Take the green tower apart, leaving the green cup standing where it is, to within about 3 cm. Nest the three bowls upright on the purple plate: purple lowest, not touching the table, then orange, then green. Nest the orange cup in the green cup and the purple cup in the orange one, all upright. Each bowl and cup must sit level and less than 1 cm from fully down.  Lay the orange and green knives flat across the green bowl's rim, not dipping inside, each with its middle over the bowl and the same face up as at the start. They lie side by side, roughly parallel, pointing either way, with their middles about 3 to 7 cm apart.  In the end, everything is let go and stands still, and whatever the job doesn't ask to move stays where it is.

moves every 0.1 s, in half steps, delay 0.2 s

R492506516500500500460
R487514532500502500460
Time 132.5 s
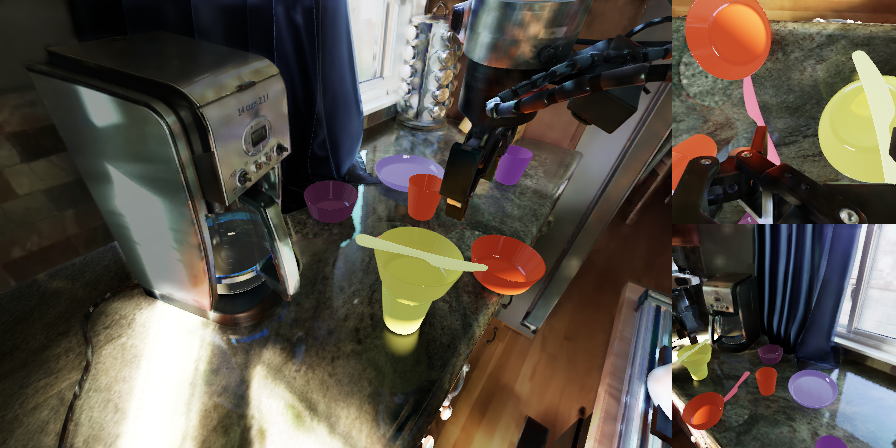C538 R546558337508599513437515424088e649461286

R468532577494510506460
R451546617490518512460
R436560652484526516463
R426568668480532519472
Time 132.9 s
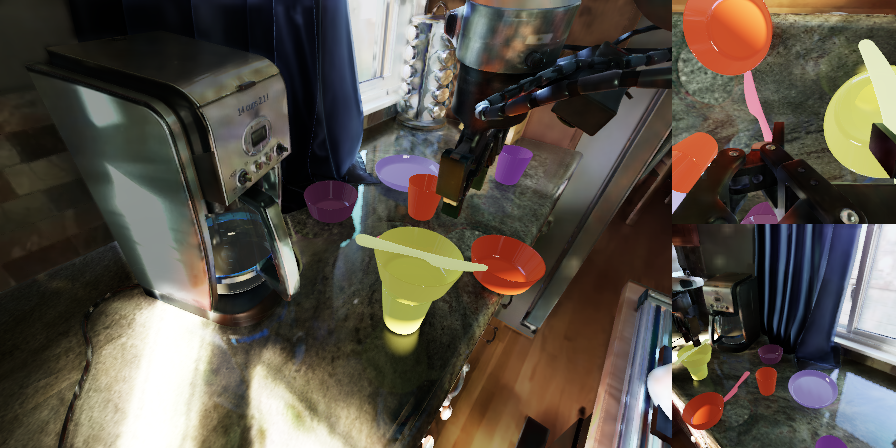C538 R544561343505599512433512426056e645460290

R417572672479534521482
R410574670477536523491
R406574669475536523500
R406572669475536525500
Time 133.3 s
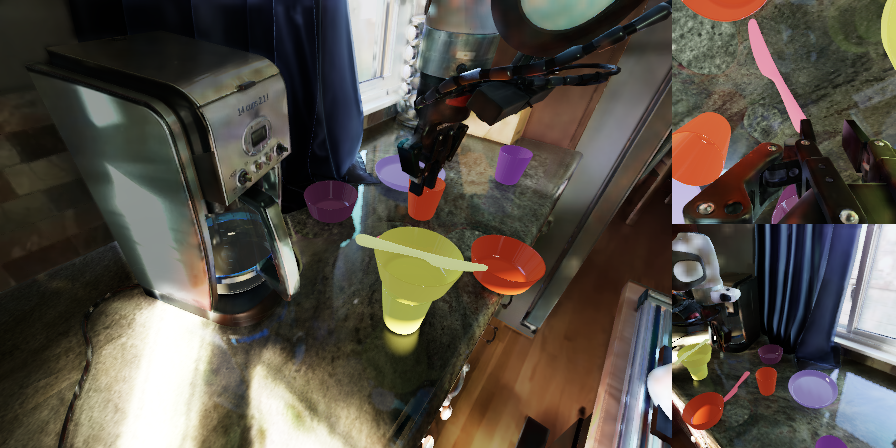C538 R536571368496600504421499439028e631460305

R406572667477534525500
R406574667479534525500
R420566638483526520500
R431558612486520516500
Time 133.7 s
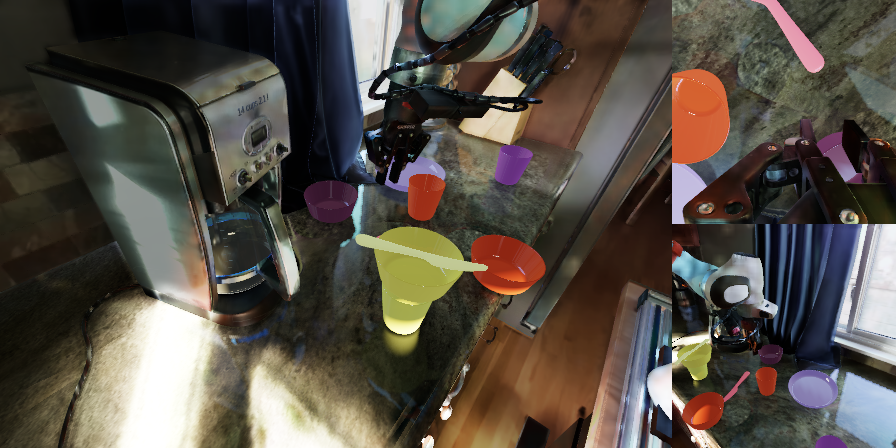C538 R527581389485599495412484454028e619464321

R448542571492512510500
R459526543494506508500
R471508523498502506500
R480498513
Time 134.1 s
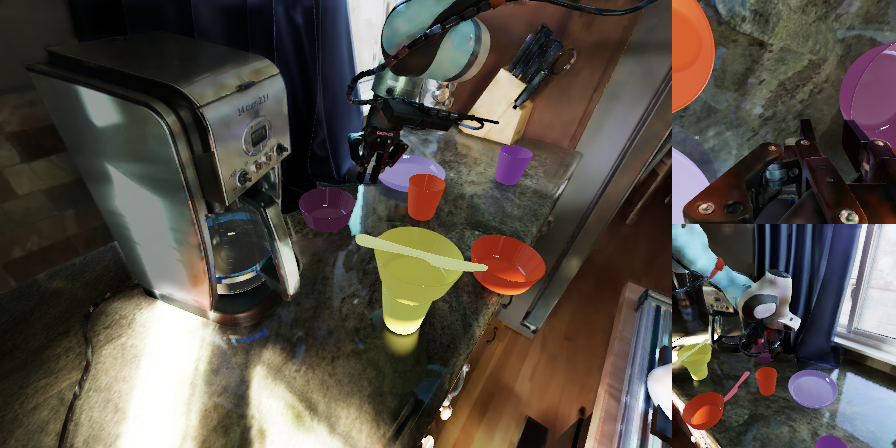C538 R519591405478597491409476466028e609472335

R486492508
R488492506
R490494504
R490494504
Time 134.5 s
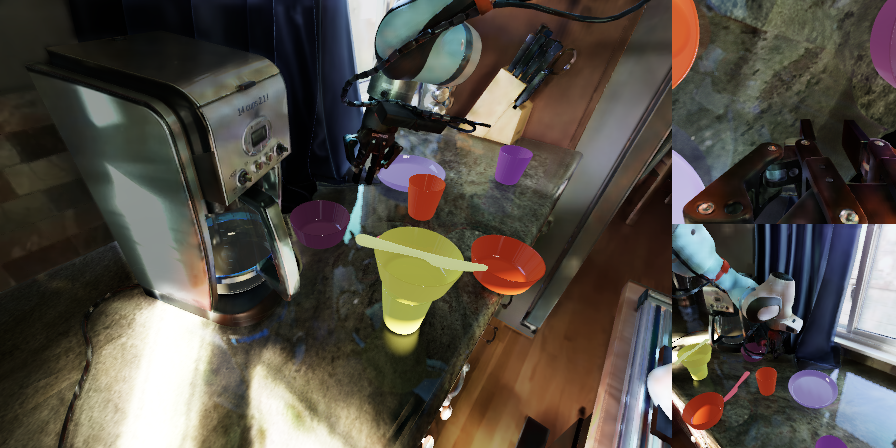C538 R518591406477597491409475466028e608474337

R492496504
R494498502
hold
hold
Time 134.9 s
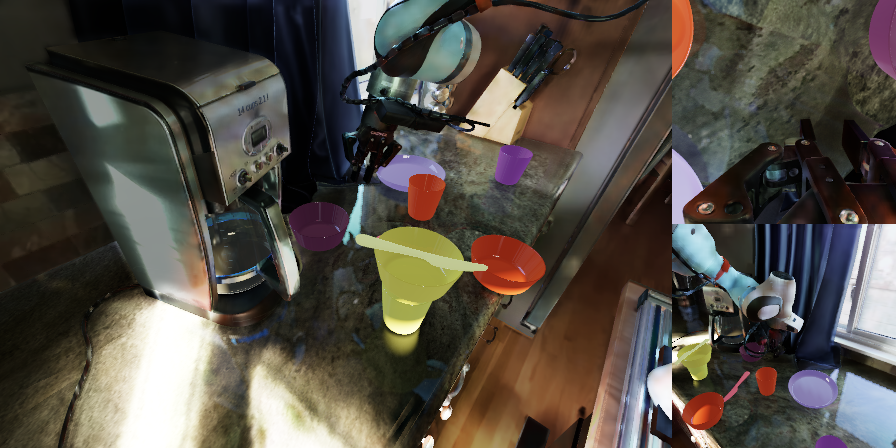C538 R517590406476597491410474466028e608474337

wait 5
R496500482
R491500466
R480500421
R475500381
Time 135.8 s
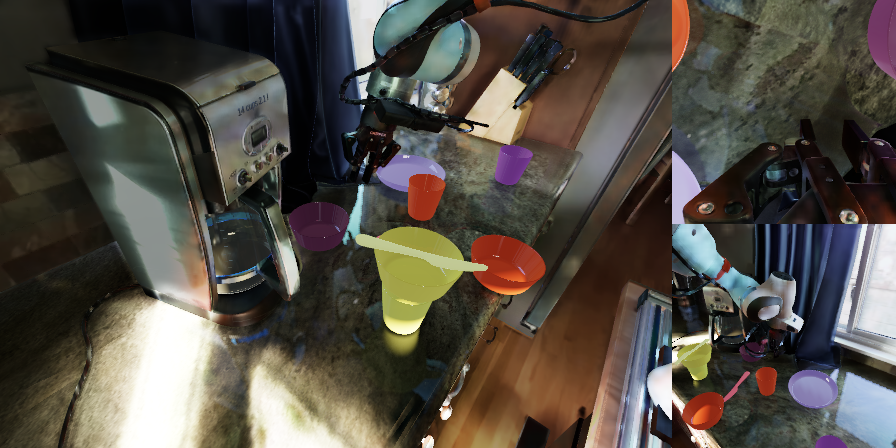C538 R516591406475596490410474465028e608474336

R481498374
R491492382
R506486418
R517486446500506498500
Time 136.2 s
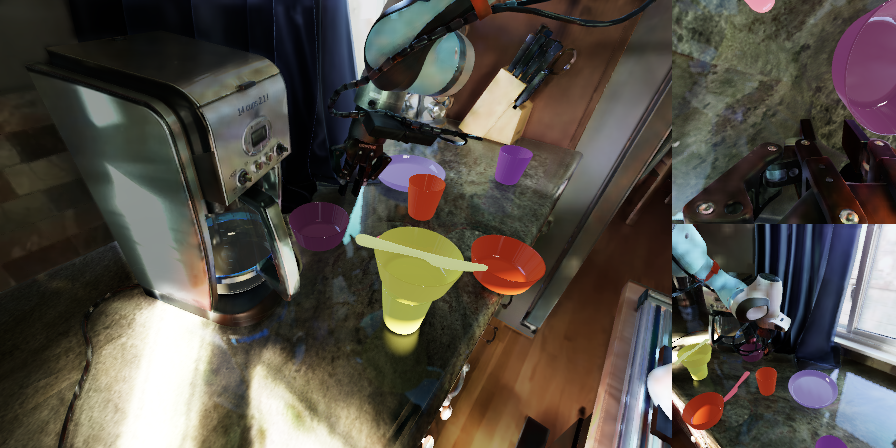C538 R509593390475596489411473464028e607473333

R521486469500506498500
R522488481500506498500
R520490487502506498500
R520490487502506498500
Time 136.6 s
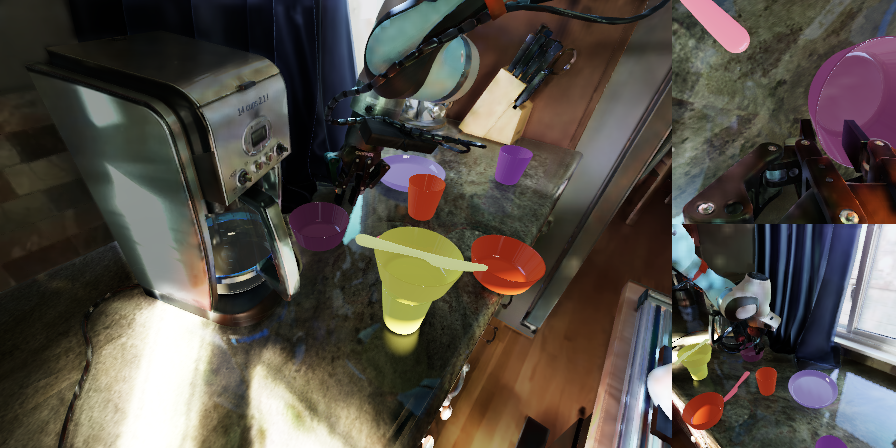C538 R509592385475596489411473464028e607471330

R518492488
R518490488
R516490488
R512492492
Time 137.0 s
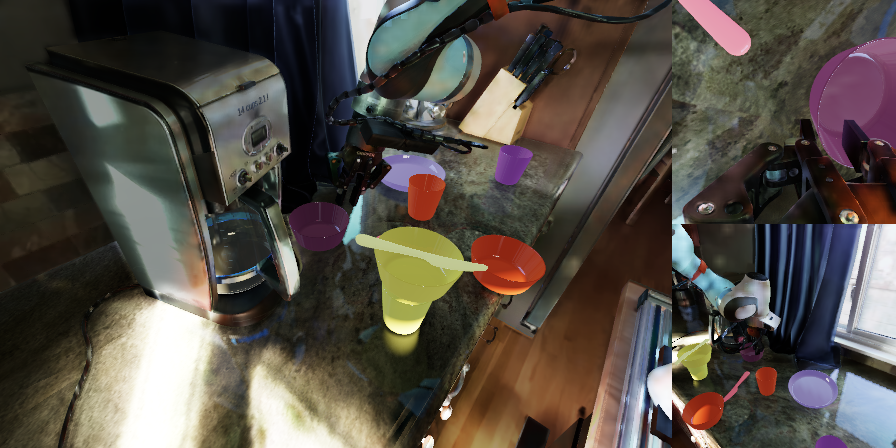C538 R509592385475596490410473465028e608470329

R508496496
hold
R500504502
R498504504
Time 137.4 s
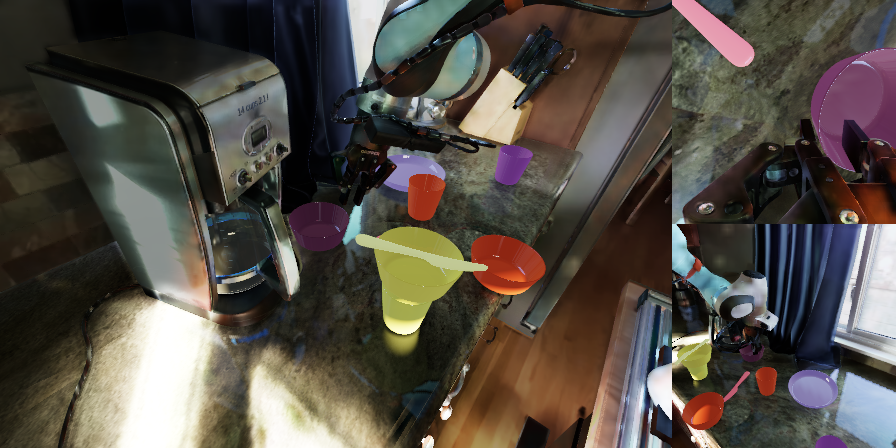C538 R511590383475596490410473466028e610469328

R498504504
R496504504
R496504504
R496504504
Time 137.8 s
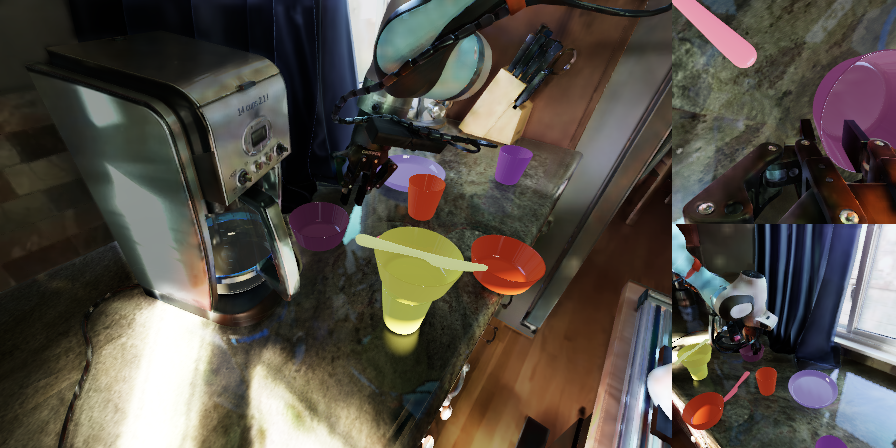C538 R511590383476597491410474466028e609469328

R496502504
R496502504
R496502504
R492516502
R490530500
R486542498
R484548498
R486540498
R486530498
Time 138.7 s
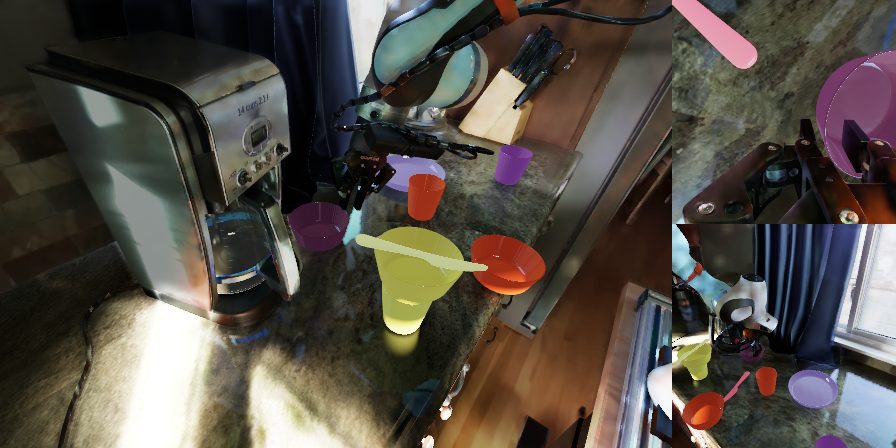C538 R511595383476597491410474466028e608470329

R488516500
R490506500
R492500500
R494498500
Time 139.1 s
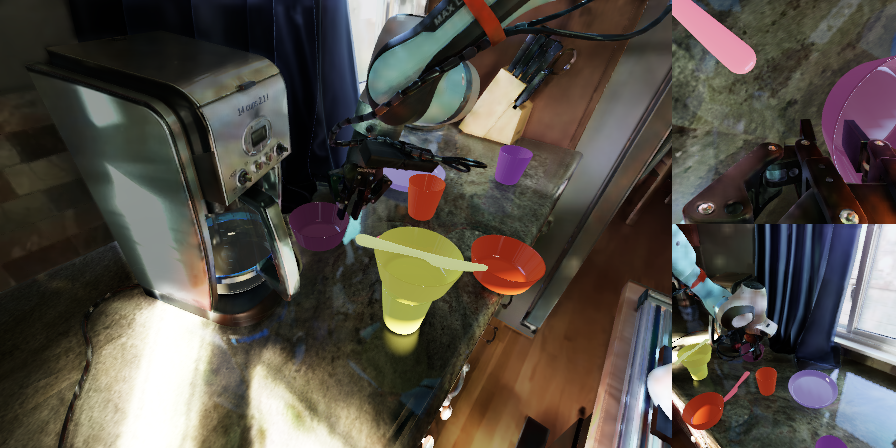C538 R510599383476597491409474466028e606472331

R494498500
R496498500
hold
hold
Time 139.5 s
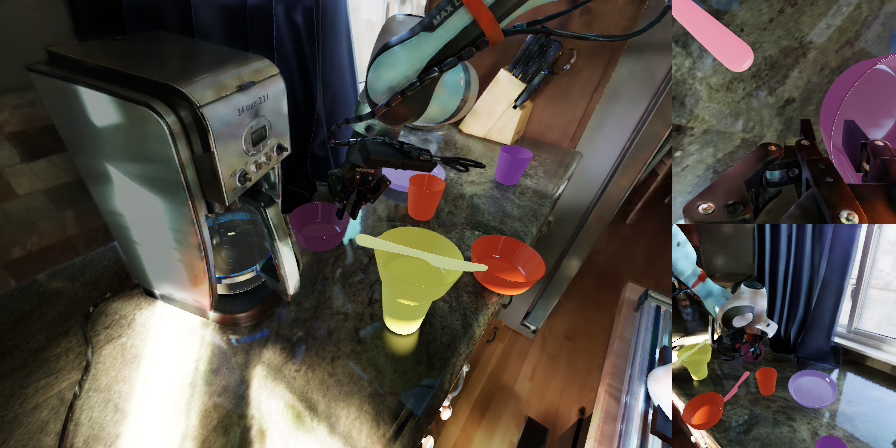C538 R509599383476597491410474466028e605472331

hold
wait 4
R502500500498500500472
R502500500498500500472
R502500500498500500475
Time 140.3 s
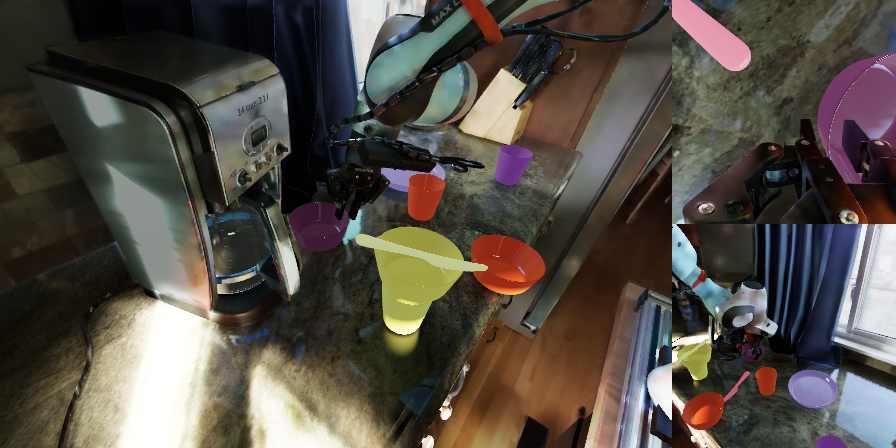C538 R509599383476597491410474466025e605472331

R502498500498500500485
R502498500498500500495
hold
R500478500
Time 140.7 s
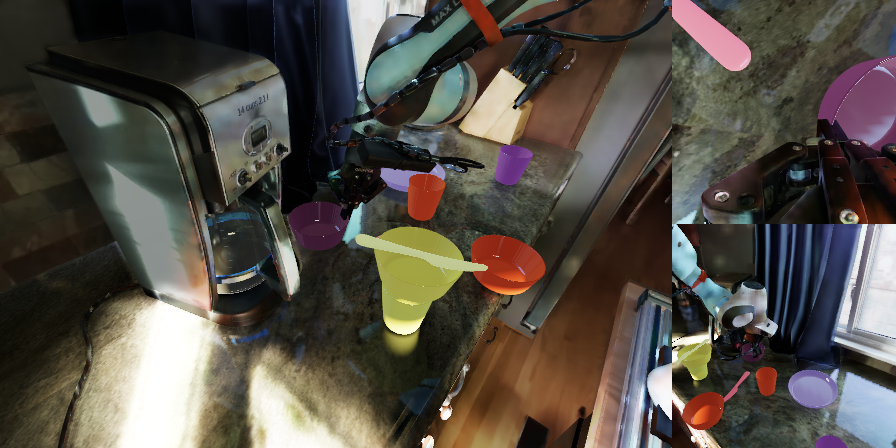C538 R509599383476597491410474466002e605472331

R500458498
R500440498
R504426496
R508440494
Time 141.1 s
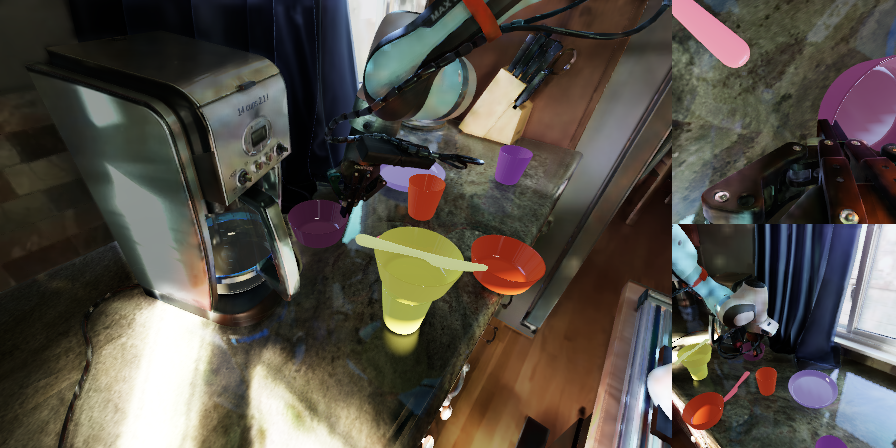C538 R508596384476596490410474466002e606472331

R510458492
R512476492
R512488492
R512492492
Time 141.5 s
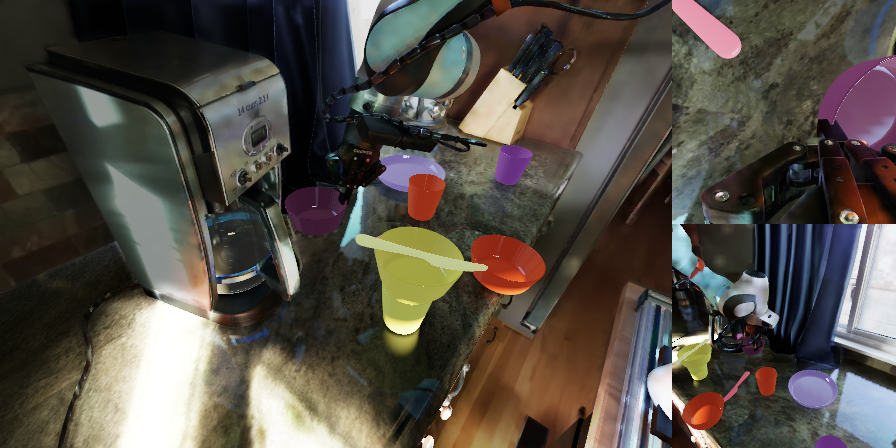C538 R507590384475596490410473465002e608470329

R512492494
R510492494
R510492494
R510494496
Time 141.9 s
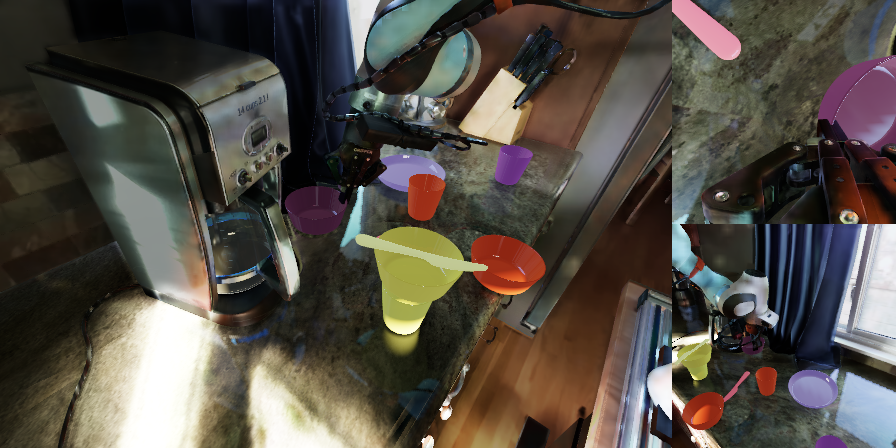C538 R508590384475596490410473466002e608470329

R508496496
R504500498
hold
hold
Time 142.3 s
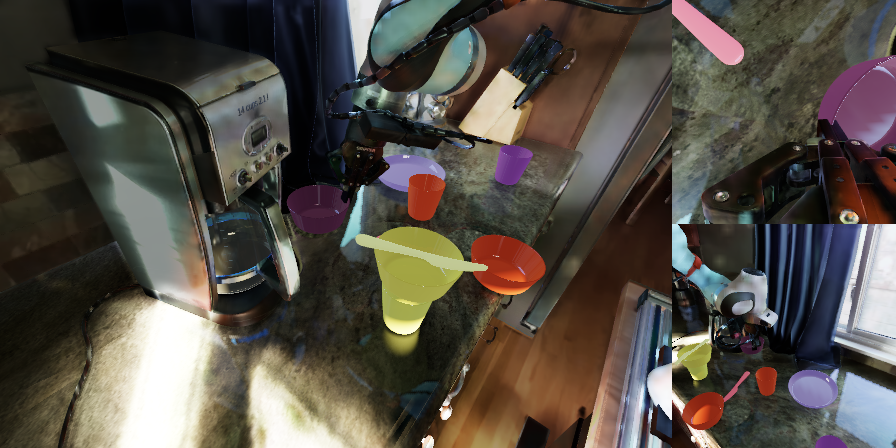C538 R509588383475596490410473467002e609469328

R498502502
R496502502
R496502502
R496502502
R496502502
R496502502
R496502502
R506500514
R519498528
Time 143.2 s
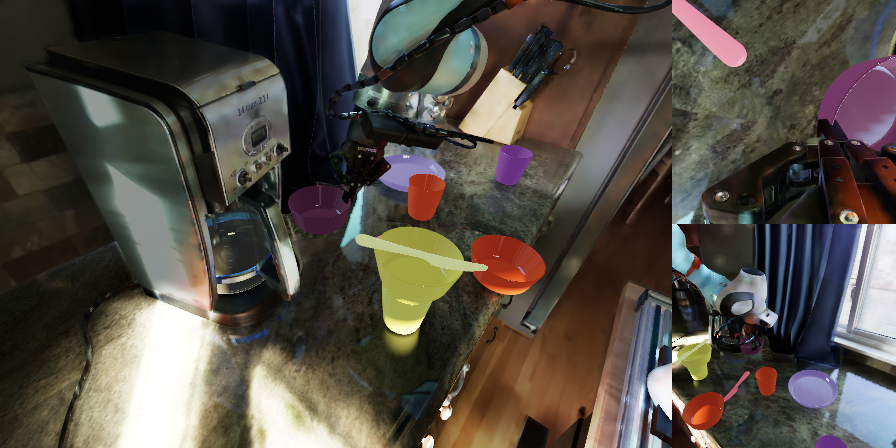C538 R509589383476597490410474466002e610469328

R548496563
R576492592
R603488619
R617482631
R619476631
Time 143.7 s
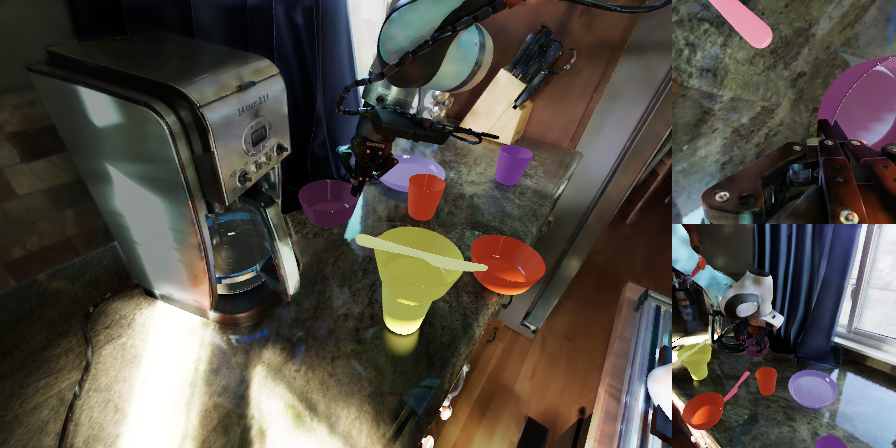C538 R518589394476597492409475468002e612469330

R615474629498494502498
R609474625498494504498
R605476623496494504498
R601482627496494504498
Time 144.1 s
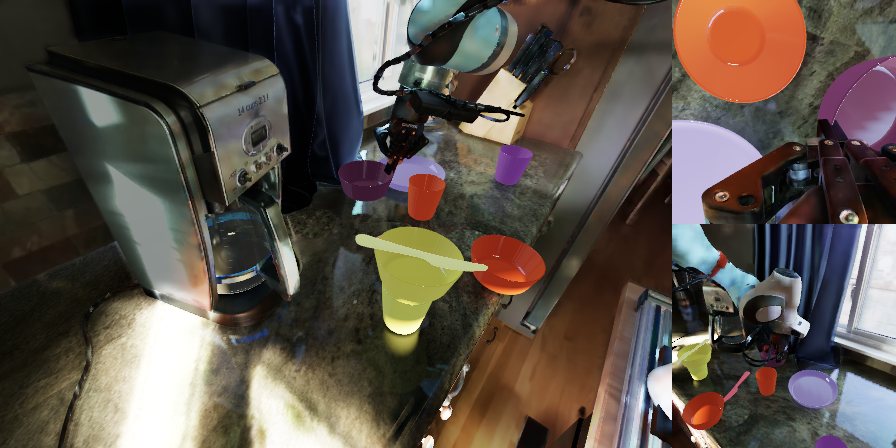C538 R538586415478597492408477468002e616469334

R600490631496494506498
R594506632496494506498
R589518630496496506498
R563532602496496506498
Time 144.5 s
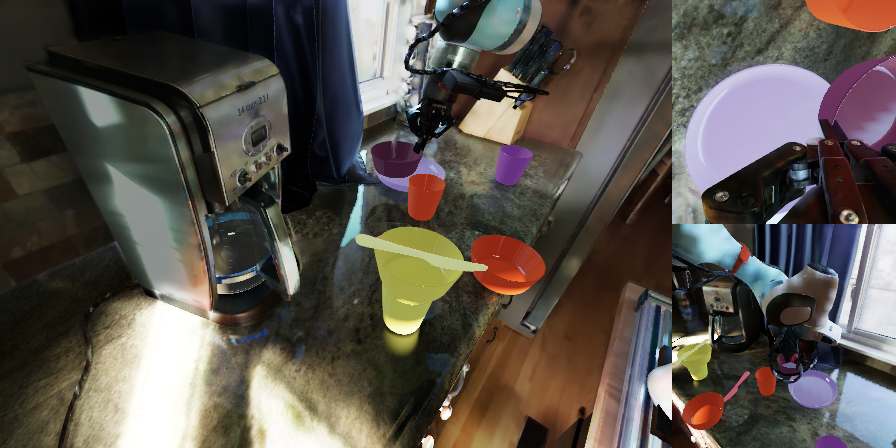C538 R557583433478597493408477467002e620471340

R538540579496494506498
R509540548496494506498
R493532526496494506498
R486520514498494506498
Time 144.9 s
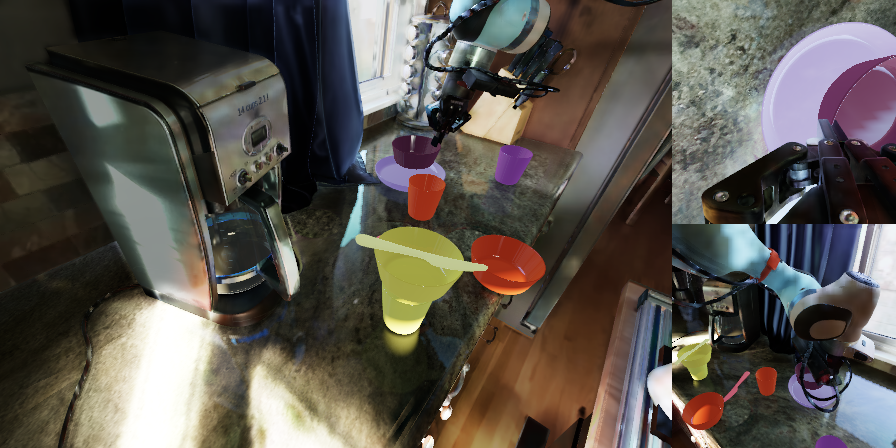C538 R568587446478597492408476468002e620475347

R486510510498494506498
R486502510500496506498
R486500508500496506498
R488502508498496506498
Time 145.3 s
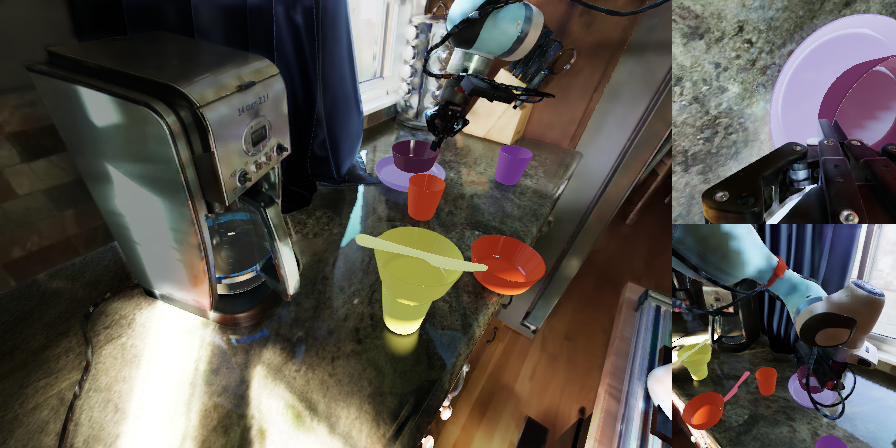C538 R567589446478597491409476467002e620477349

R488502506498496506498
R490504506
R494504506
R498504504
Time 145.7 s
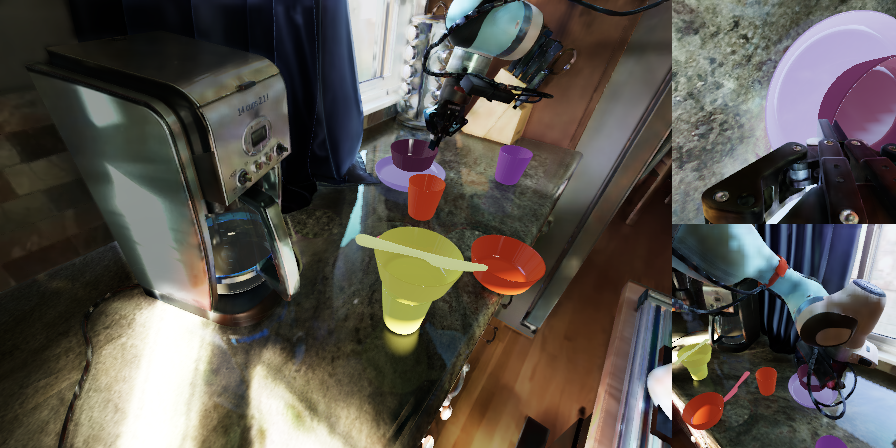C538 R566589447476597491409474466002e620477350

hold
hold
hold
hold
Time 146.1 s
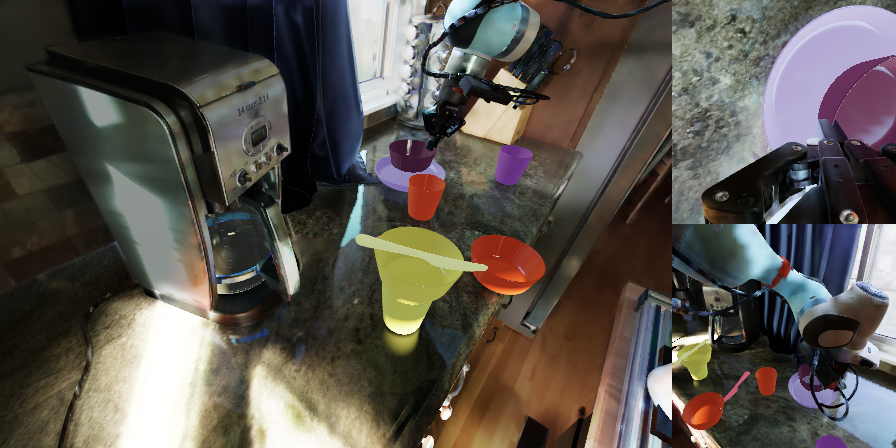C538 R566590448475596490410473466002e619478351

hold
hold
hold
hold
hold
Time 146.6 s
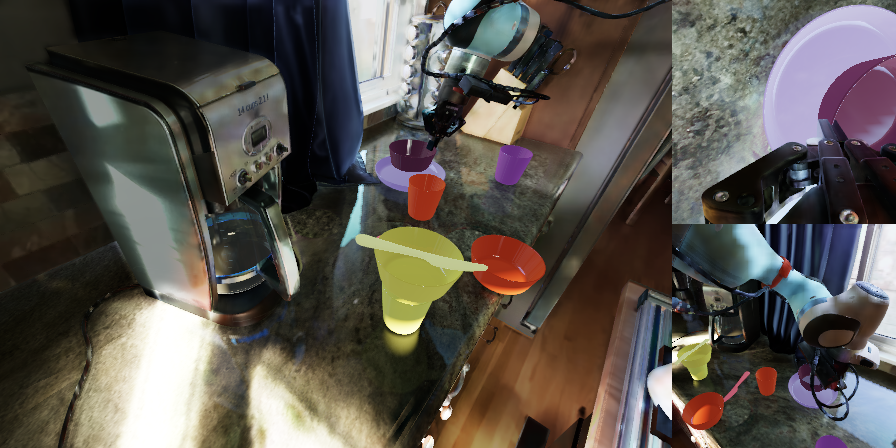C538 R566590448476596490410474466002e619478351

hold
R502510498
R502524498
R502538498
R502550498
R502548502
R500542506
R500528506
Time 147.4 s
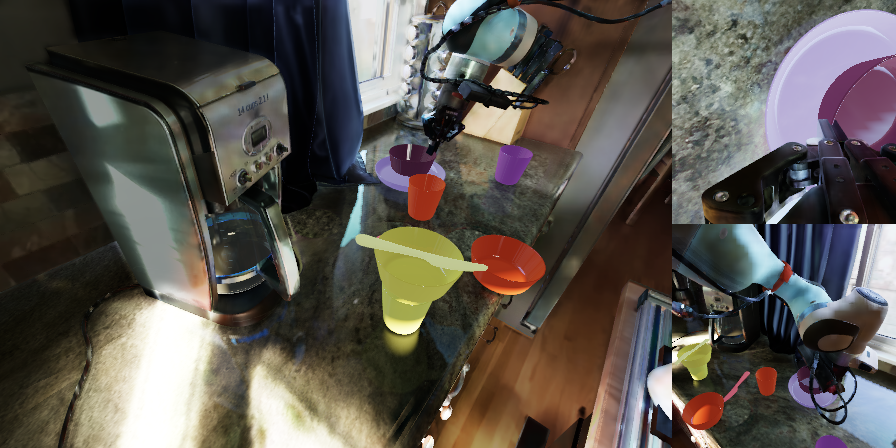C538 R566594447476596488410473466002e619479352

R498516506
R498510506
R498506506506500500498
R498506506
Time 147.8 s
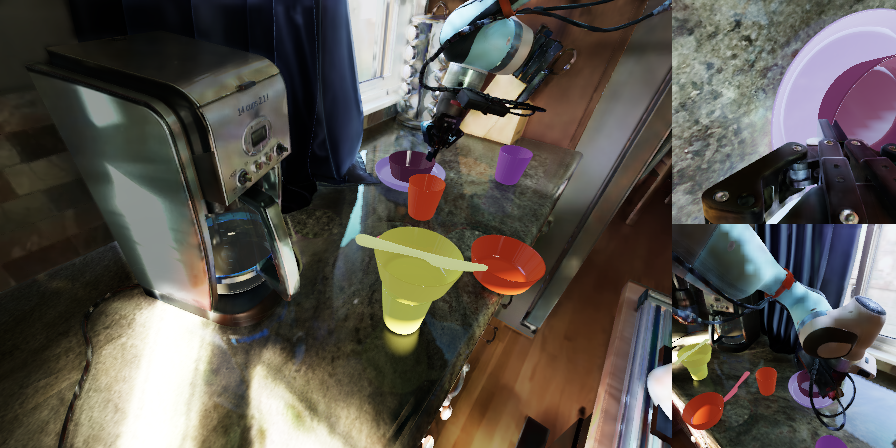C538 R566597447476596488410473466002e618480353

R498506506
R500506504
R500506500
hold
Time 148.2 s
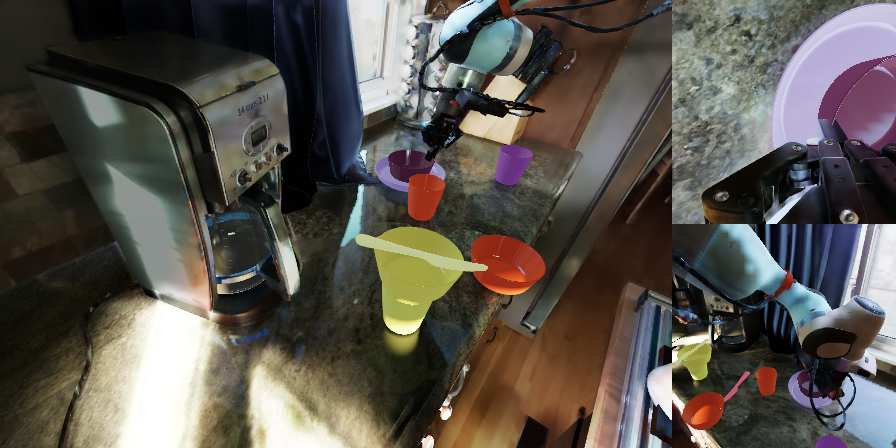C538 R566598447476597490410474466002e618480353

hold
hold
hold
R502500498500500500526
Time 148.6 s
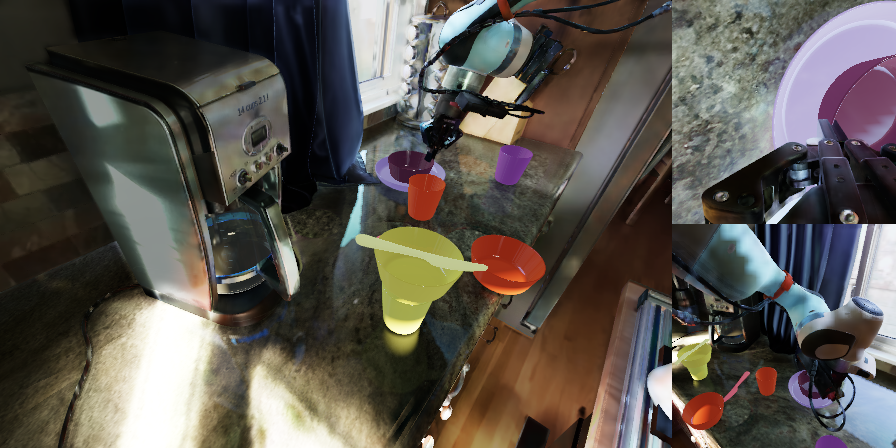C538 R566598448476597490410474466002e618480353

R502500498500500500526
R502498498500500500523
R502496500500500500514
R502496502500500500505
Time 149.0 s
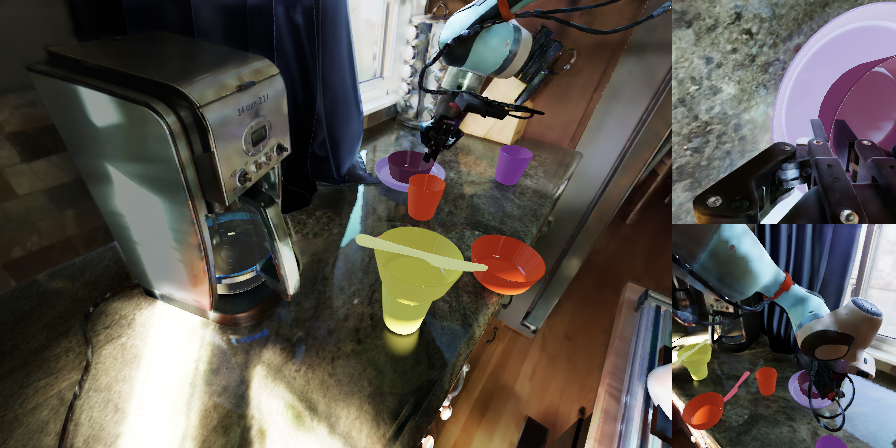C538 R566598447476597490410474466023e618480353

R502496502
R502496502
R502496502
R502496502
R502496500
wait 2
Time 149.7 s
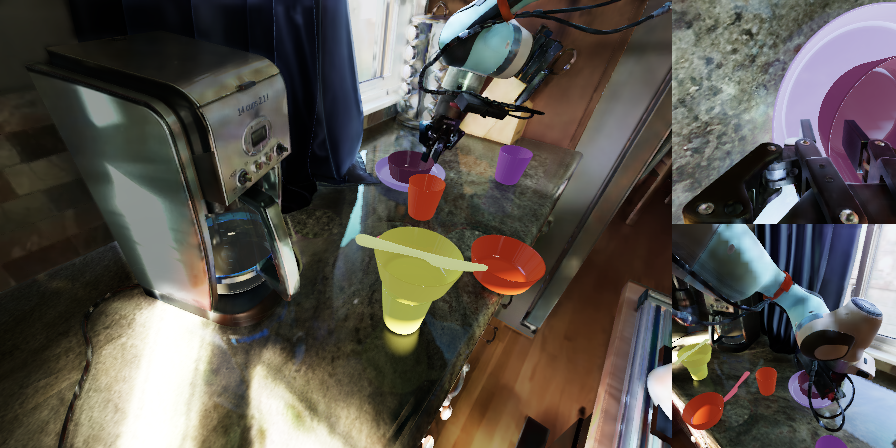C538 R566598447476597491410474466028e618480353

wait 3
R504484500
R508470502
R514446482
R519430461
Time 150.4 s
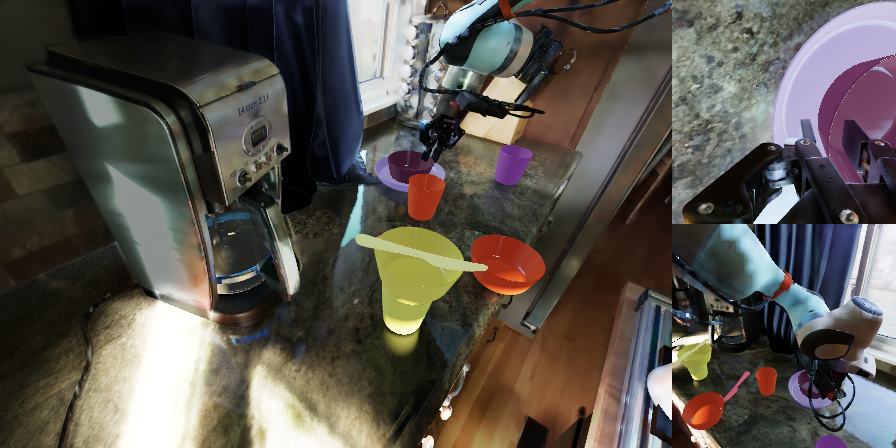C538 R566597448476597491410474466028e619479352

R530434409496494500500
R540446363496490500500
R551468327496484498500
R557482306498480500500
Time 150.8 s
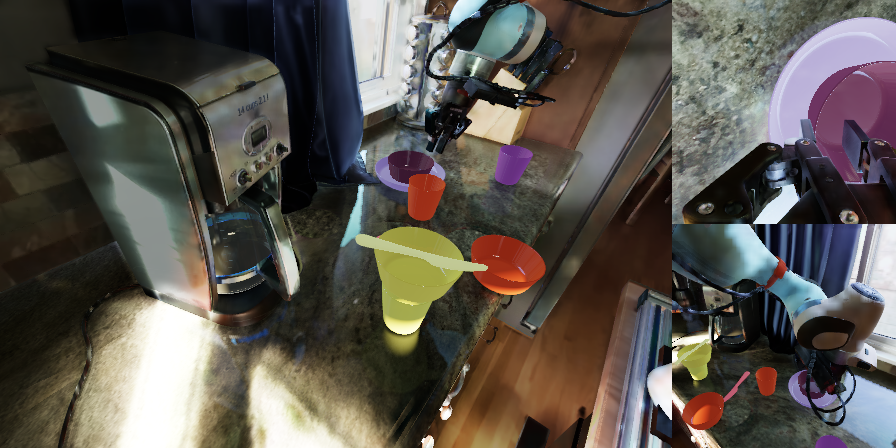C538 R568589444476597491410474464028e621475347

R559492302500478500500
R557496306504478502500
R555498308504478502500
R553498313506478504500
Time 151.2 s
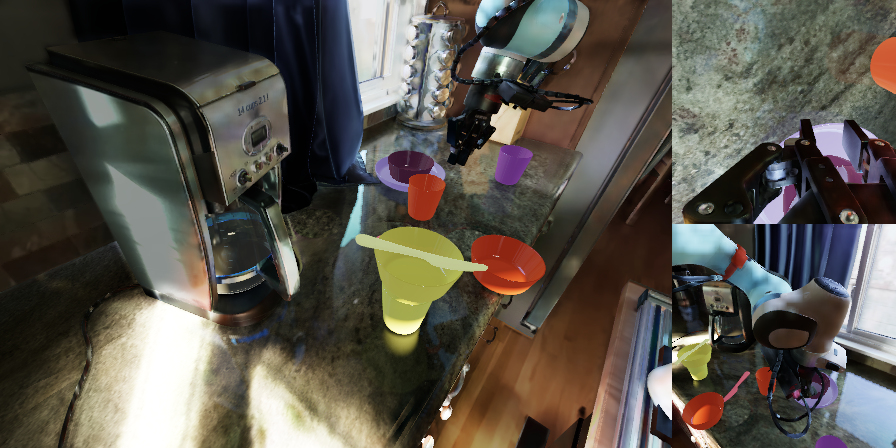C538 R575587418478596485414474456028e627465330

R549496315506480504500
R545494317506480506500
R541496327506482506500
R536498337506482508500
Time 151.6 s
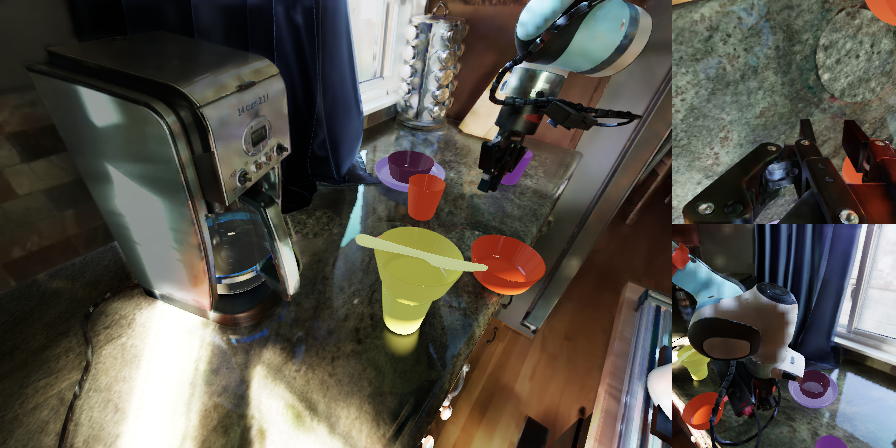C538 R585589388482597482421475444028e636460308

R525500373506488508500
R514500406506492508500
R502500442506498508500
R493500468504500508500
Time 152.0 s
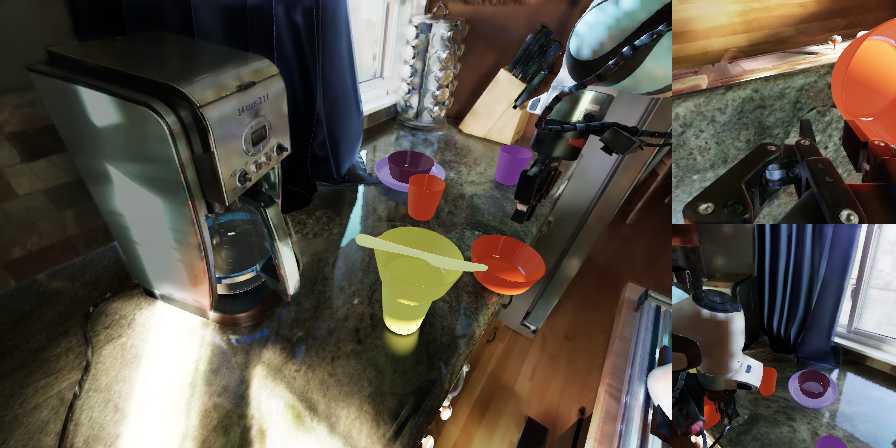C538 R591590367484597481426476438028e643460291

R486498486504500508500
R480496497502500508500
R478494501502500508500
R476492503502502508500
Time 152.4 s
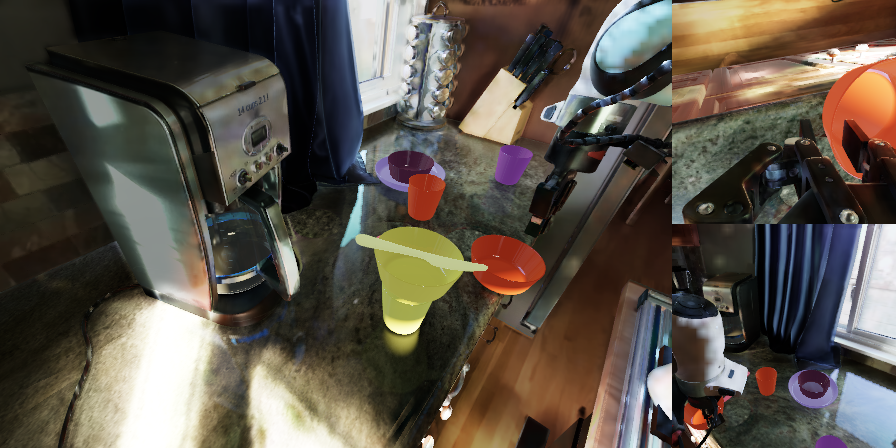C538 R593591363484597482426476437028e646461284

R476492503502502508500
R478492503502502508500
R482494502500500506500
R488494502
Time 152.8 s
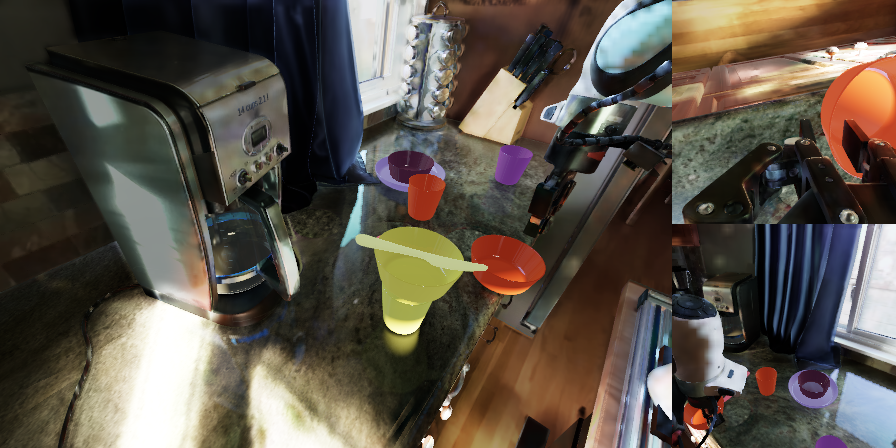C538 R592591363483597482426476437028e646461284

R494496502
R498496502
R500498504
hold
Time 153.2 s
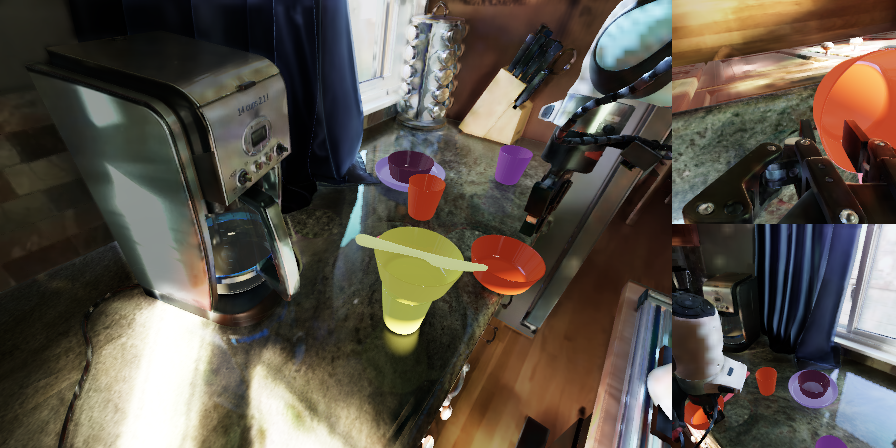C538 R590591363481597483427474437028e647461284

hold
hold
hold
hold
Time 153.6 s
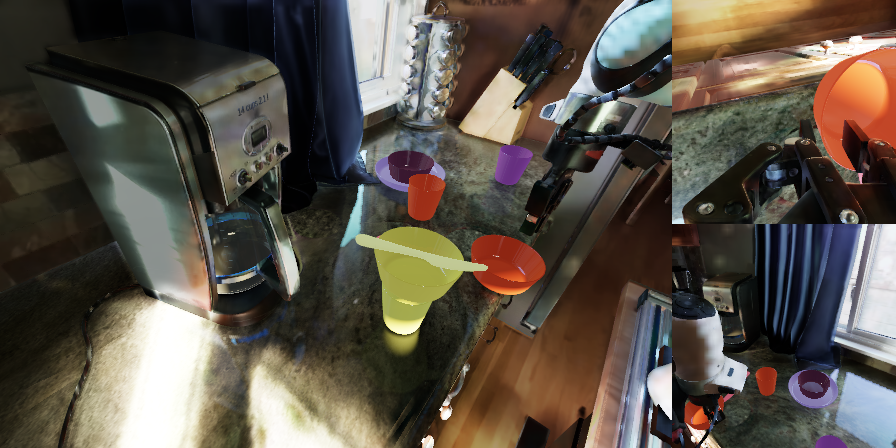C538 R590590363480597483427474437028e647461285

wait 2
R498514496
R496528494
R494542492
R492552492
R496550492
R498544492
R500530496
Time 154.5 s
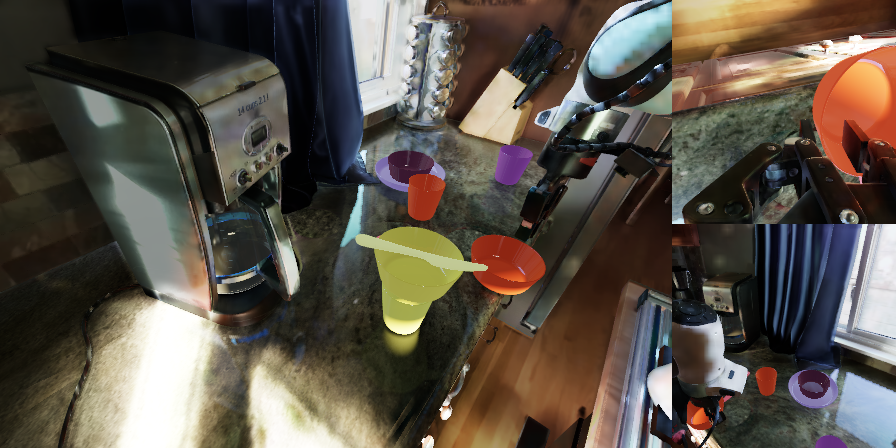C538 R589595362480596482427473437028e646460288

R500520498
R500512498
R500508498
R502508500
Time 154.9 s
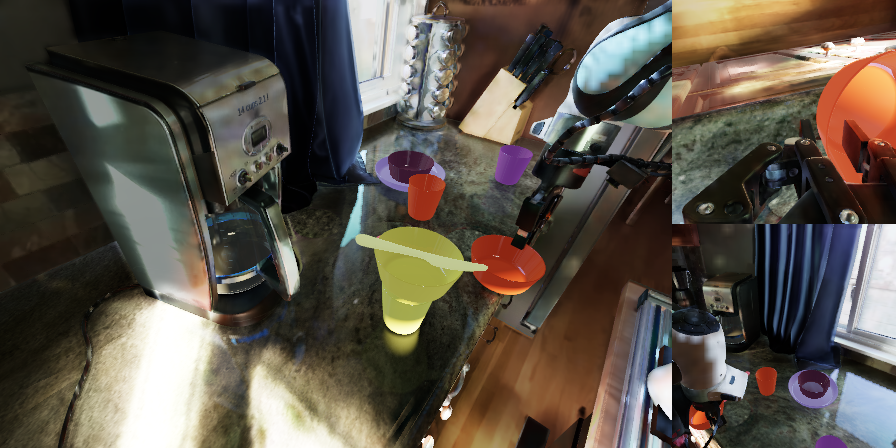C538 R589598362481596482427473437028e644460291

R502508500
R502508498
R502506498
R502504498
hold
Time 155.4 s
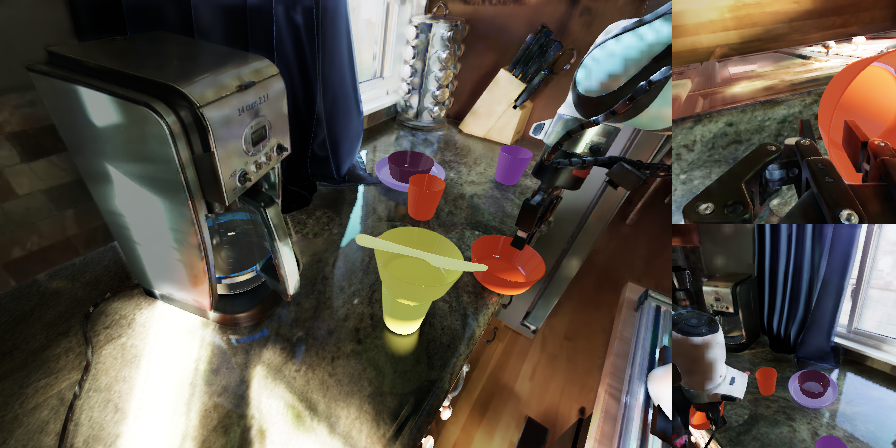C538 R589598362481596482427474437028e644460292

hold
hold
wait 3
R500500500500502500472
R500500500500502500472
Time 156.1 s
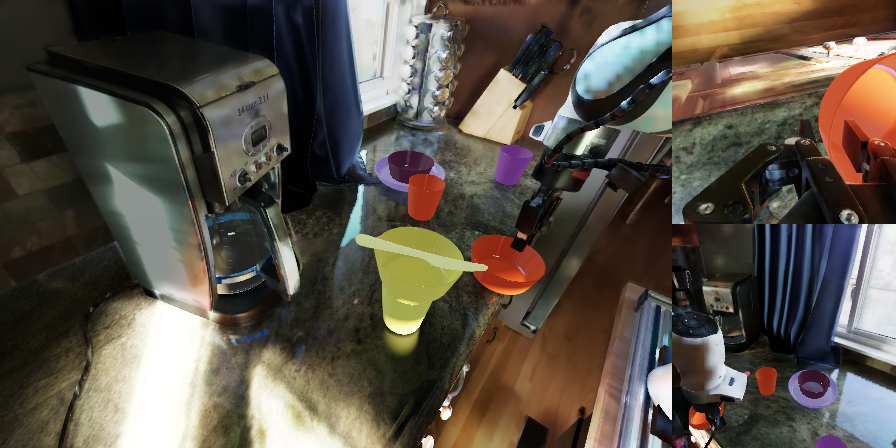C538 R589599362481597482427474437028e644460292

R500500500500502500475
R500500500500500500485
R502500500500500500495
hold
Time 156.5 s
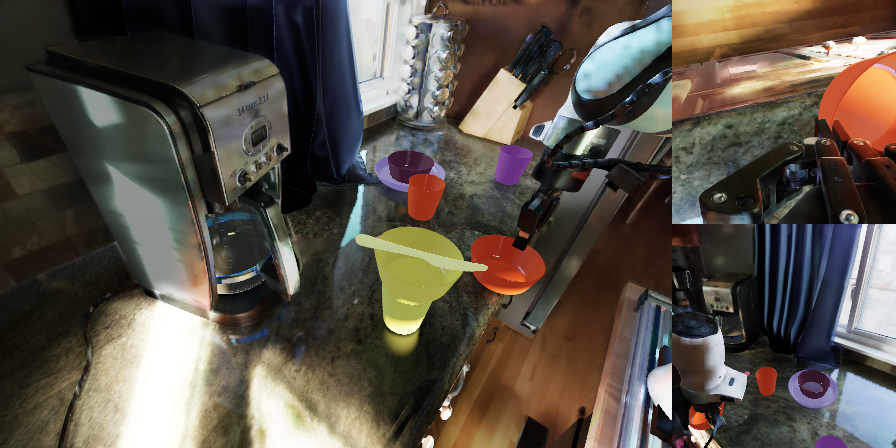C538 R589599362481596482427474437002e644460292

R502480500
R502460500
R502440500
R502422498
R506434500
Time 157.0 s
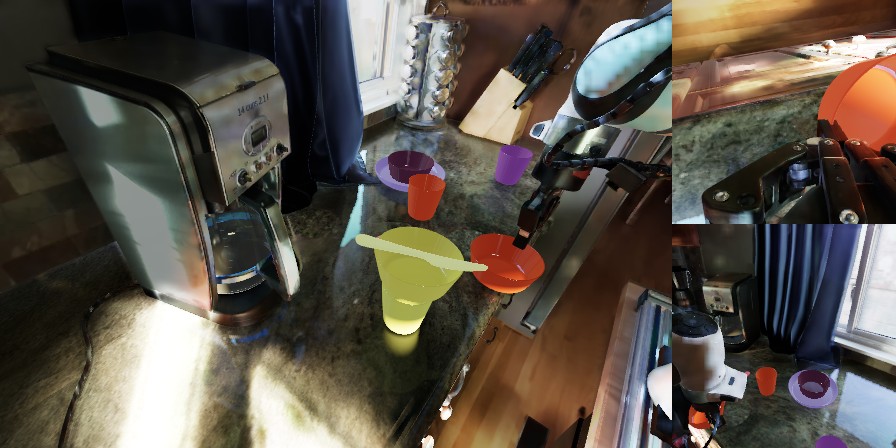C538 R588597362480596482427473437002e645460290

R508452500
R512470498
R514482496
R514486496
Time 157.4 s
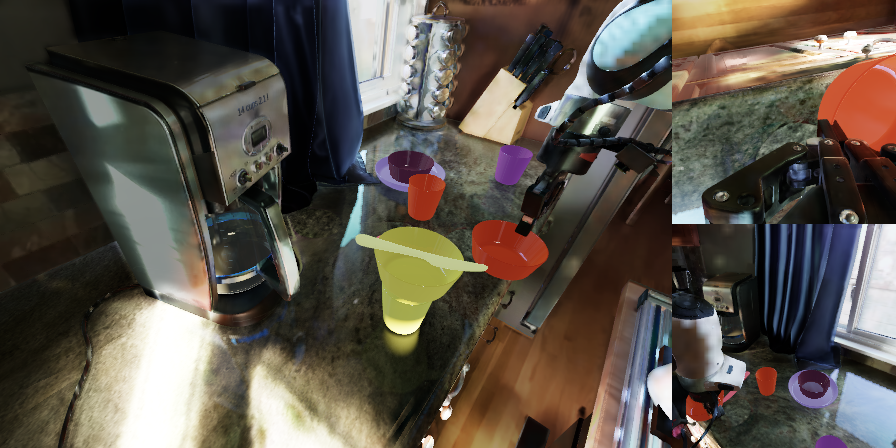C538 R587590362478596483428473436002e647461285

R514488496
R510488498
R504488500
R500492500
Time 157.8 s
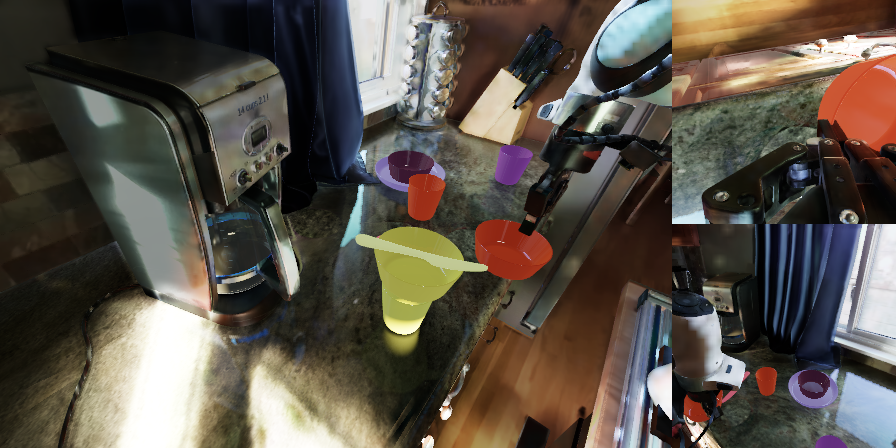C538 R589589362480596482427473437002e648462283

hold
hold
hold
hold
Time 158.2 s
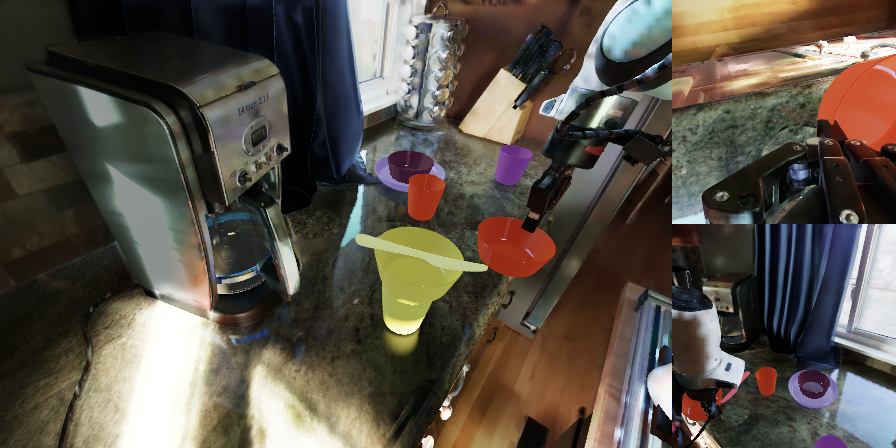C538 R589588362481597482427474437002e648462282

hold
R500484502
R498466504
R491426532
R484392558
R471394605
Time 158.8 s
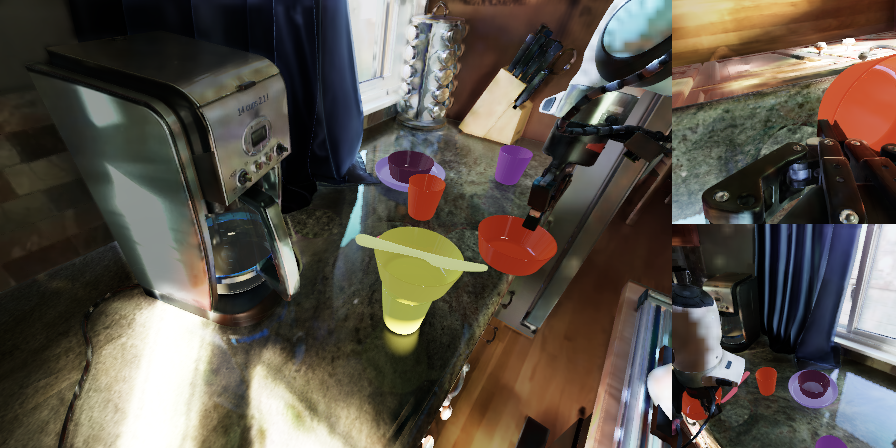C538 R589585362481597482427474437002e648462282

R460412641
R452452669
R447490685
R443520698492500498498
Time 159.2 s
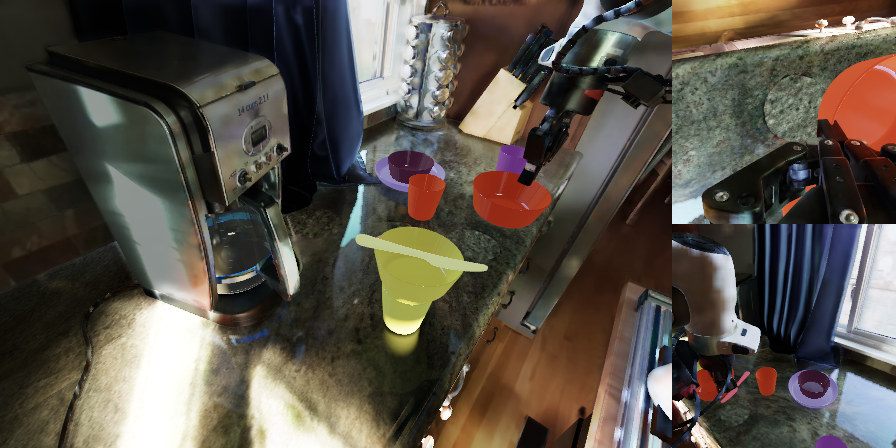C538 R584568378480597486427476436002e645461287

R439534704490498498498
R439536708492496498498
R440534710494494498498
R440534710494494498498
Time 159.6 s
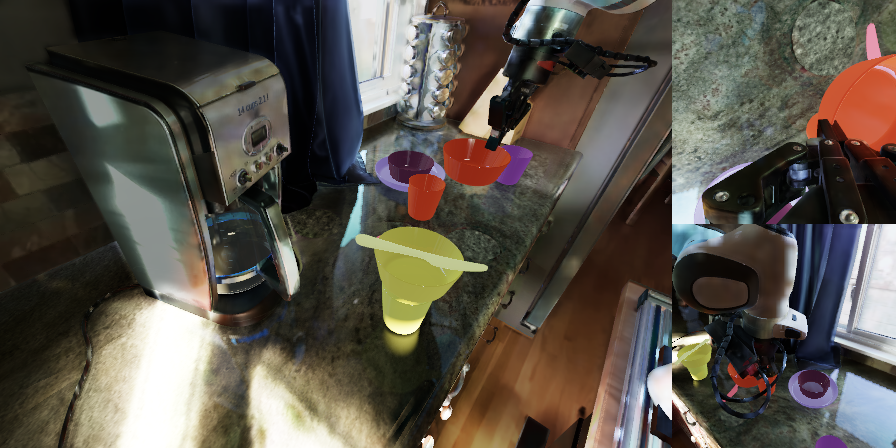C538 R577567404480597486425475438002e635460310

R439534708494494500498
R441550702496494500498
R443568696496494500498
R456582651496494500498
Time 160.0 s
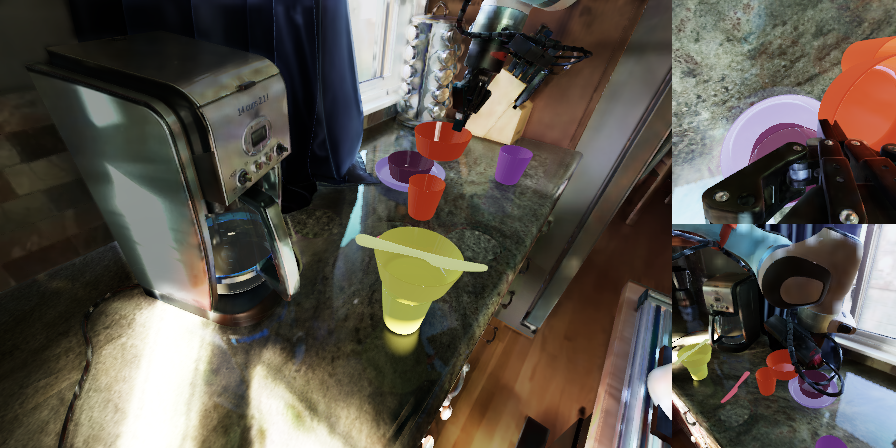C538 R569568431480597485425475439002e625468334

R465592613496494500498
R478578569498494500498
R485558540498494500498
R489534522500494500498
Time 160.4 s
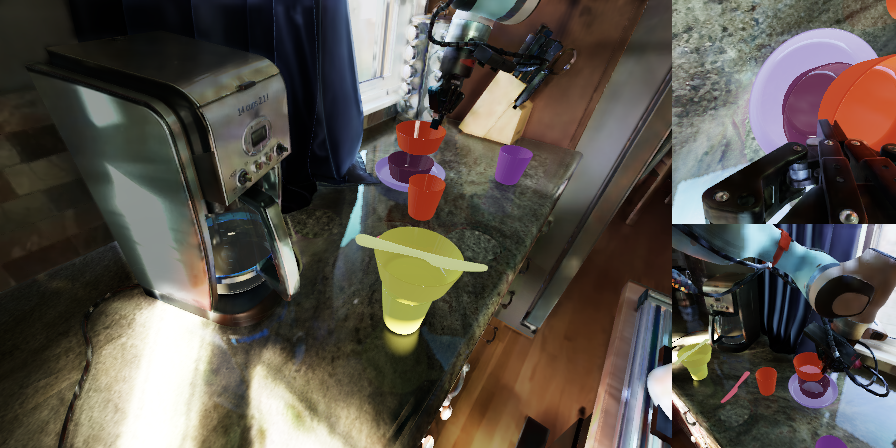C538 R564578449480597483425474439002e619478351

R492520514500494500498
R494514508500494500498
R496516506500494500498
R496520506500494500498
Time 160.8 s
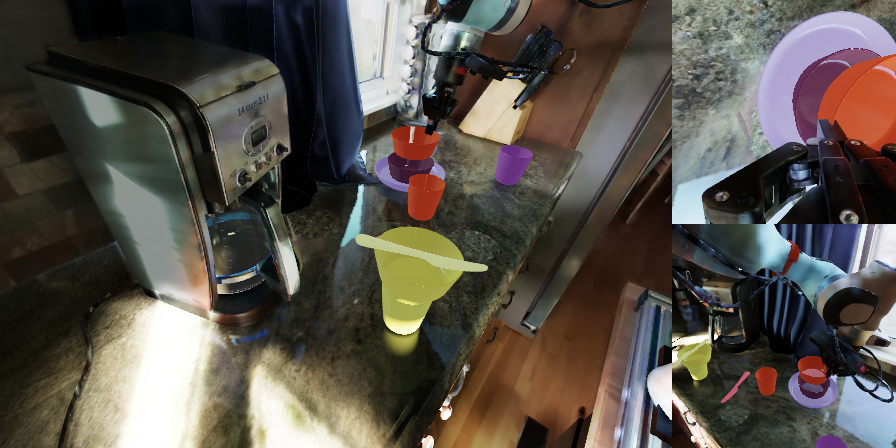C538 R564580451480597483425474439002e618482354

R498522504500494500498
R498520504
R498516504
R496508506
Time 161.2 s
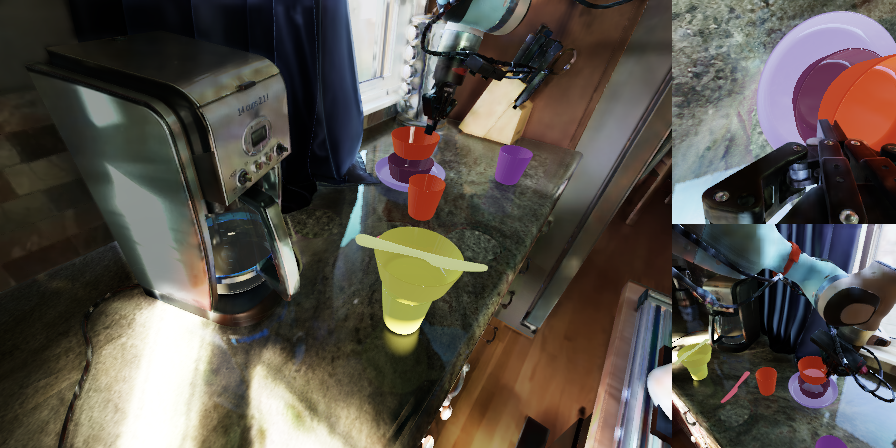C538 R563582451481597482426474438002e617482355

R496502504
R496496502
R498496500
hold
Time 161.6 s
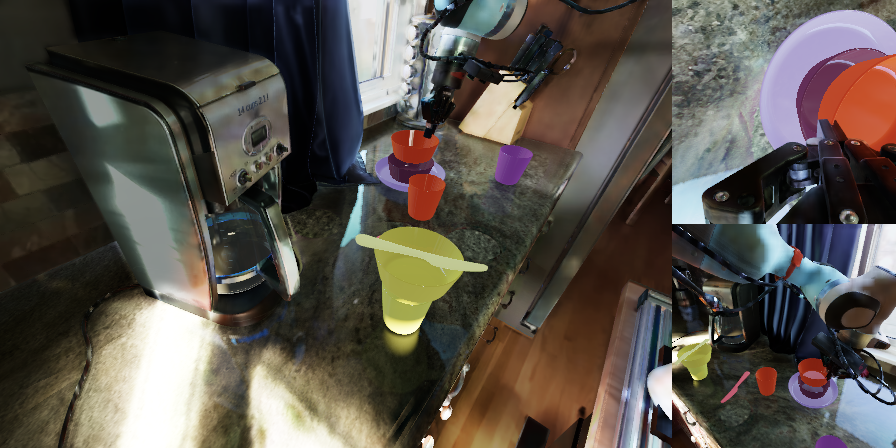C538 R563583452481597482427474437002e617483356

hold
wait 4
R498508498
R498518498
R498540498498500502498
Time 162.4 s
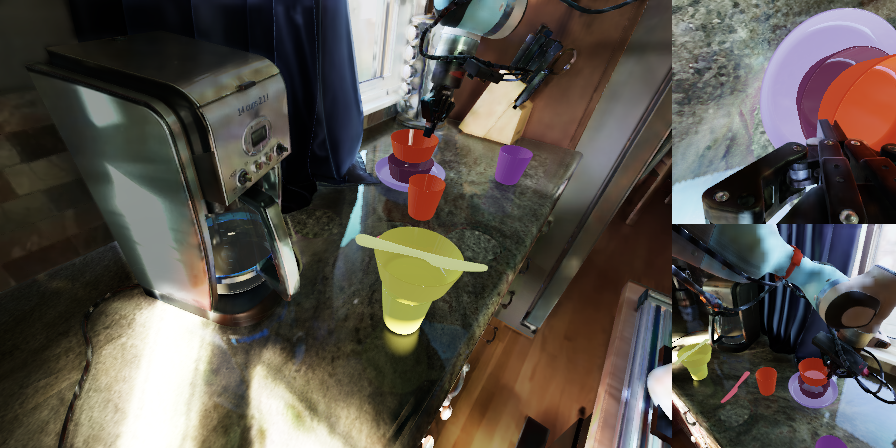C538 R563583452481597483427474437002e616483356

R498560500
R498564502
R498558504500500504498
R498544504
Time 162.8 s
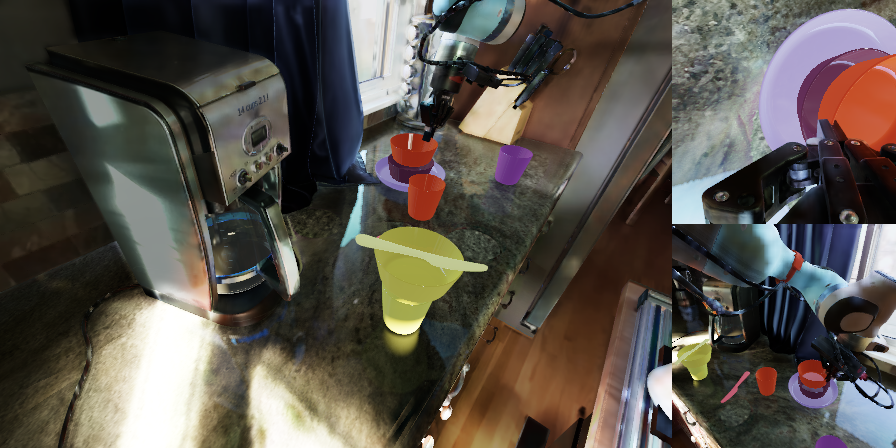C538 R563588451481596481427473437002e616485357

R498532504
R500518502
R500510502
R500506502
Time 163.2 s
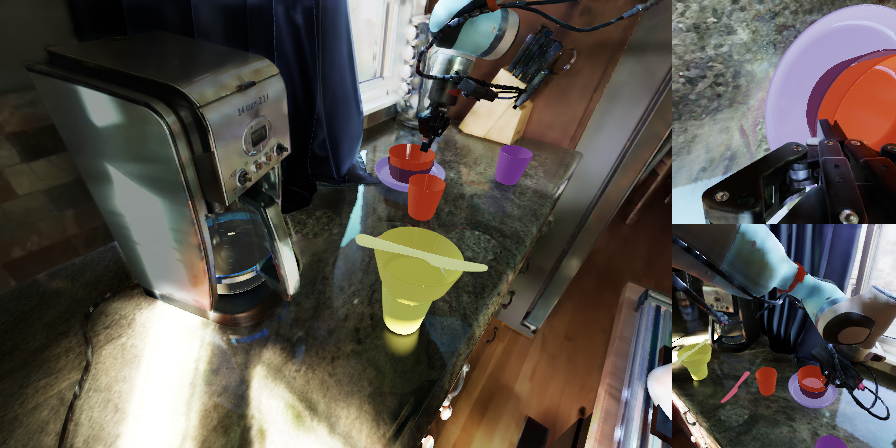C538 R563593452480596481427472437002e615486358

R500506502
R500506502
R500506502
R500506502
R500504500
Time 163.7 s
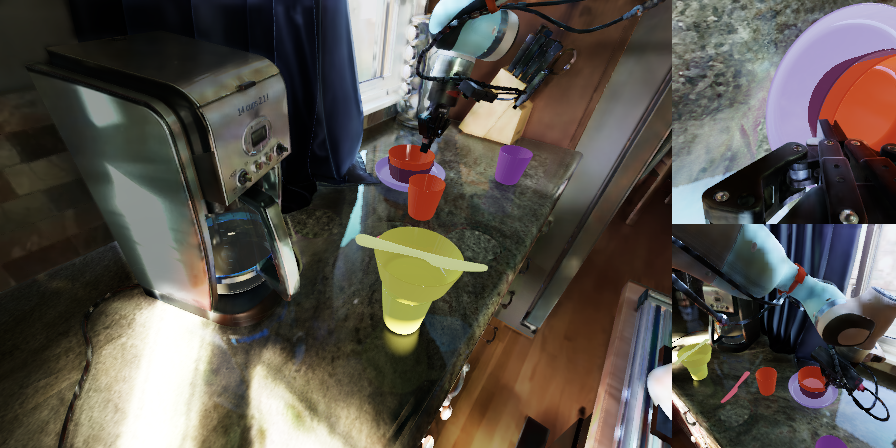C538 R563594452480596482427473437002e615486359

hold
hold
hold
hold
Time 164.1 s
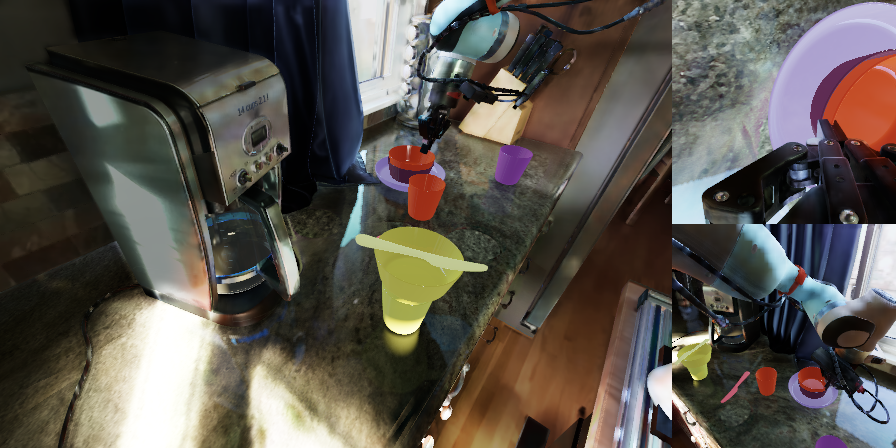C538 R563594452479596482427472437002e616486359

R500500500498500500526
R500500500500500500526
R500500500500500500523
R500500500500500500514
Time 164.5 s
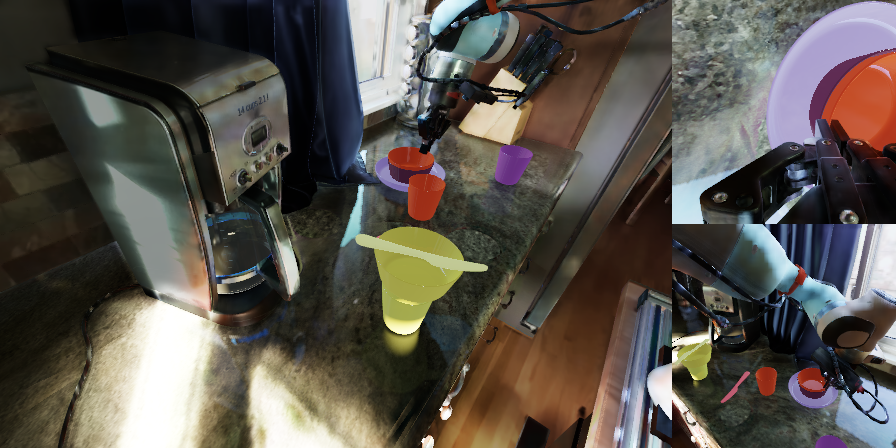C538 R563594452479596482427472437014e616486359

R500500500500500500505
hold
hold
R504482504
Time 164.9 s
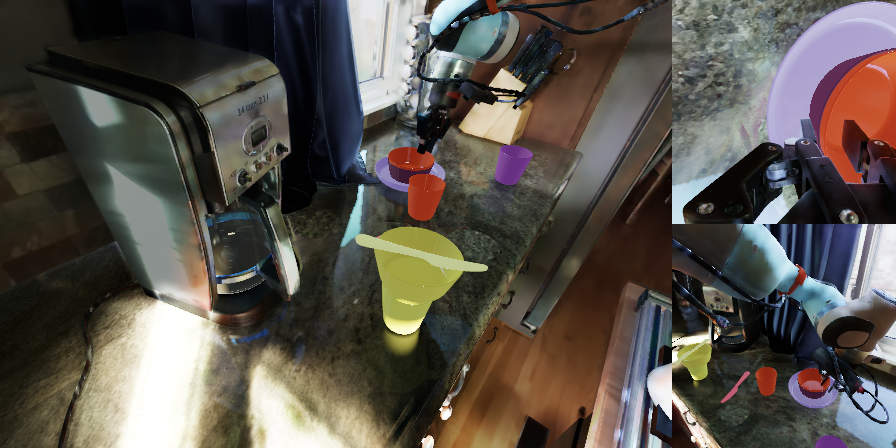C538 R563594452479596482427472437028e616486358

R508464508
R501436480
R497412450
R483408390496494498500
R476414341496490496500
R473432303496486494500
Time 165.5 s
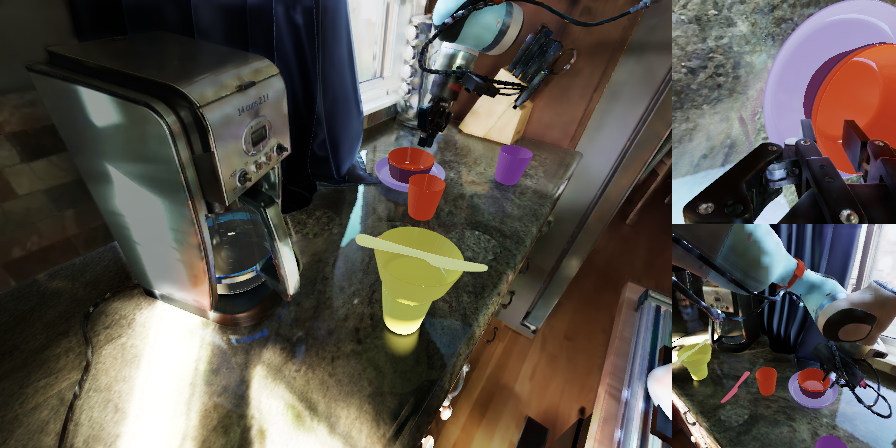C538 R561586450477596483429472436028e617482354

R474448285498484494500
R478458282502484494500
R484464286504486494500
R487466292506486494500
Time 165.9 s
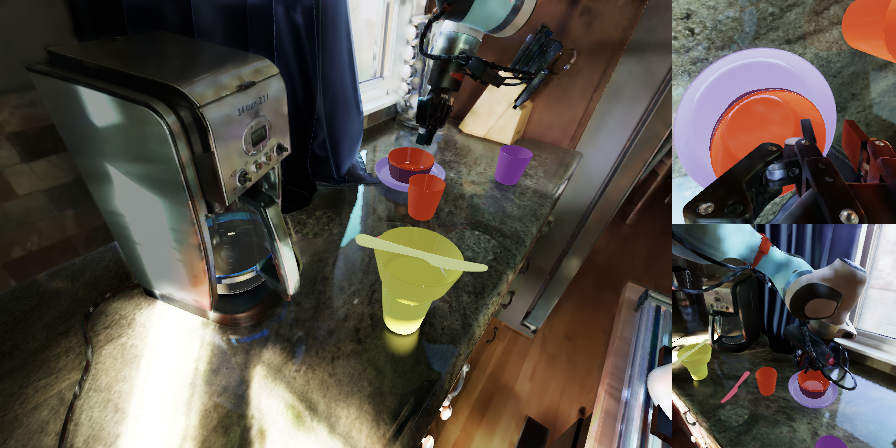C538 R553578424479595478436470430028e620471339

R487466296506486494500
R485466298506486496500
R483466302506486498500
R481466304506486498500
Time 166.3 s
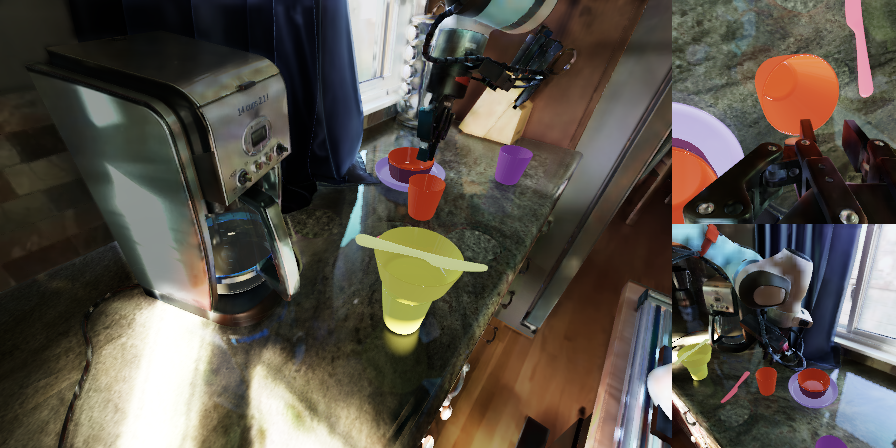C538 R548574394484596476443471423028e625463322

R481466306506488498500
R479468314506488500500
R479472320506488500500
R486482360506494500500
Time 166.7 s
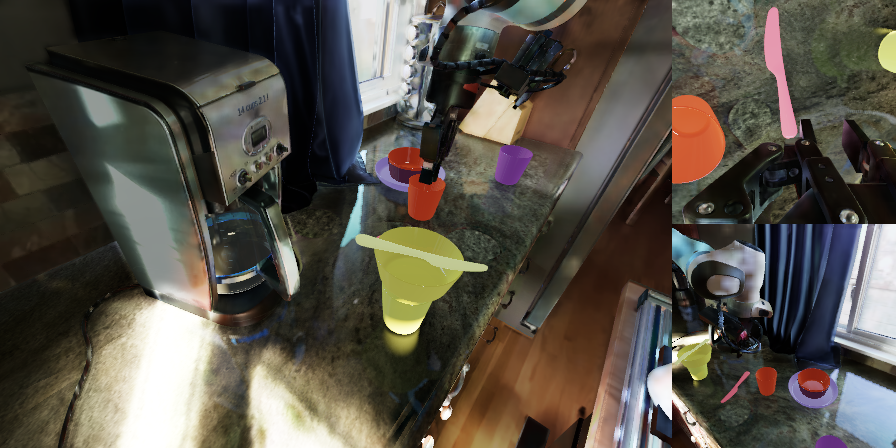C538 R542570365487596475451472418028e631460306

R493490394
R500498438504502500500
R503502466
R504500486
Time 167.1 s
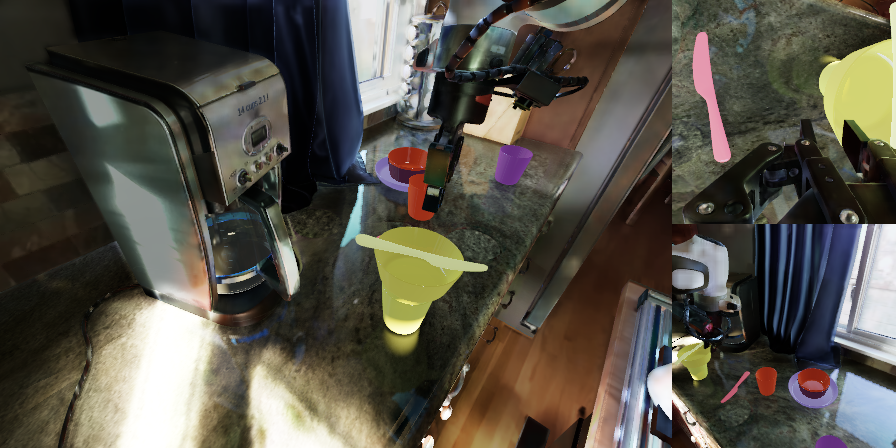C538 R539569346489596476455473415028e636459297

R502498492
R500494494
R498492494
R498492494
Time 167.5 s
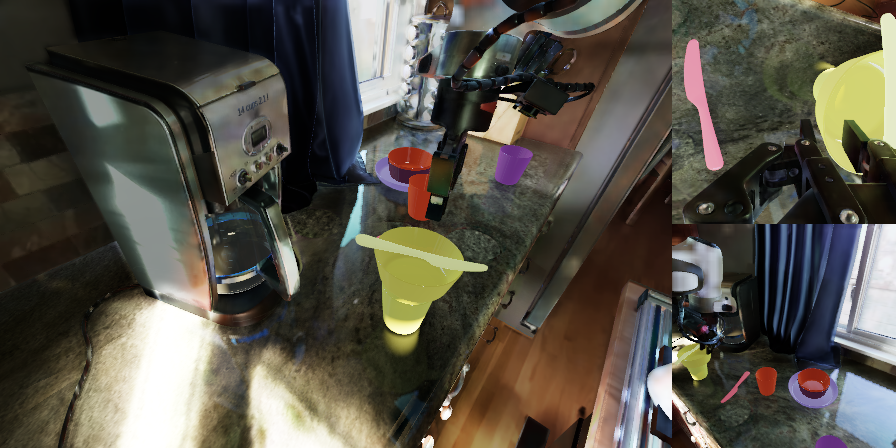C538 R540570345489596476455474415028e637459296

R498492494
R498492494
R500494496
R502496498
hold
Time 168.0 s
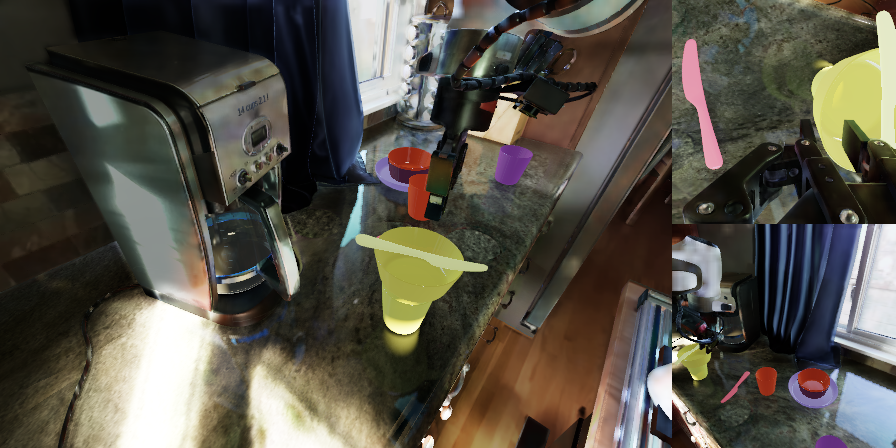C538 R539569344489597477454474415028e638459295

hold
hold
hold
hold
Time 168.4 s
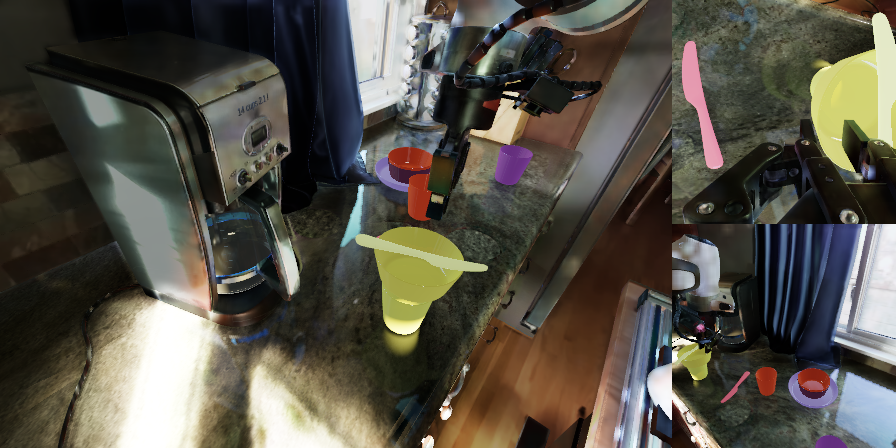C538 R540569344488597477453474415028e638459295

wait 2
R496516498
R494530494
R494542492
R492550488
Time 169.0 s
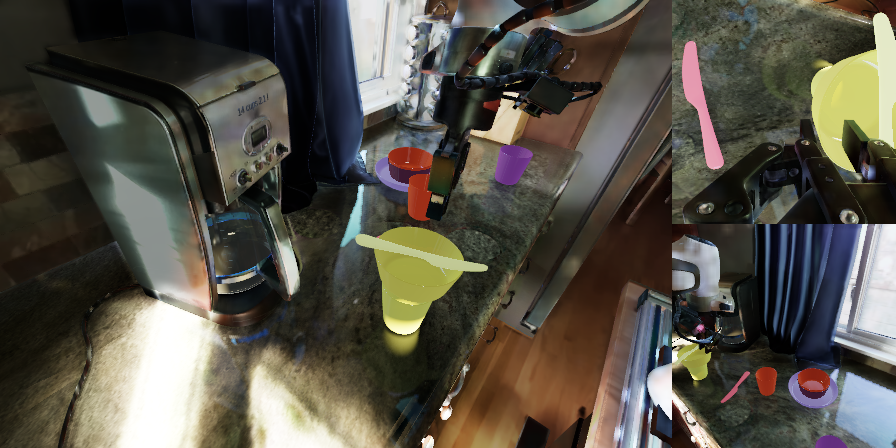C538 R540569344488597477453474415028e638459295

R490546490
R490538492
R490526494
R490516496
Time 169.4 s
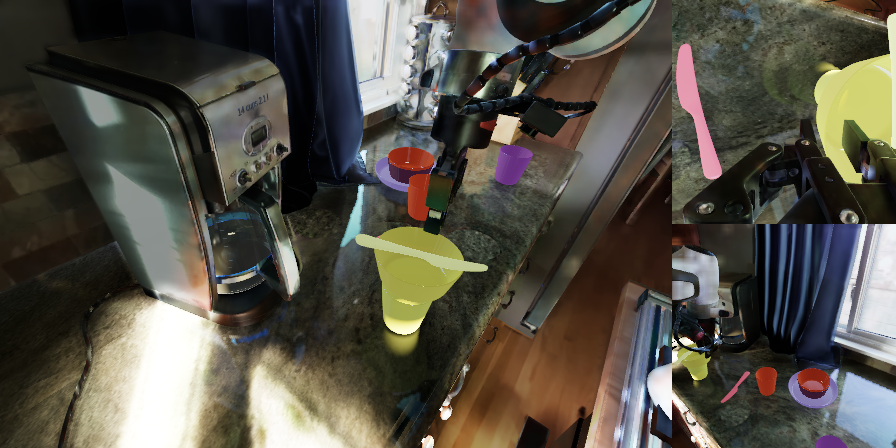C538 R540575343488597477453474415028e637459296

R492508498
R492506498
R492506498
R492506498
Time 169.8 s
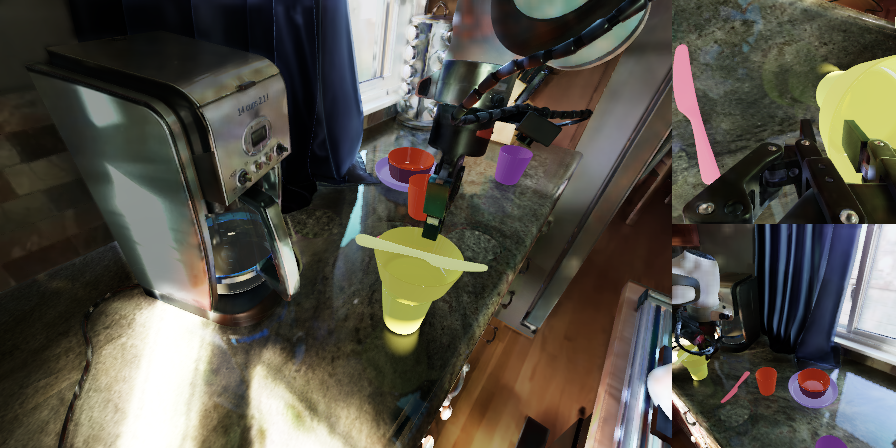C538 R539577343488597477453474416028e636459297

R494504498
R494504500
R496502502
R496498504
R498498506
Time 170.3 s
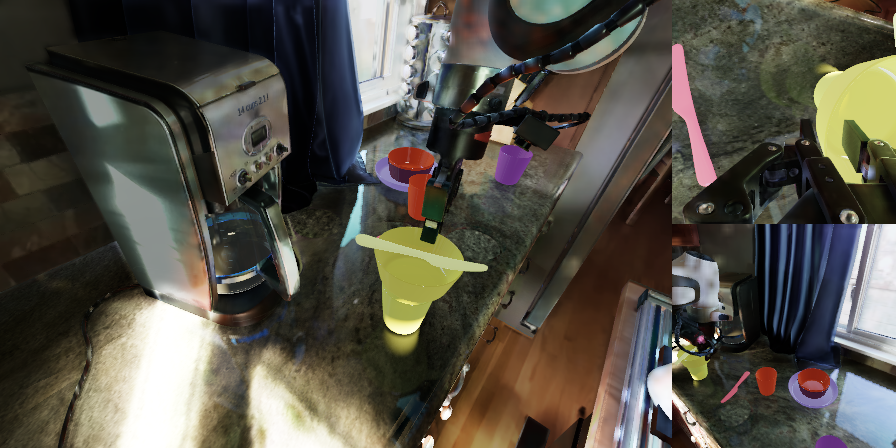C538 R539578342488597477453474415028e635459298

R498496506
R500498504
hold
hold
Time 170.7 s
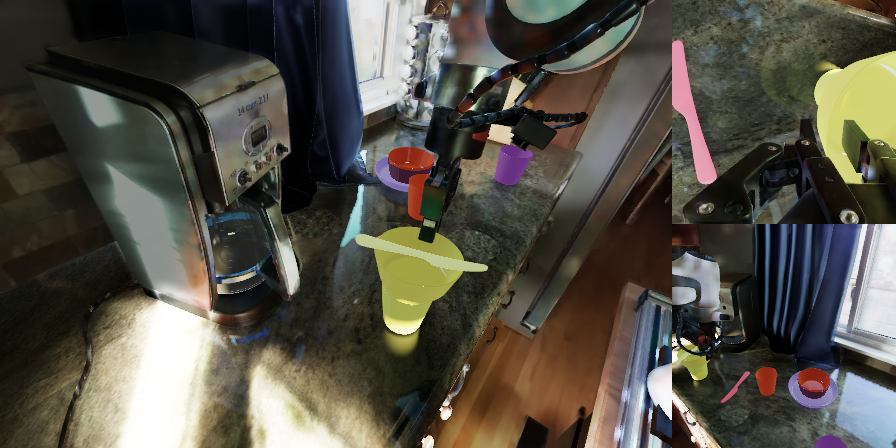C538 R538577343488597477454474415028e635459298

hold
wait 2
R502498498500500500472
R502498498500500500472
R502498498500500500475
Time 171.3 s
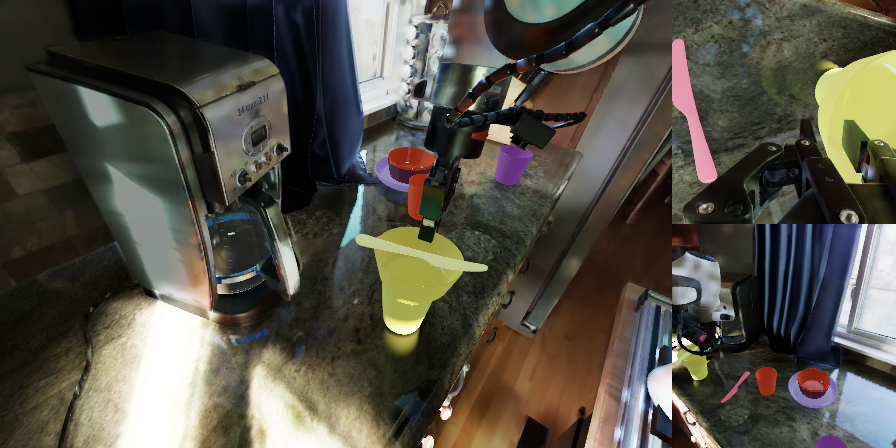C538 R538577343488597477454474415024e635459298

R502498498500500500485
R502498498500500500495
hold
R504490498
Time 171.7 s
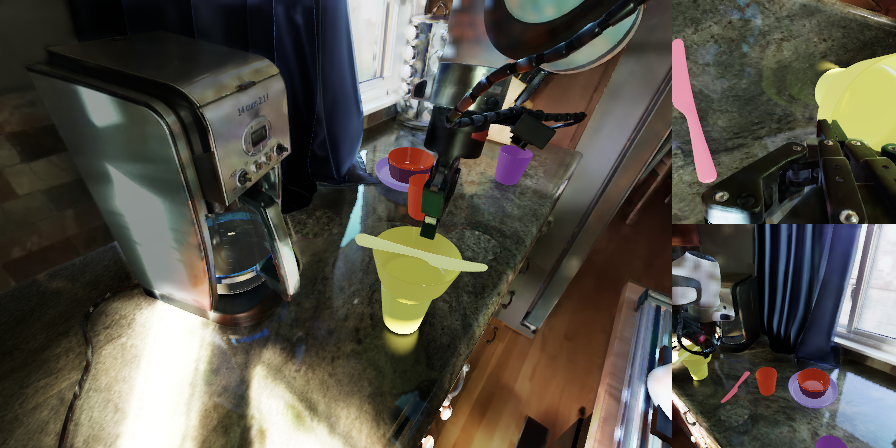C538 R538577343488597477454474415002e635459298

R504480498
R504458498
R504438500
R504436502
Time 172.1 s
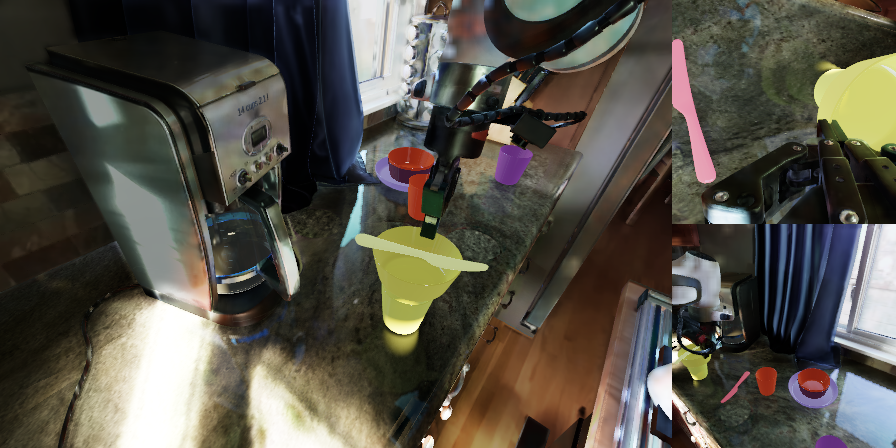C538 R538576342488596476454474415002e635459297

R506442504
R508462504
R510480504
R510490504
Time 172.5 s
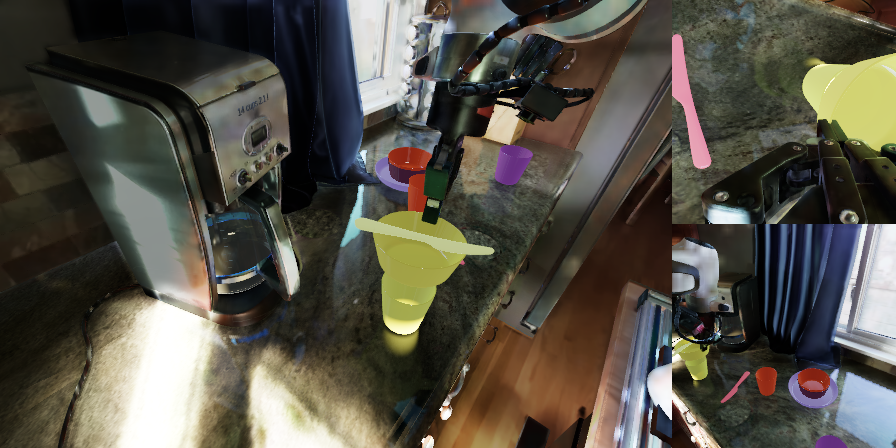C538 R537568342487596476455473415002e637459295

R510494504
R510494506
R508494506
R508494506
R506496504
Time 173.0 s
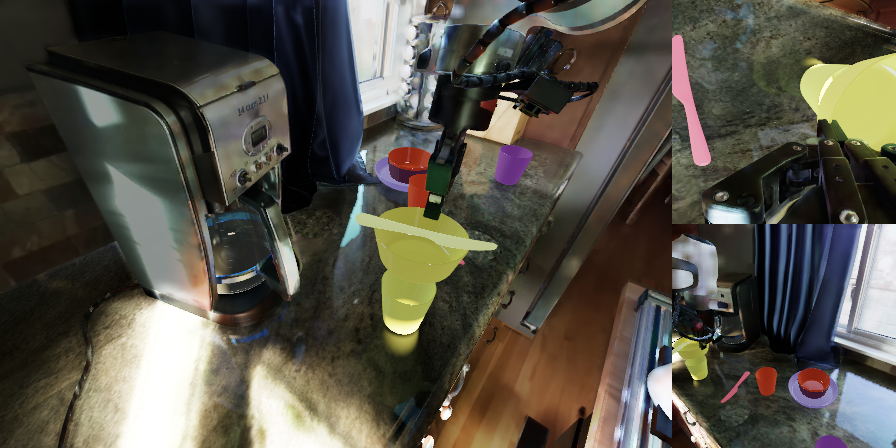C538 R538568342487596476455473415002e638459295

R504498500
hold
hold
hold
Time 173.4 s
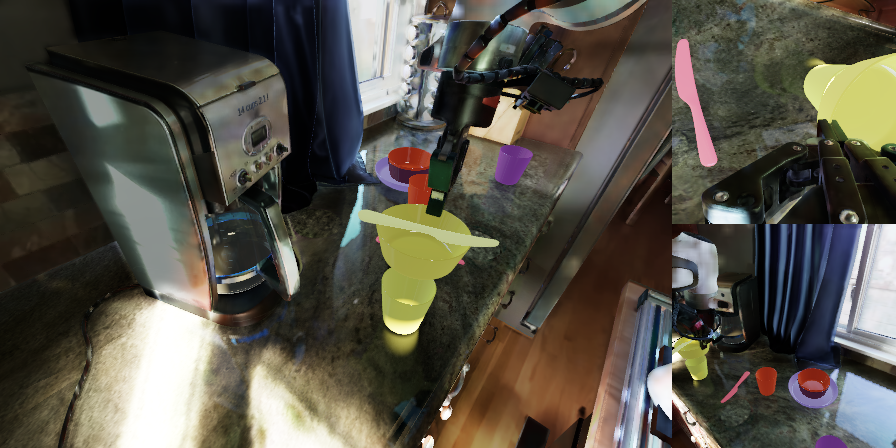C538 R538567343488597477453474415002e639459294

hold
hold
hold
hold
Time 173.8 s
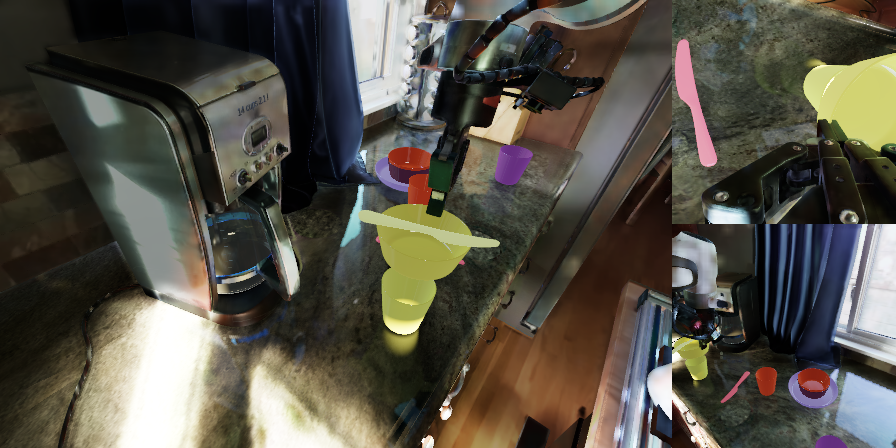C538 R538567342488597477454474415002e639459294

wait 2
R502502512
R505502520
R509502548
R514504572500502500498
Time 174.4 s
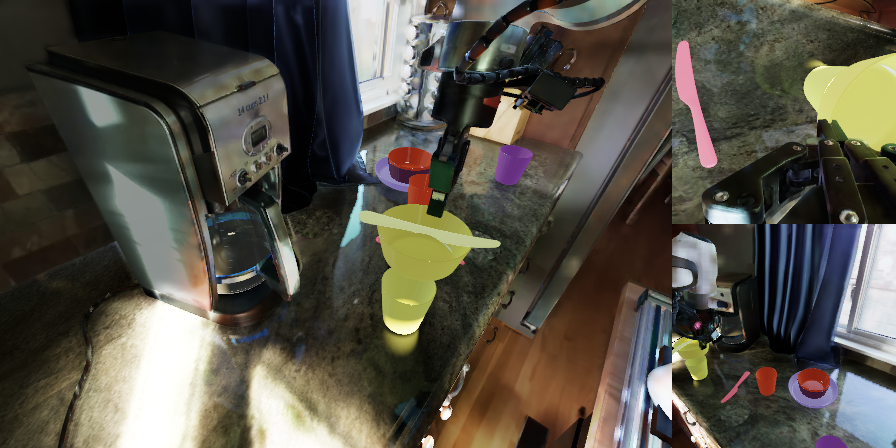C538 R539567343488597477453474415002e639459295

R521508605498506502498
R522510633498510502498
R522512651498514502498
R520514660498516500498
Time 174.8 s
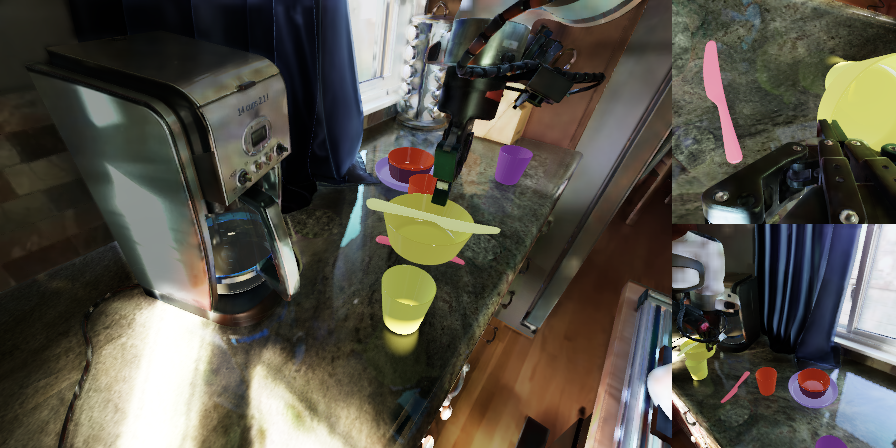C538 R543567352487597478450475417002e638459296

R518514660498518500498
R516514660498518502498
R516514660498516502498
R516516662498516502498
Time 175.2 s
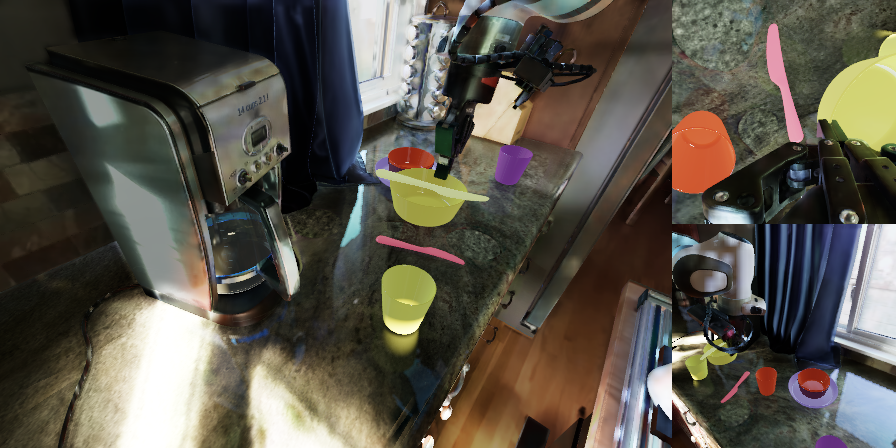C538 R549568373485597480441475423002e634459304

R516516664498516500498
R518516664498518500498
R518516664496518500498
R520516664496518500498
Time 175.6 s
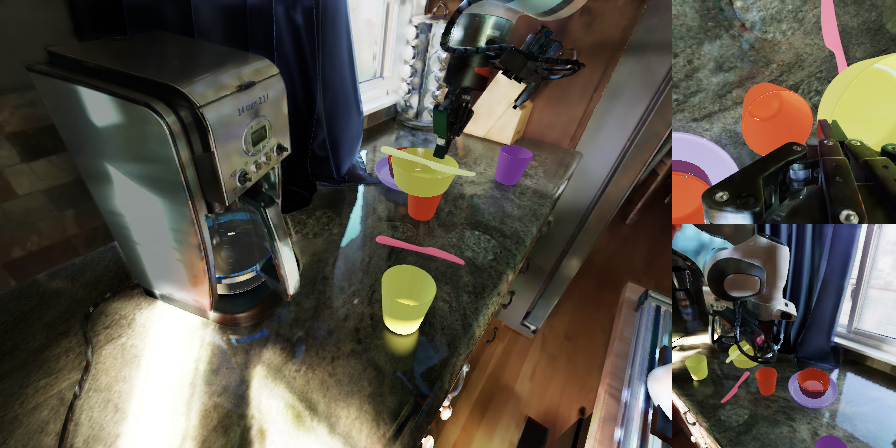C538 R554569398482597483432475431002e629461317

R522518663496518500498
R522518663496518500498
R522524663496518500498
R522528663496518500498
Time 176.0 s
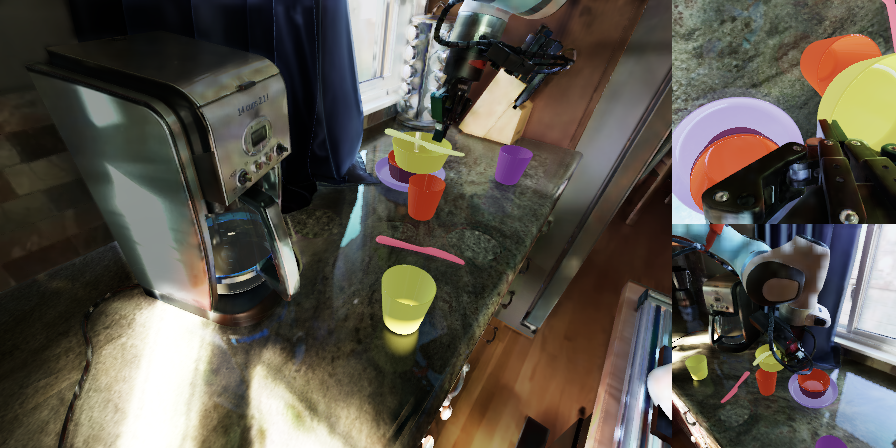C538 R559570420480597485425475439002e624465329

R518536650496518500498
R514544636494516502498
R505548602494512502498
R498548576494508502498
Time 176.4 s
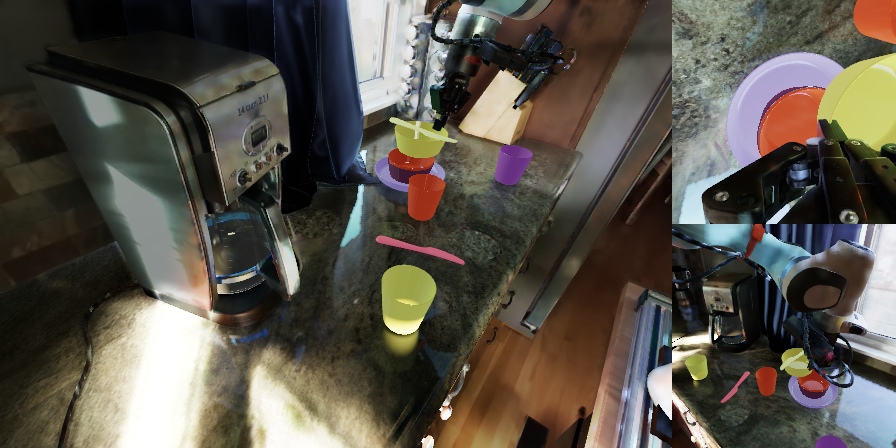C538 R565573440480597488419476446002e621472341

R491540548496504504498
R487530530496502504498
R489518520496502506498
R490510516496502506498
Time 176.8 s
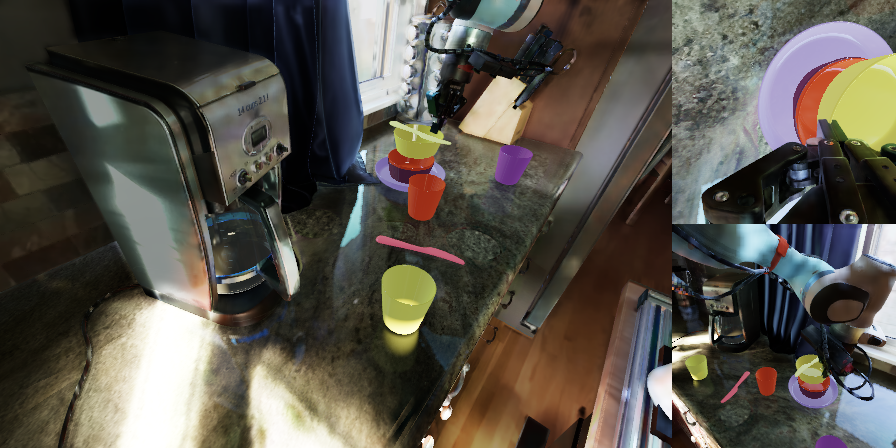C538 R566579448480597487417477449002e619477349

R490508512496502506498
R492508512496502506498
R492508510496502506498
R492508510496502506498
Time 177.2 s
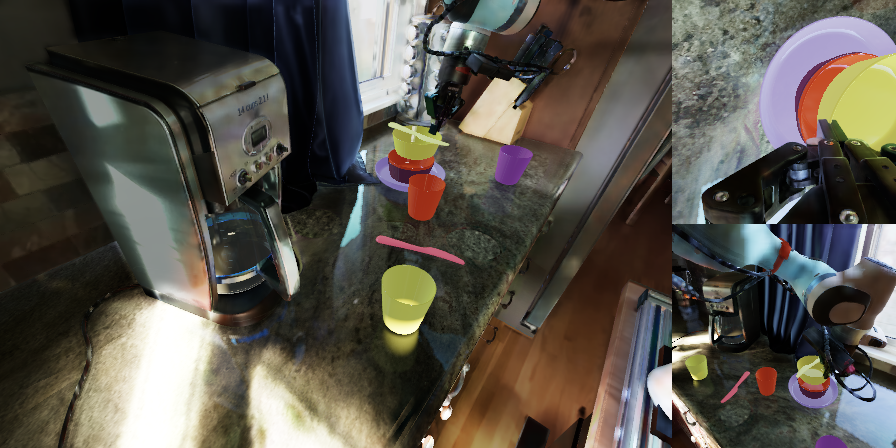C538 R565580449481597487417477449002e618478350

R494508508
R494506506
R494504504
R496500500
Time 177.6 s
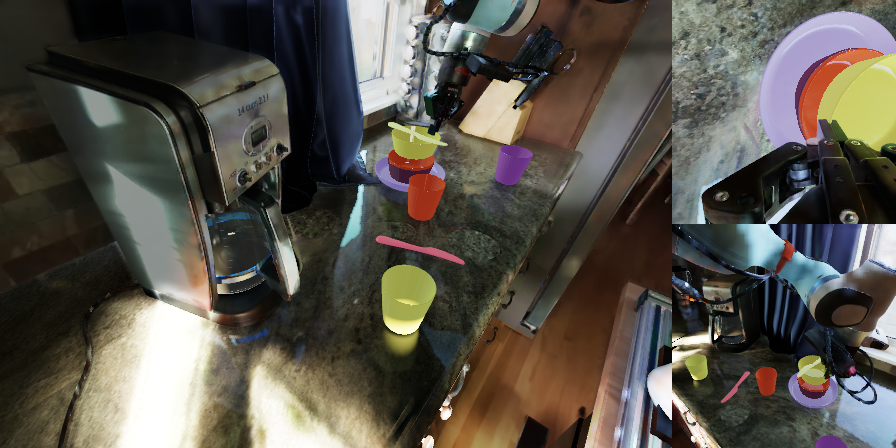C538 R565580450479597486417475450002e618479351

hold
R500496498
R502498498
hold
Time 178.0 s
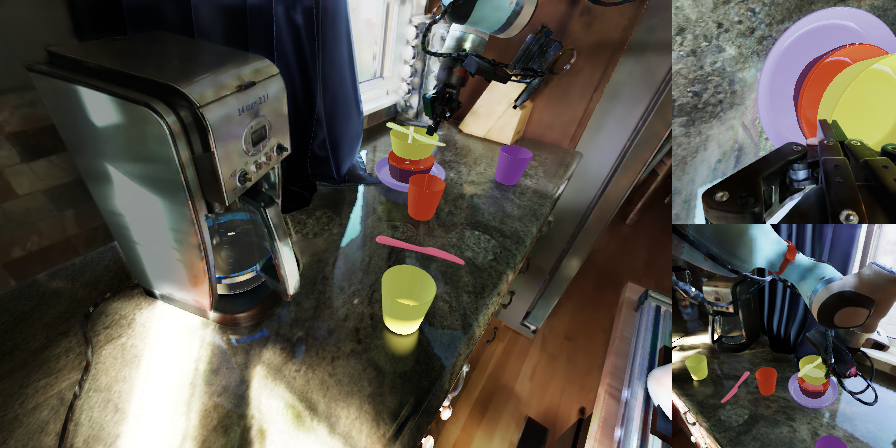C538 R564581450478596486417474450002e618480352

R502498496
R502498496
R502498496
hold
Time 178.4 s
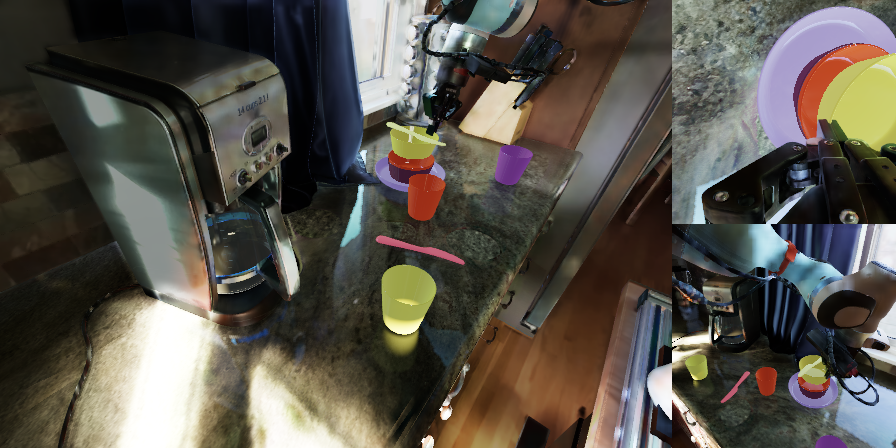C538 R564581451478596486418474450002e618480352

hold
R502510496
R502520498
R502538498
R500554500500500502498
R498560504
R498562510
R498552512502502502498
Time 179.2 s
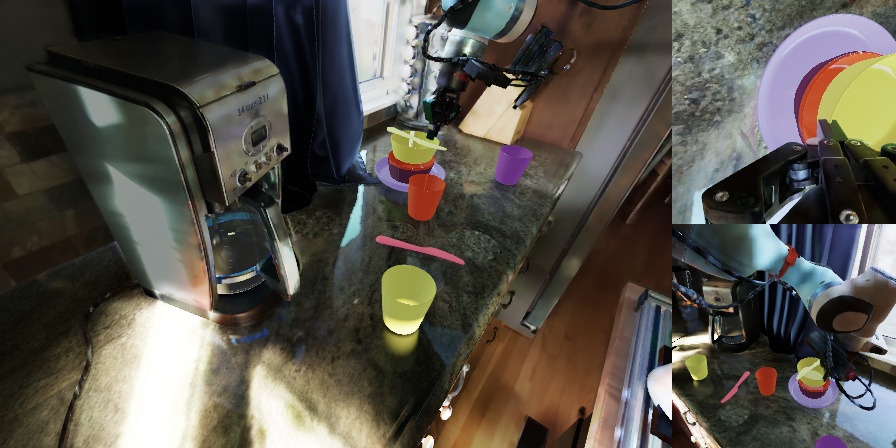C538 R565585449478596484418472450002e618480353

R496540512
R496526512
R496518512
R496512512
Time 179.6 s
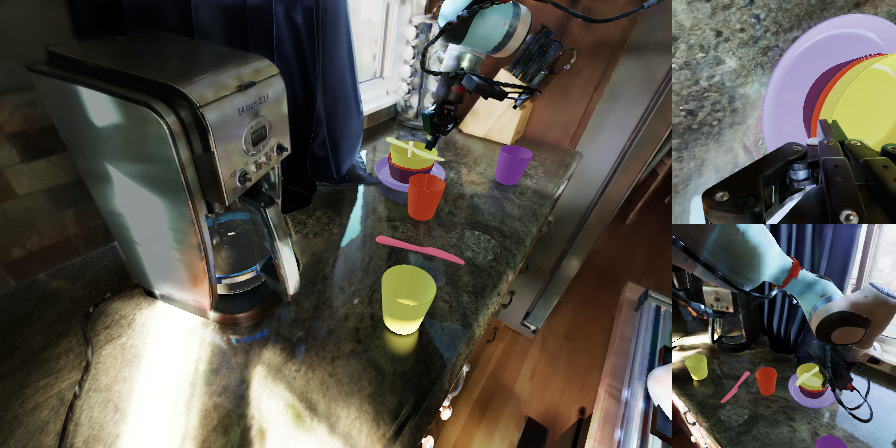C538 R565591449477596483418471450002e617482355

R496510512
R496510512
R496510512
R496510510
R498508506
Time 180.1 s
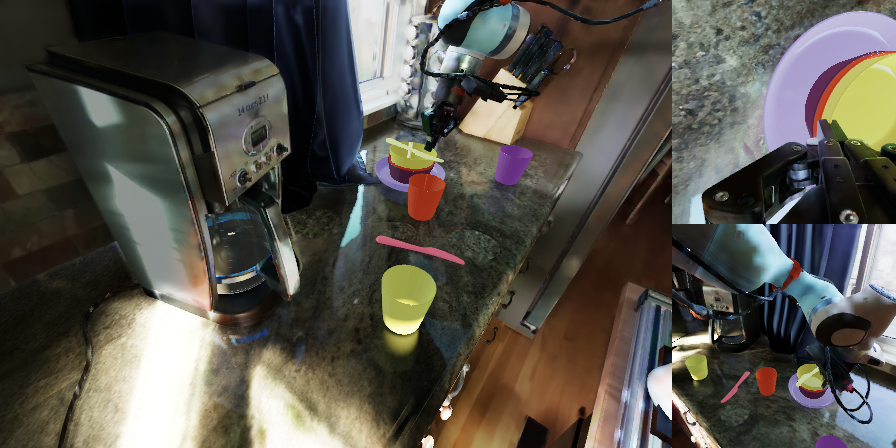C538 R565591450477596484418472450002e617482355

R500506502
hold
hold
hold
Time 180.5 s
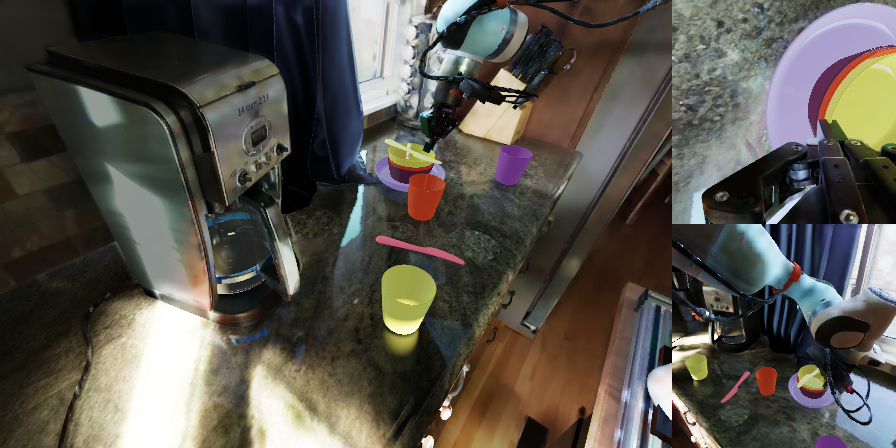C538 R564593450477596485418472450002e617483356

hold
R500498500500500500526
R500498500500500500526
R500498500500500500523
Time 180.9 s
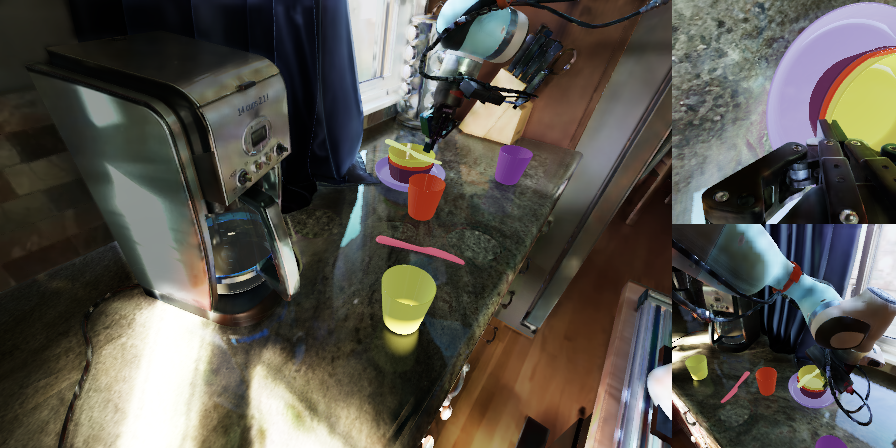C538 R564593450477596485418472450005e617483356

R500498498500500500514
R500498498500500500505
hold
hold
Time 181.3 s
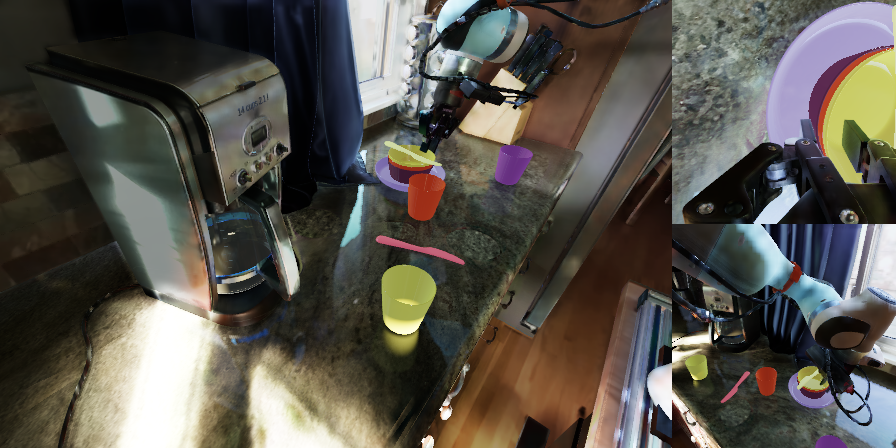C538 R564593450477596485418472450028e617483355

R504484502
R508468504
R506444488
R503424472500498500500
R496424418502492494500
R493434370504486488500
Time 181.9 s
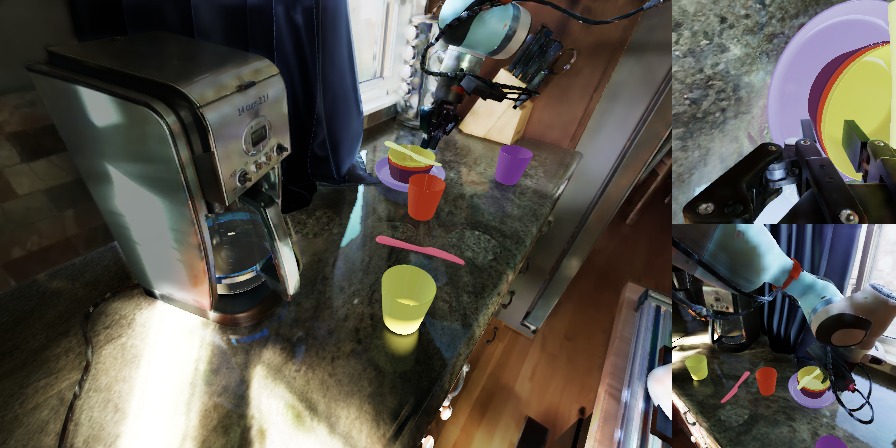C538 R564588451476596487418472450028e618480353

R491456328506482482500
R491470308509482478500
R493486310513484478500
R499494318513484480500
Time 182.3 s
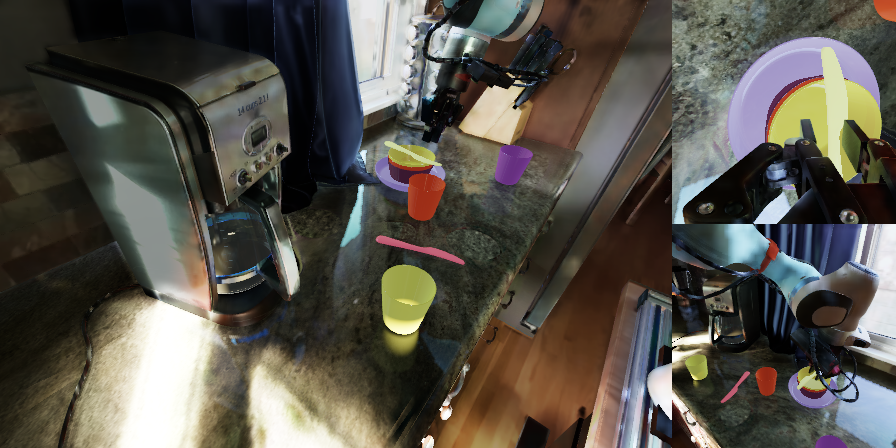C538 R560580434481597486422476442028e620472341

R508500356512488484500
R515504394512492488500
R518506437510498492500
R519510465508502494500
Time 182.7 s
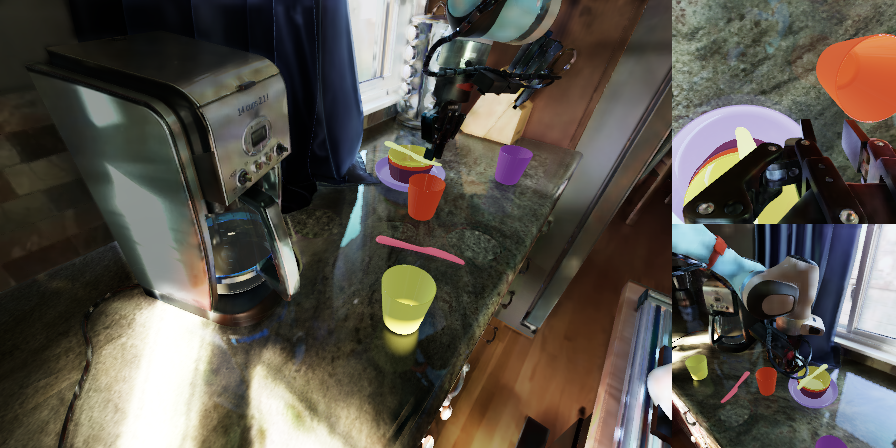C538 R557580410489599489426484434028e623465327

R516506484504502494500
R512502494504504494500
R506496498504502496500
R504494500504502496500
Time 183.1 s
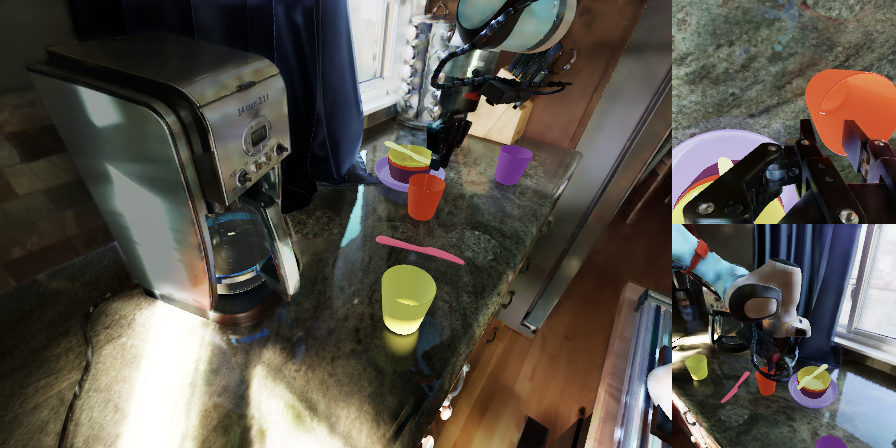C538 R559582406490599490427486433028e625463323

R504494500504502496500
R504494500504502496500
R504494500
R502496498
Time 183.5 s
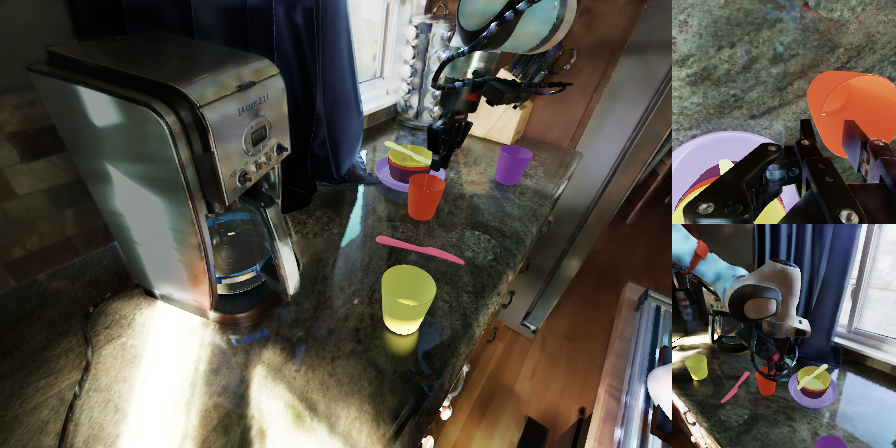C538 R559582406491599491426487434028e625463323

R504498500
hold
hold
hold
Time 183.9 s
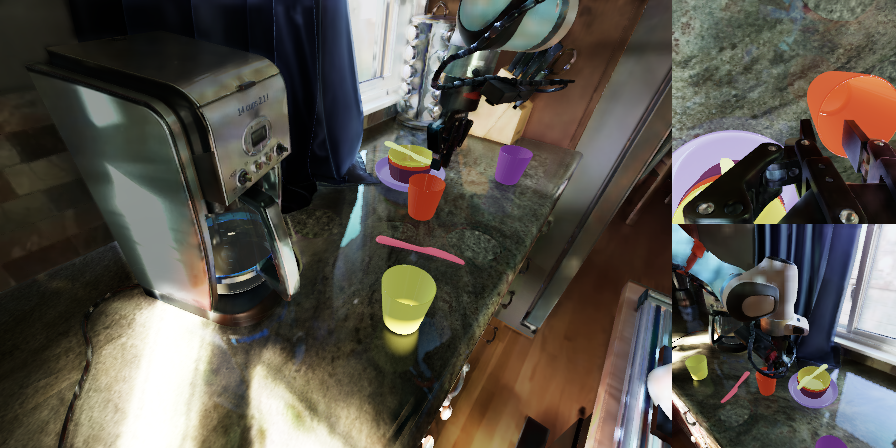C538 R559581406491599492426489434028e625463322

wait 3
R496514498
R496528496
R496542496
R494550496
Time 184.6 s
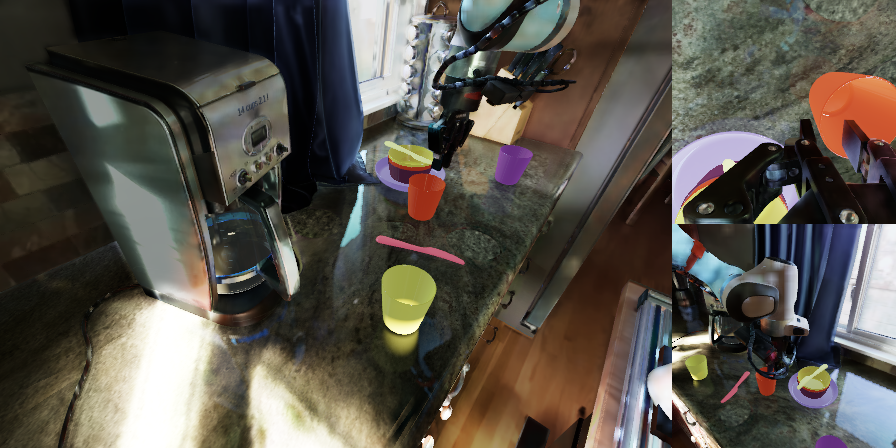C538 R559582406491599493426489434028e625463322

R494548500
R492542502
R492528504
R492518504
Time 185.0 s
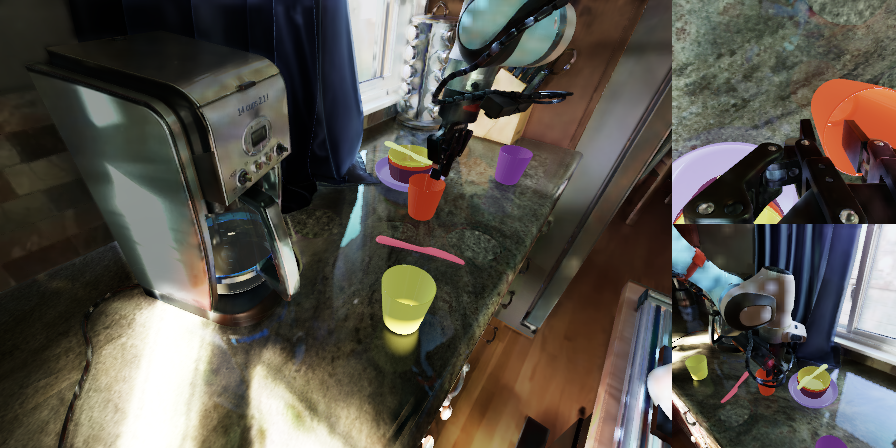C538 R560588405492599493426489434028e624463323

R492510504
R492508504
R492506504
R492506504
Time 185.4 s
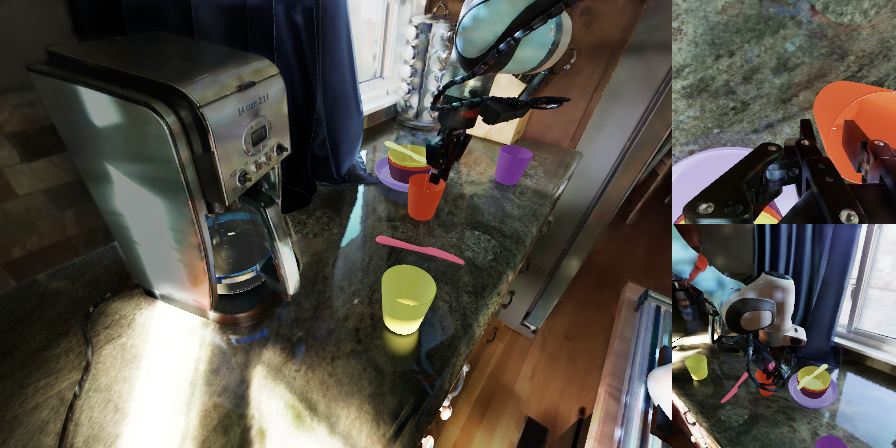C538 R560589405492599493426489434028e624464324

R492502504
R492500502
R494498502
R496498500
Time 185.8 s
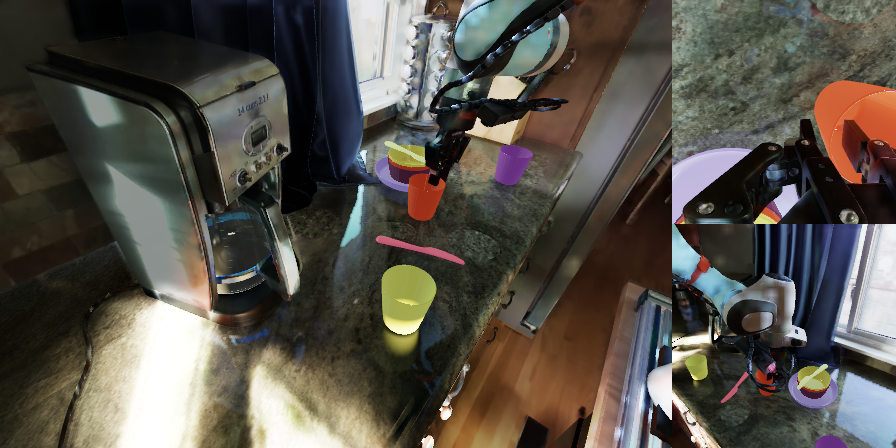C538 R559590405492599493426489434028e623464325

hold
hold
hold
hold
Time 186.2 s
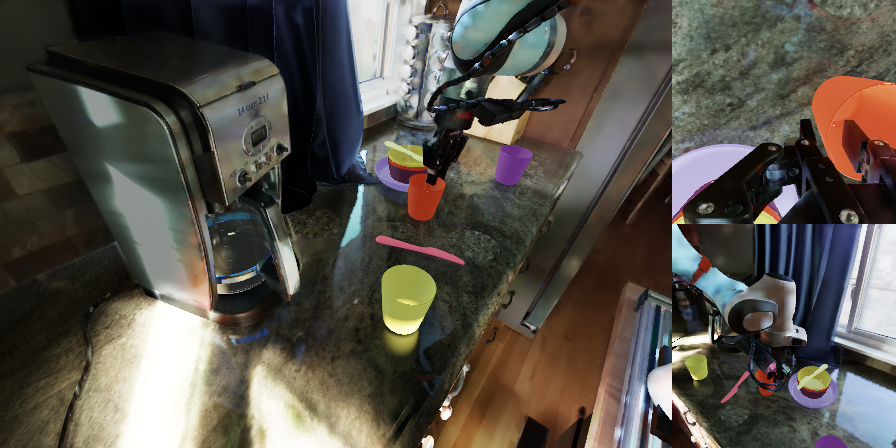C538 R558590405491599493426489434028e623464325

hold
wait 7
R502500498498500500472
R502498498500500500472
R502498498500500500475
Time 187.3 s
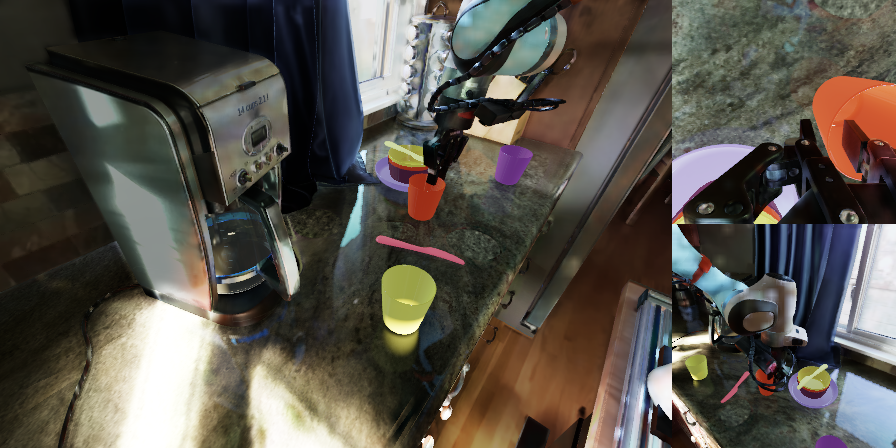C538 R559590405491599492426488434025e623464325

R500498500500500500485
R500498500500500500495
hold
R500478500
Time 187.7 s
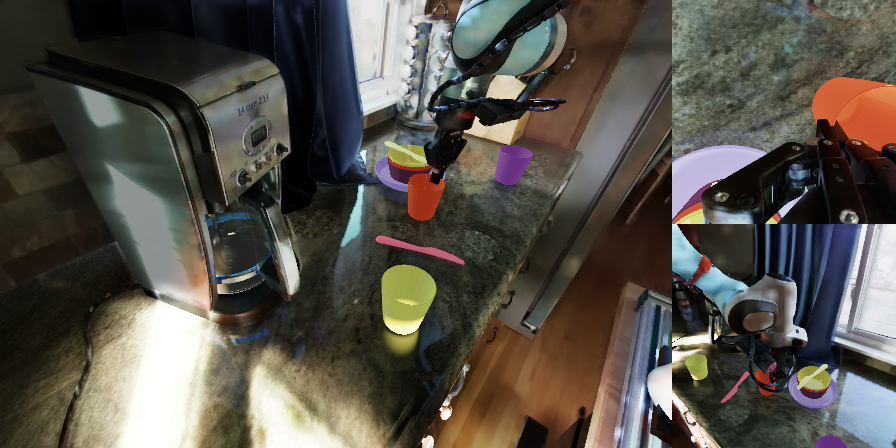C538 R559590405491599492426488434003e623464325

R500458500
R500440500
R502426500
R504442498
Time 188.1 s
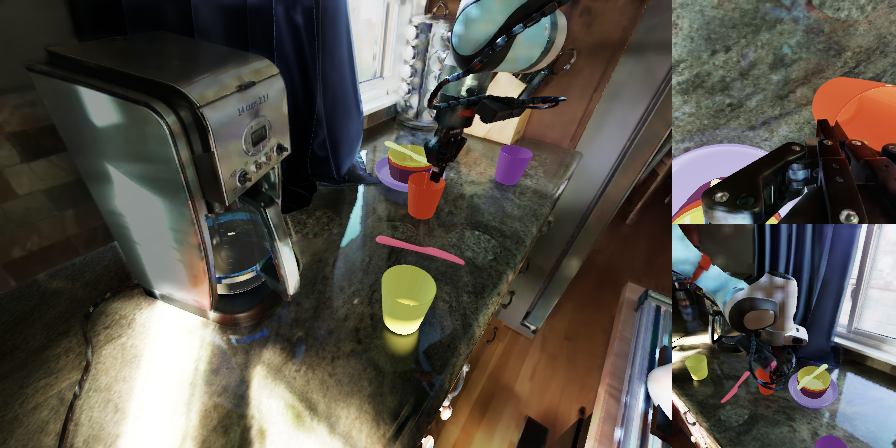C538 R558587405491599491426488434003e624464324

R504462498
R506482498
R506494498
R506498500
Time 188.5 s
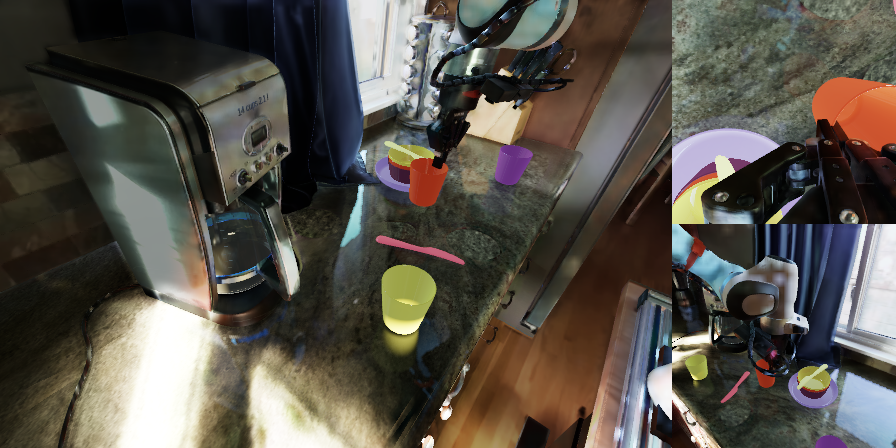C538 R558580405491599492426487433003e625463322

R504498500
R504498500
R504498500
R504498500
R504498500
R504498500
R504498500
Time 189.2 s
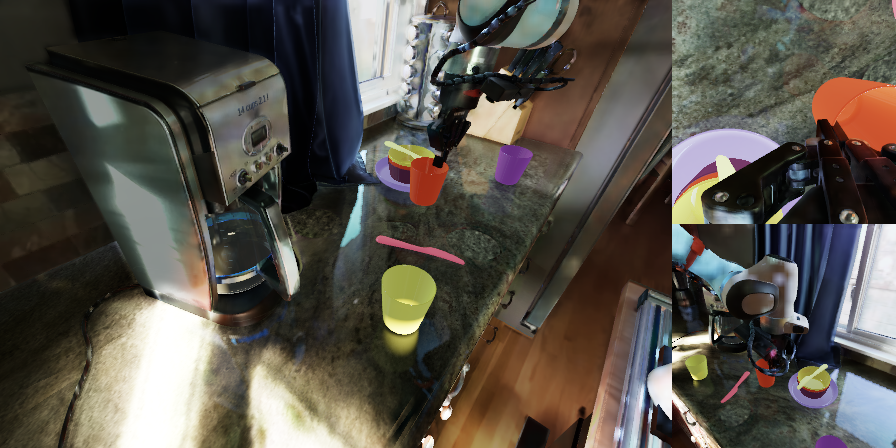C538 R558580405491599492426487434003e625462322

R504498498
hold
hold
hold
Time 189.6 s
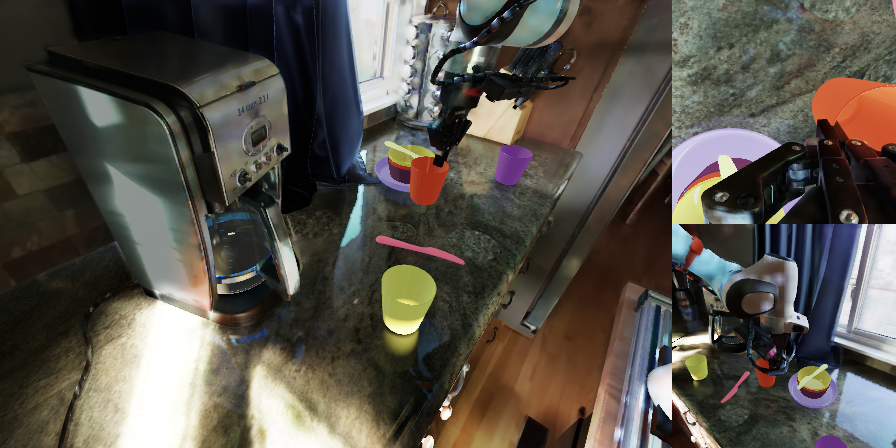C538 R559580405491599492426488434003e626462321

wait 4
R494496486
R489490468
R474474425
R461460383
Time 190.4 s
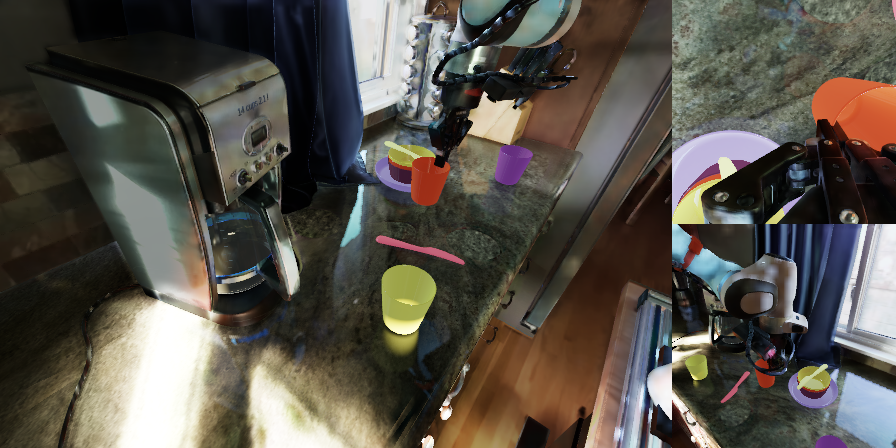C538 R559579404491599492426488434003e627462319

R452448347
R449440325
R451436317
R453436317
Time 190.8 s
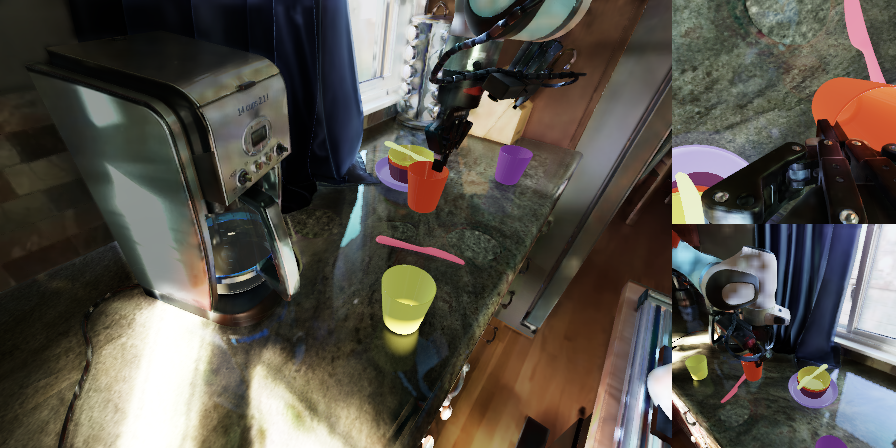C538 R552574387493599492426489434003e631460310

R453438319
R453442321
R451454323
R451464325
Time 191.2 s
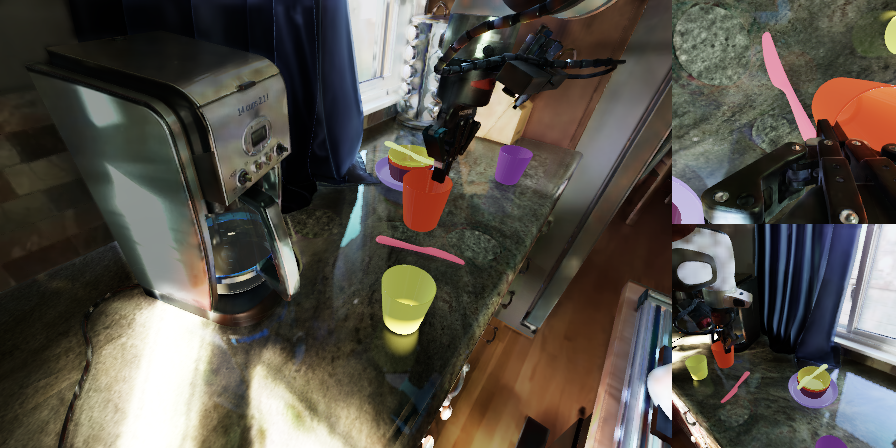C538 R544565360493599493426490433003e639459296

R460492359
R469516393
R480528438
R483530470
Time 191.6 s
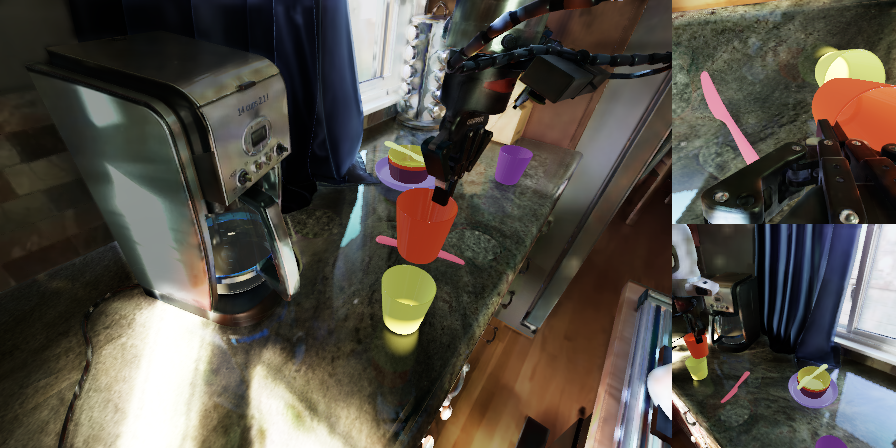C538 R539561337493600494426491433003e645460288

R482520490496502506498
R478512495496502506498
R476506495496502506498
R474504495498502506498
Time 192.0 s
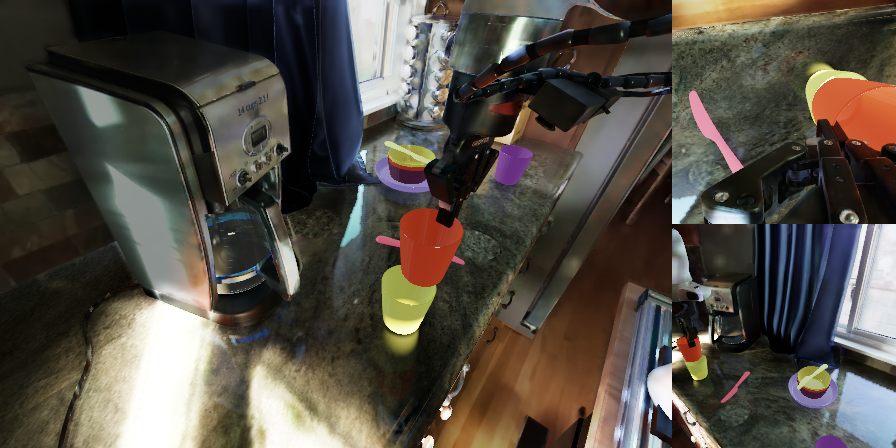C538 R540565334494600493426491434003e646461287

R474504495498502506498
R474504495498502506498
R478504495
R486504496
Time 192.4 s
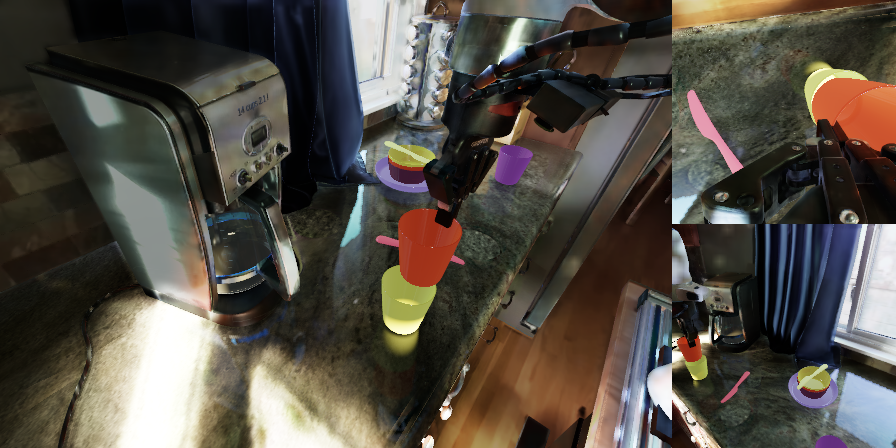C538 R539564334493600493425490434003e645461287

R490502498
R494500500
R496498502
R498496502
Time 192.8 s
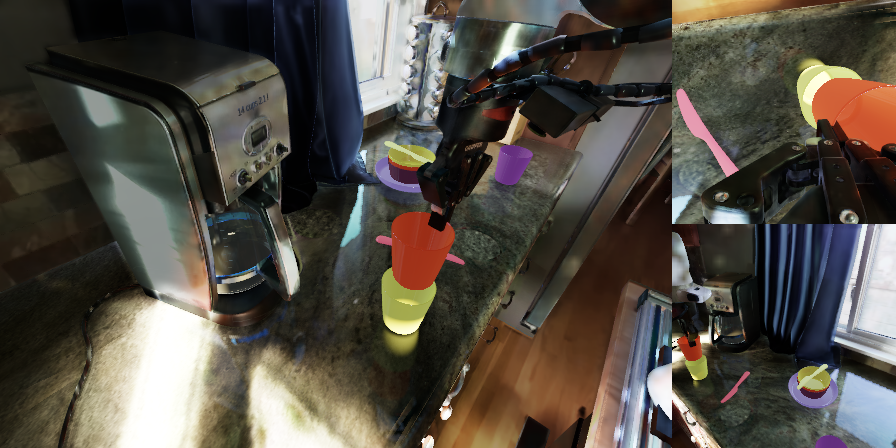C538 R537566333492599493425489434003e645460288

R498496502
hold
hold
hold
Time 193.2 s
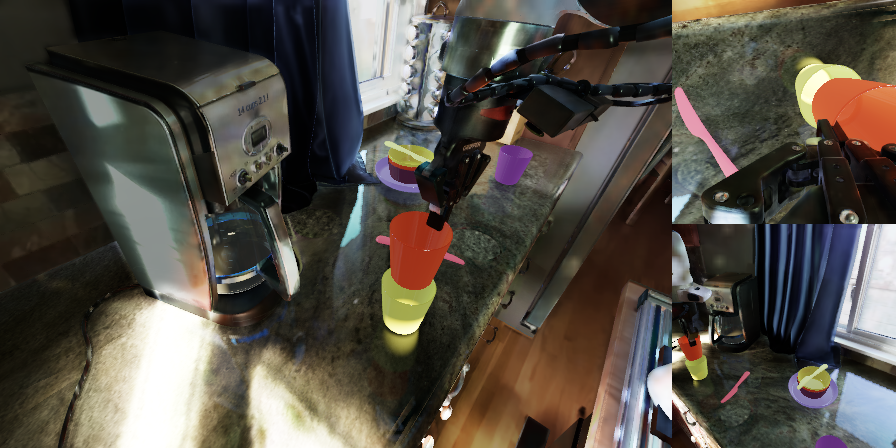C538 R536565333491599493425489434003e644460288

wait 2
R504512500
R504522500
R504546498
R502568500
R504584500
R504592500
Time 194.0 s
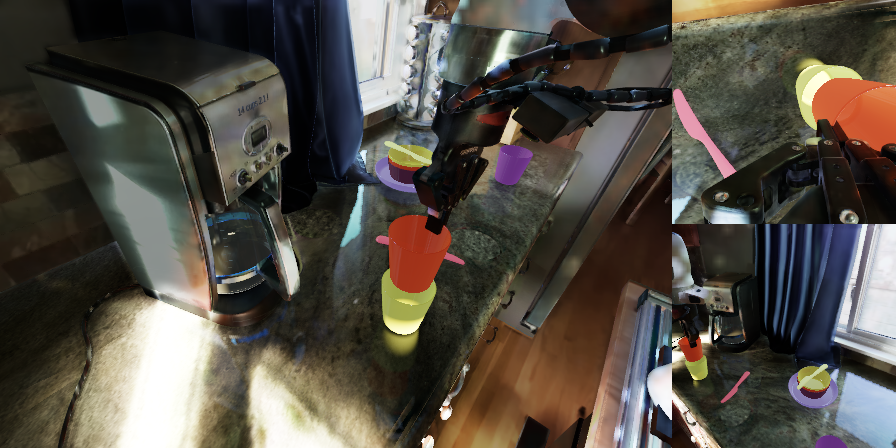C538 R536569333492599492425489434003e642460290

R504580500
R504566500
R504546500
R504534502
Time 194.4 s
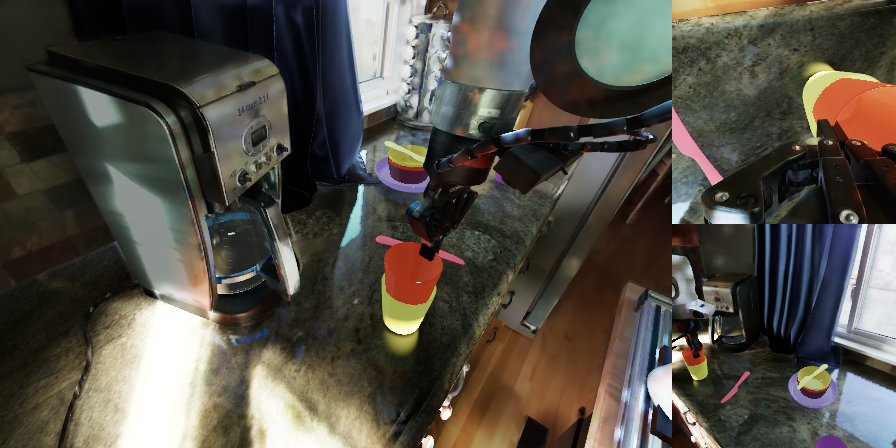C538 R536581333493599492425489435003e637459294

R504520502
R504512502
R506506500
R506504500
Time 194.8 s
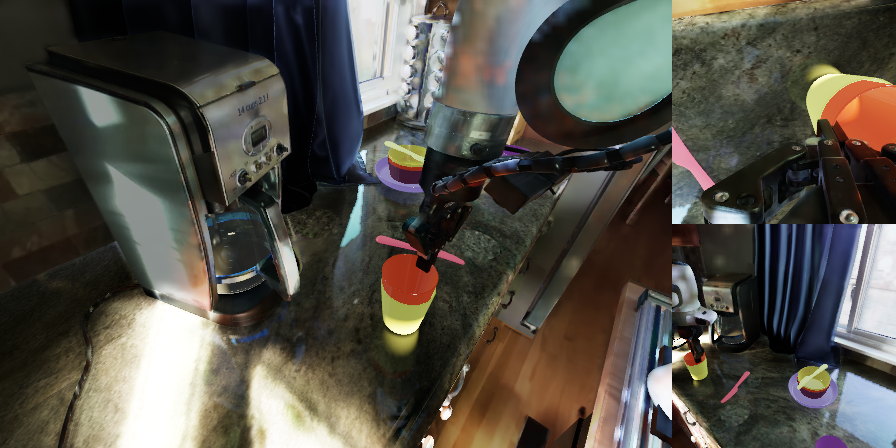C538 R536584333493599492425489435003e635459296

R506504500
R506504500
R506504500
R506502500
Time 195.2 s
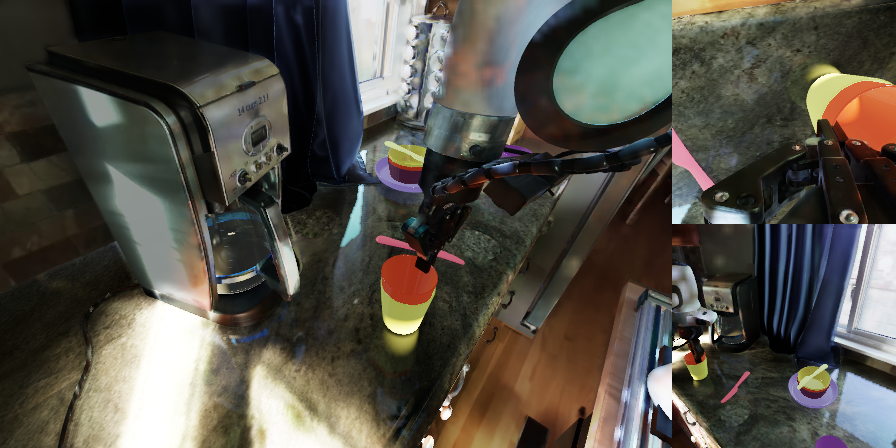C538 R536585333492599492425489435003e635459296

R504498500
R504498500
R504498500
R504498500
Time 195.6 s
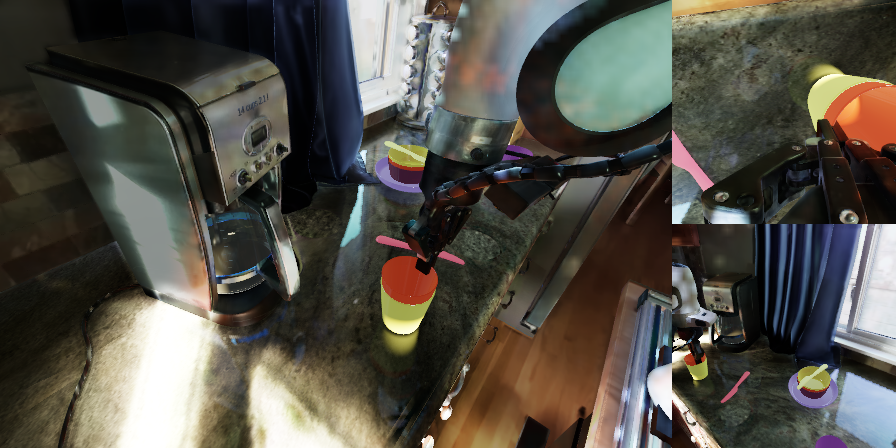C538 R536585333492599492425489435003e635459296

R504498500
hold
hold
hold
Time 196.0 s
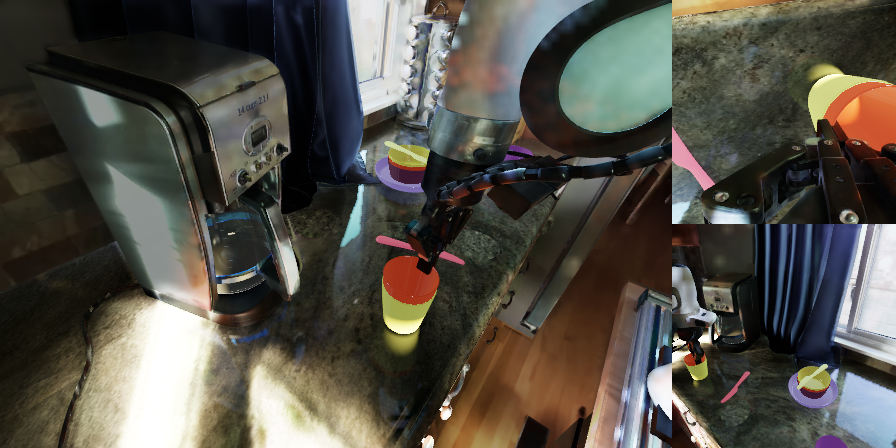C538 R537585333492599493425489434003e635459295

hold
R498498498498500500526
R498498498498500500526
R500498500498500500523
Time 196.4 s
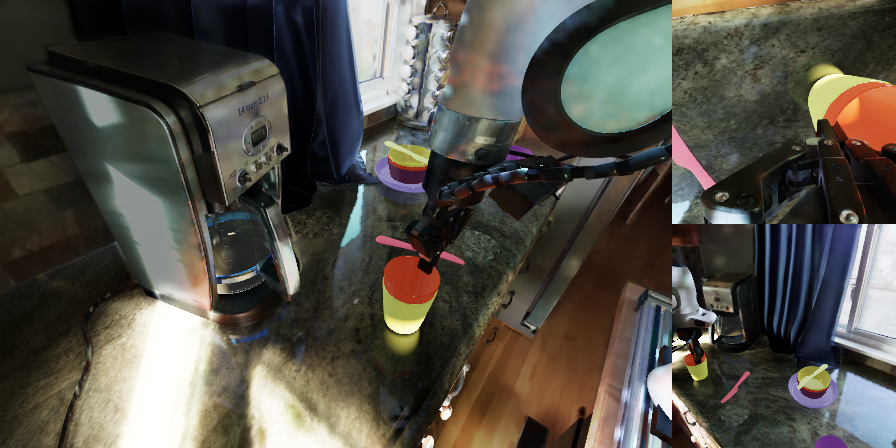C538 R537585333492599493425489434005e635459295

R500498500500500500514
R500498500500500500505
hold
hold
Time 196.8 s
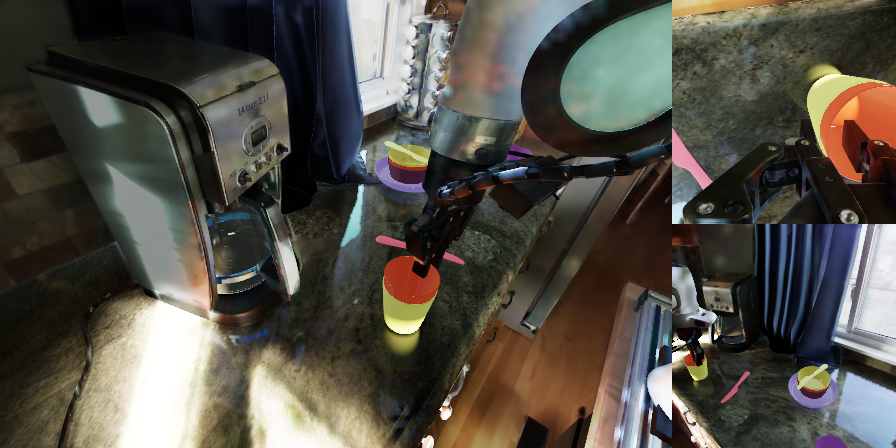C538 R537585333491599493425488434028e636459295

hold
R502484502
R504468502
R519444520
R531426537
R560434574
R585448608
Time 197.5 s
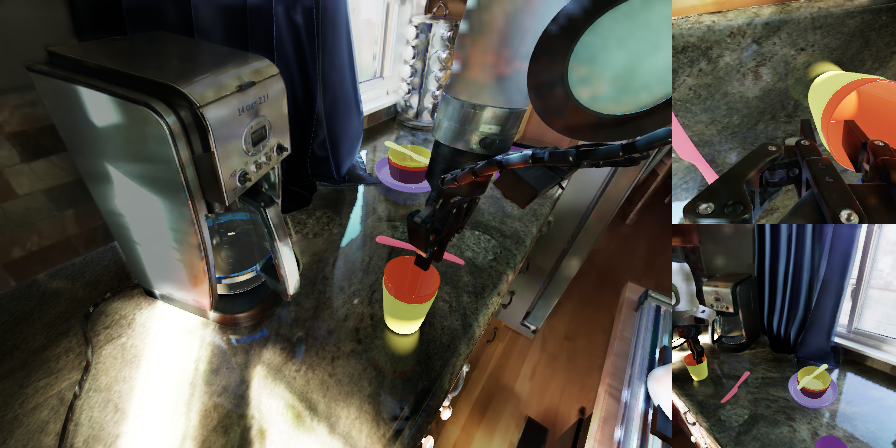C538 R538580335491599493425488435028e639460293

R606474631
R618494643
R622508643500498494500
R620512639500498494500
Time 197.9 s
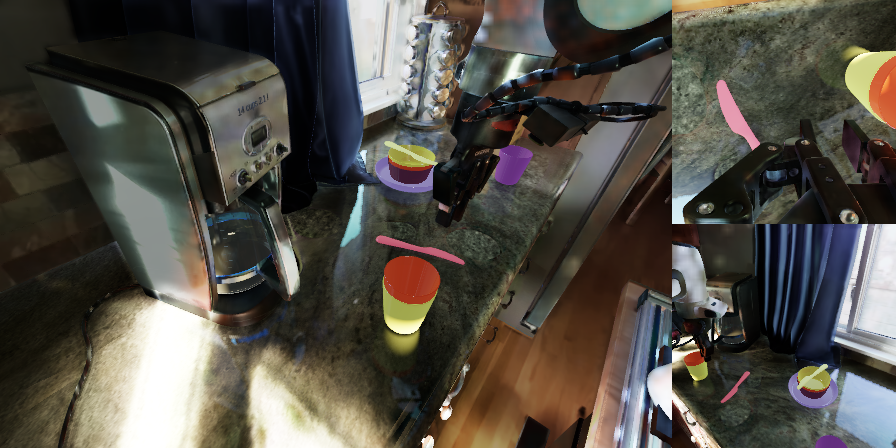C538 R550573352489599492425486435028e644460291

R616512639500498494500
R614514639500498494500
R610516641500496494500
R608518647500496492500
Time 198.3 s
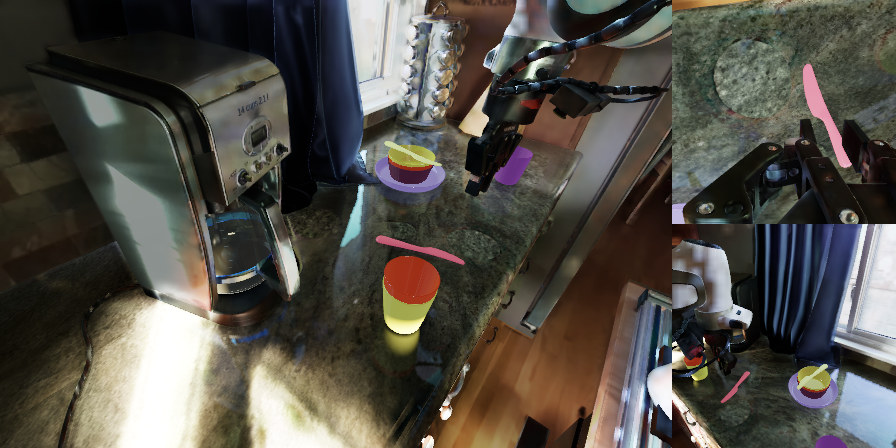C538 R568573373488599493425486435028e645460293

R606518651498498492500
R606518655498498492500
R606520657496498492500
R608520657496498490500
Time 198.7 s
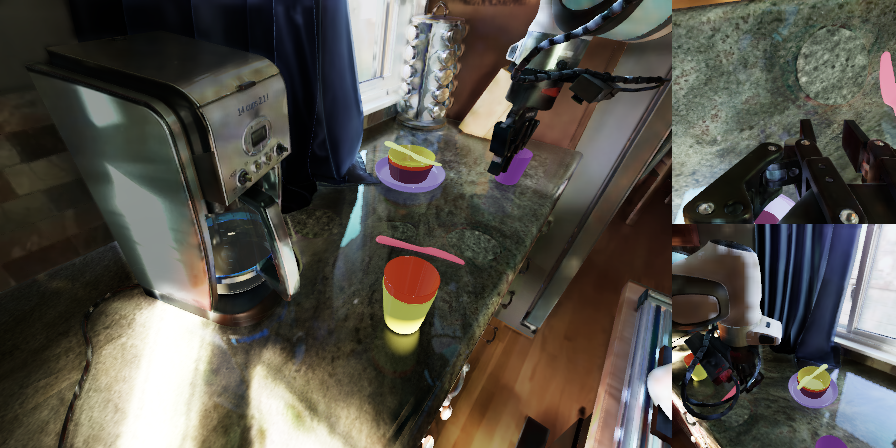C538 R585574393488599494425487435028e643459300

R610522659496498490500
R610524659496496490500
R610526661496496490500
R610526661494498492500
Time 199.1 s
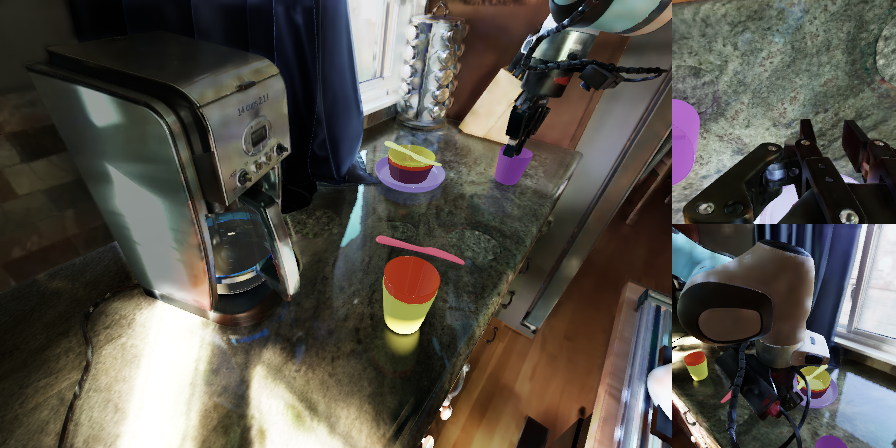C538 R601574414488599495425487435028e639460312

R604530655494498492500
R598534651494498494500
R575538624494498494500
R555540599494498496500
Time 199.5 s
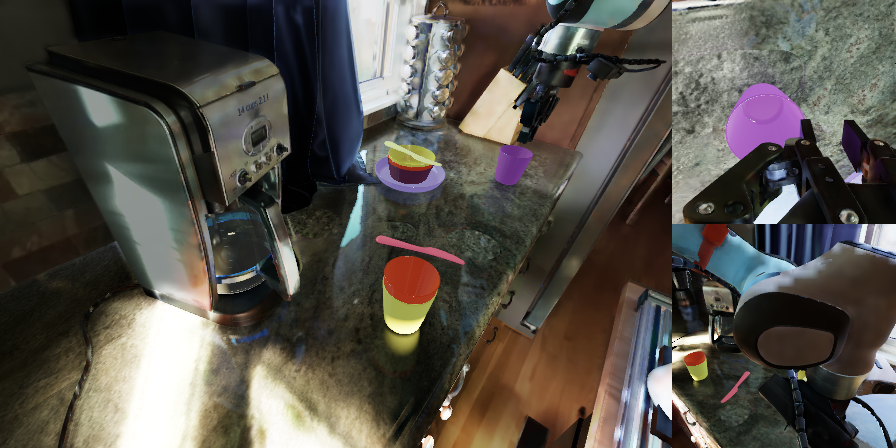C538 R617576434489599495425489434028e635463327

R532538565494498496500
R517532542494498496500
R509524526496500496500
R504518516
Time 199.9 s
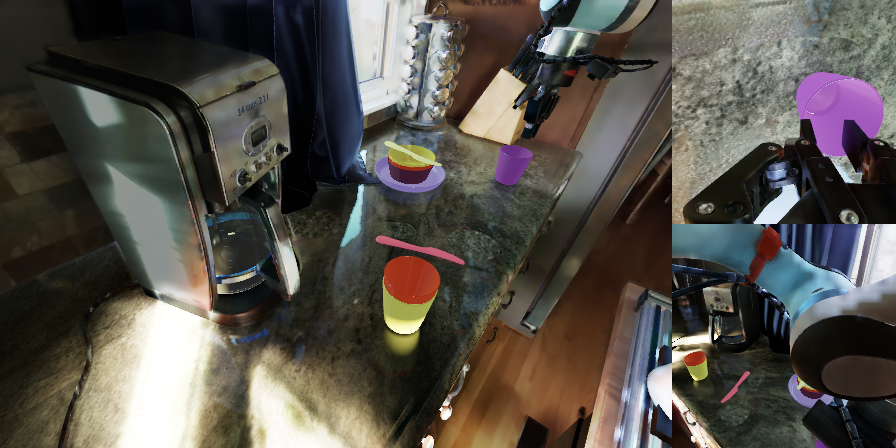C538 R624579445490599494426489434028e632467337

R504514512
R504514510
R504514510
R506514510
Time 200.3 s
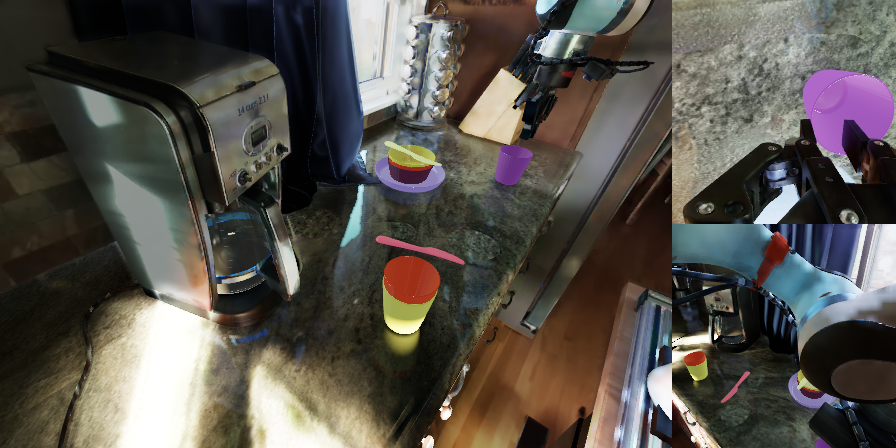C538 R624580446491599494426489434028e632468339

R504512508
R504508506
hold
hold
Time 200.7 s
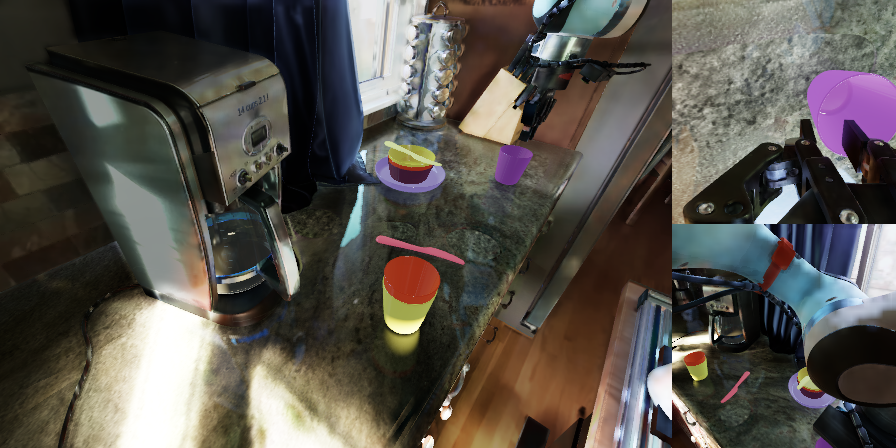C538 R625582447492599493425489434028e631469341

R498496498
R498496496
R498496496
R498496496
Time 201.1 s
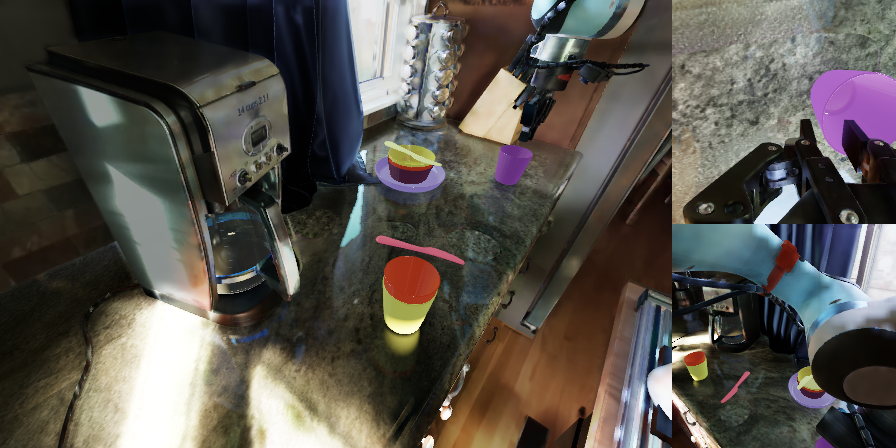C538 R624582448492599492426489434028e631469341

R498496496
R498496496
R498496496
R498496496
R500510494
R500524490
R500538490
R500548492
R500546498
R500544504
R500534508
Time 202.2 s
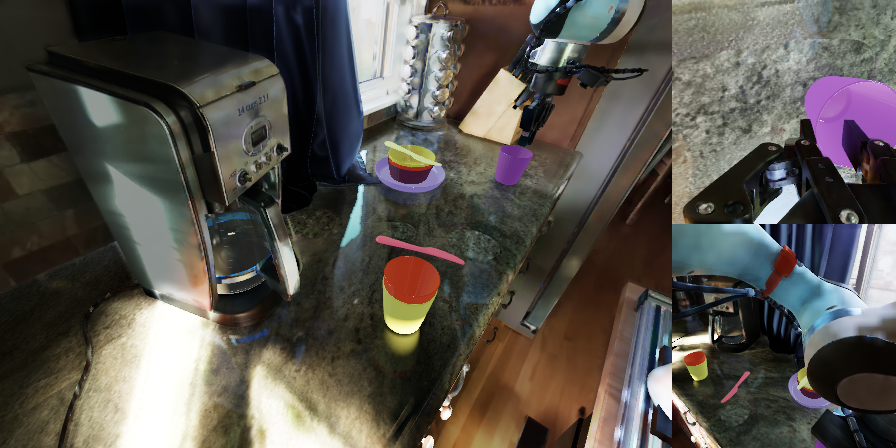C538 R624585445492599491425487435028e631470342

R502526510
R502520512
R502516512
R502516512
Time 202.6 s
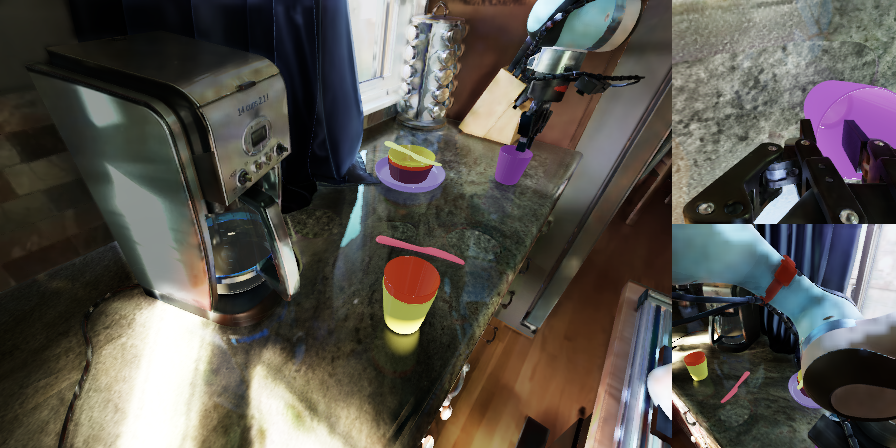C538 R624587444492599490425487435028e630470342

R502516512
R502516508
R502512506
R502506502
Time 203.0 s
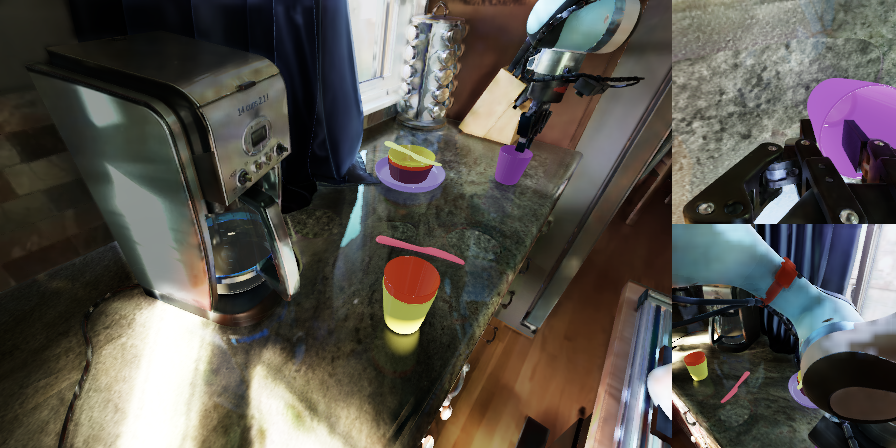C538 R624588445492599492425488435028e630470342

hold
hold
hold
hold
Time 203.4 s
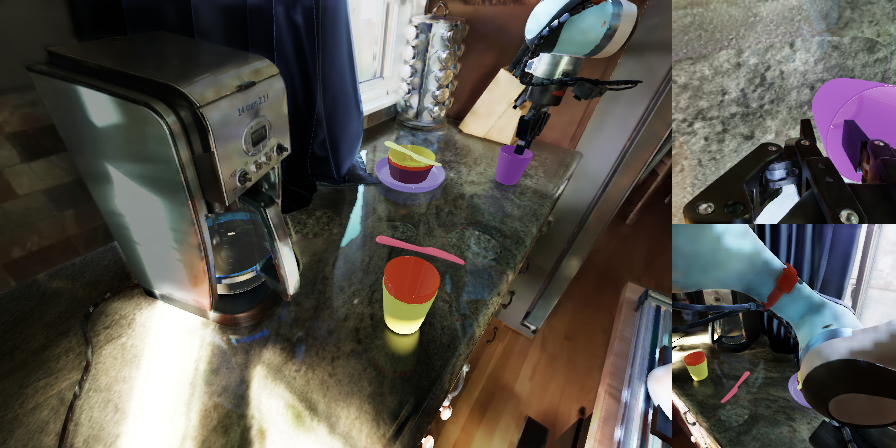C538 R624590446492599492425489435028e630471343

hold
hold
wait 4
R500496500500500500472
R500496500500500500472
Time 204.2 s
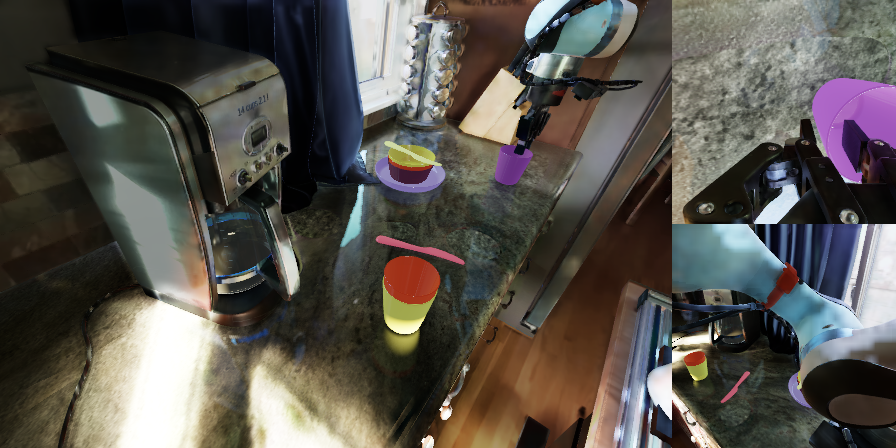C538 R624590446492599492425489434028e630471343

R500496500498500500475
R500498500498500500485
R500498498498500500495
hold
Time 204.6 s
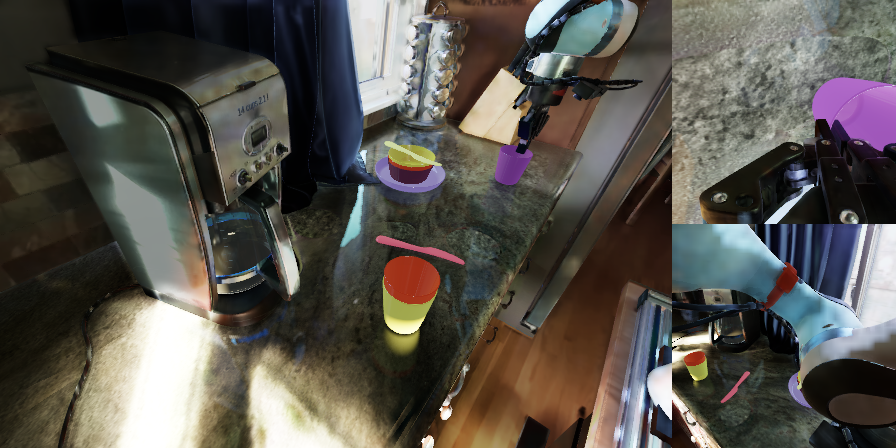C538 R624590446492599493425489434003e630470343

R500478498
R500458498
R500440498
R502430498
R504448496
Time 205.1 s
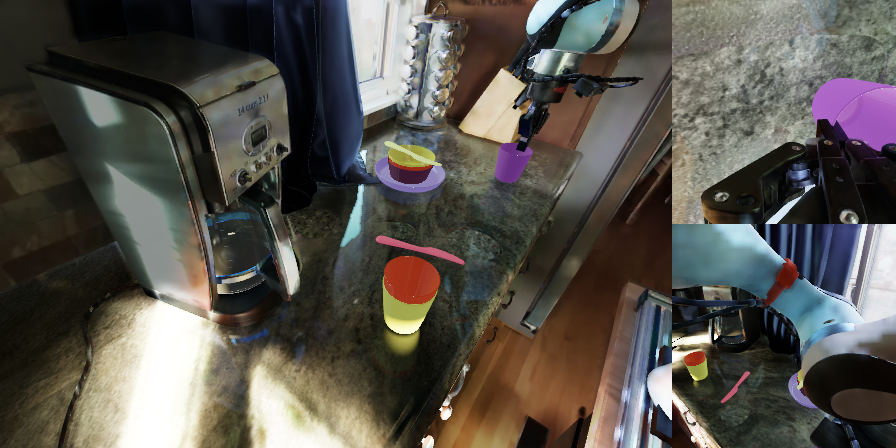C538 R624586446491599493426488434003e631470342

R508470494
R510490494
R510502494498500494497
R510504494498500494497
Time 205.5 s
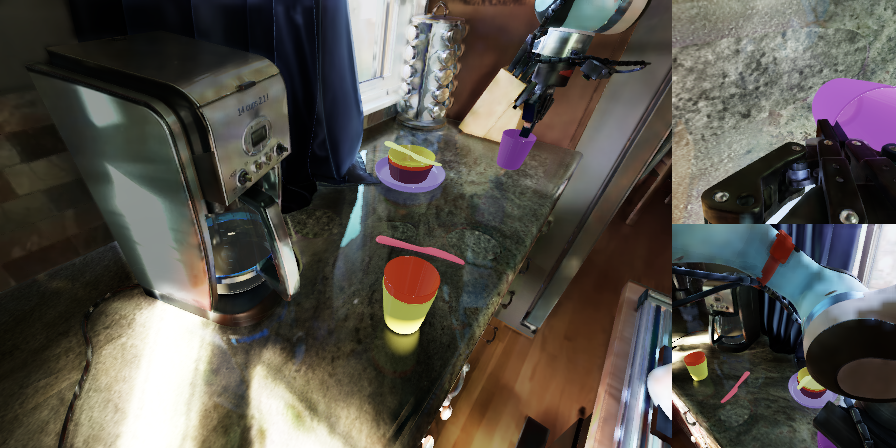C538 R623579447489599493426487434003e632468339

R510504494498500494497
R508504496
R506504496
R502502498
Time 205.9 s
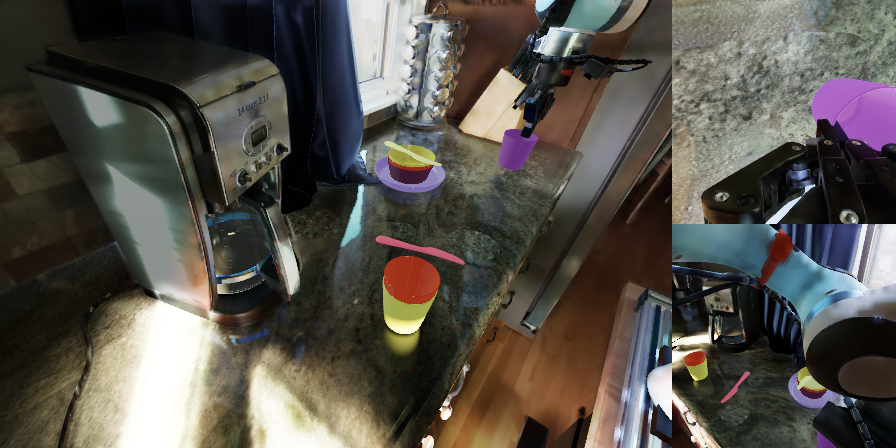C538 R624579446491599493426488433003e632468339

hold
hold
hold
R488500486
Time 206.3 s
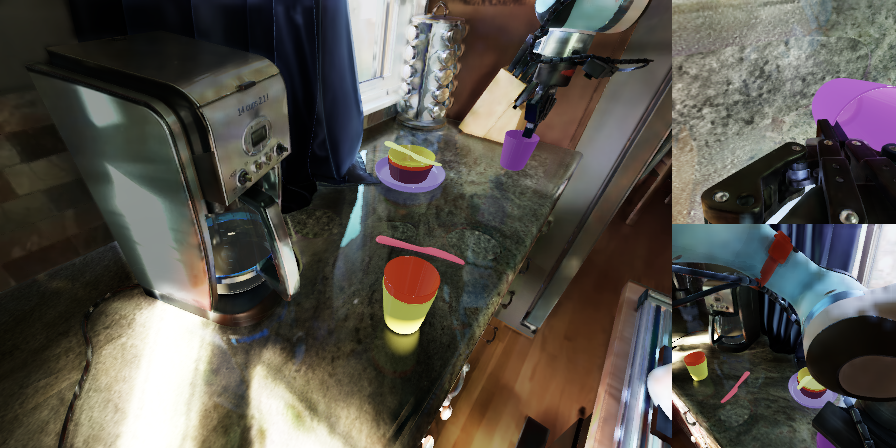C538 R624579446492599492426489434003e632468339

R477496475
R448486439
R424474408502496500497
R401464377502492502497
R388458357504490502497
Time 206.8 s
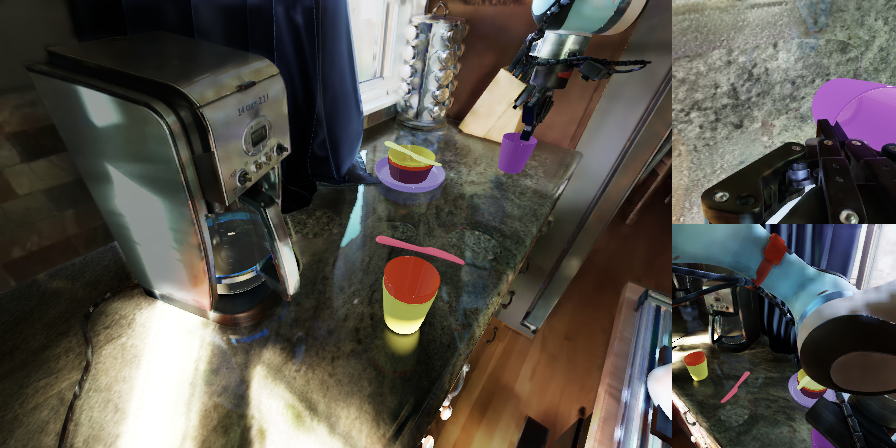C538 R620580441493599490426488434003e632466335

R386456349506488504497
R390456345506486504497
R392458347508486504497
R394460351508486504497
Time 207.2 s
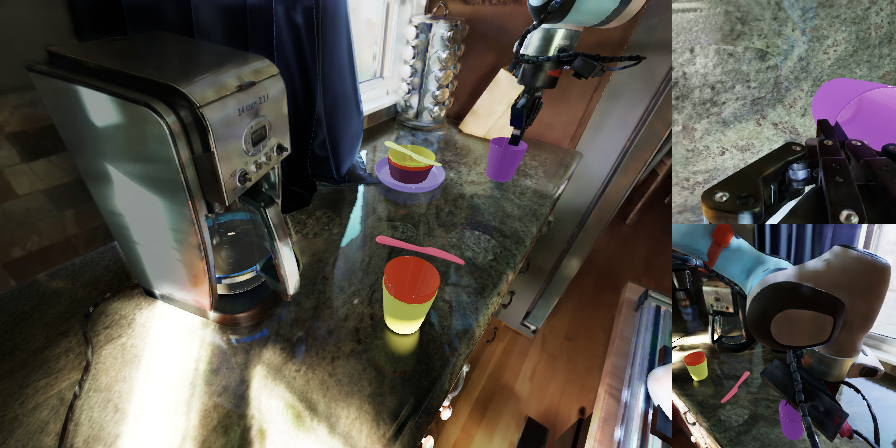C538 R602575420493599488430487430003e634462321

R394462353508486502497
R396462355508486502497
R396462355506486502497
R396462355506488502497
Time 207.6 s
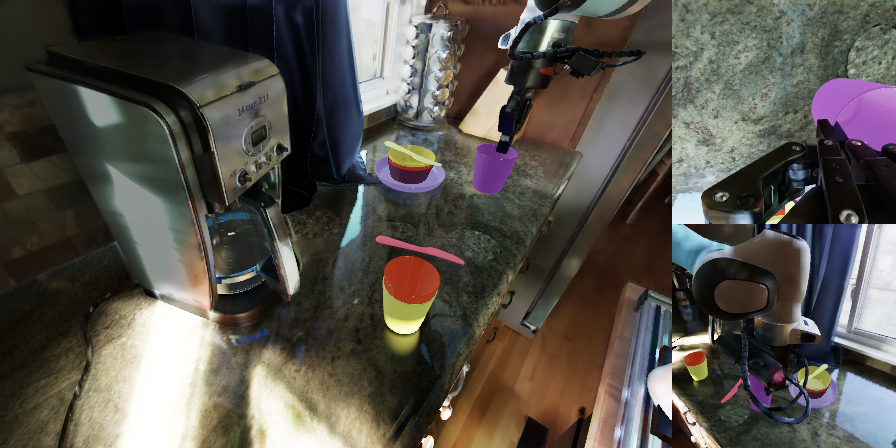C538 R584570399494599489436487425003e639459307

R396460355504488504497
R394460353502488504497
R392460353500488506497
R390462353500488504497
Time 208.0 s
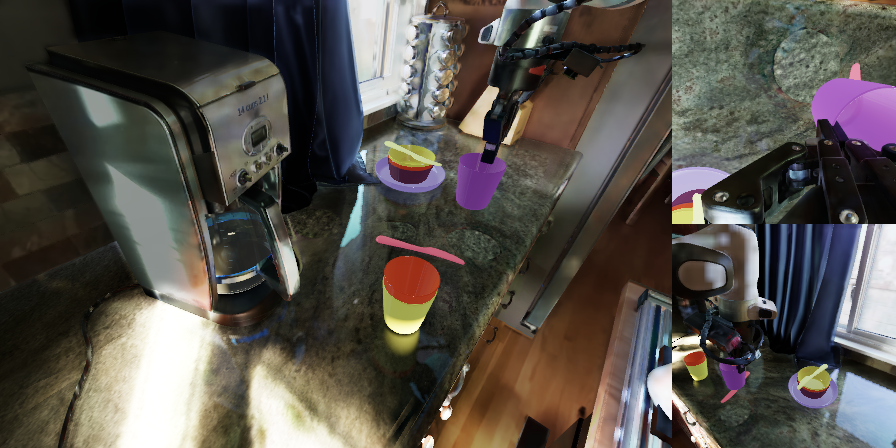C538 R568565378496599490441490420003e643459297

R390462355500488504497
R388464355500488504497
R390470359498488504497
R388474365498488504497
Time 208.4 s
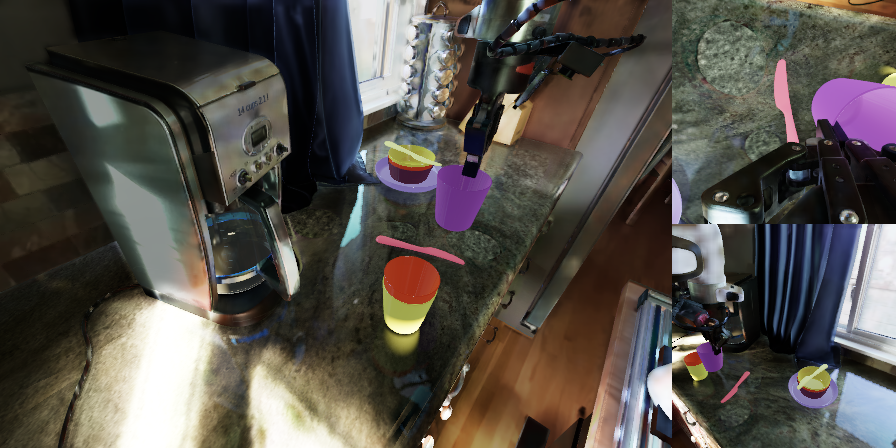C538 R552561356496600491447490415003e645460292

R409488394496492504497
R426500420496494502497
R449510455494498502497
R461514479494500502497
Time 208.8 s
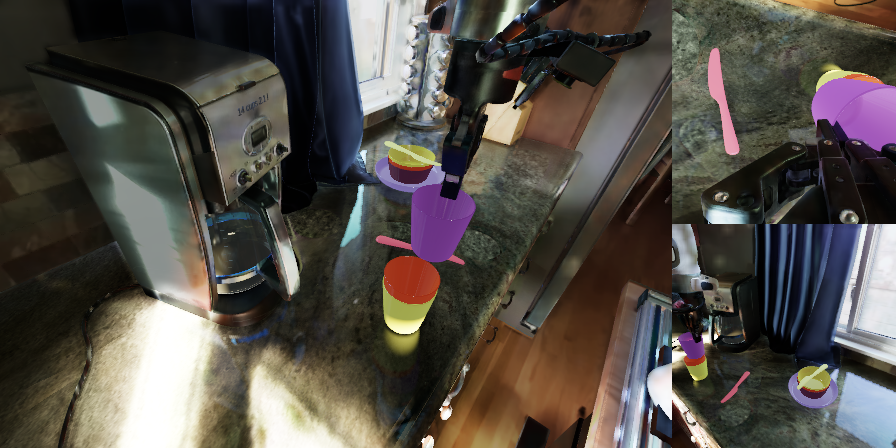C538 R540558338496600492452491412003e645460290

R468510493494502504497
R470504497496502506497
R470500497496500506497
R472498497498500506497
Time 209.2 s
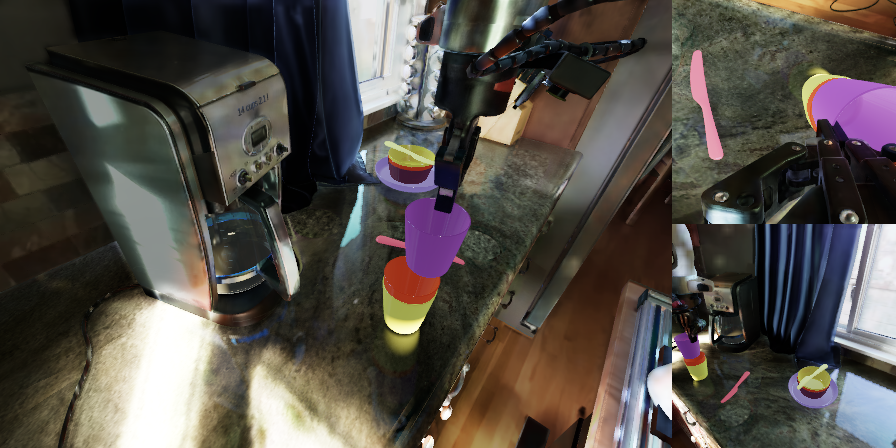C538 R538561336498600491452491412003e644460291

R472496497498500506497
R472496497498500506497
R476498497
R484500498
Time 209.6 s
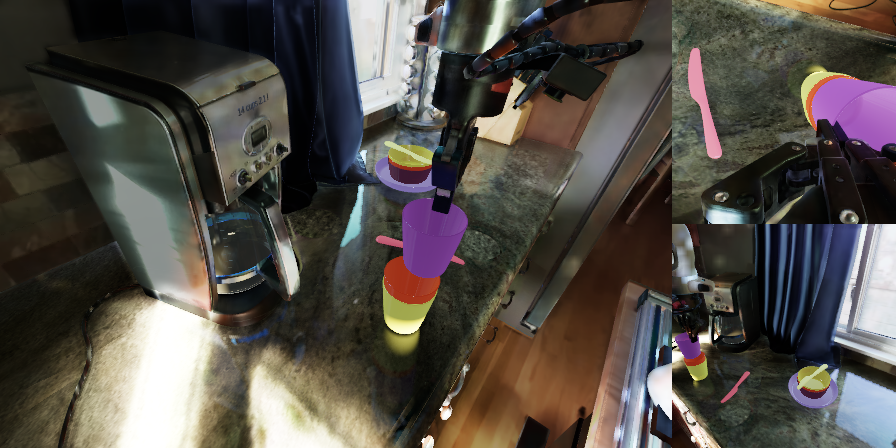C538 R537560335496600491452490413003e643460292

R492502500
hold
hold
hold
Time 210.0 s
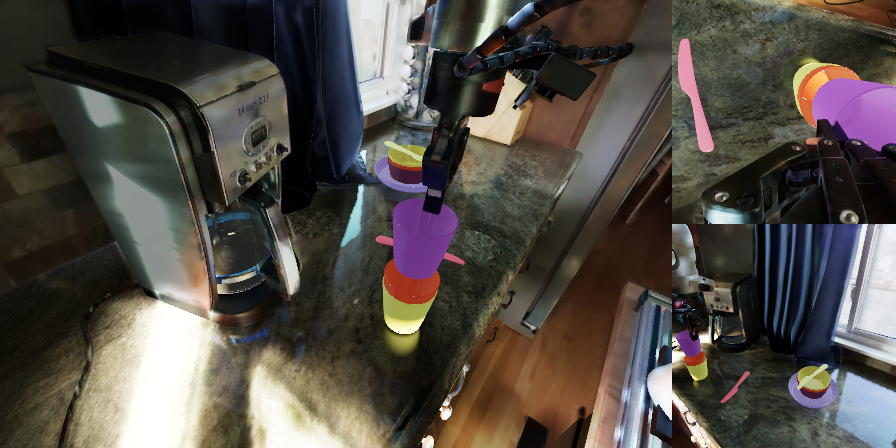C538 R534560335495599490453489413003e642460292

R502498502
hold
hold
hold
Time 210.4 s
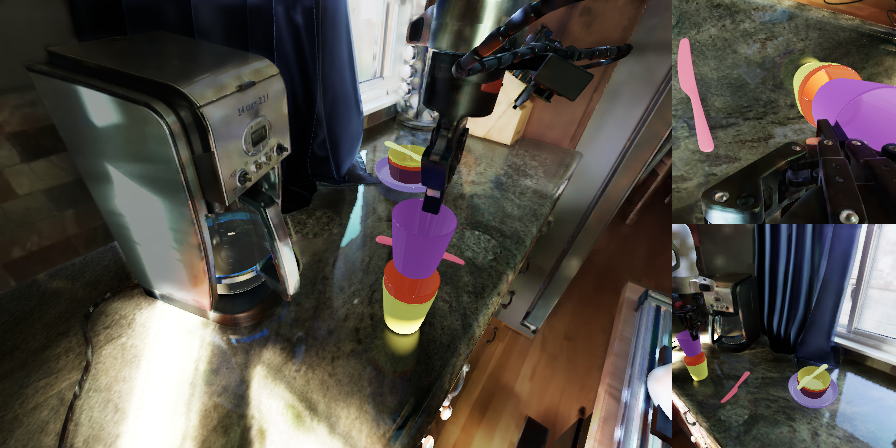C538 R534560335495599490452489413003e642460292

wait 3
R502510498
R502522498
R502546498
R502570498
R504588498
R504598498
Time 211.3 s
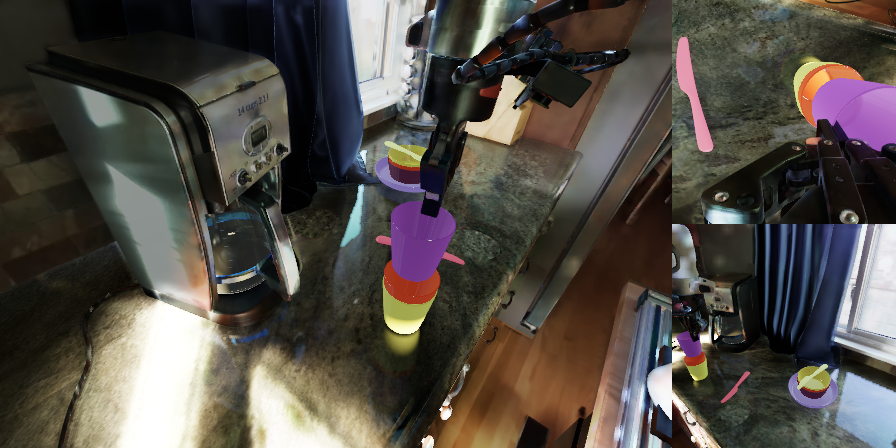C538 R534564335495599491453489413003e641460293

R502586498
R502570498
R500550498
R500538498
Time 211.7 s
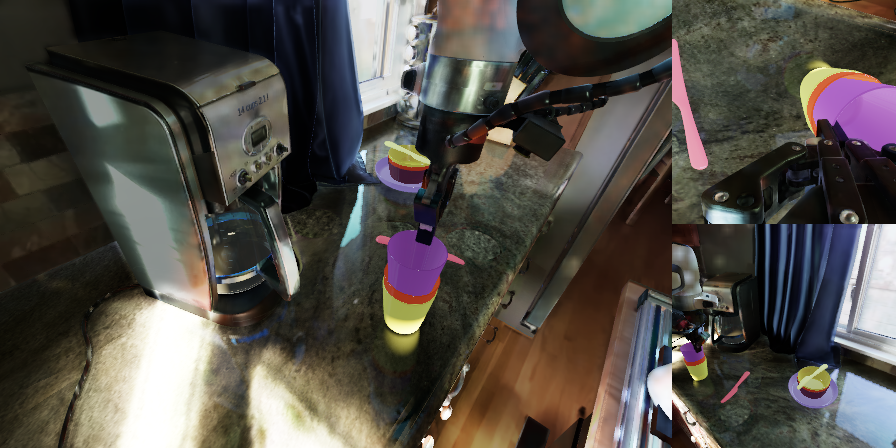C538 R534576335495599490453489413003e637459296

R502524498
R502516498
R504512498
R504510498
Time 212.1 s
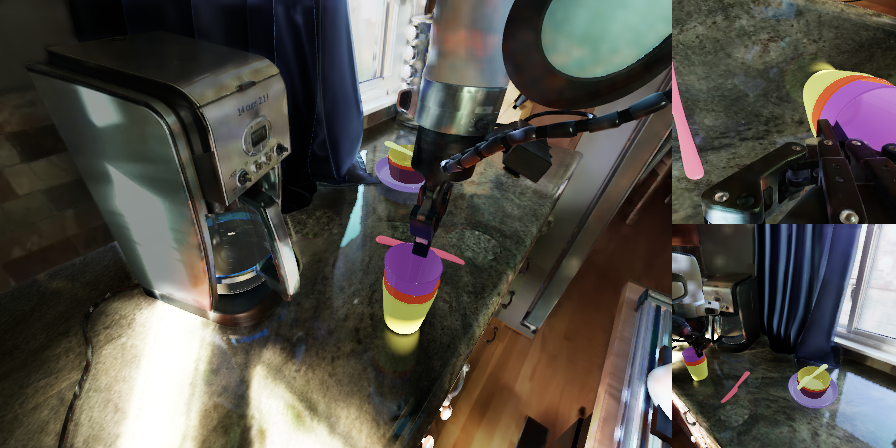C538 R534579335495599490452489413003e635459297

R504510498
R504510498
R504508498
R502506498
hold
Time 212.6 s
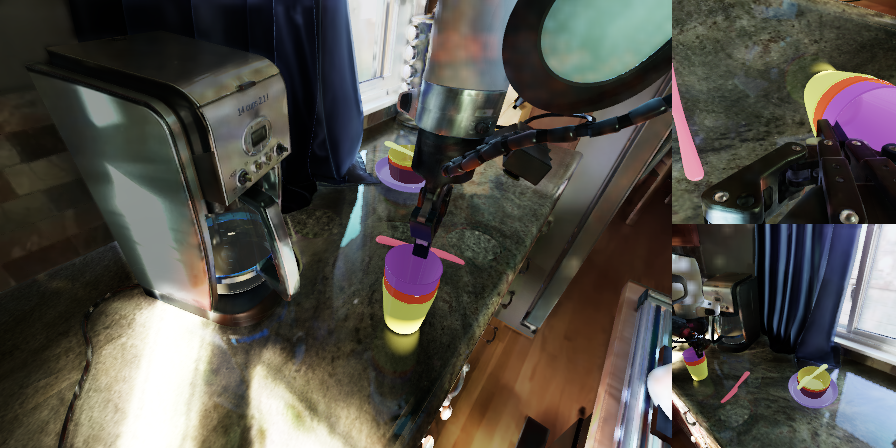C538 R535580335495599490453489413003e634459298

hold
hold
hold
R498500498498500500525
R498498498498500500525
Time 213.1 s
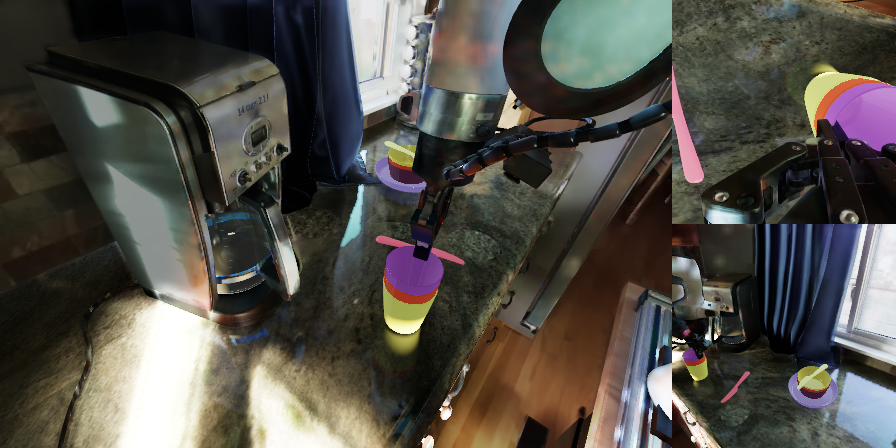C538 R535580335495599490453489413003e634459298

R498498498500500500523
R500498500500500500514
R500498500500500500505
hold
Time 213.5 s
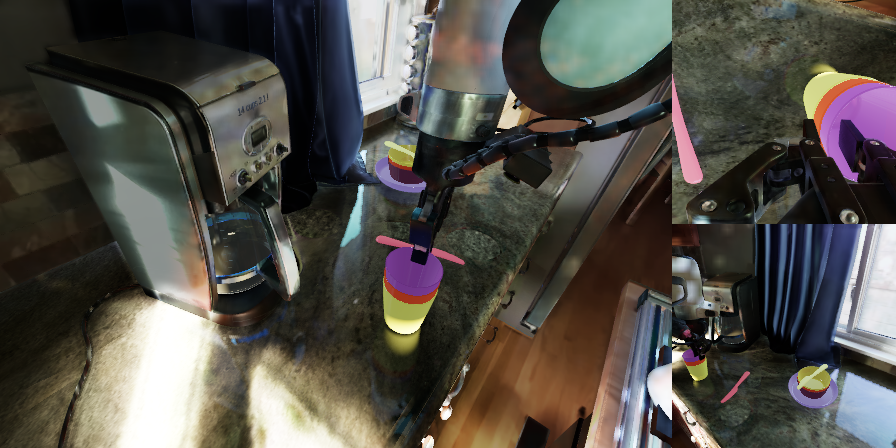C538 R535580335495599490453489413028e634459298

hold
R500484502
R500468502
R504462518
R511458530
R520484568502498496500
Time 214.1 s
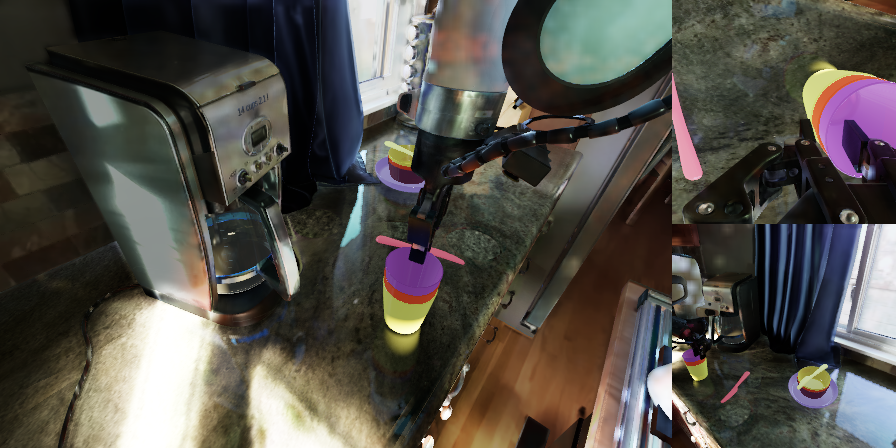C538 R533579335494599490453488413028e635459298

R527512601506494494500
R531544631510490492506
R528570649510488490506
R520590648512486490500
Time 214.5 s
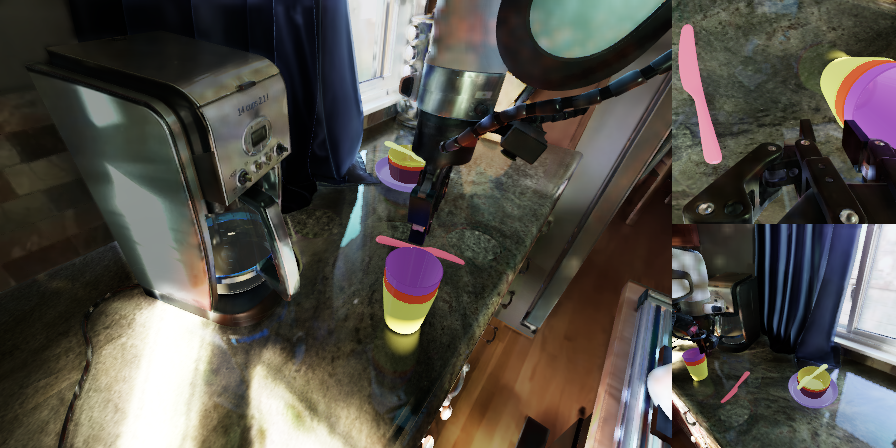C538 R536578346494600492454491412030e633459301

R514604640512486490500
R505594606508488492500
R500582574506490494500
R495556544504494496500
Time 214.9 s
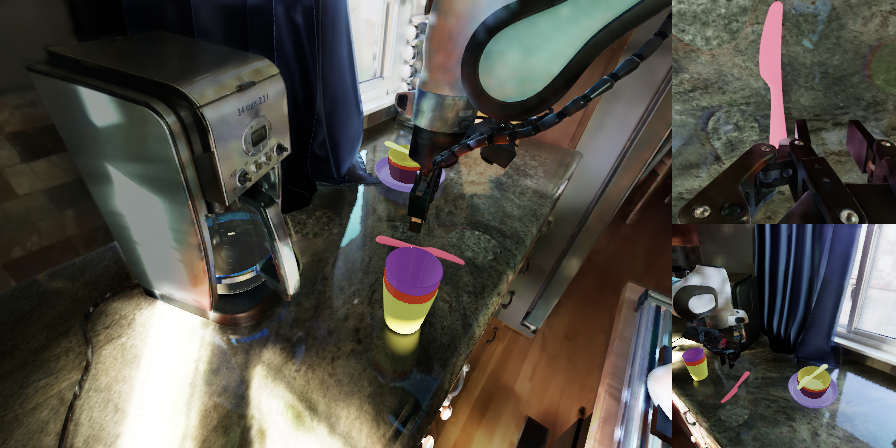C538 R540589364498600497459497409035e626460309

R495536528504496498500
R497516520
R498504516
R500498516
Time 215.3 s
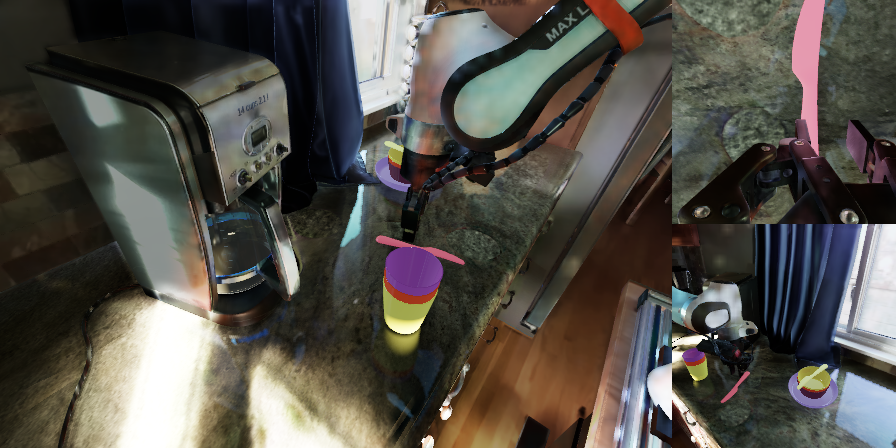C538 R539599369499600498461498408035e619463317

R502498516
R502498514
R504500514
R504500512
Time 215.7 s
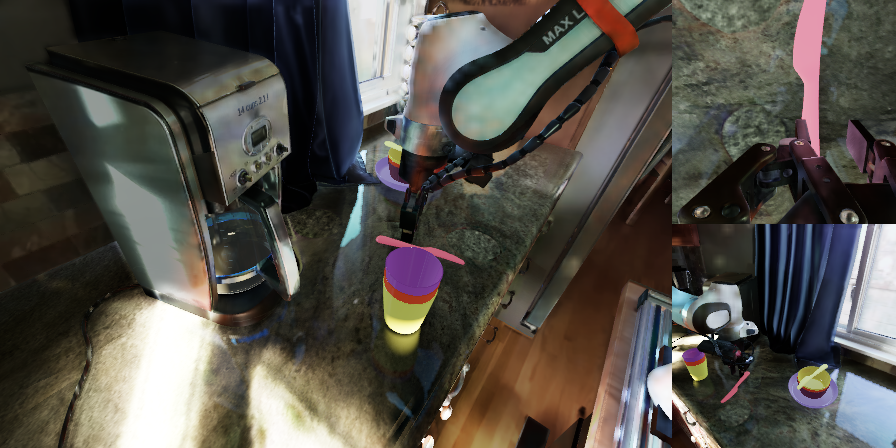C538 R539599370499600499462498408035e619463317

R502500508
R500500504
hold
hold
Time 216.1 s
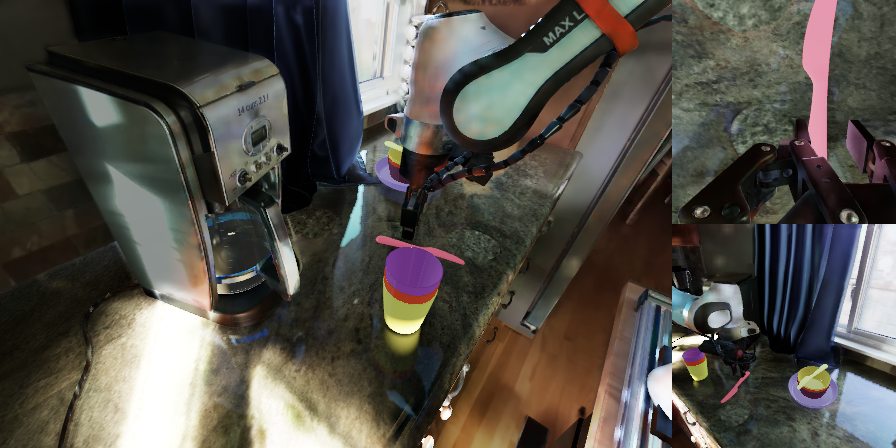C538 R540599371500600500462500407035e619463318

hold
hold
hold
R500514498
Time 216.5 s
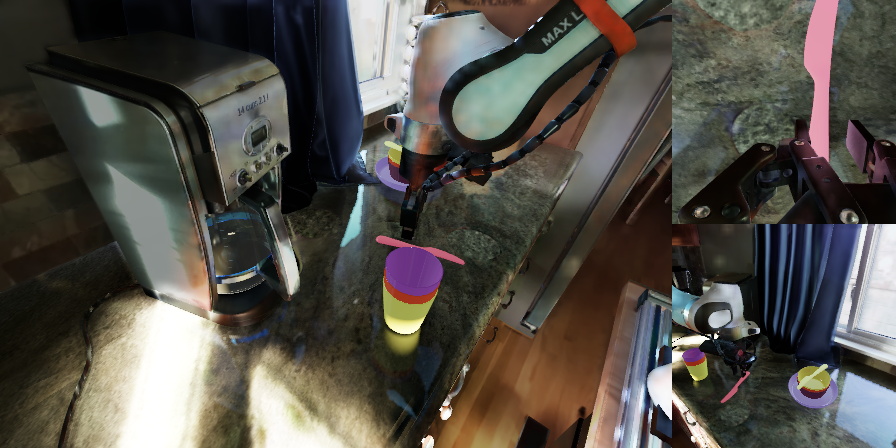C538 R539599372500600500462500408035e619463318

R500528498
R498542498
R498550498
R498544498
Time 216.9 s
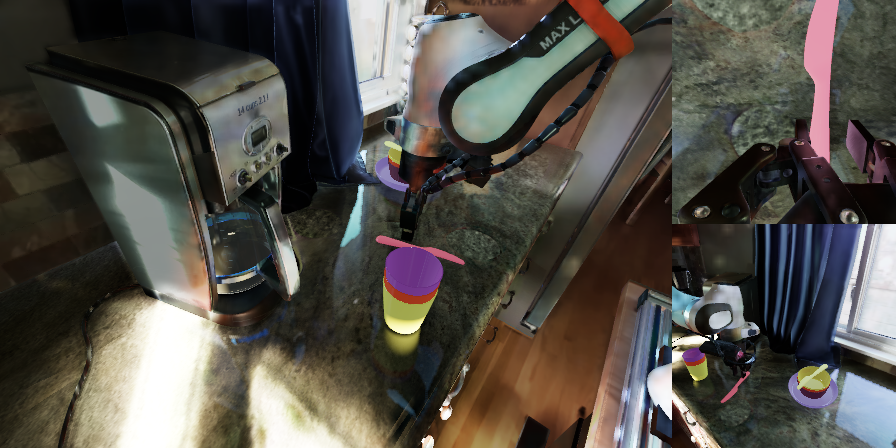C538 R539601371500600500462500408035e618464319

R500536498
R500520500
R502510500
hold
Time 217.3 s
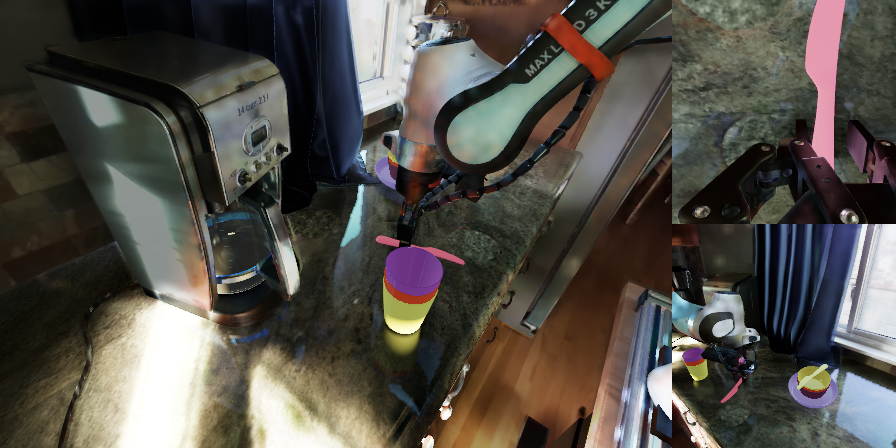C538 R539607371500600499462499408035e615465322

hold
hold
R502498502502500500465
R502498500502500500465
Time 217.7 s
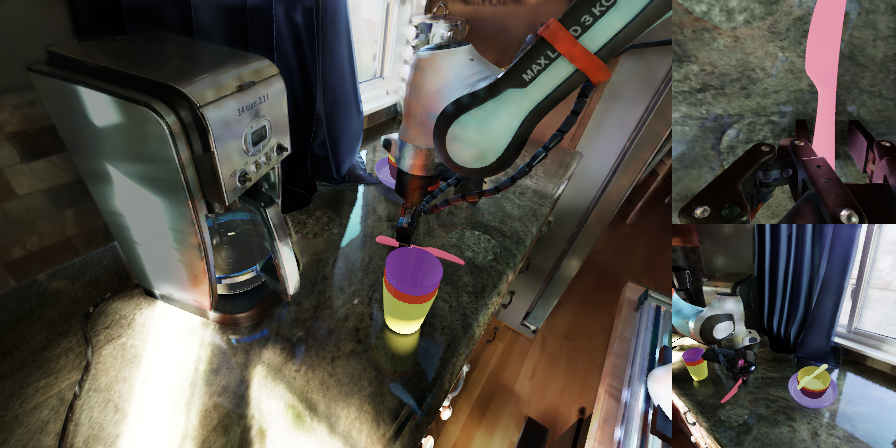C538 R539607371500600499462499408035e614466323

R502500500500500500469
R502500500500500500479
R504500498500500500485
R504500498500500500485
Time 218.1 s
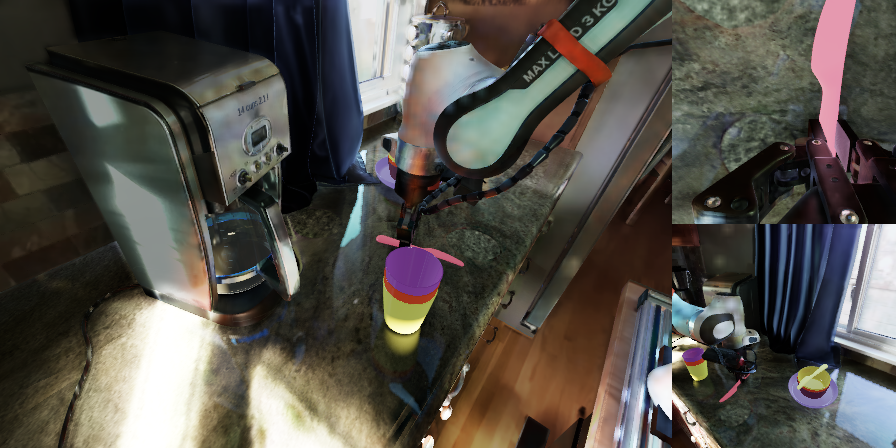C538 R539607371500600500462500408015e614466323

R504500498500500500485
R502500500
R502498500
R502498498
R502498498
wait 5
R502480500
R502462500
R509434538
R516410574498504500490
R525404621498512498490
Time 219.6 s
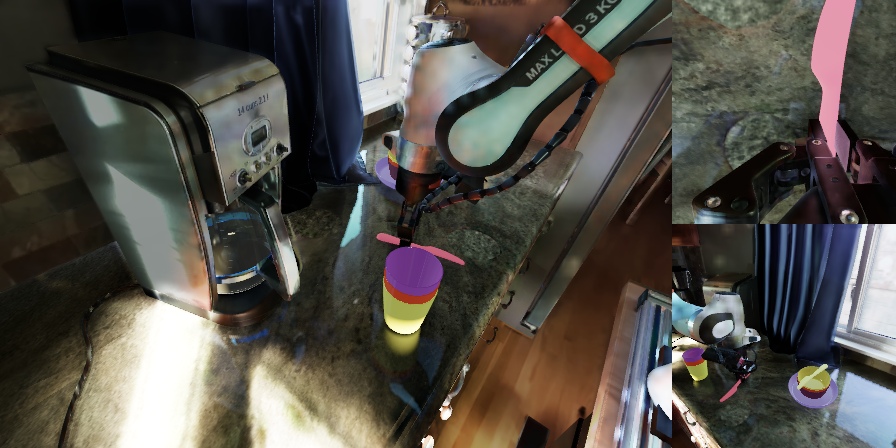C538 R539605372500600501461501408015e616465322

R530410655496520498490
R531426675496524498490
R529442681494526500490
R523454683492526500490
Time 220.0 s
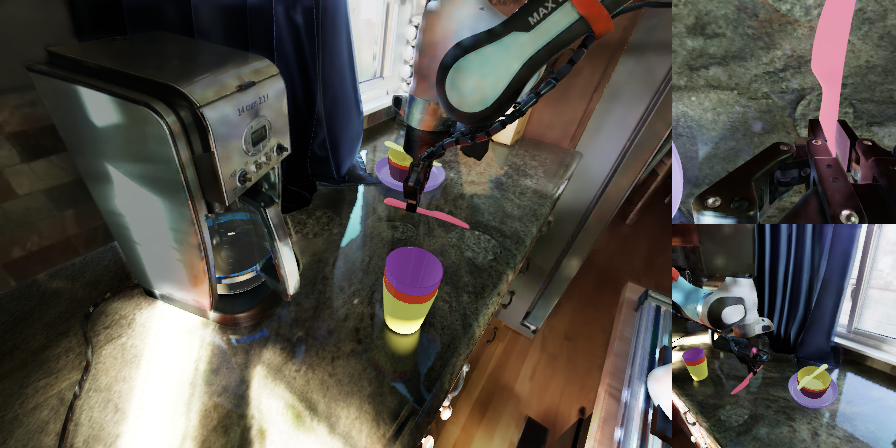C538 R545591392500600503453503412015e620464322

R517464684492528500490
R513470688490528498490
R511472690490528498490
R509486690490528500490
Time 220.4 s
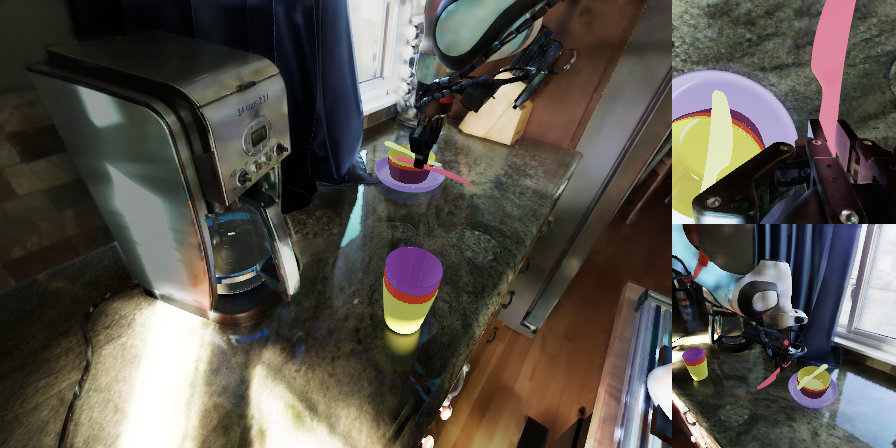C538 R552581418500600504440503420015e619467330

R509498690492528500490
R502524652492520500490
R495544614492516500490
R488550568492510500490
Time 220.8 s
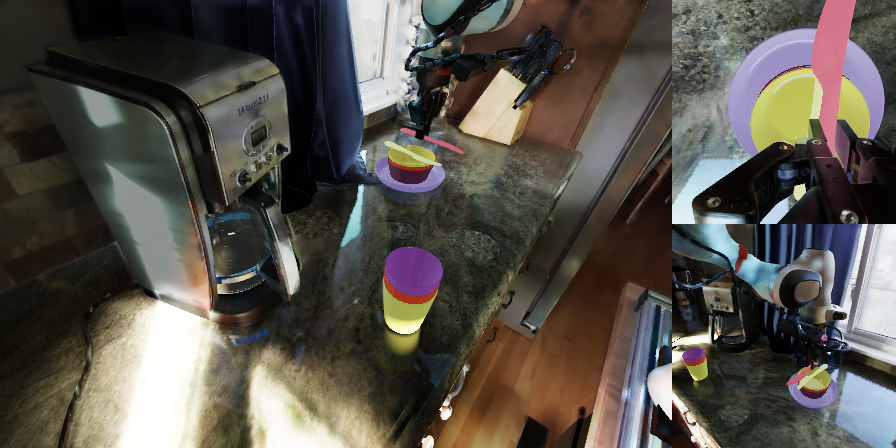C538 R557577444500600503430502429015e615474342

R483546538492506500490
R485530520492504500490
R488516512494504502490
R490508508494502502490
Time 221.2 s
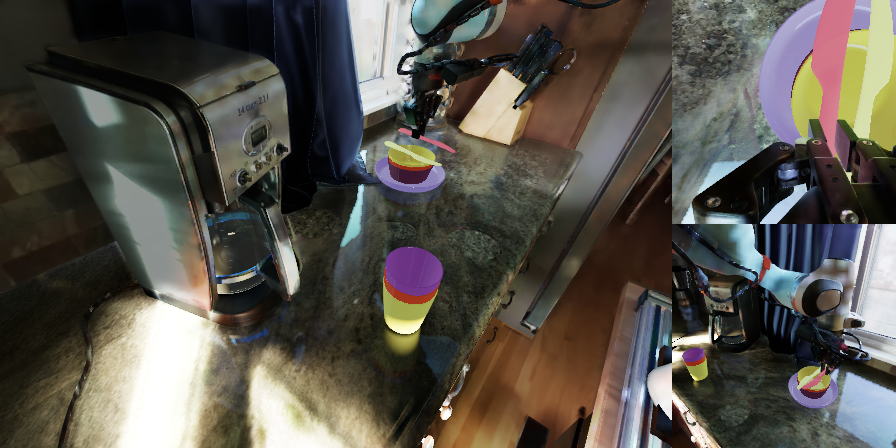C538 R556583451501600502428502431015e612480349

R492506506494502502490
R492508504494502502490
R494508504494502500490
R494508504494502500490
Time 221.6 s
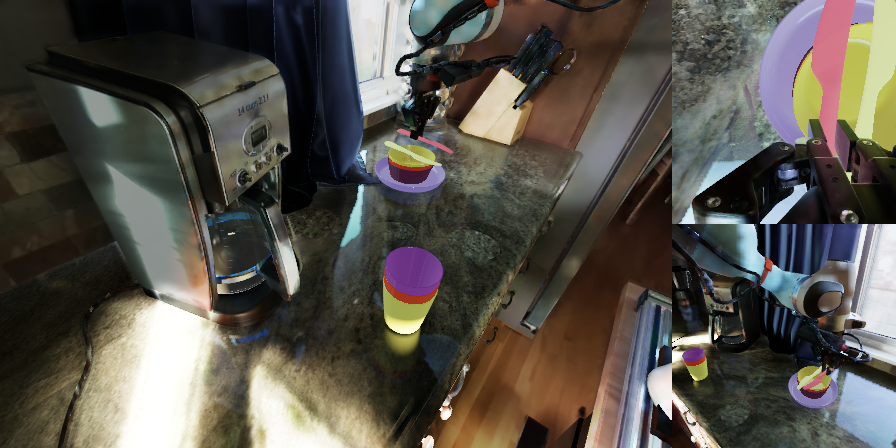C538 R556583452500600502427502431015e611481351

R496508506
R496506506
R498504504
hold
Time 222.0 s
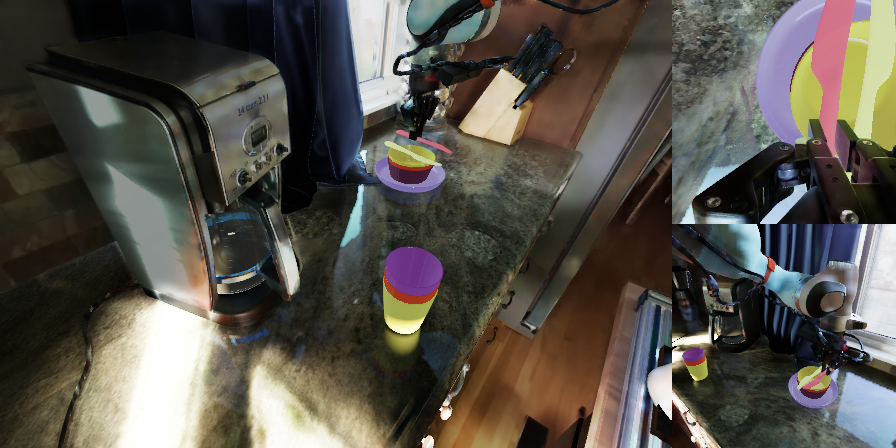C538 R555584452501600500427500432015e611482352

hold
R500496496
R500496496
R502498496
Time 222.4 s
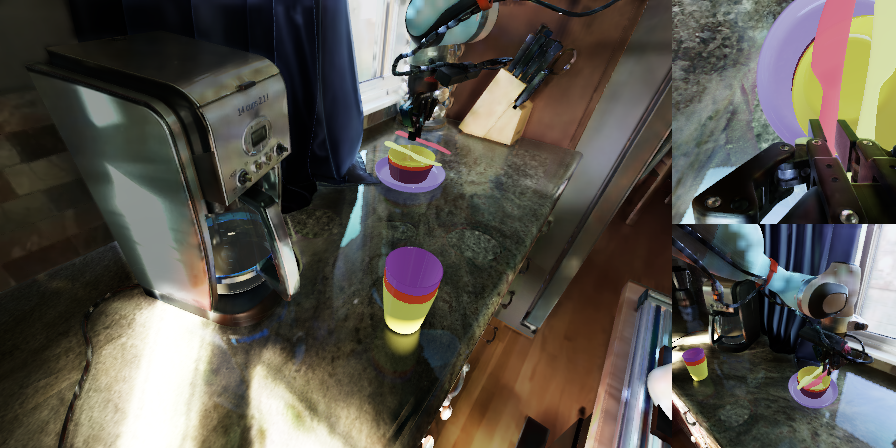C538 R555585453500600499427500432015e611483353

R504498496
R504498496
R504498496
R504498496
R504508496
R504520496500498500490
R504526498
R502530500
R500528504502496502490
R498528506504496502490
R496522510504496502490
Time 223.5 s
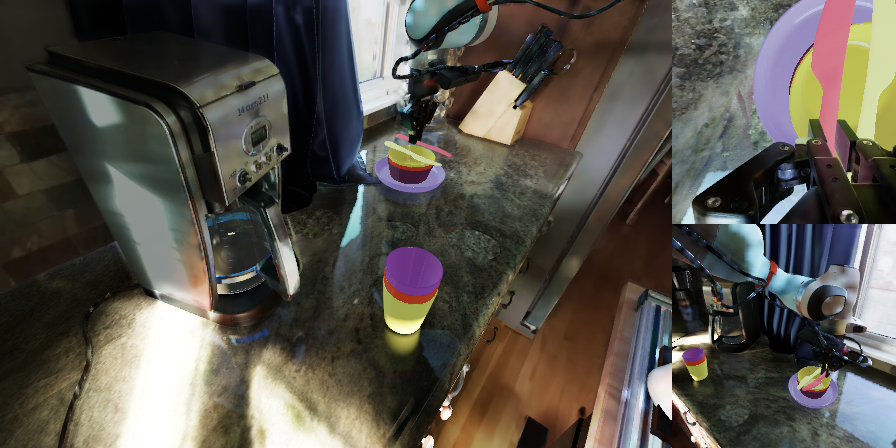C538 R556587451501600498427499432015e611483353

R496518510504496502490
R496514512504496502490
R494512512504496502490
R494512512504496502490
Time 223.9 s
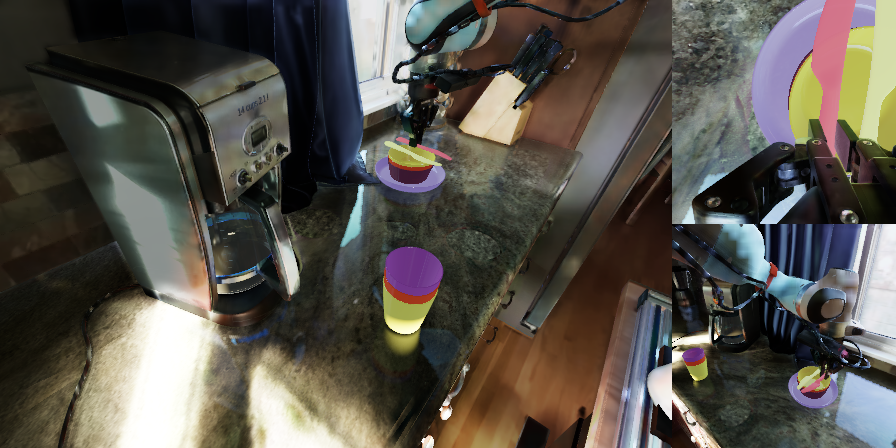C538 R556588451501600497427499432015e611484353

R494512512504496502490
R496512510504496502490
R498508508
R500504504
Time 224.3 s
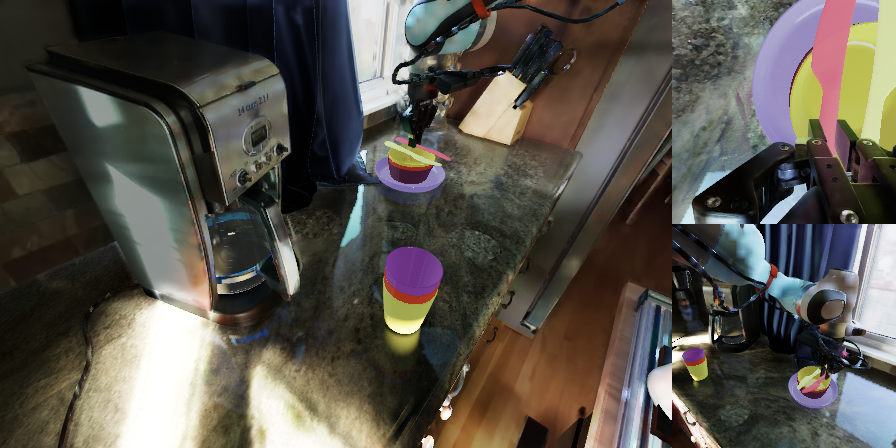C538 R555589452501600499427499431015e611484353

hold
hold
hold
hold
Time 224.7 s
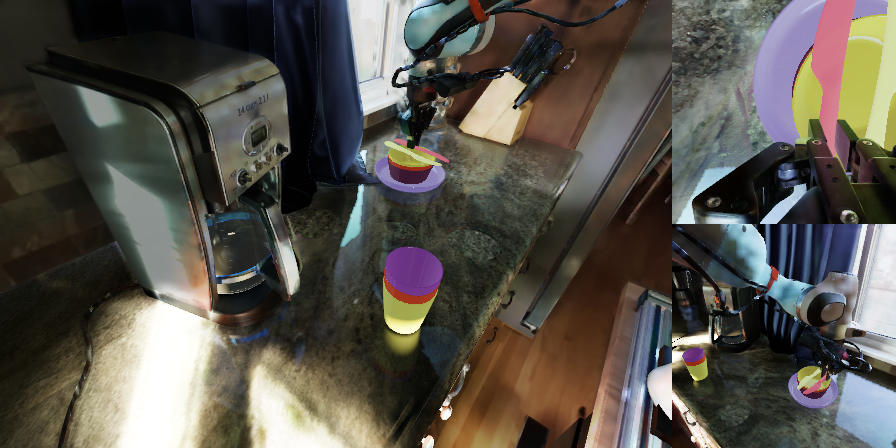C538 R555590453500600499428500431015e610484354

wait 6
R502498498500500500514
R502498498500500500509
R502498498500500500509
hold
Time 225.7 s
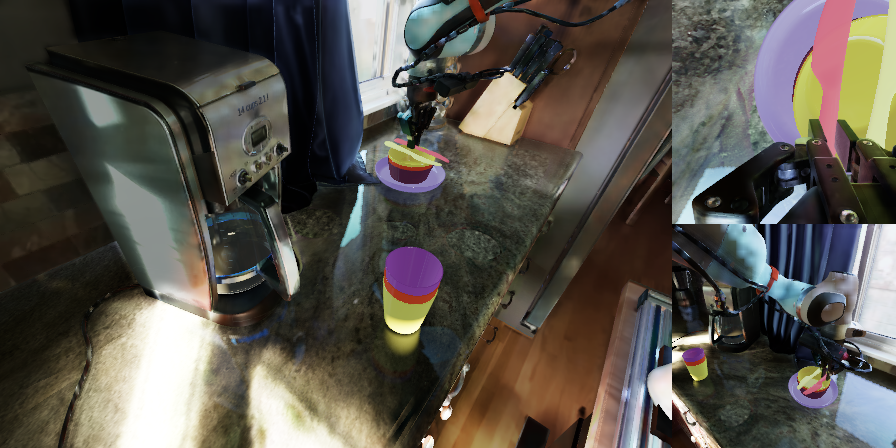C538 R555590453500600499428500431023e610484354

hold
hold
hold
hold
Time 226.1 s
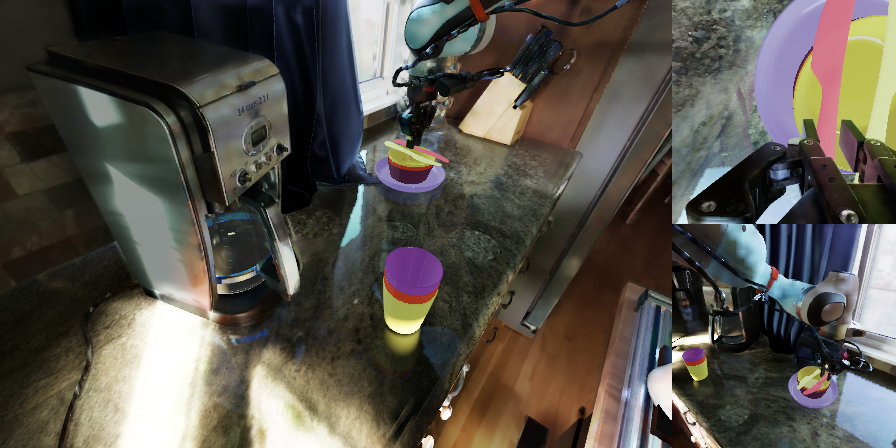C538 R555590453500600499428500431024e611484354

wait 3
R500486500
R500474500
R502438496
R506408490
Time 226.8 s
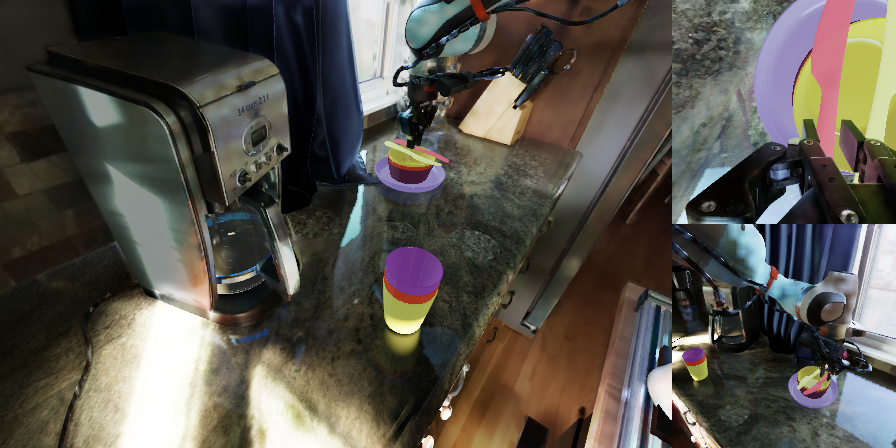C538 R555589453500600500428500431024e611483353

R513386476
R519376465
R519398463
R519428465
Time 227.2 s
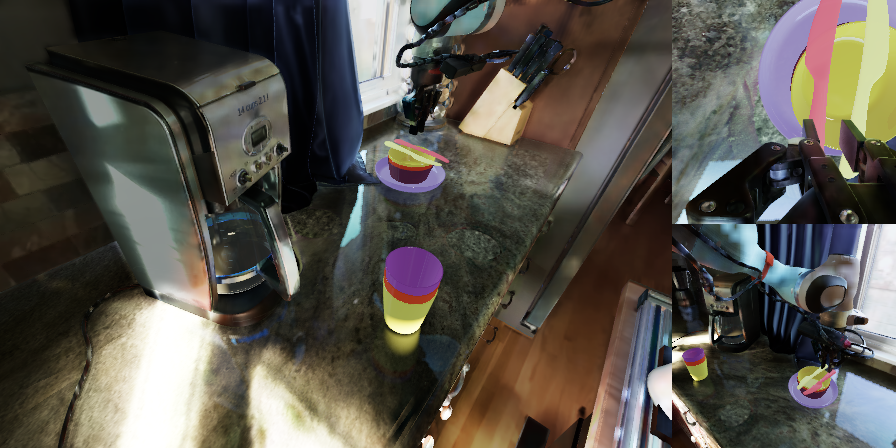C538 R556575451499600501428500431024e613479349

R515466474
R512492482
R508504488
R504506492
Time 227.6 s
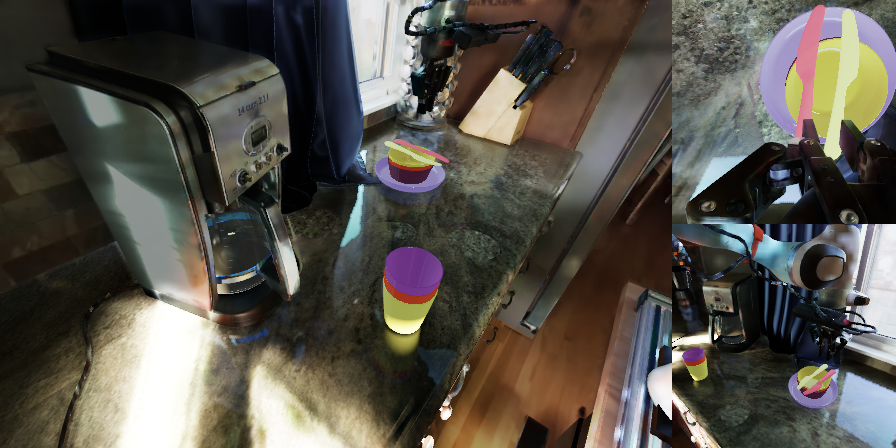C538 R558565448499600502428500431024e616475344

R502502496
hold
R498498502
R496498504
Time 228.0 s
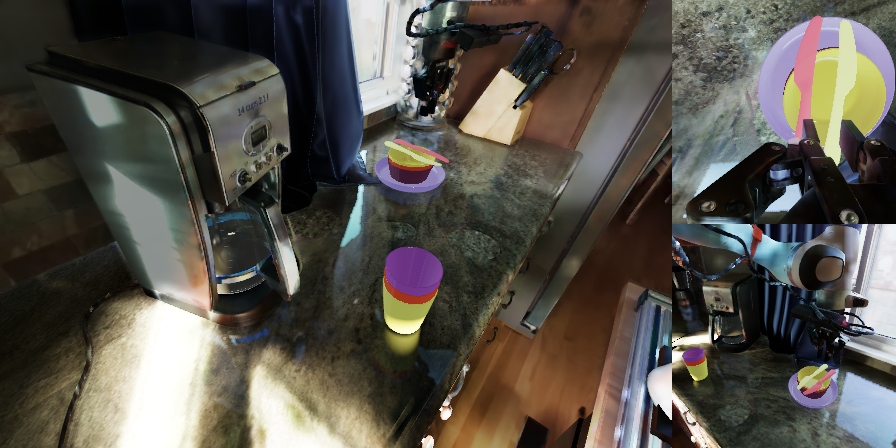C538 R559566447500600500428500431024e616474344

R496496504
R496496506
R496498506
R496500504
R498504504
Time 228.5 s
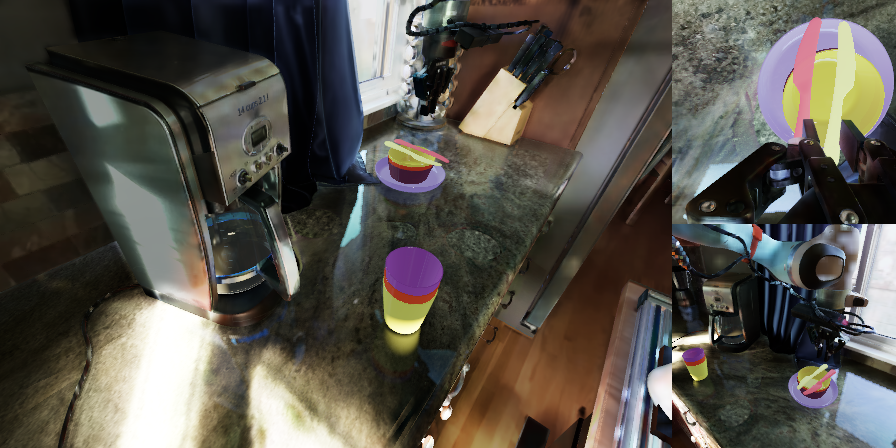C538 R559566447500600499428500431024e616474344

R498504502
R498504502
R498504502
hold
hold
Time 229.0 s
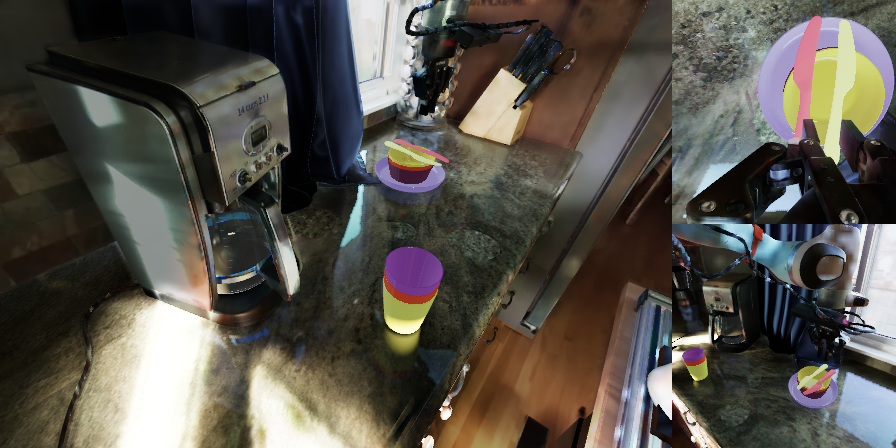C538 R558566447500600499428500431024e616475344

hold
hold
hold
hold
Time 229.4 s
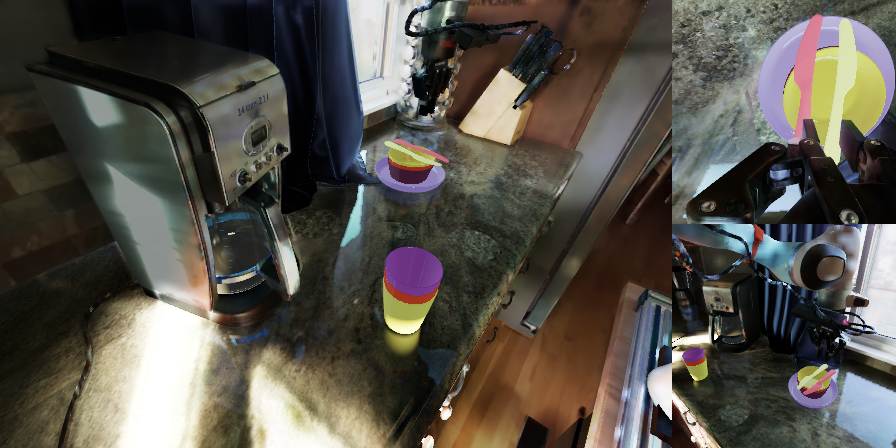C538 R558566447500600499428500431024e616475345

hold
hold
hold
hold
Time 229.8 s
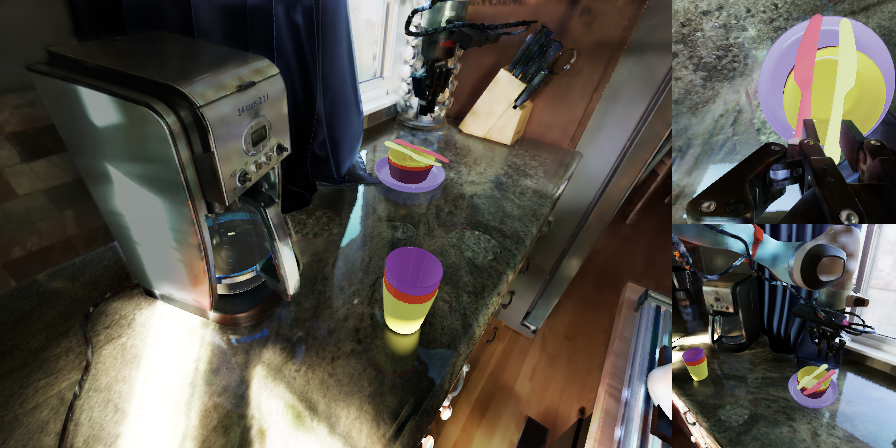C538 R558566447500600499428500431024e616475345

hold
hold
hold
hold
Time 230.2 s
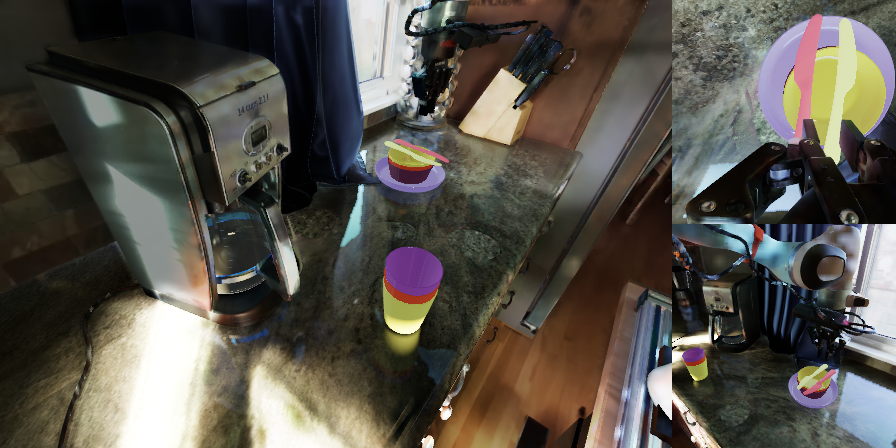C538 R558566447500600499428500431024e616475345

hold
hold
hold
hold
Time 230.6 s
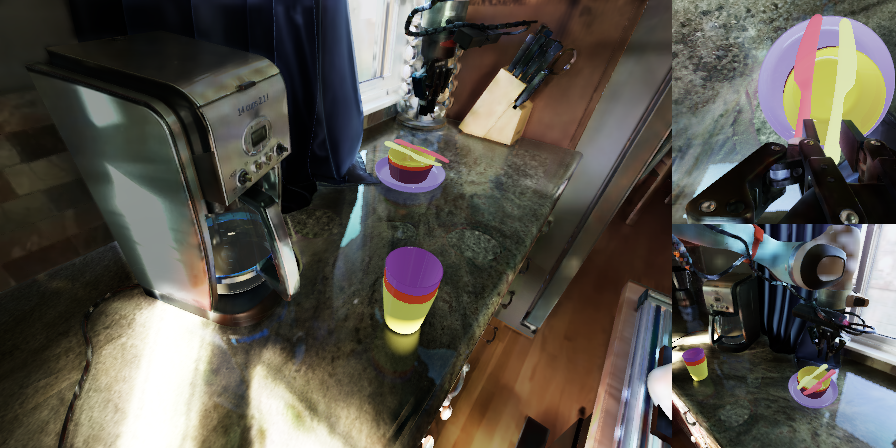C538 R558566447500600499428500431024e616475345

done
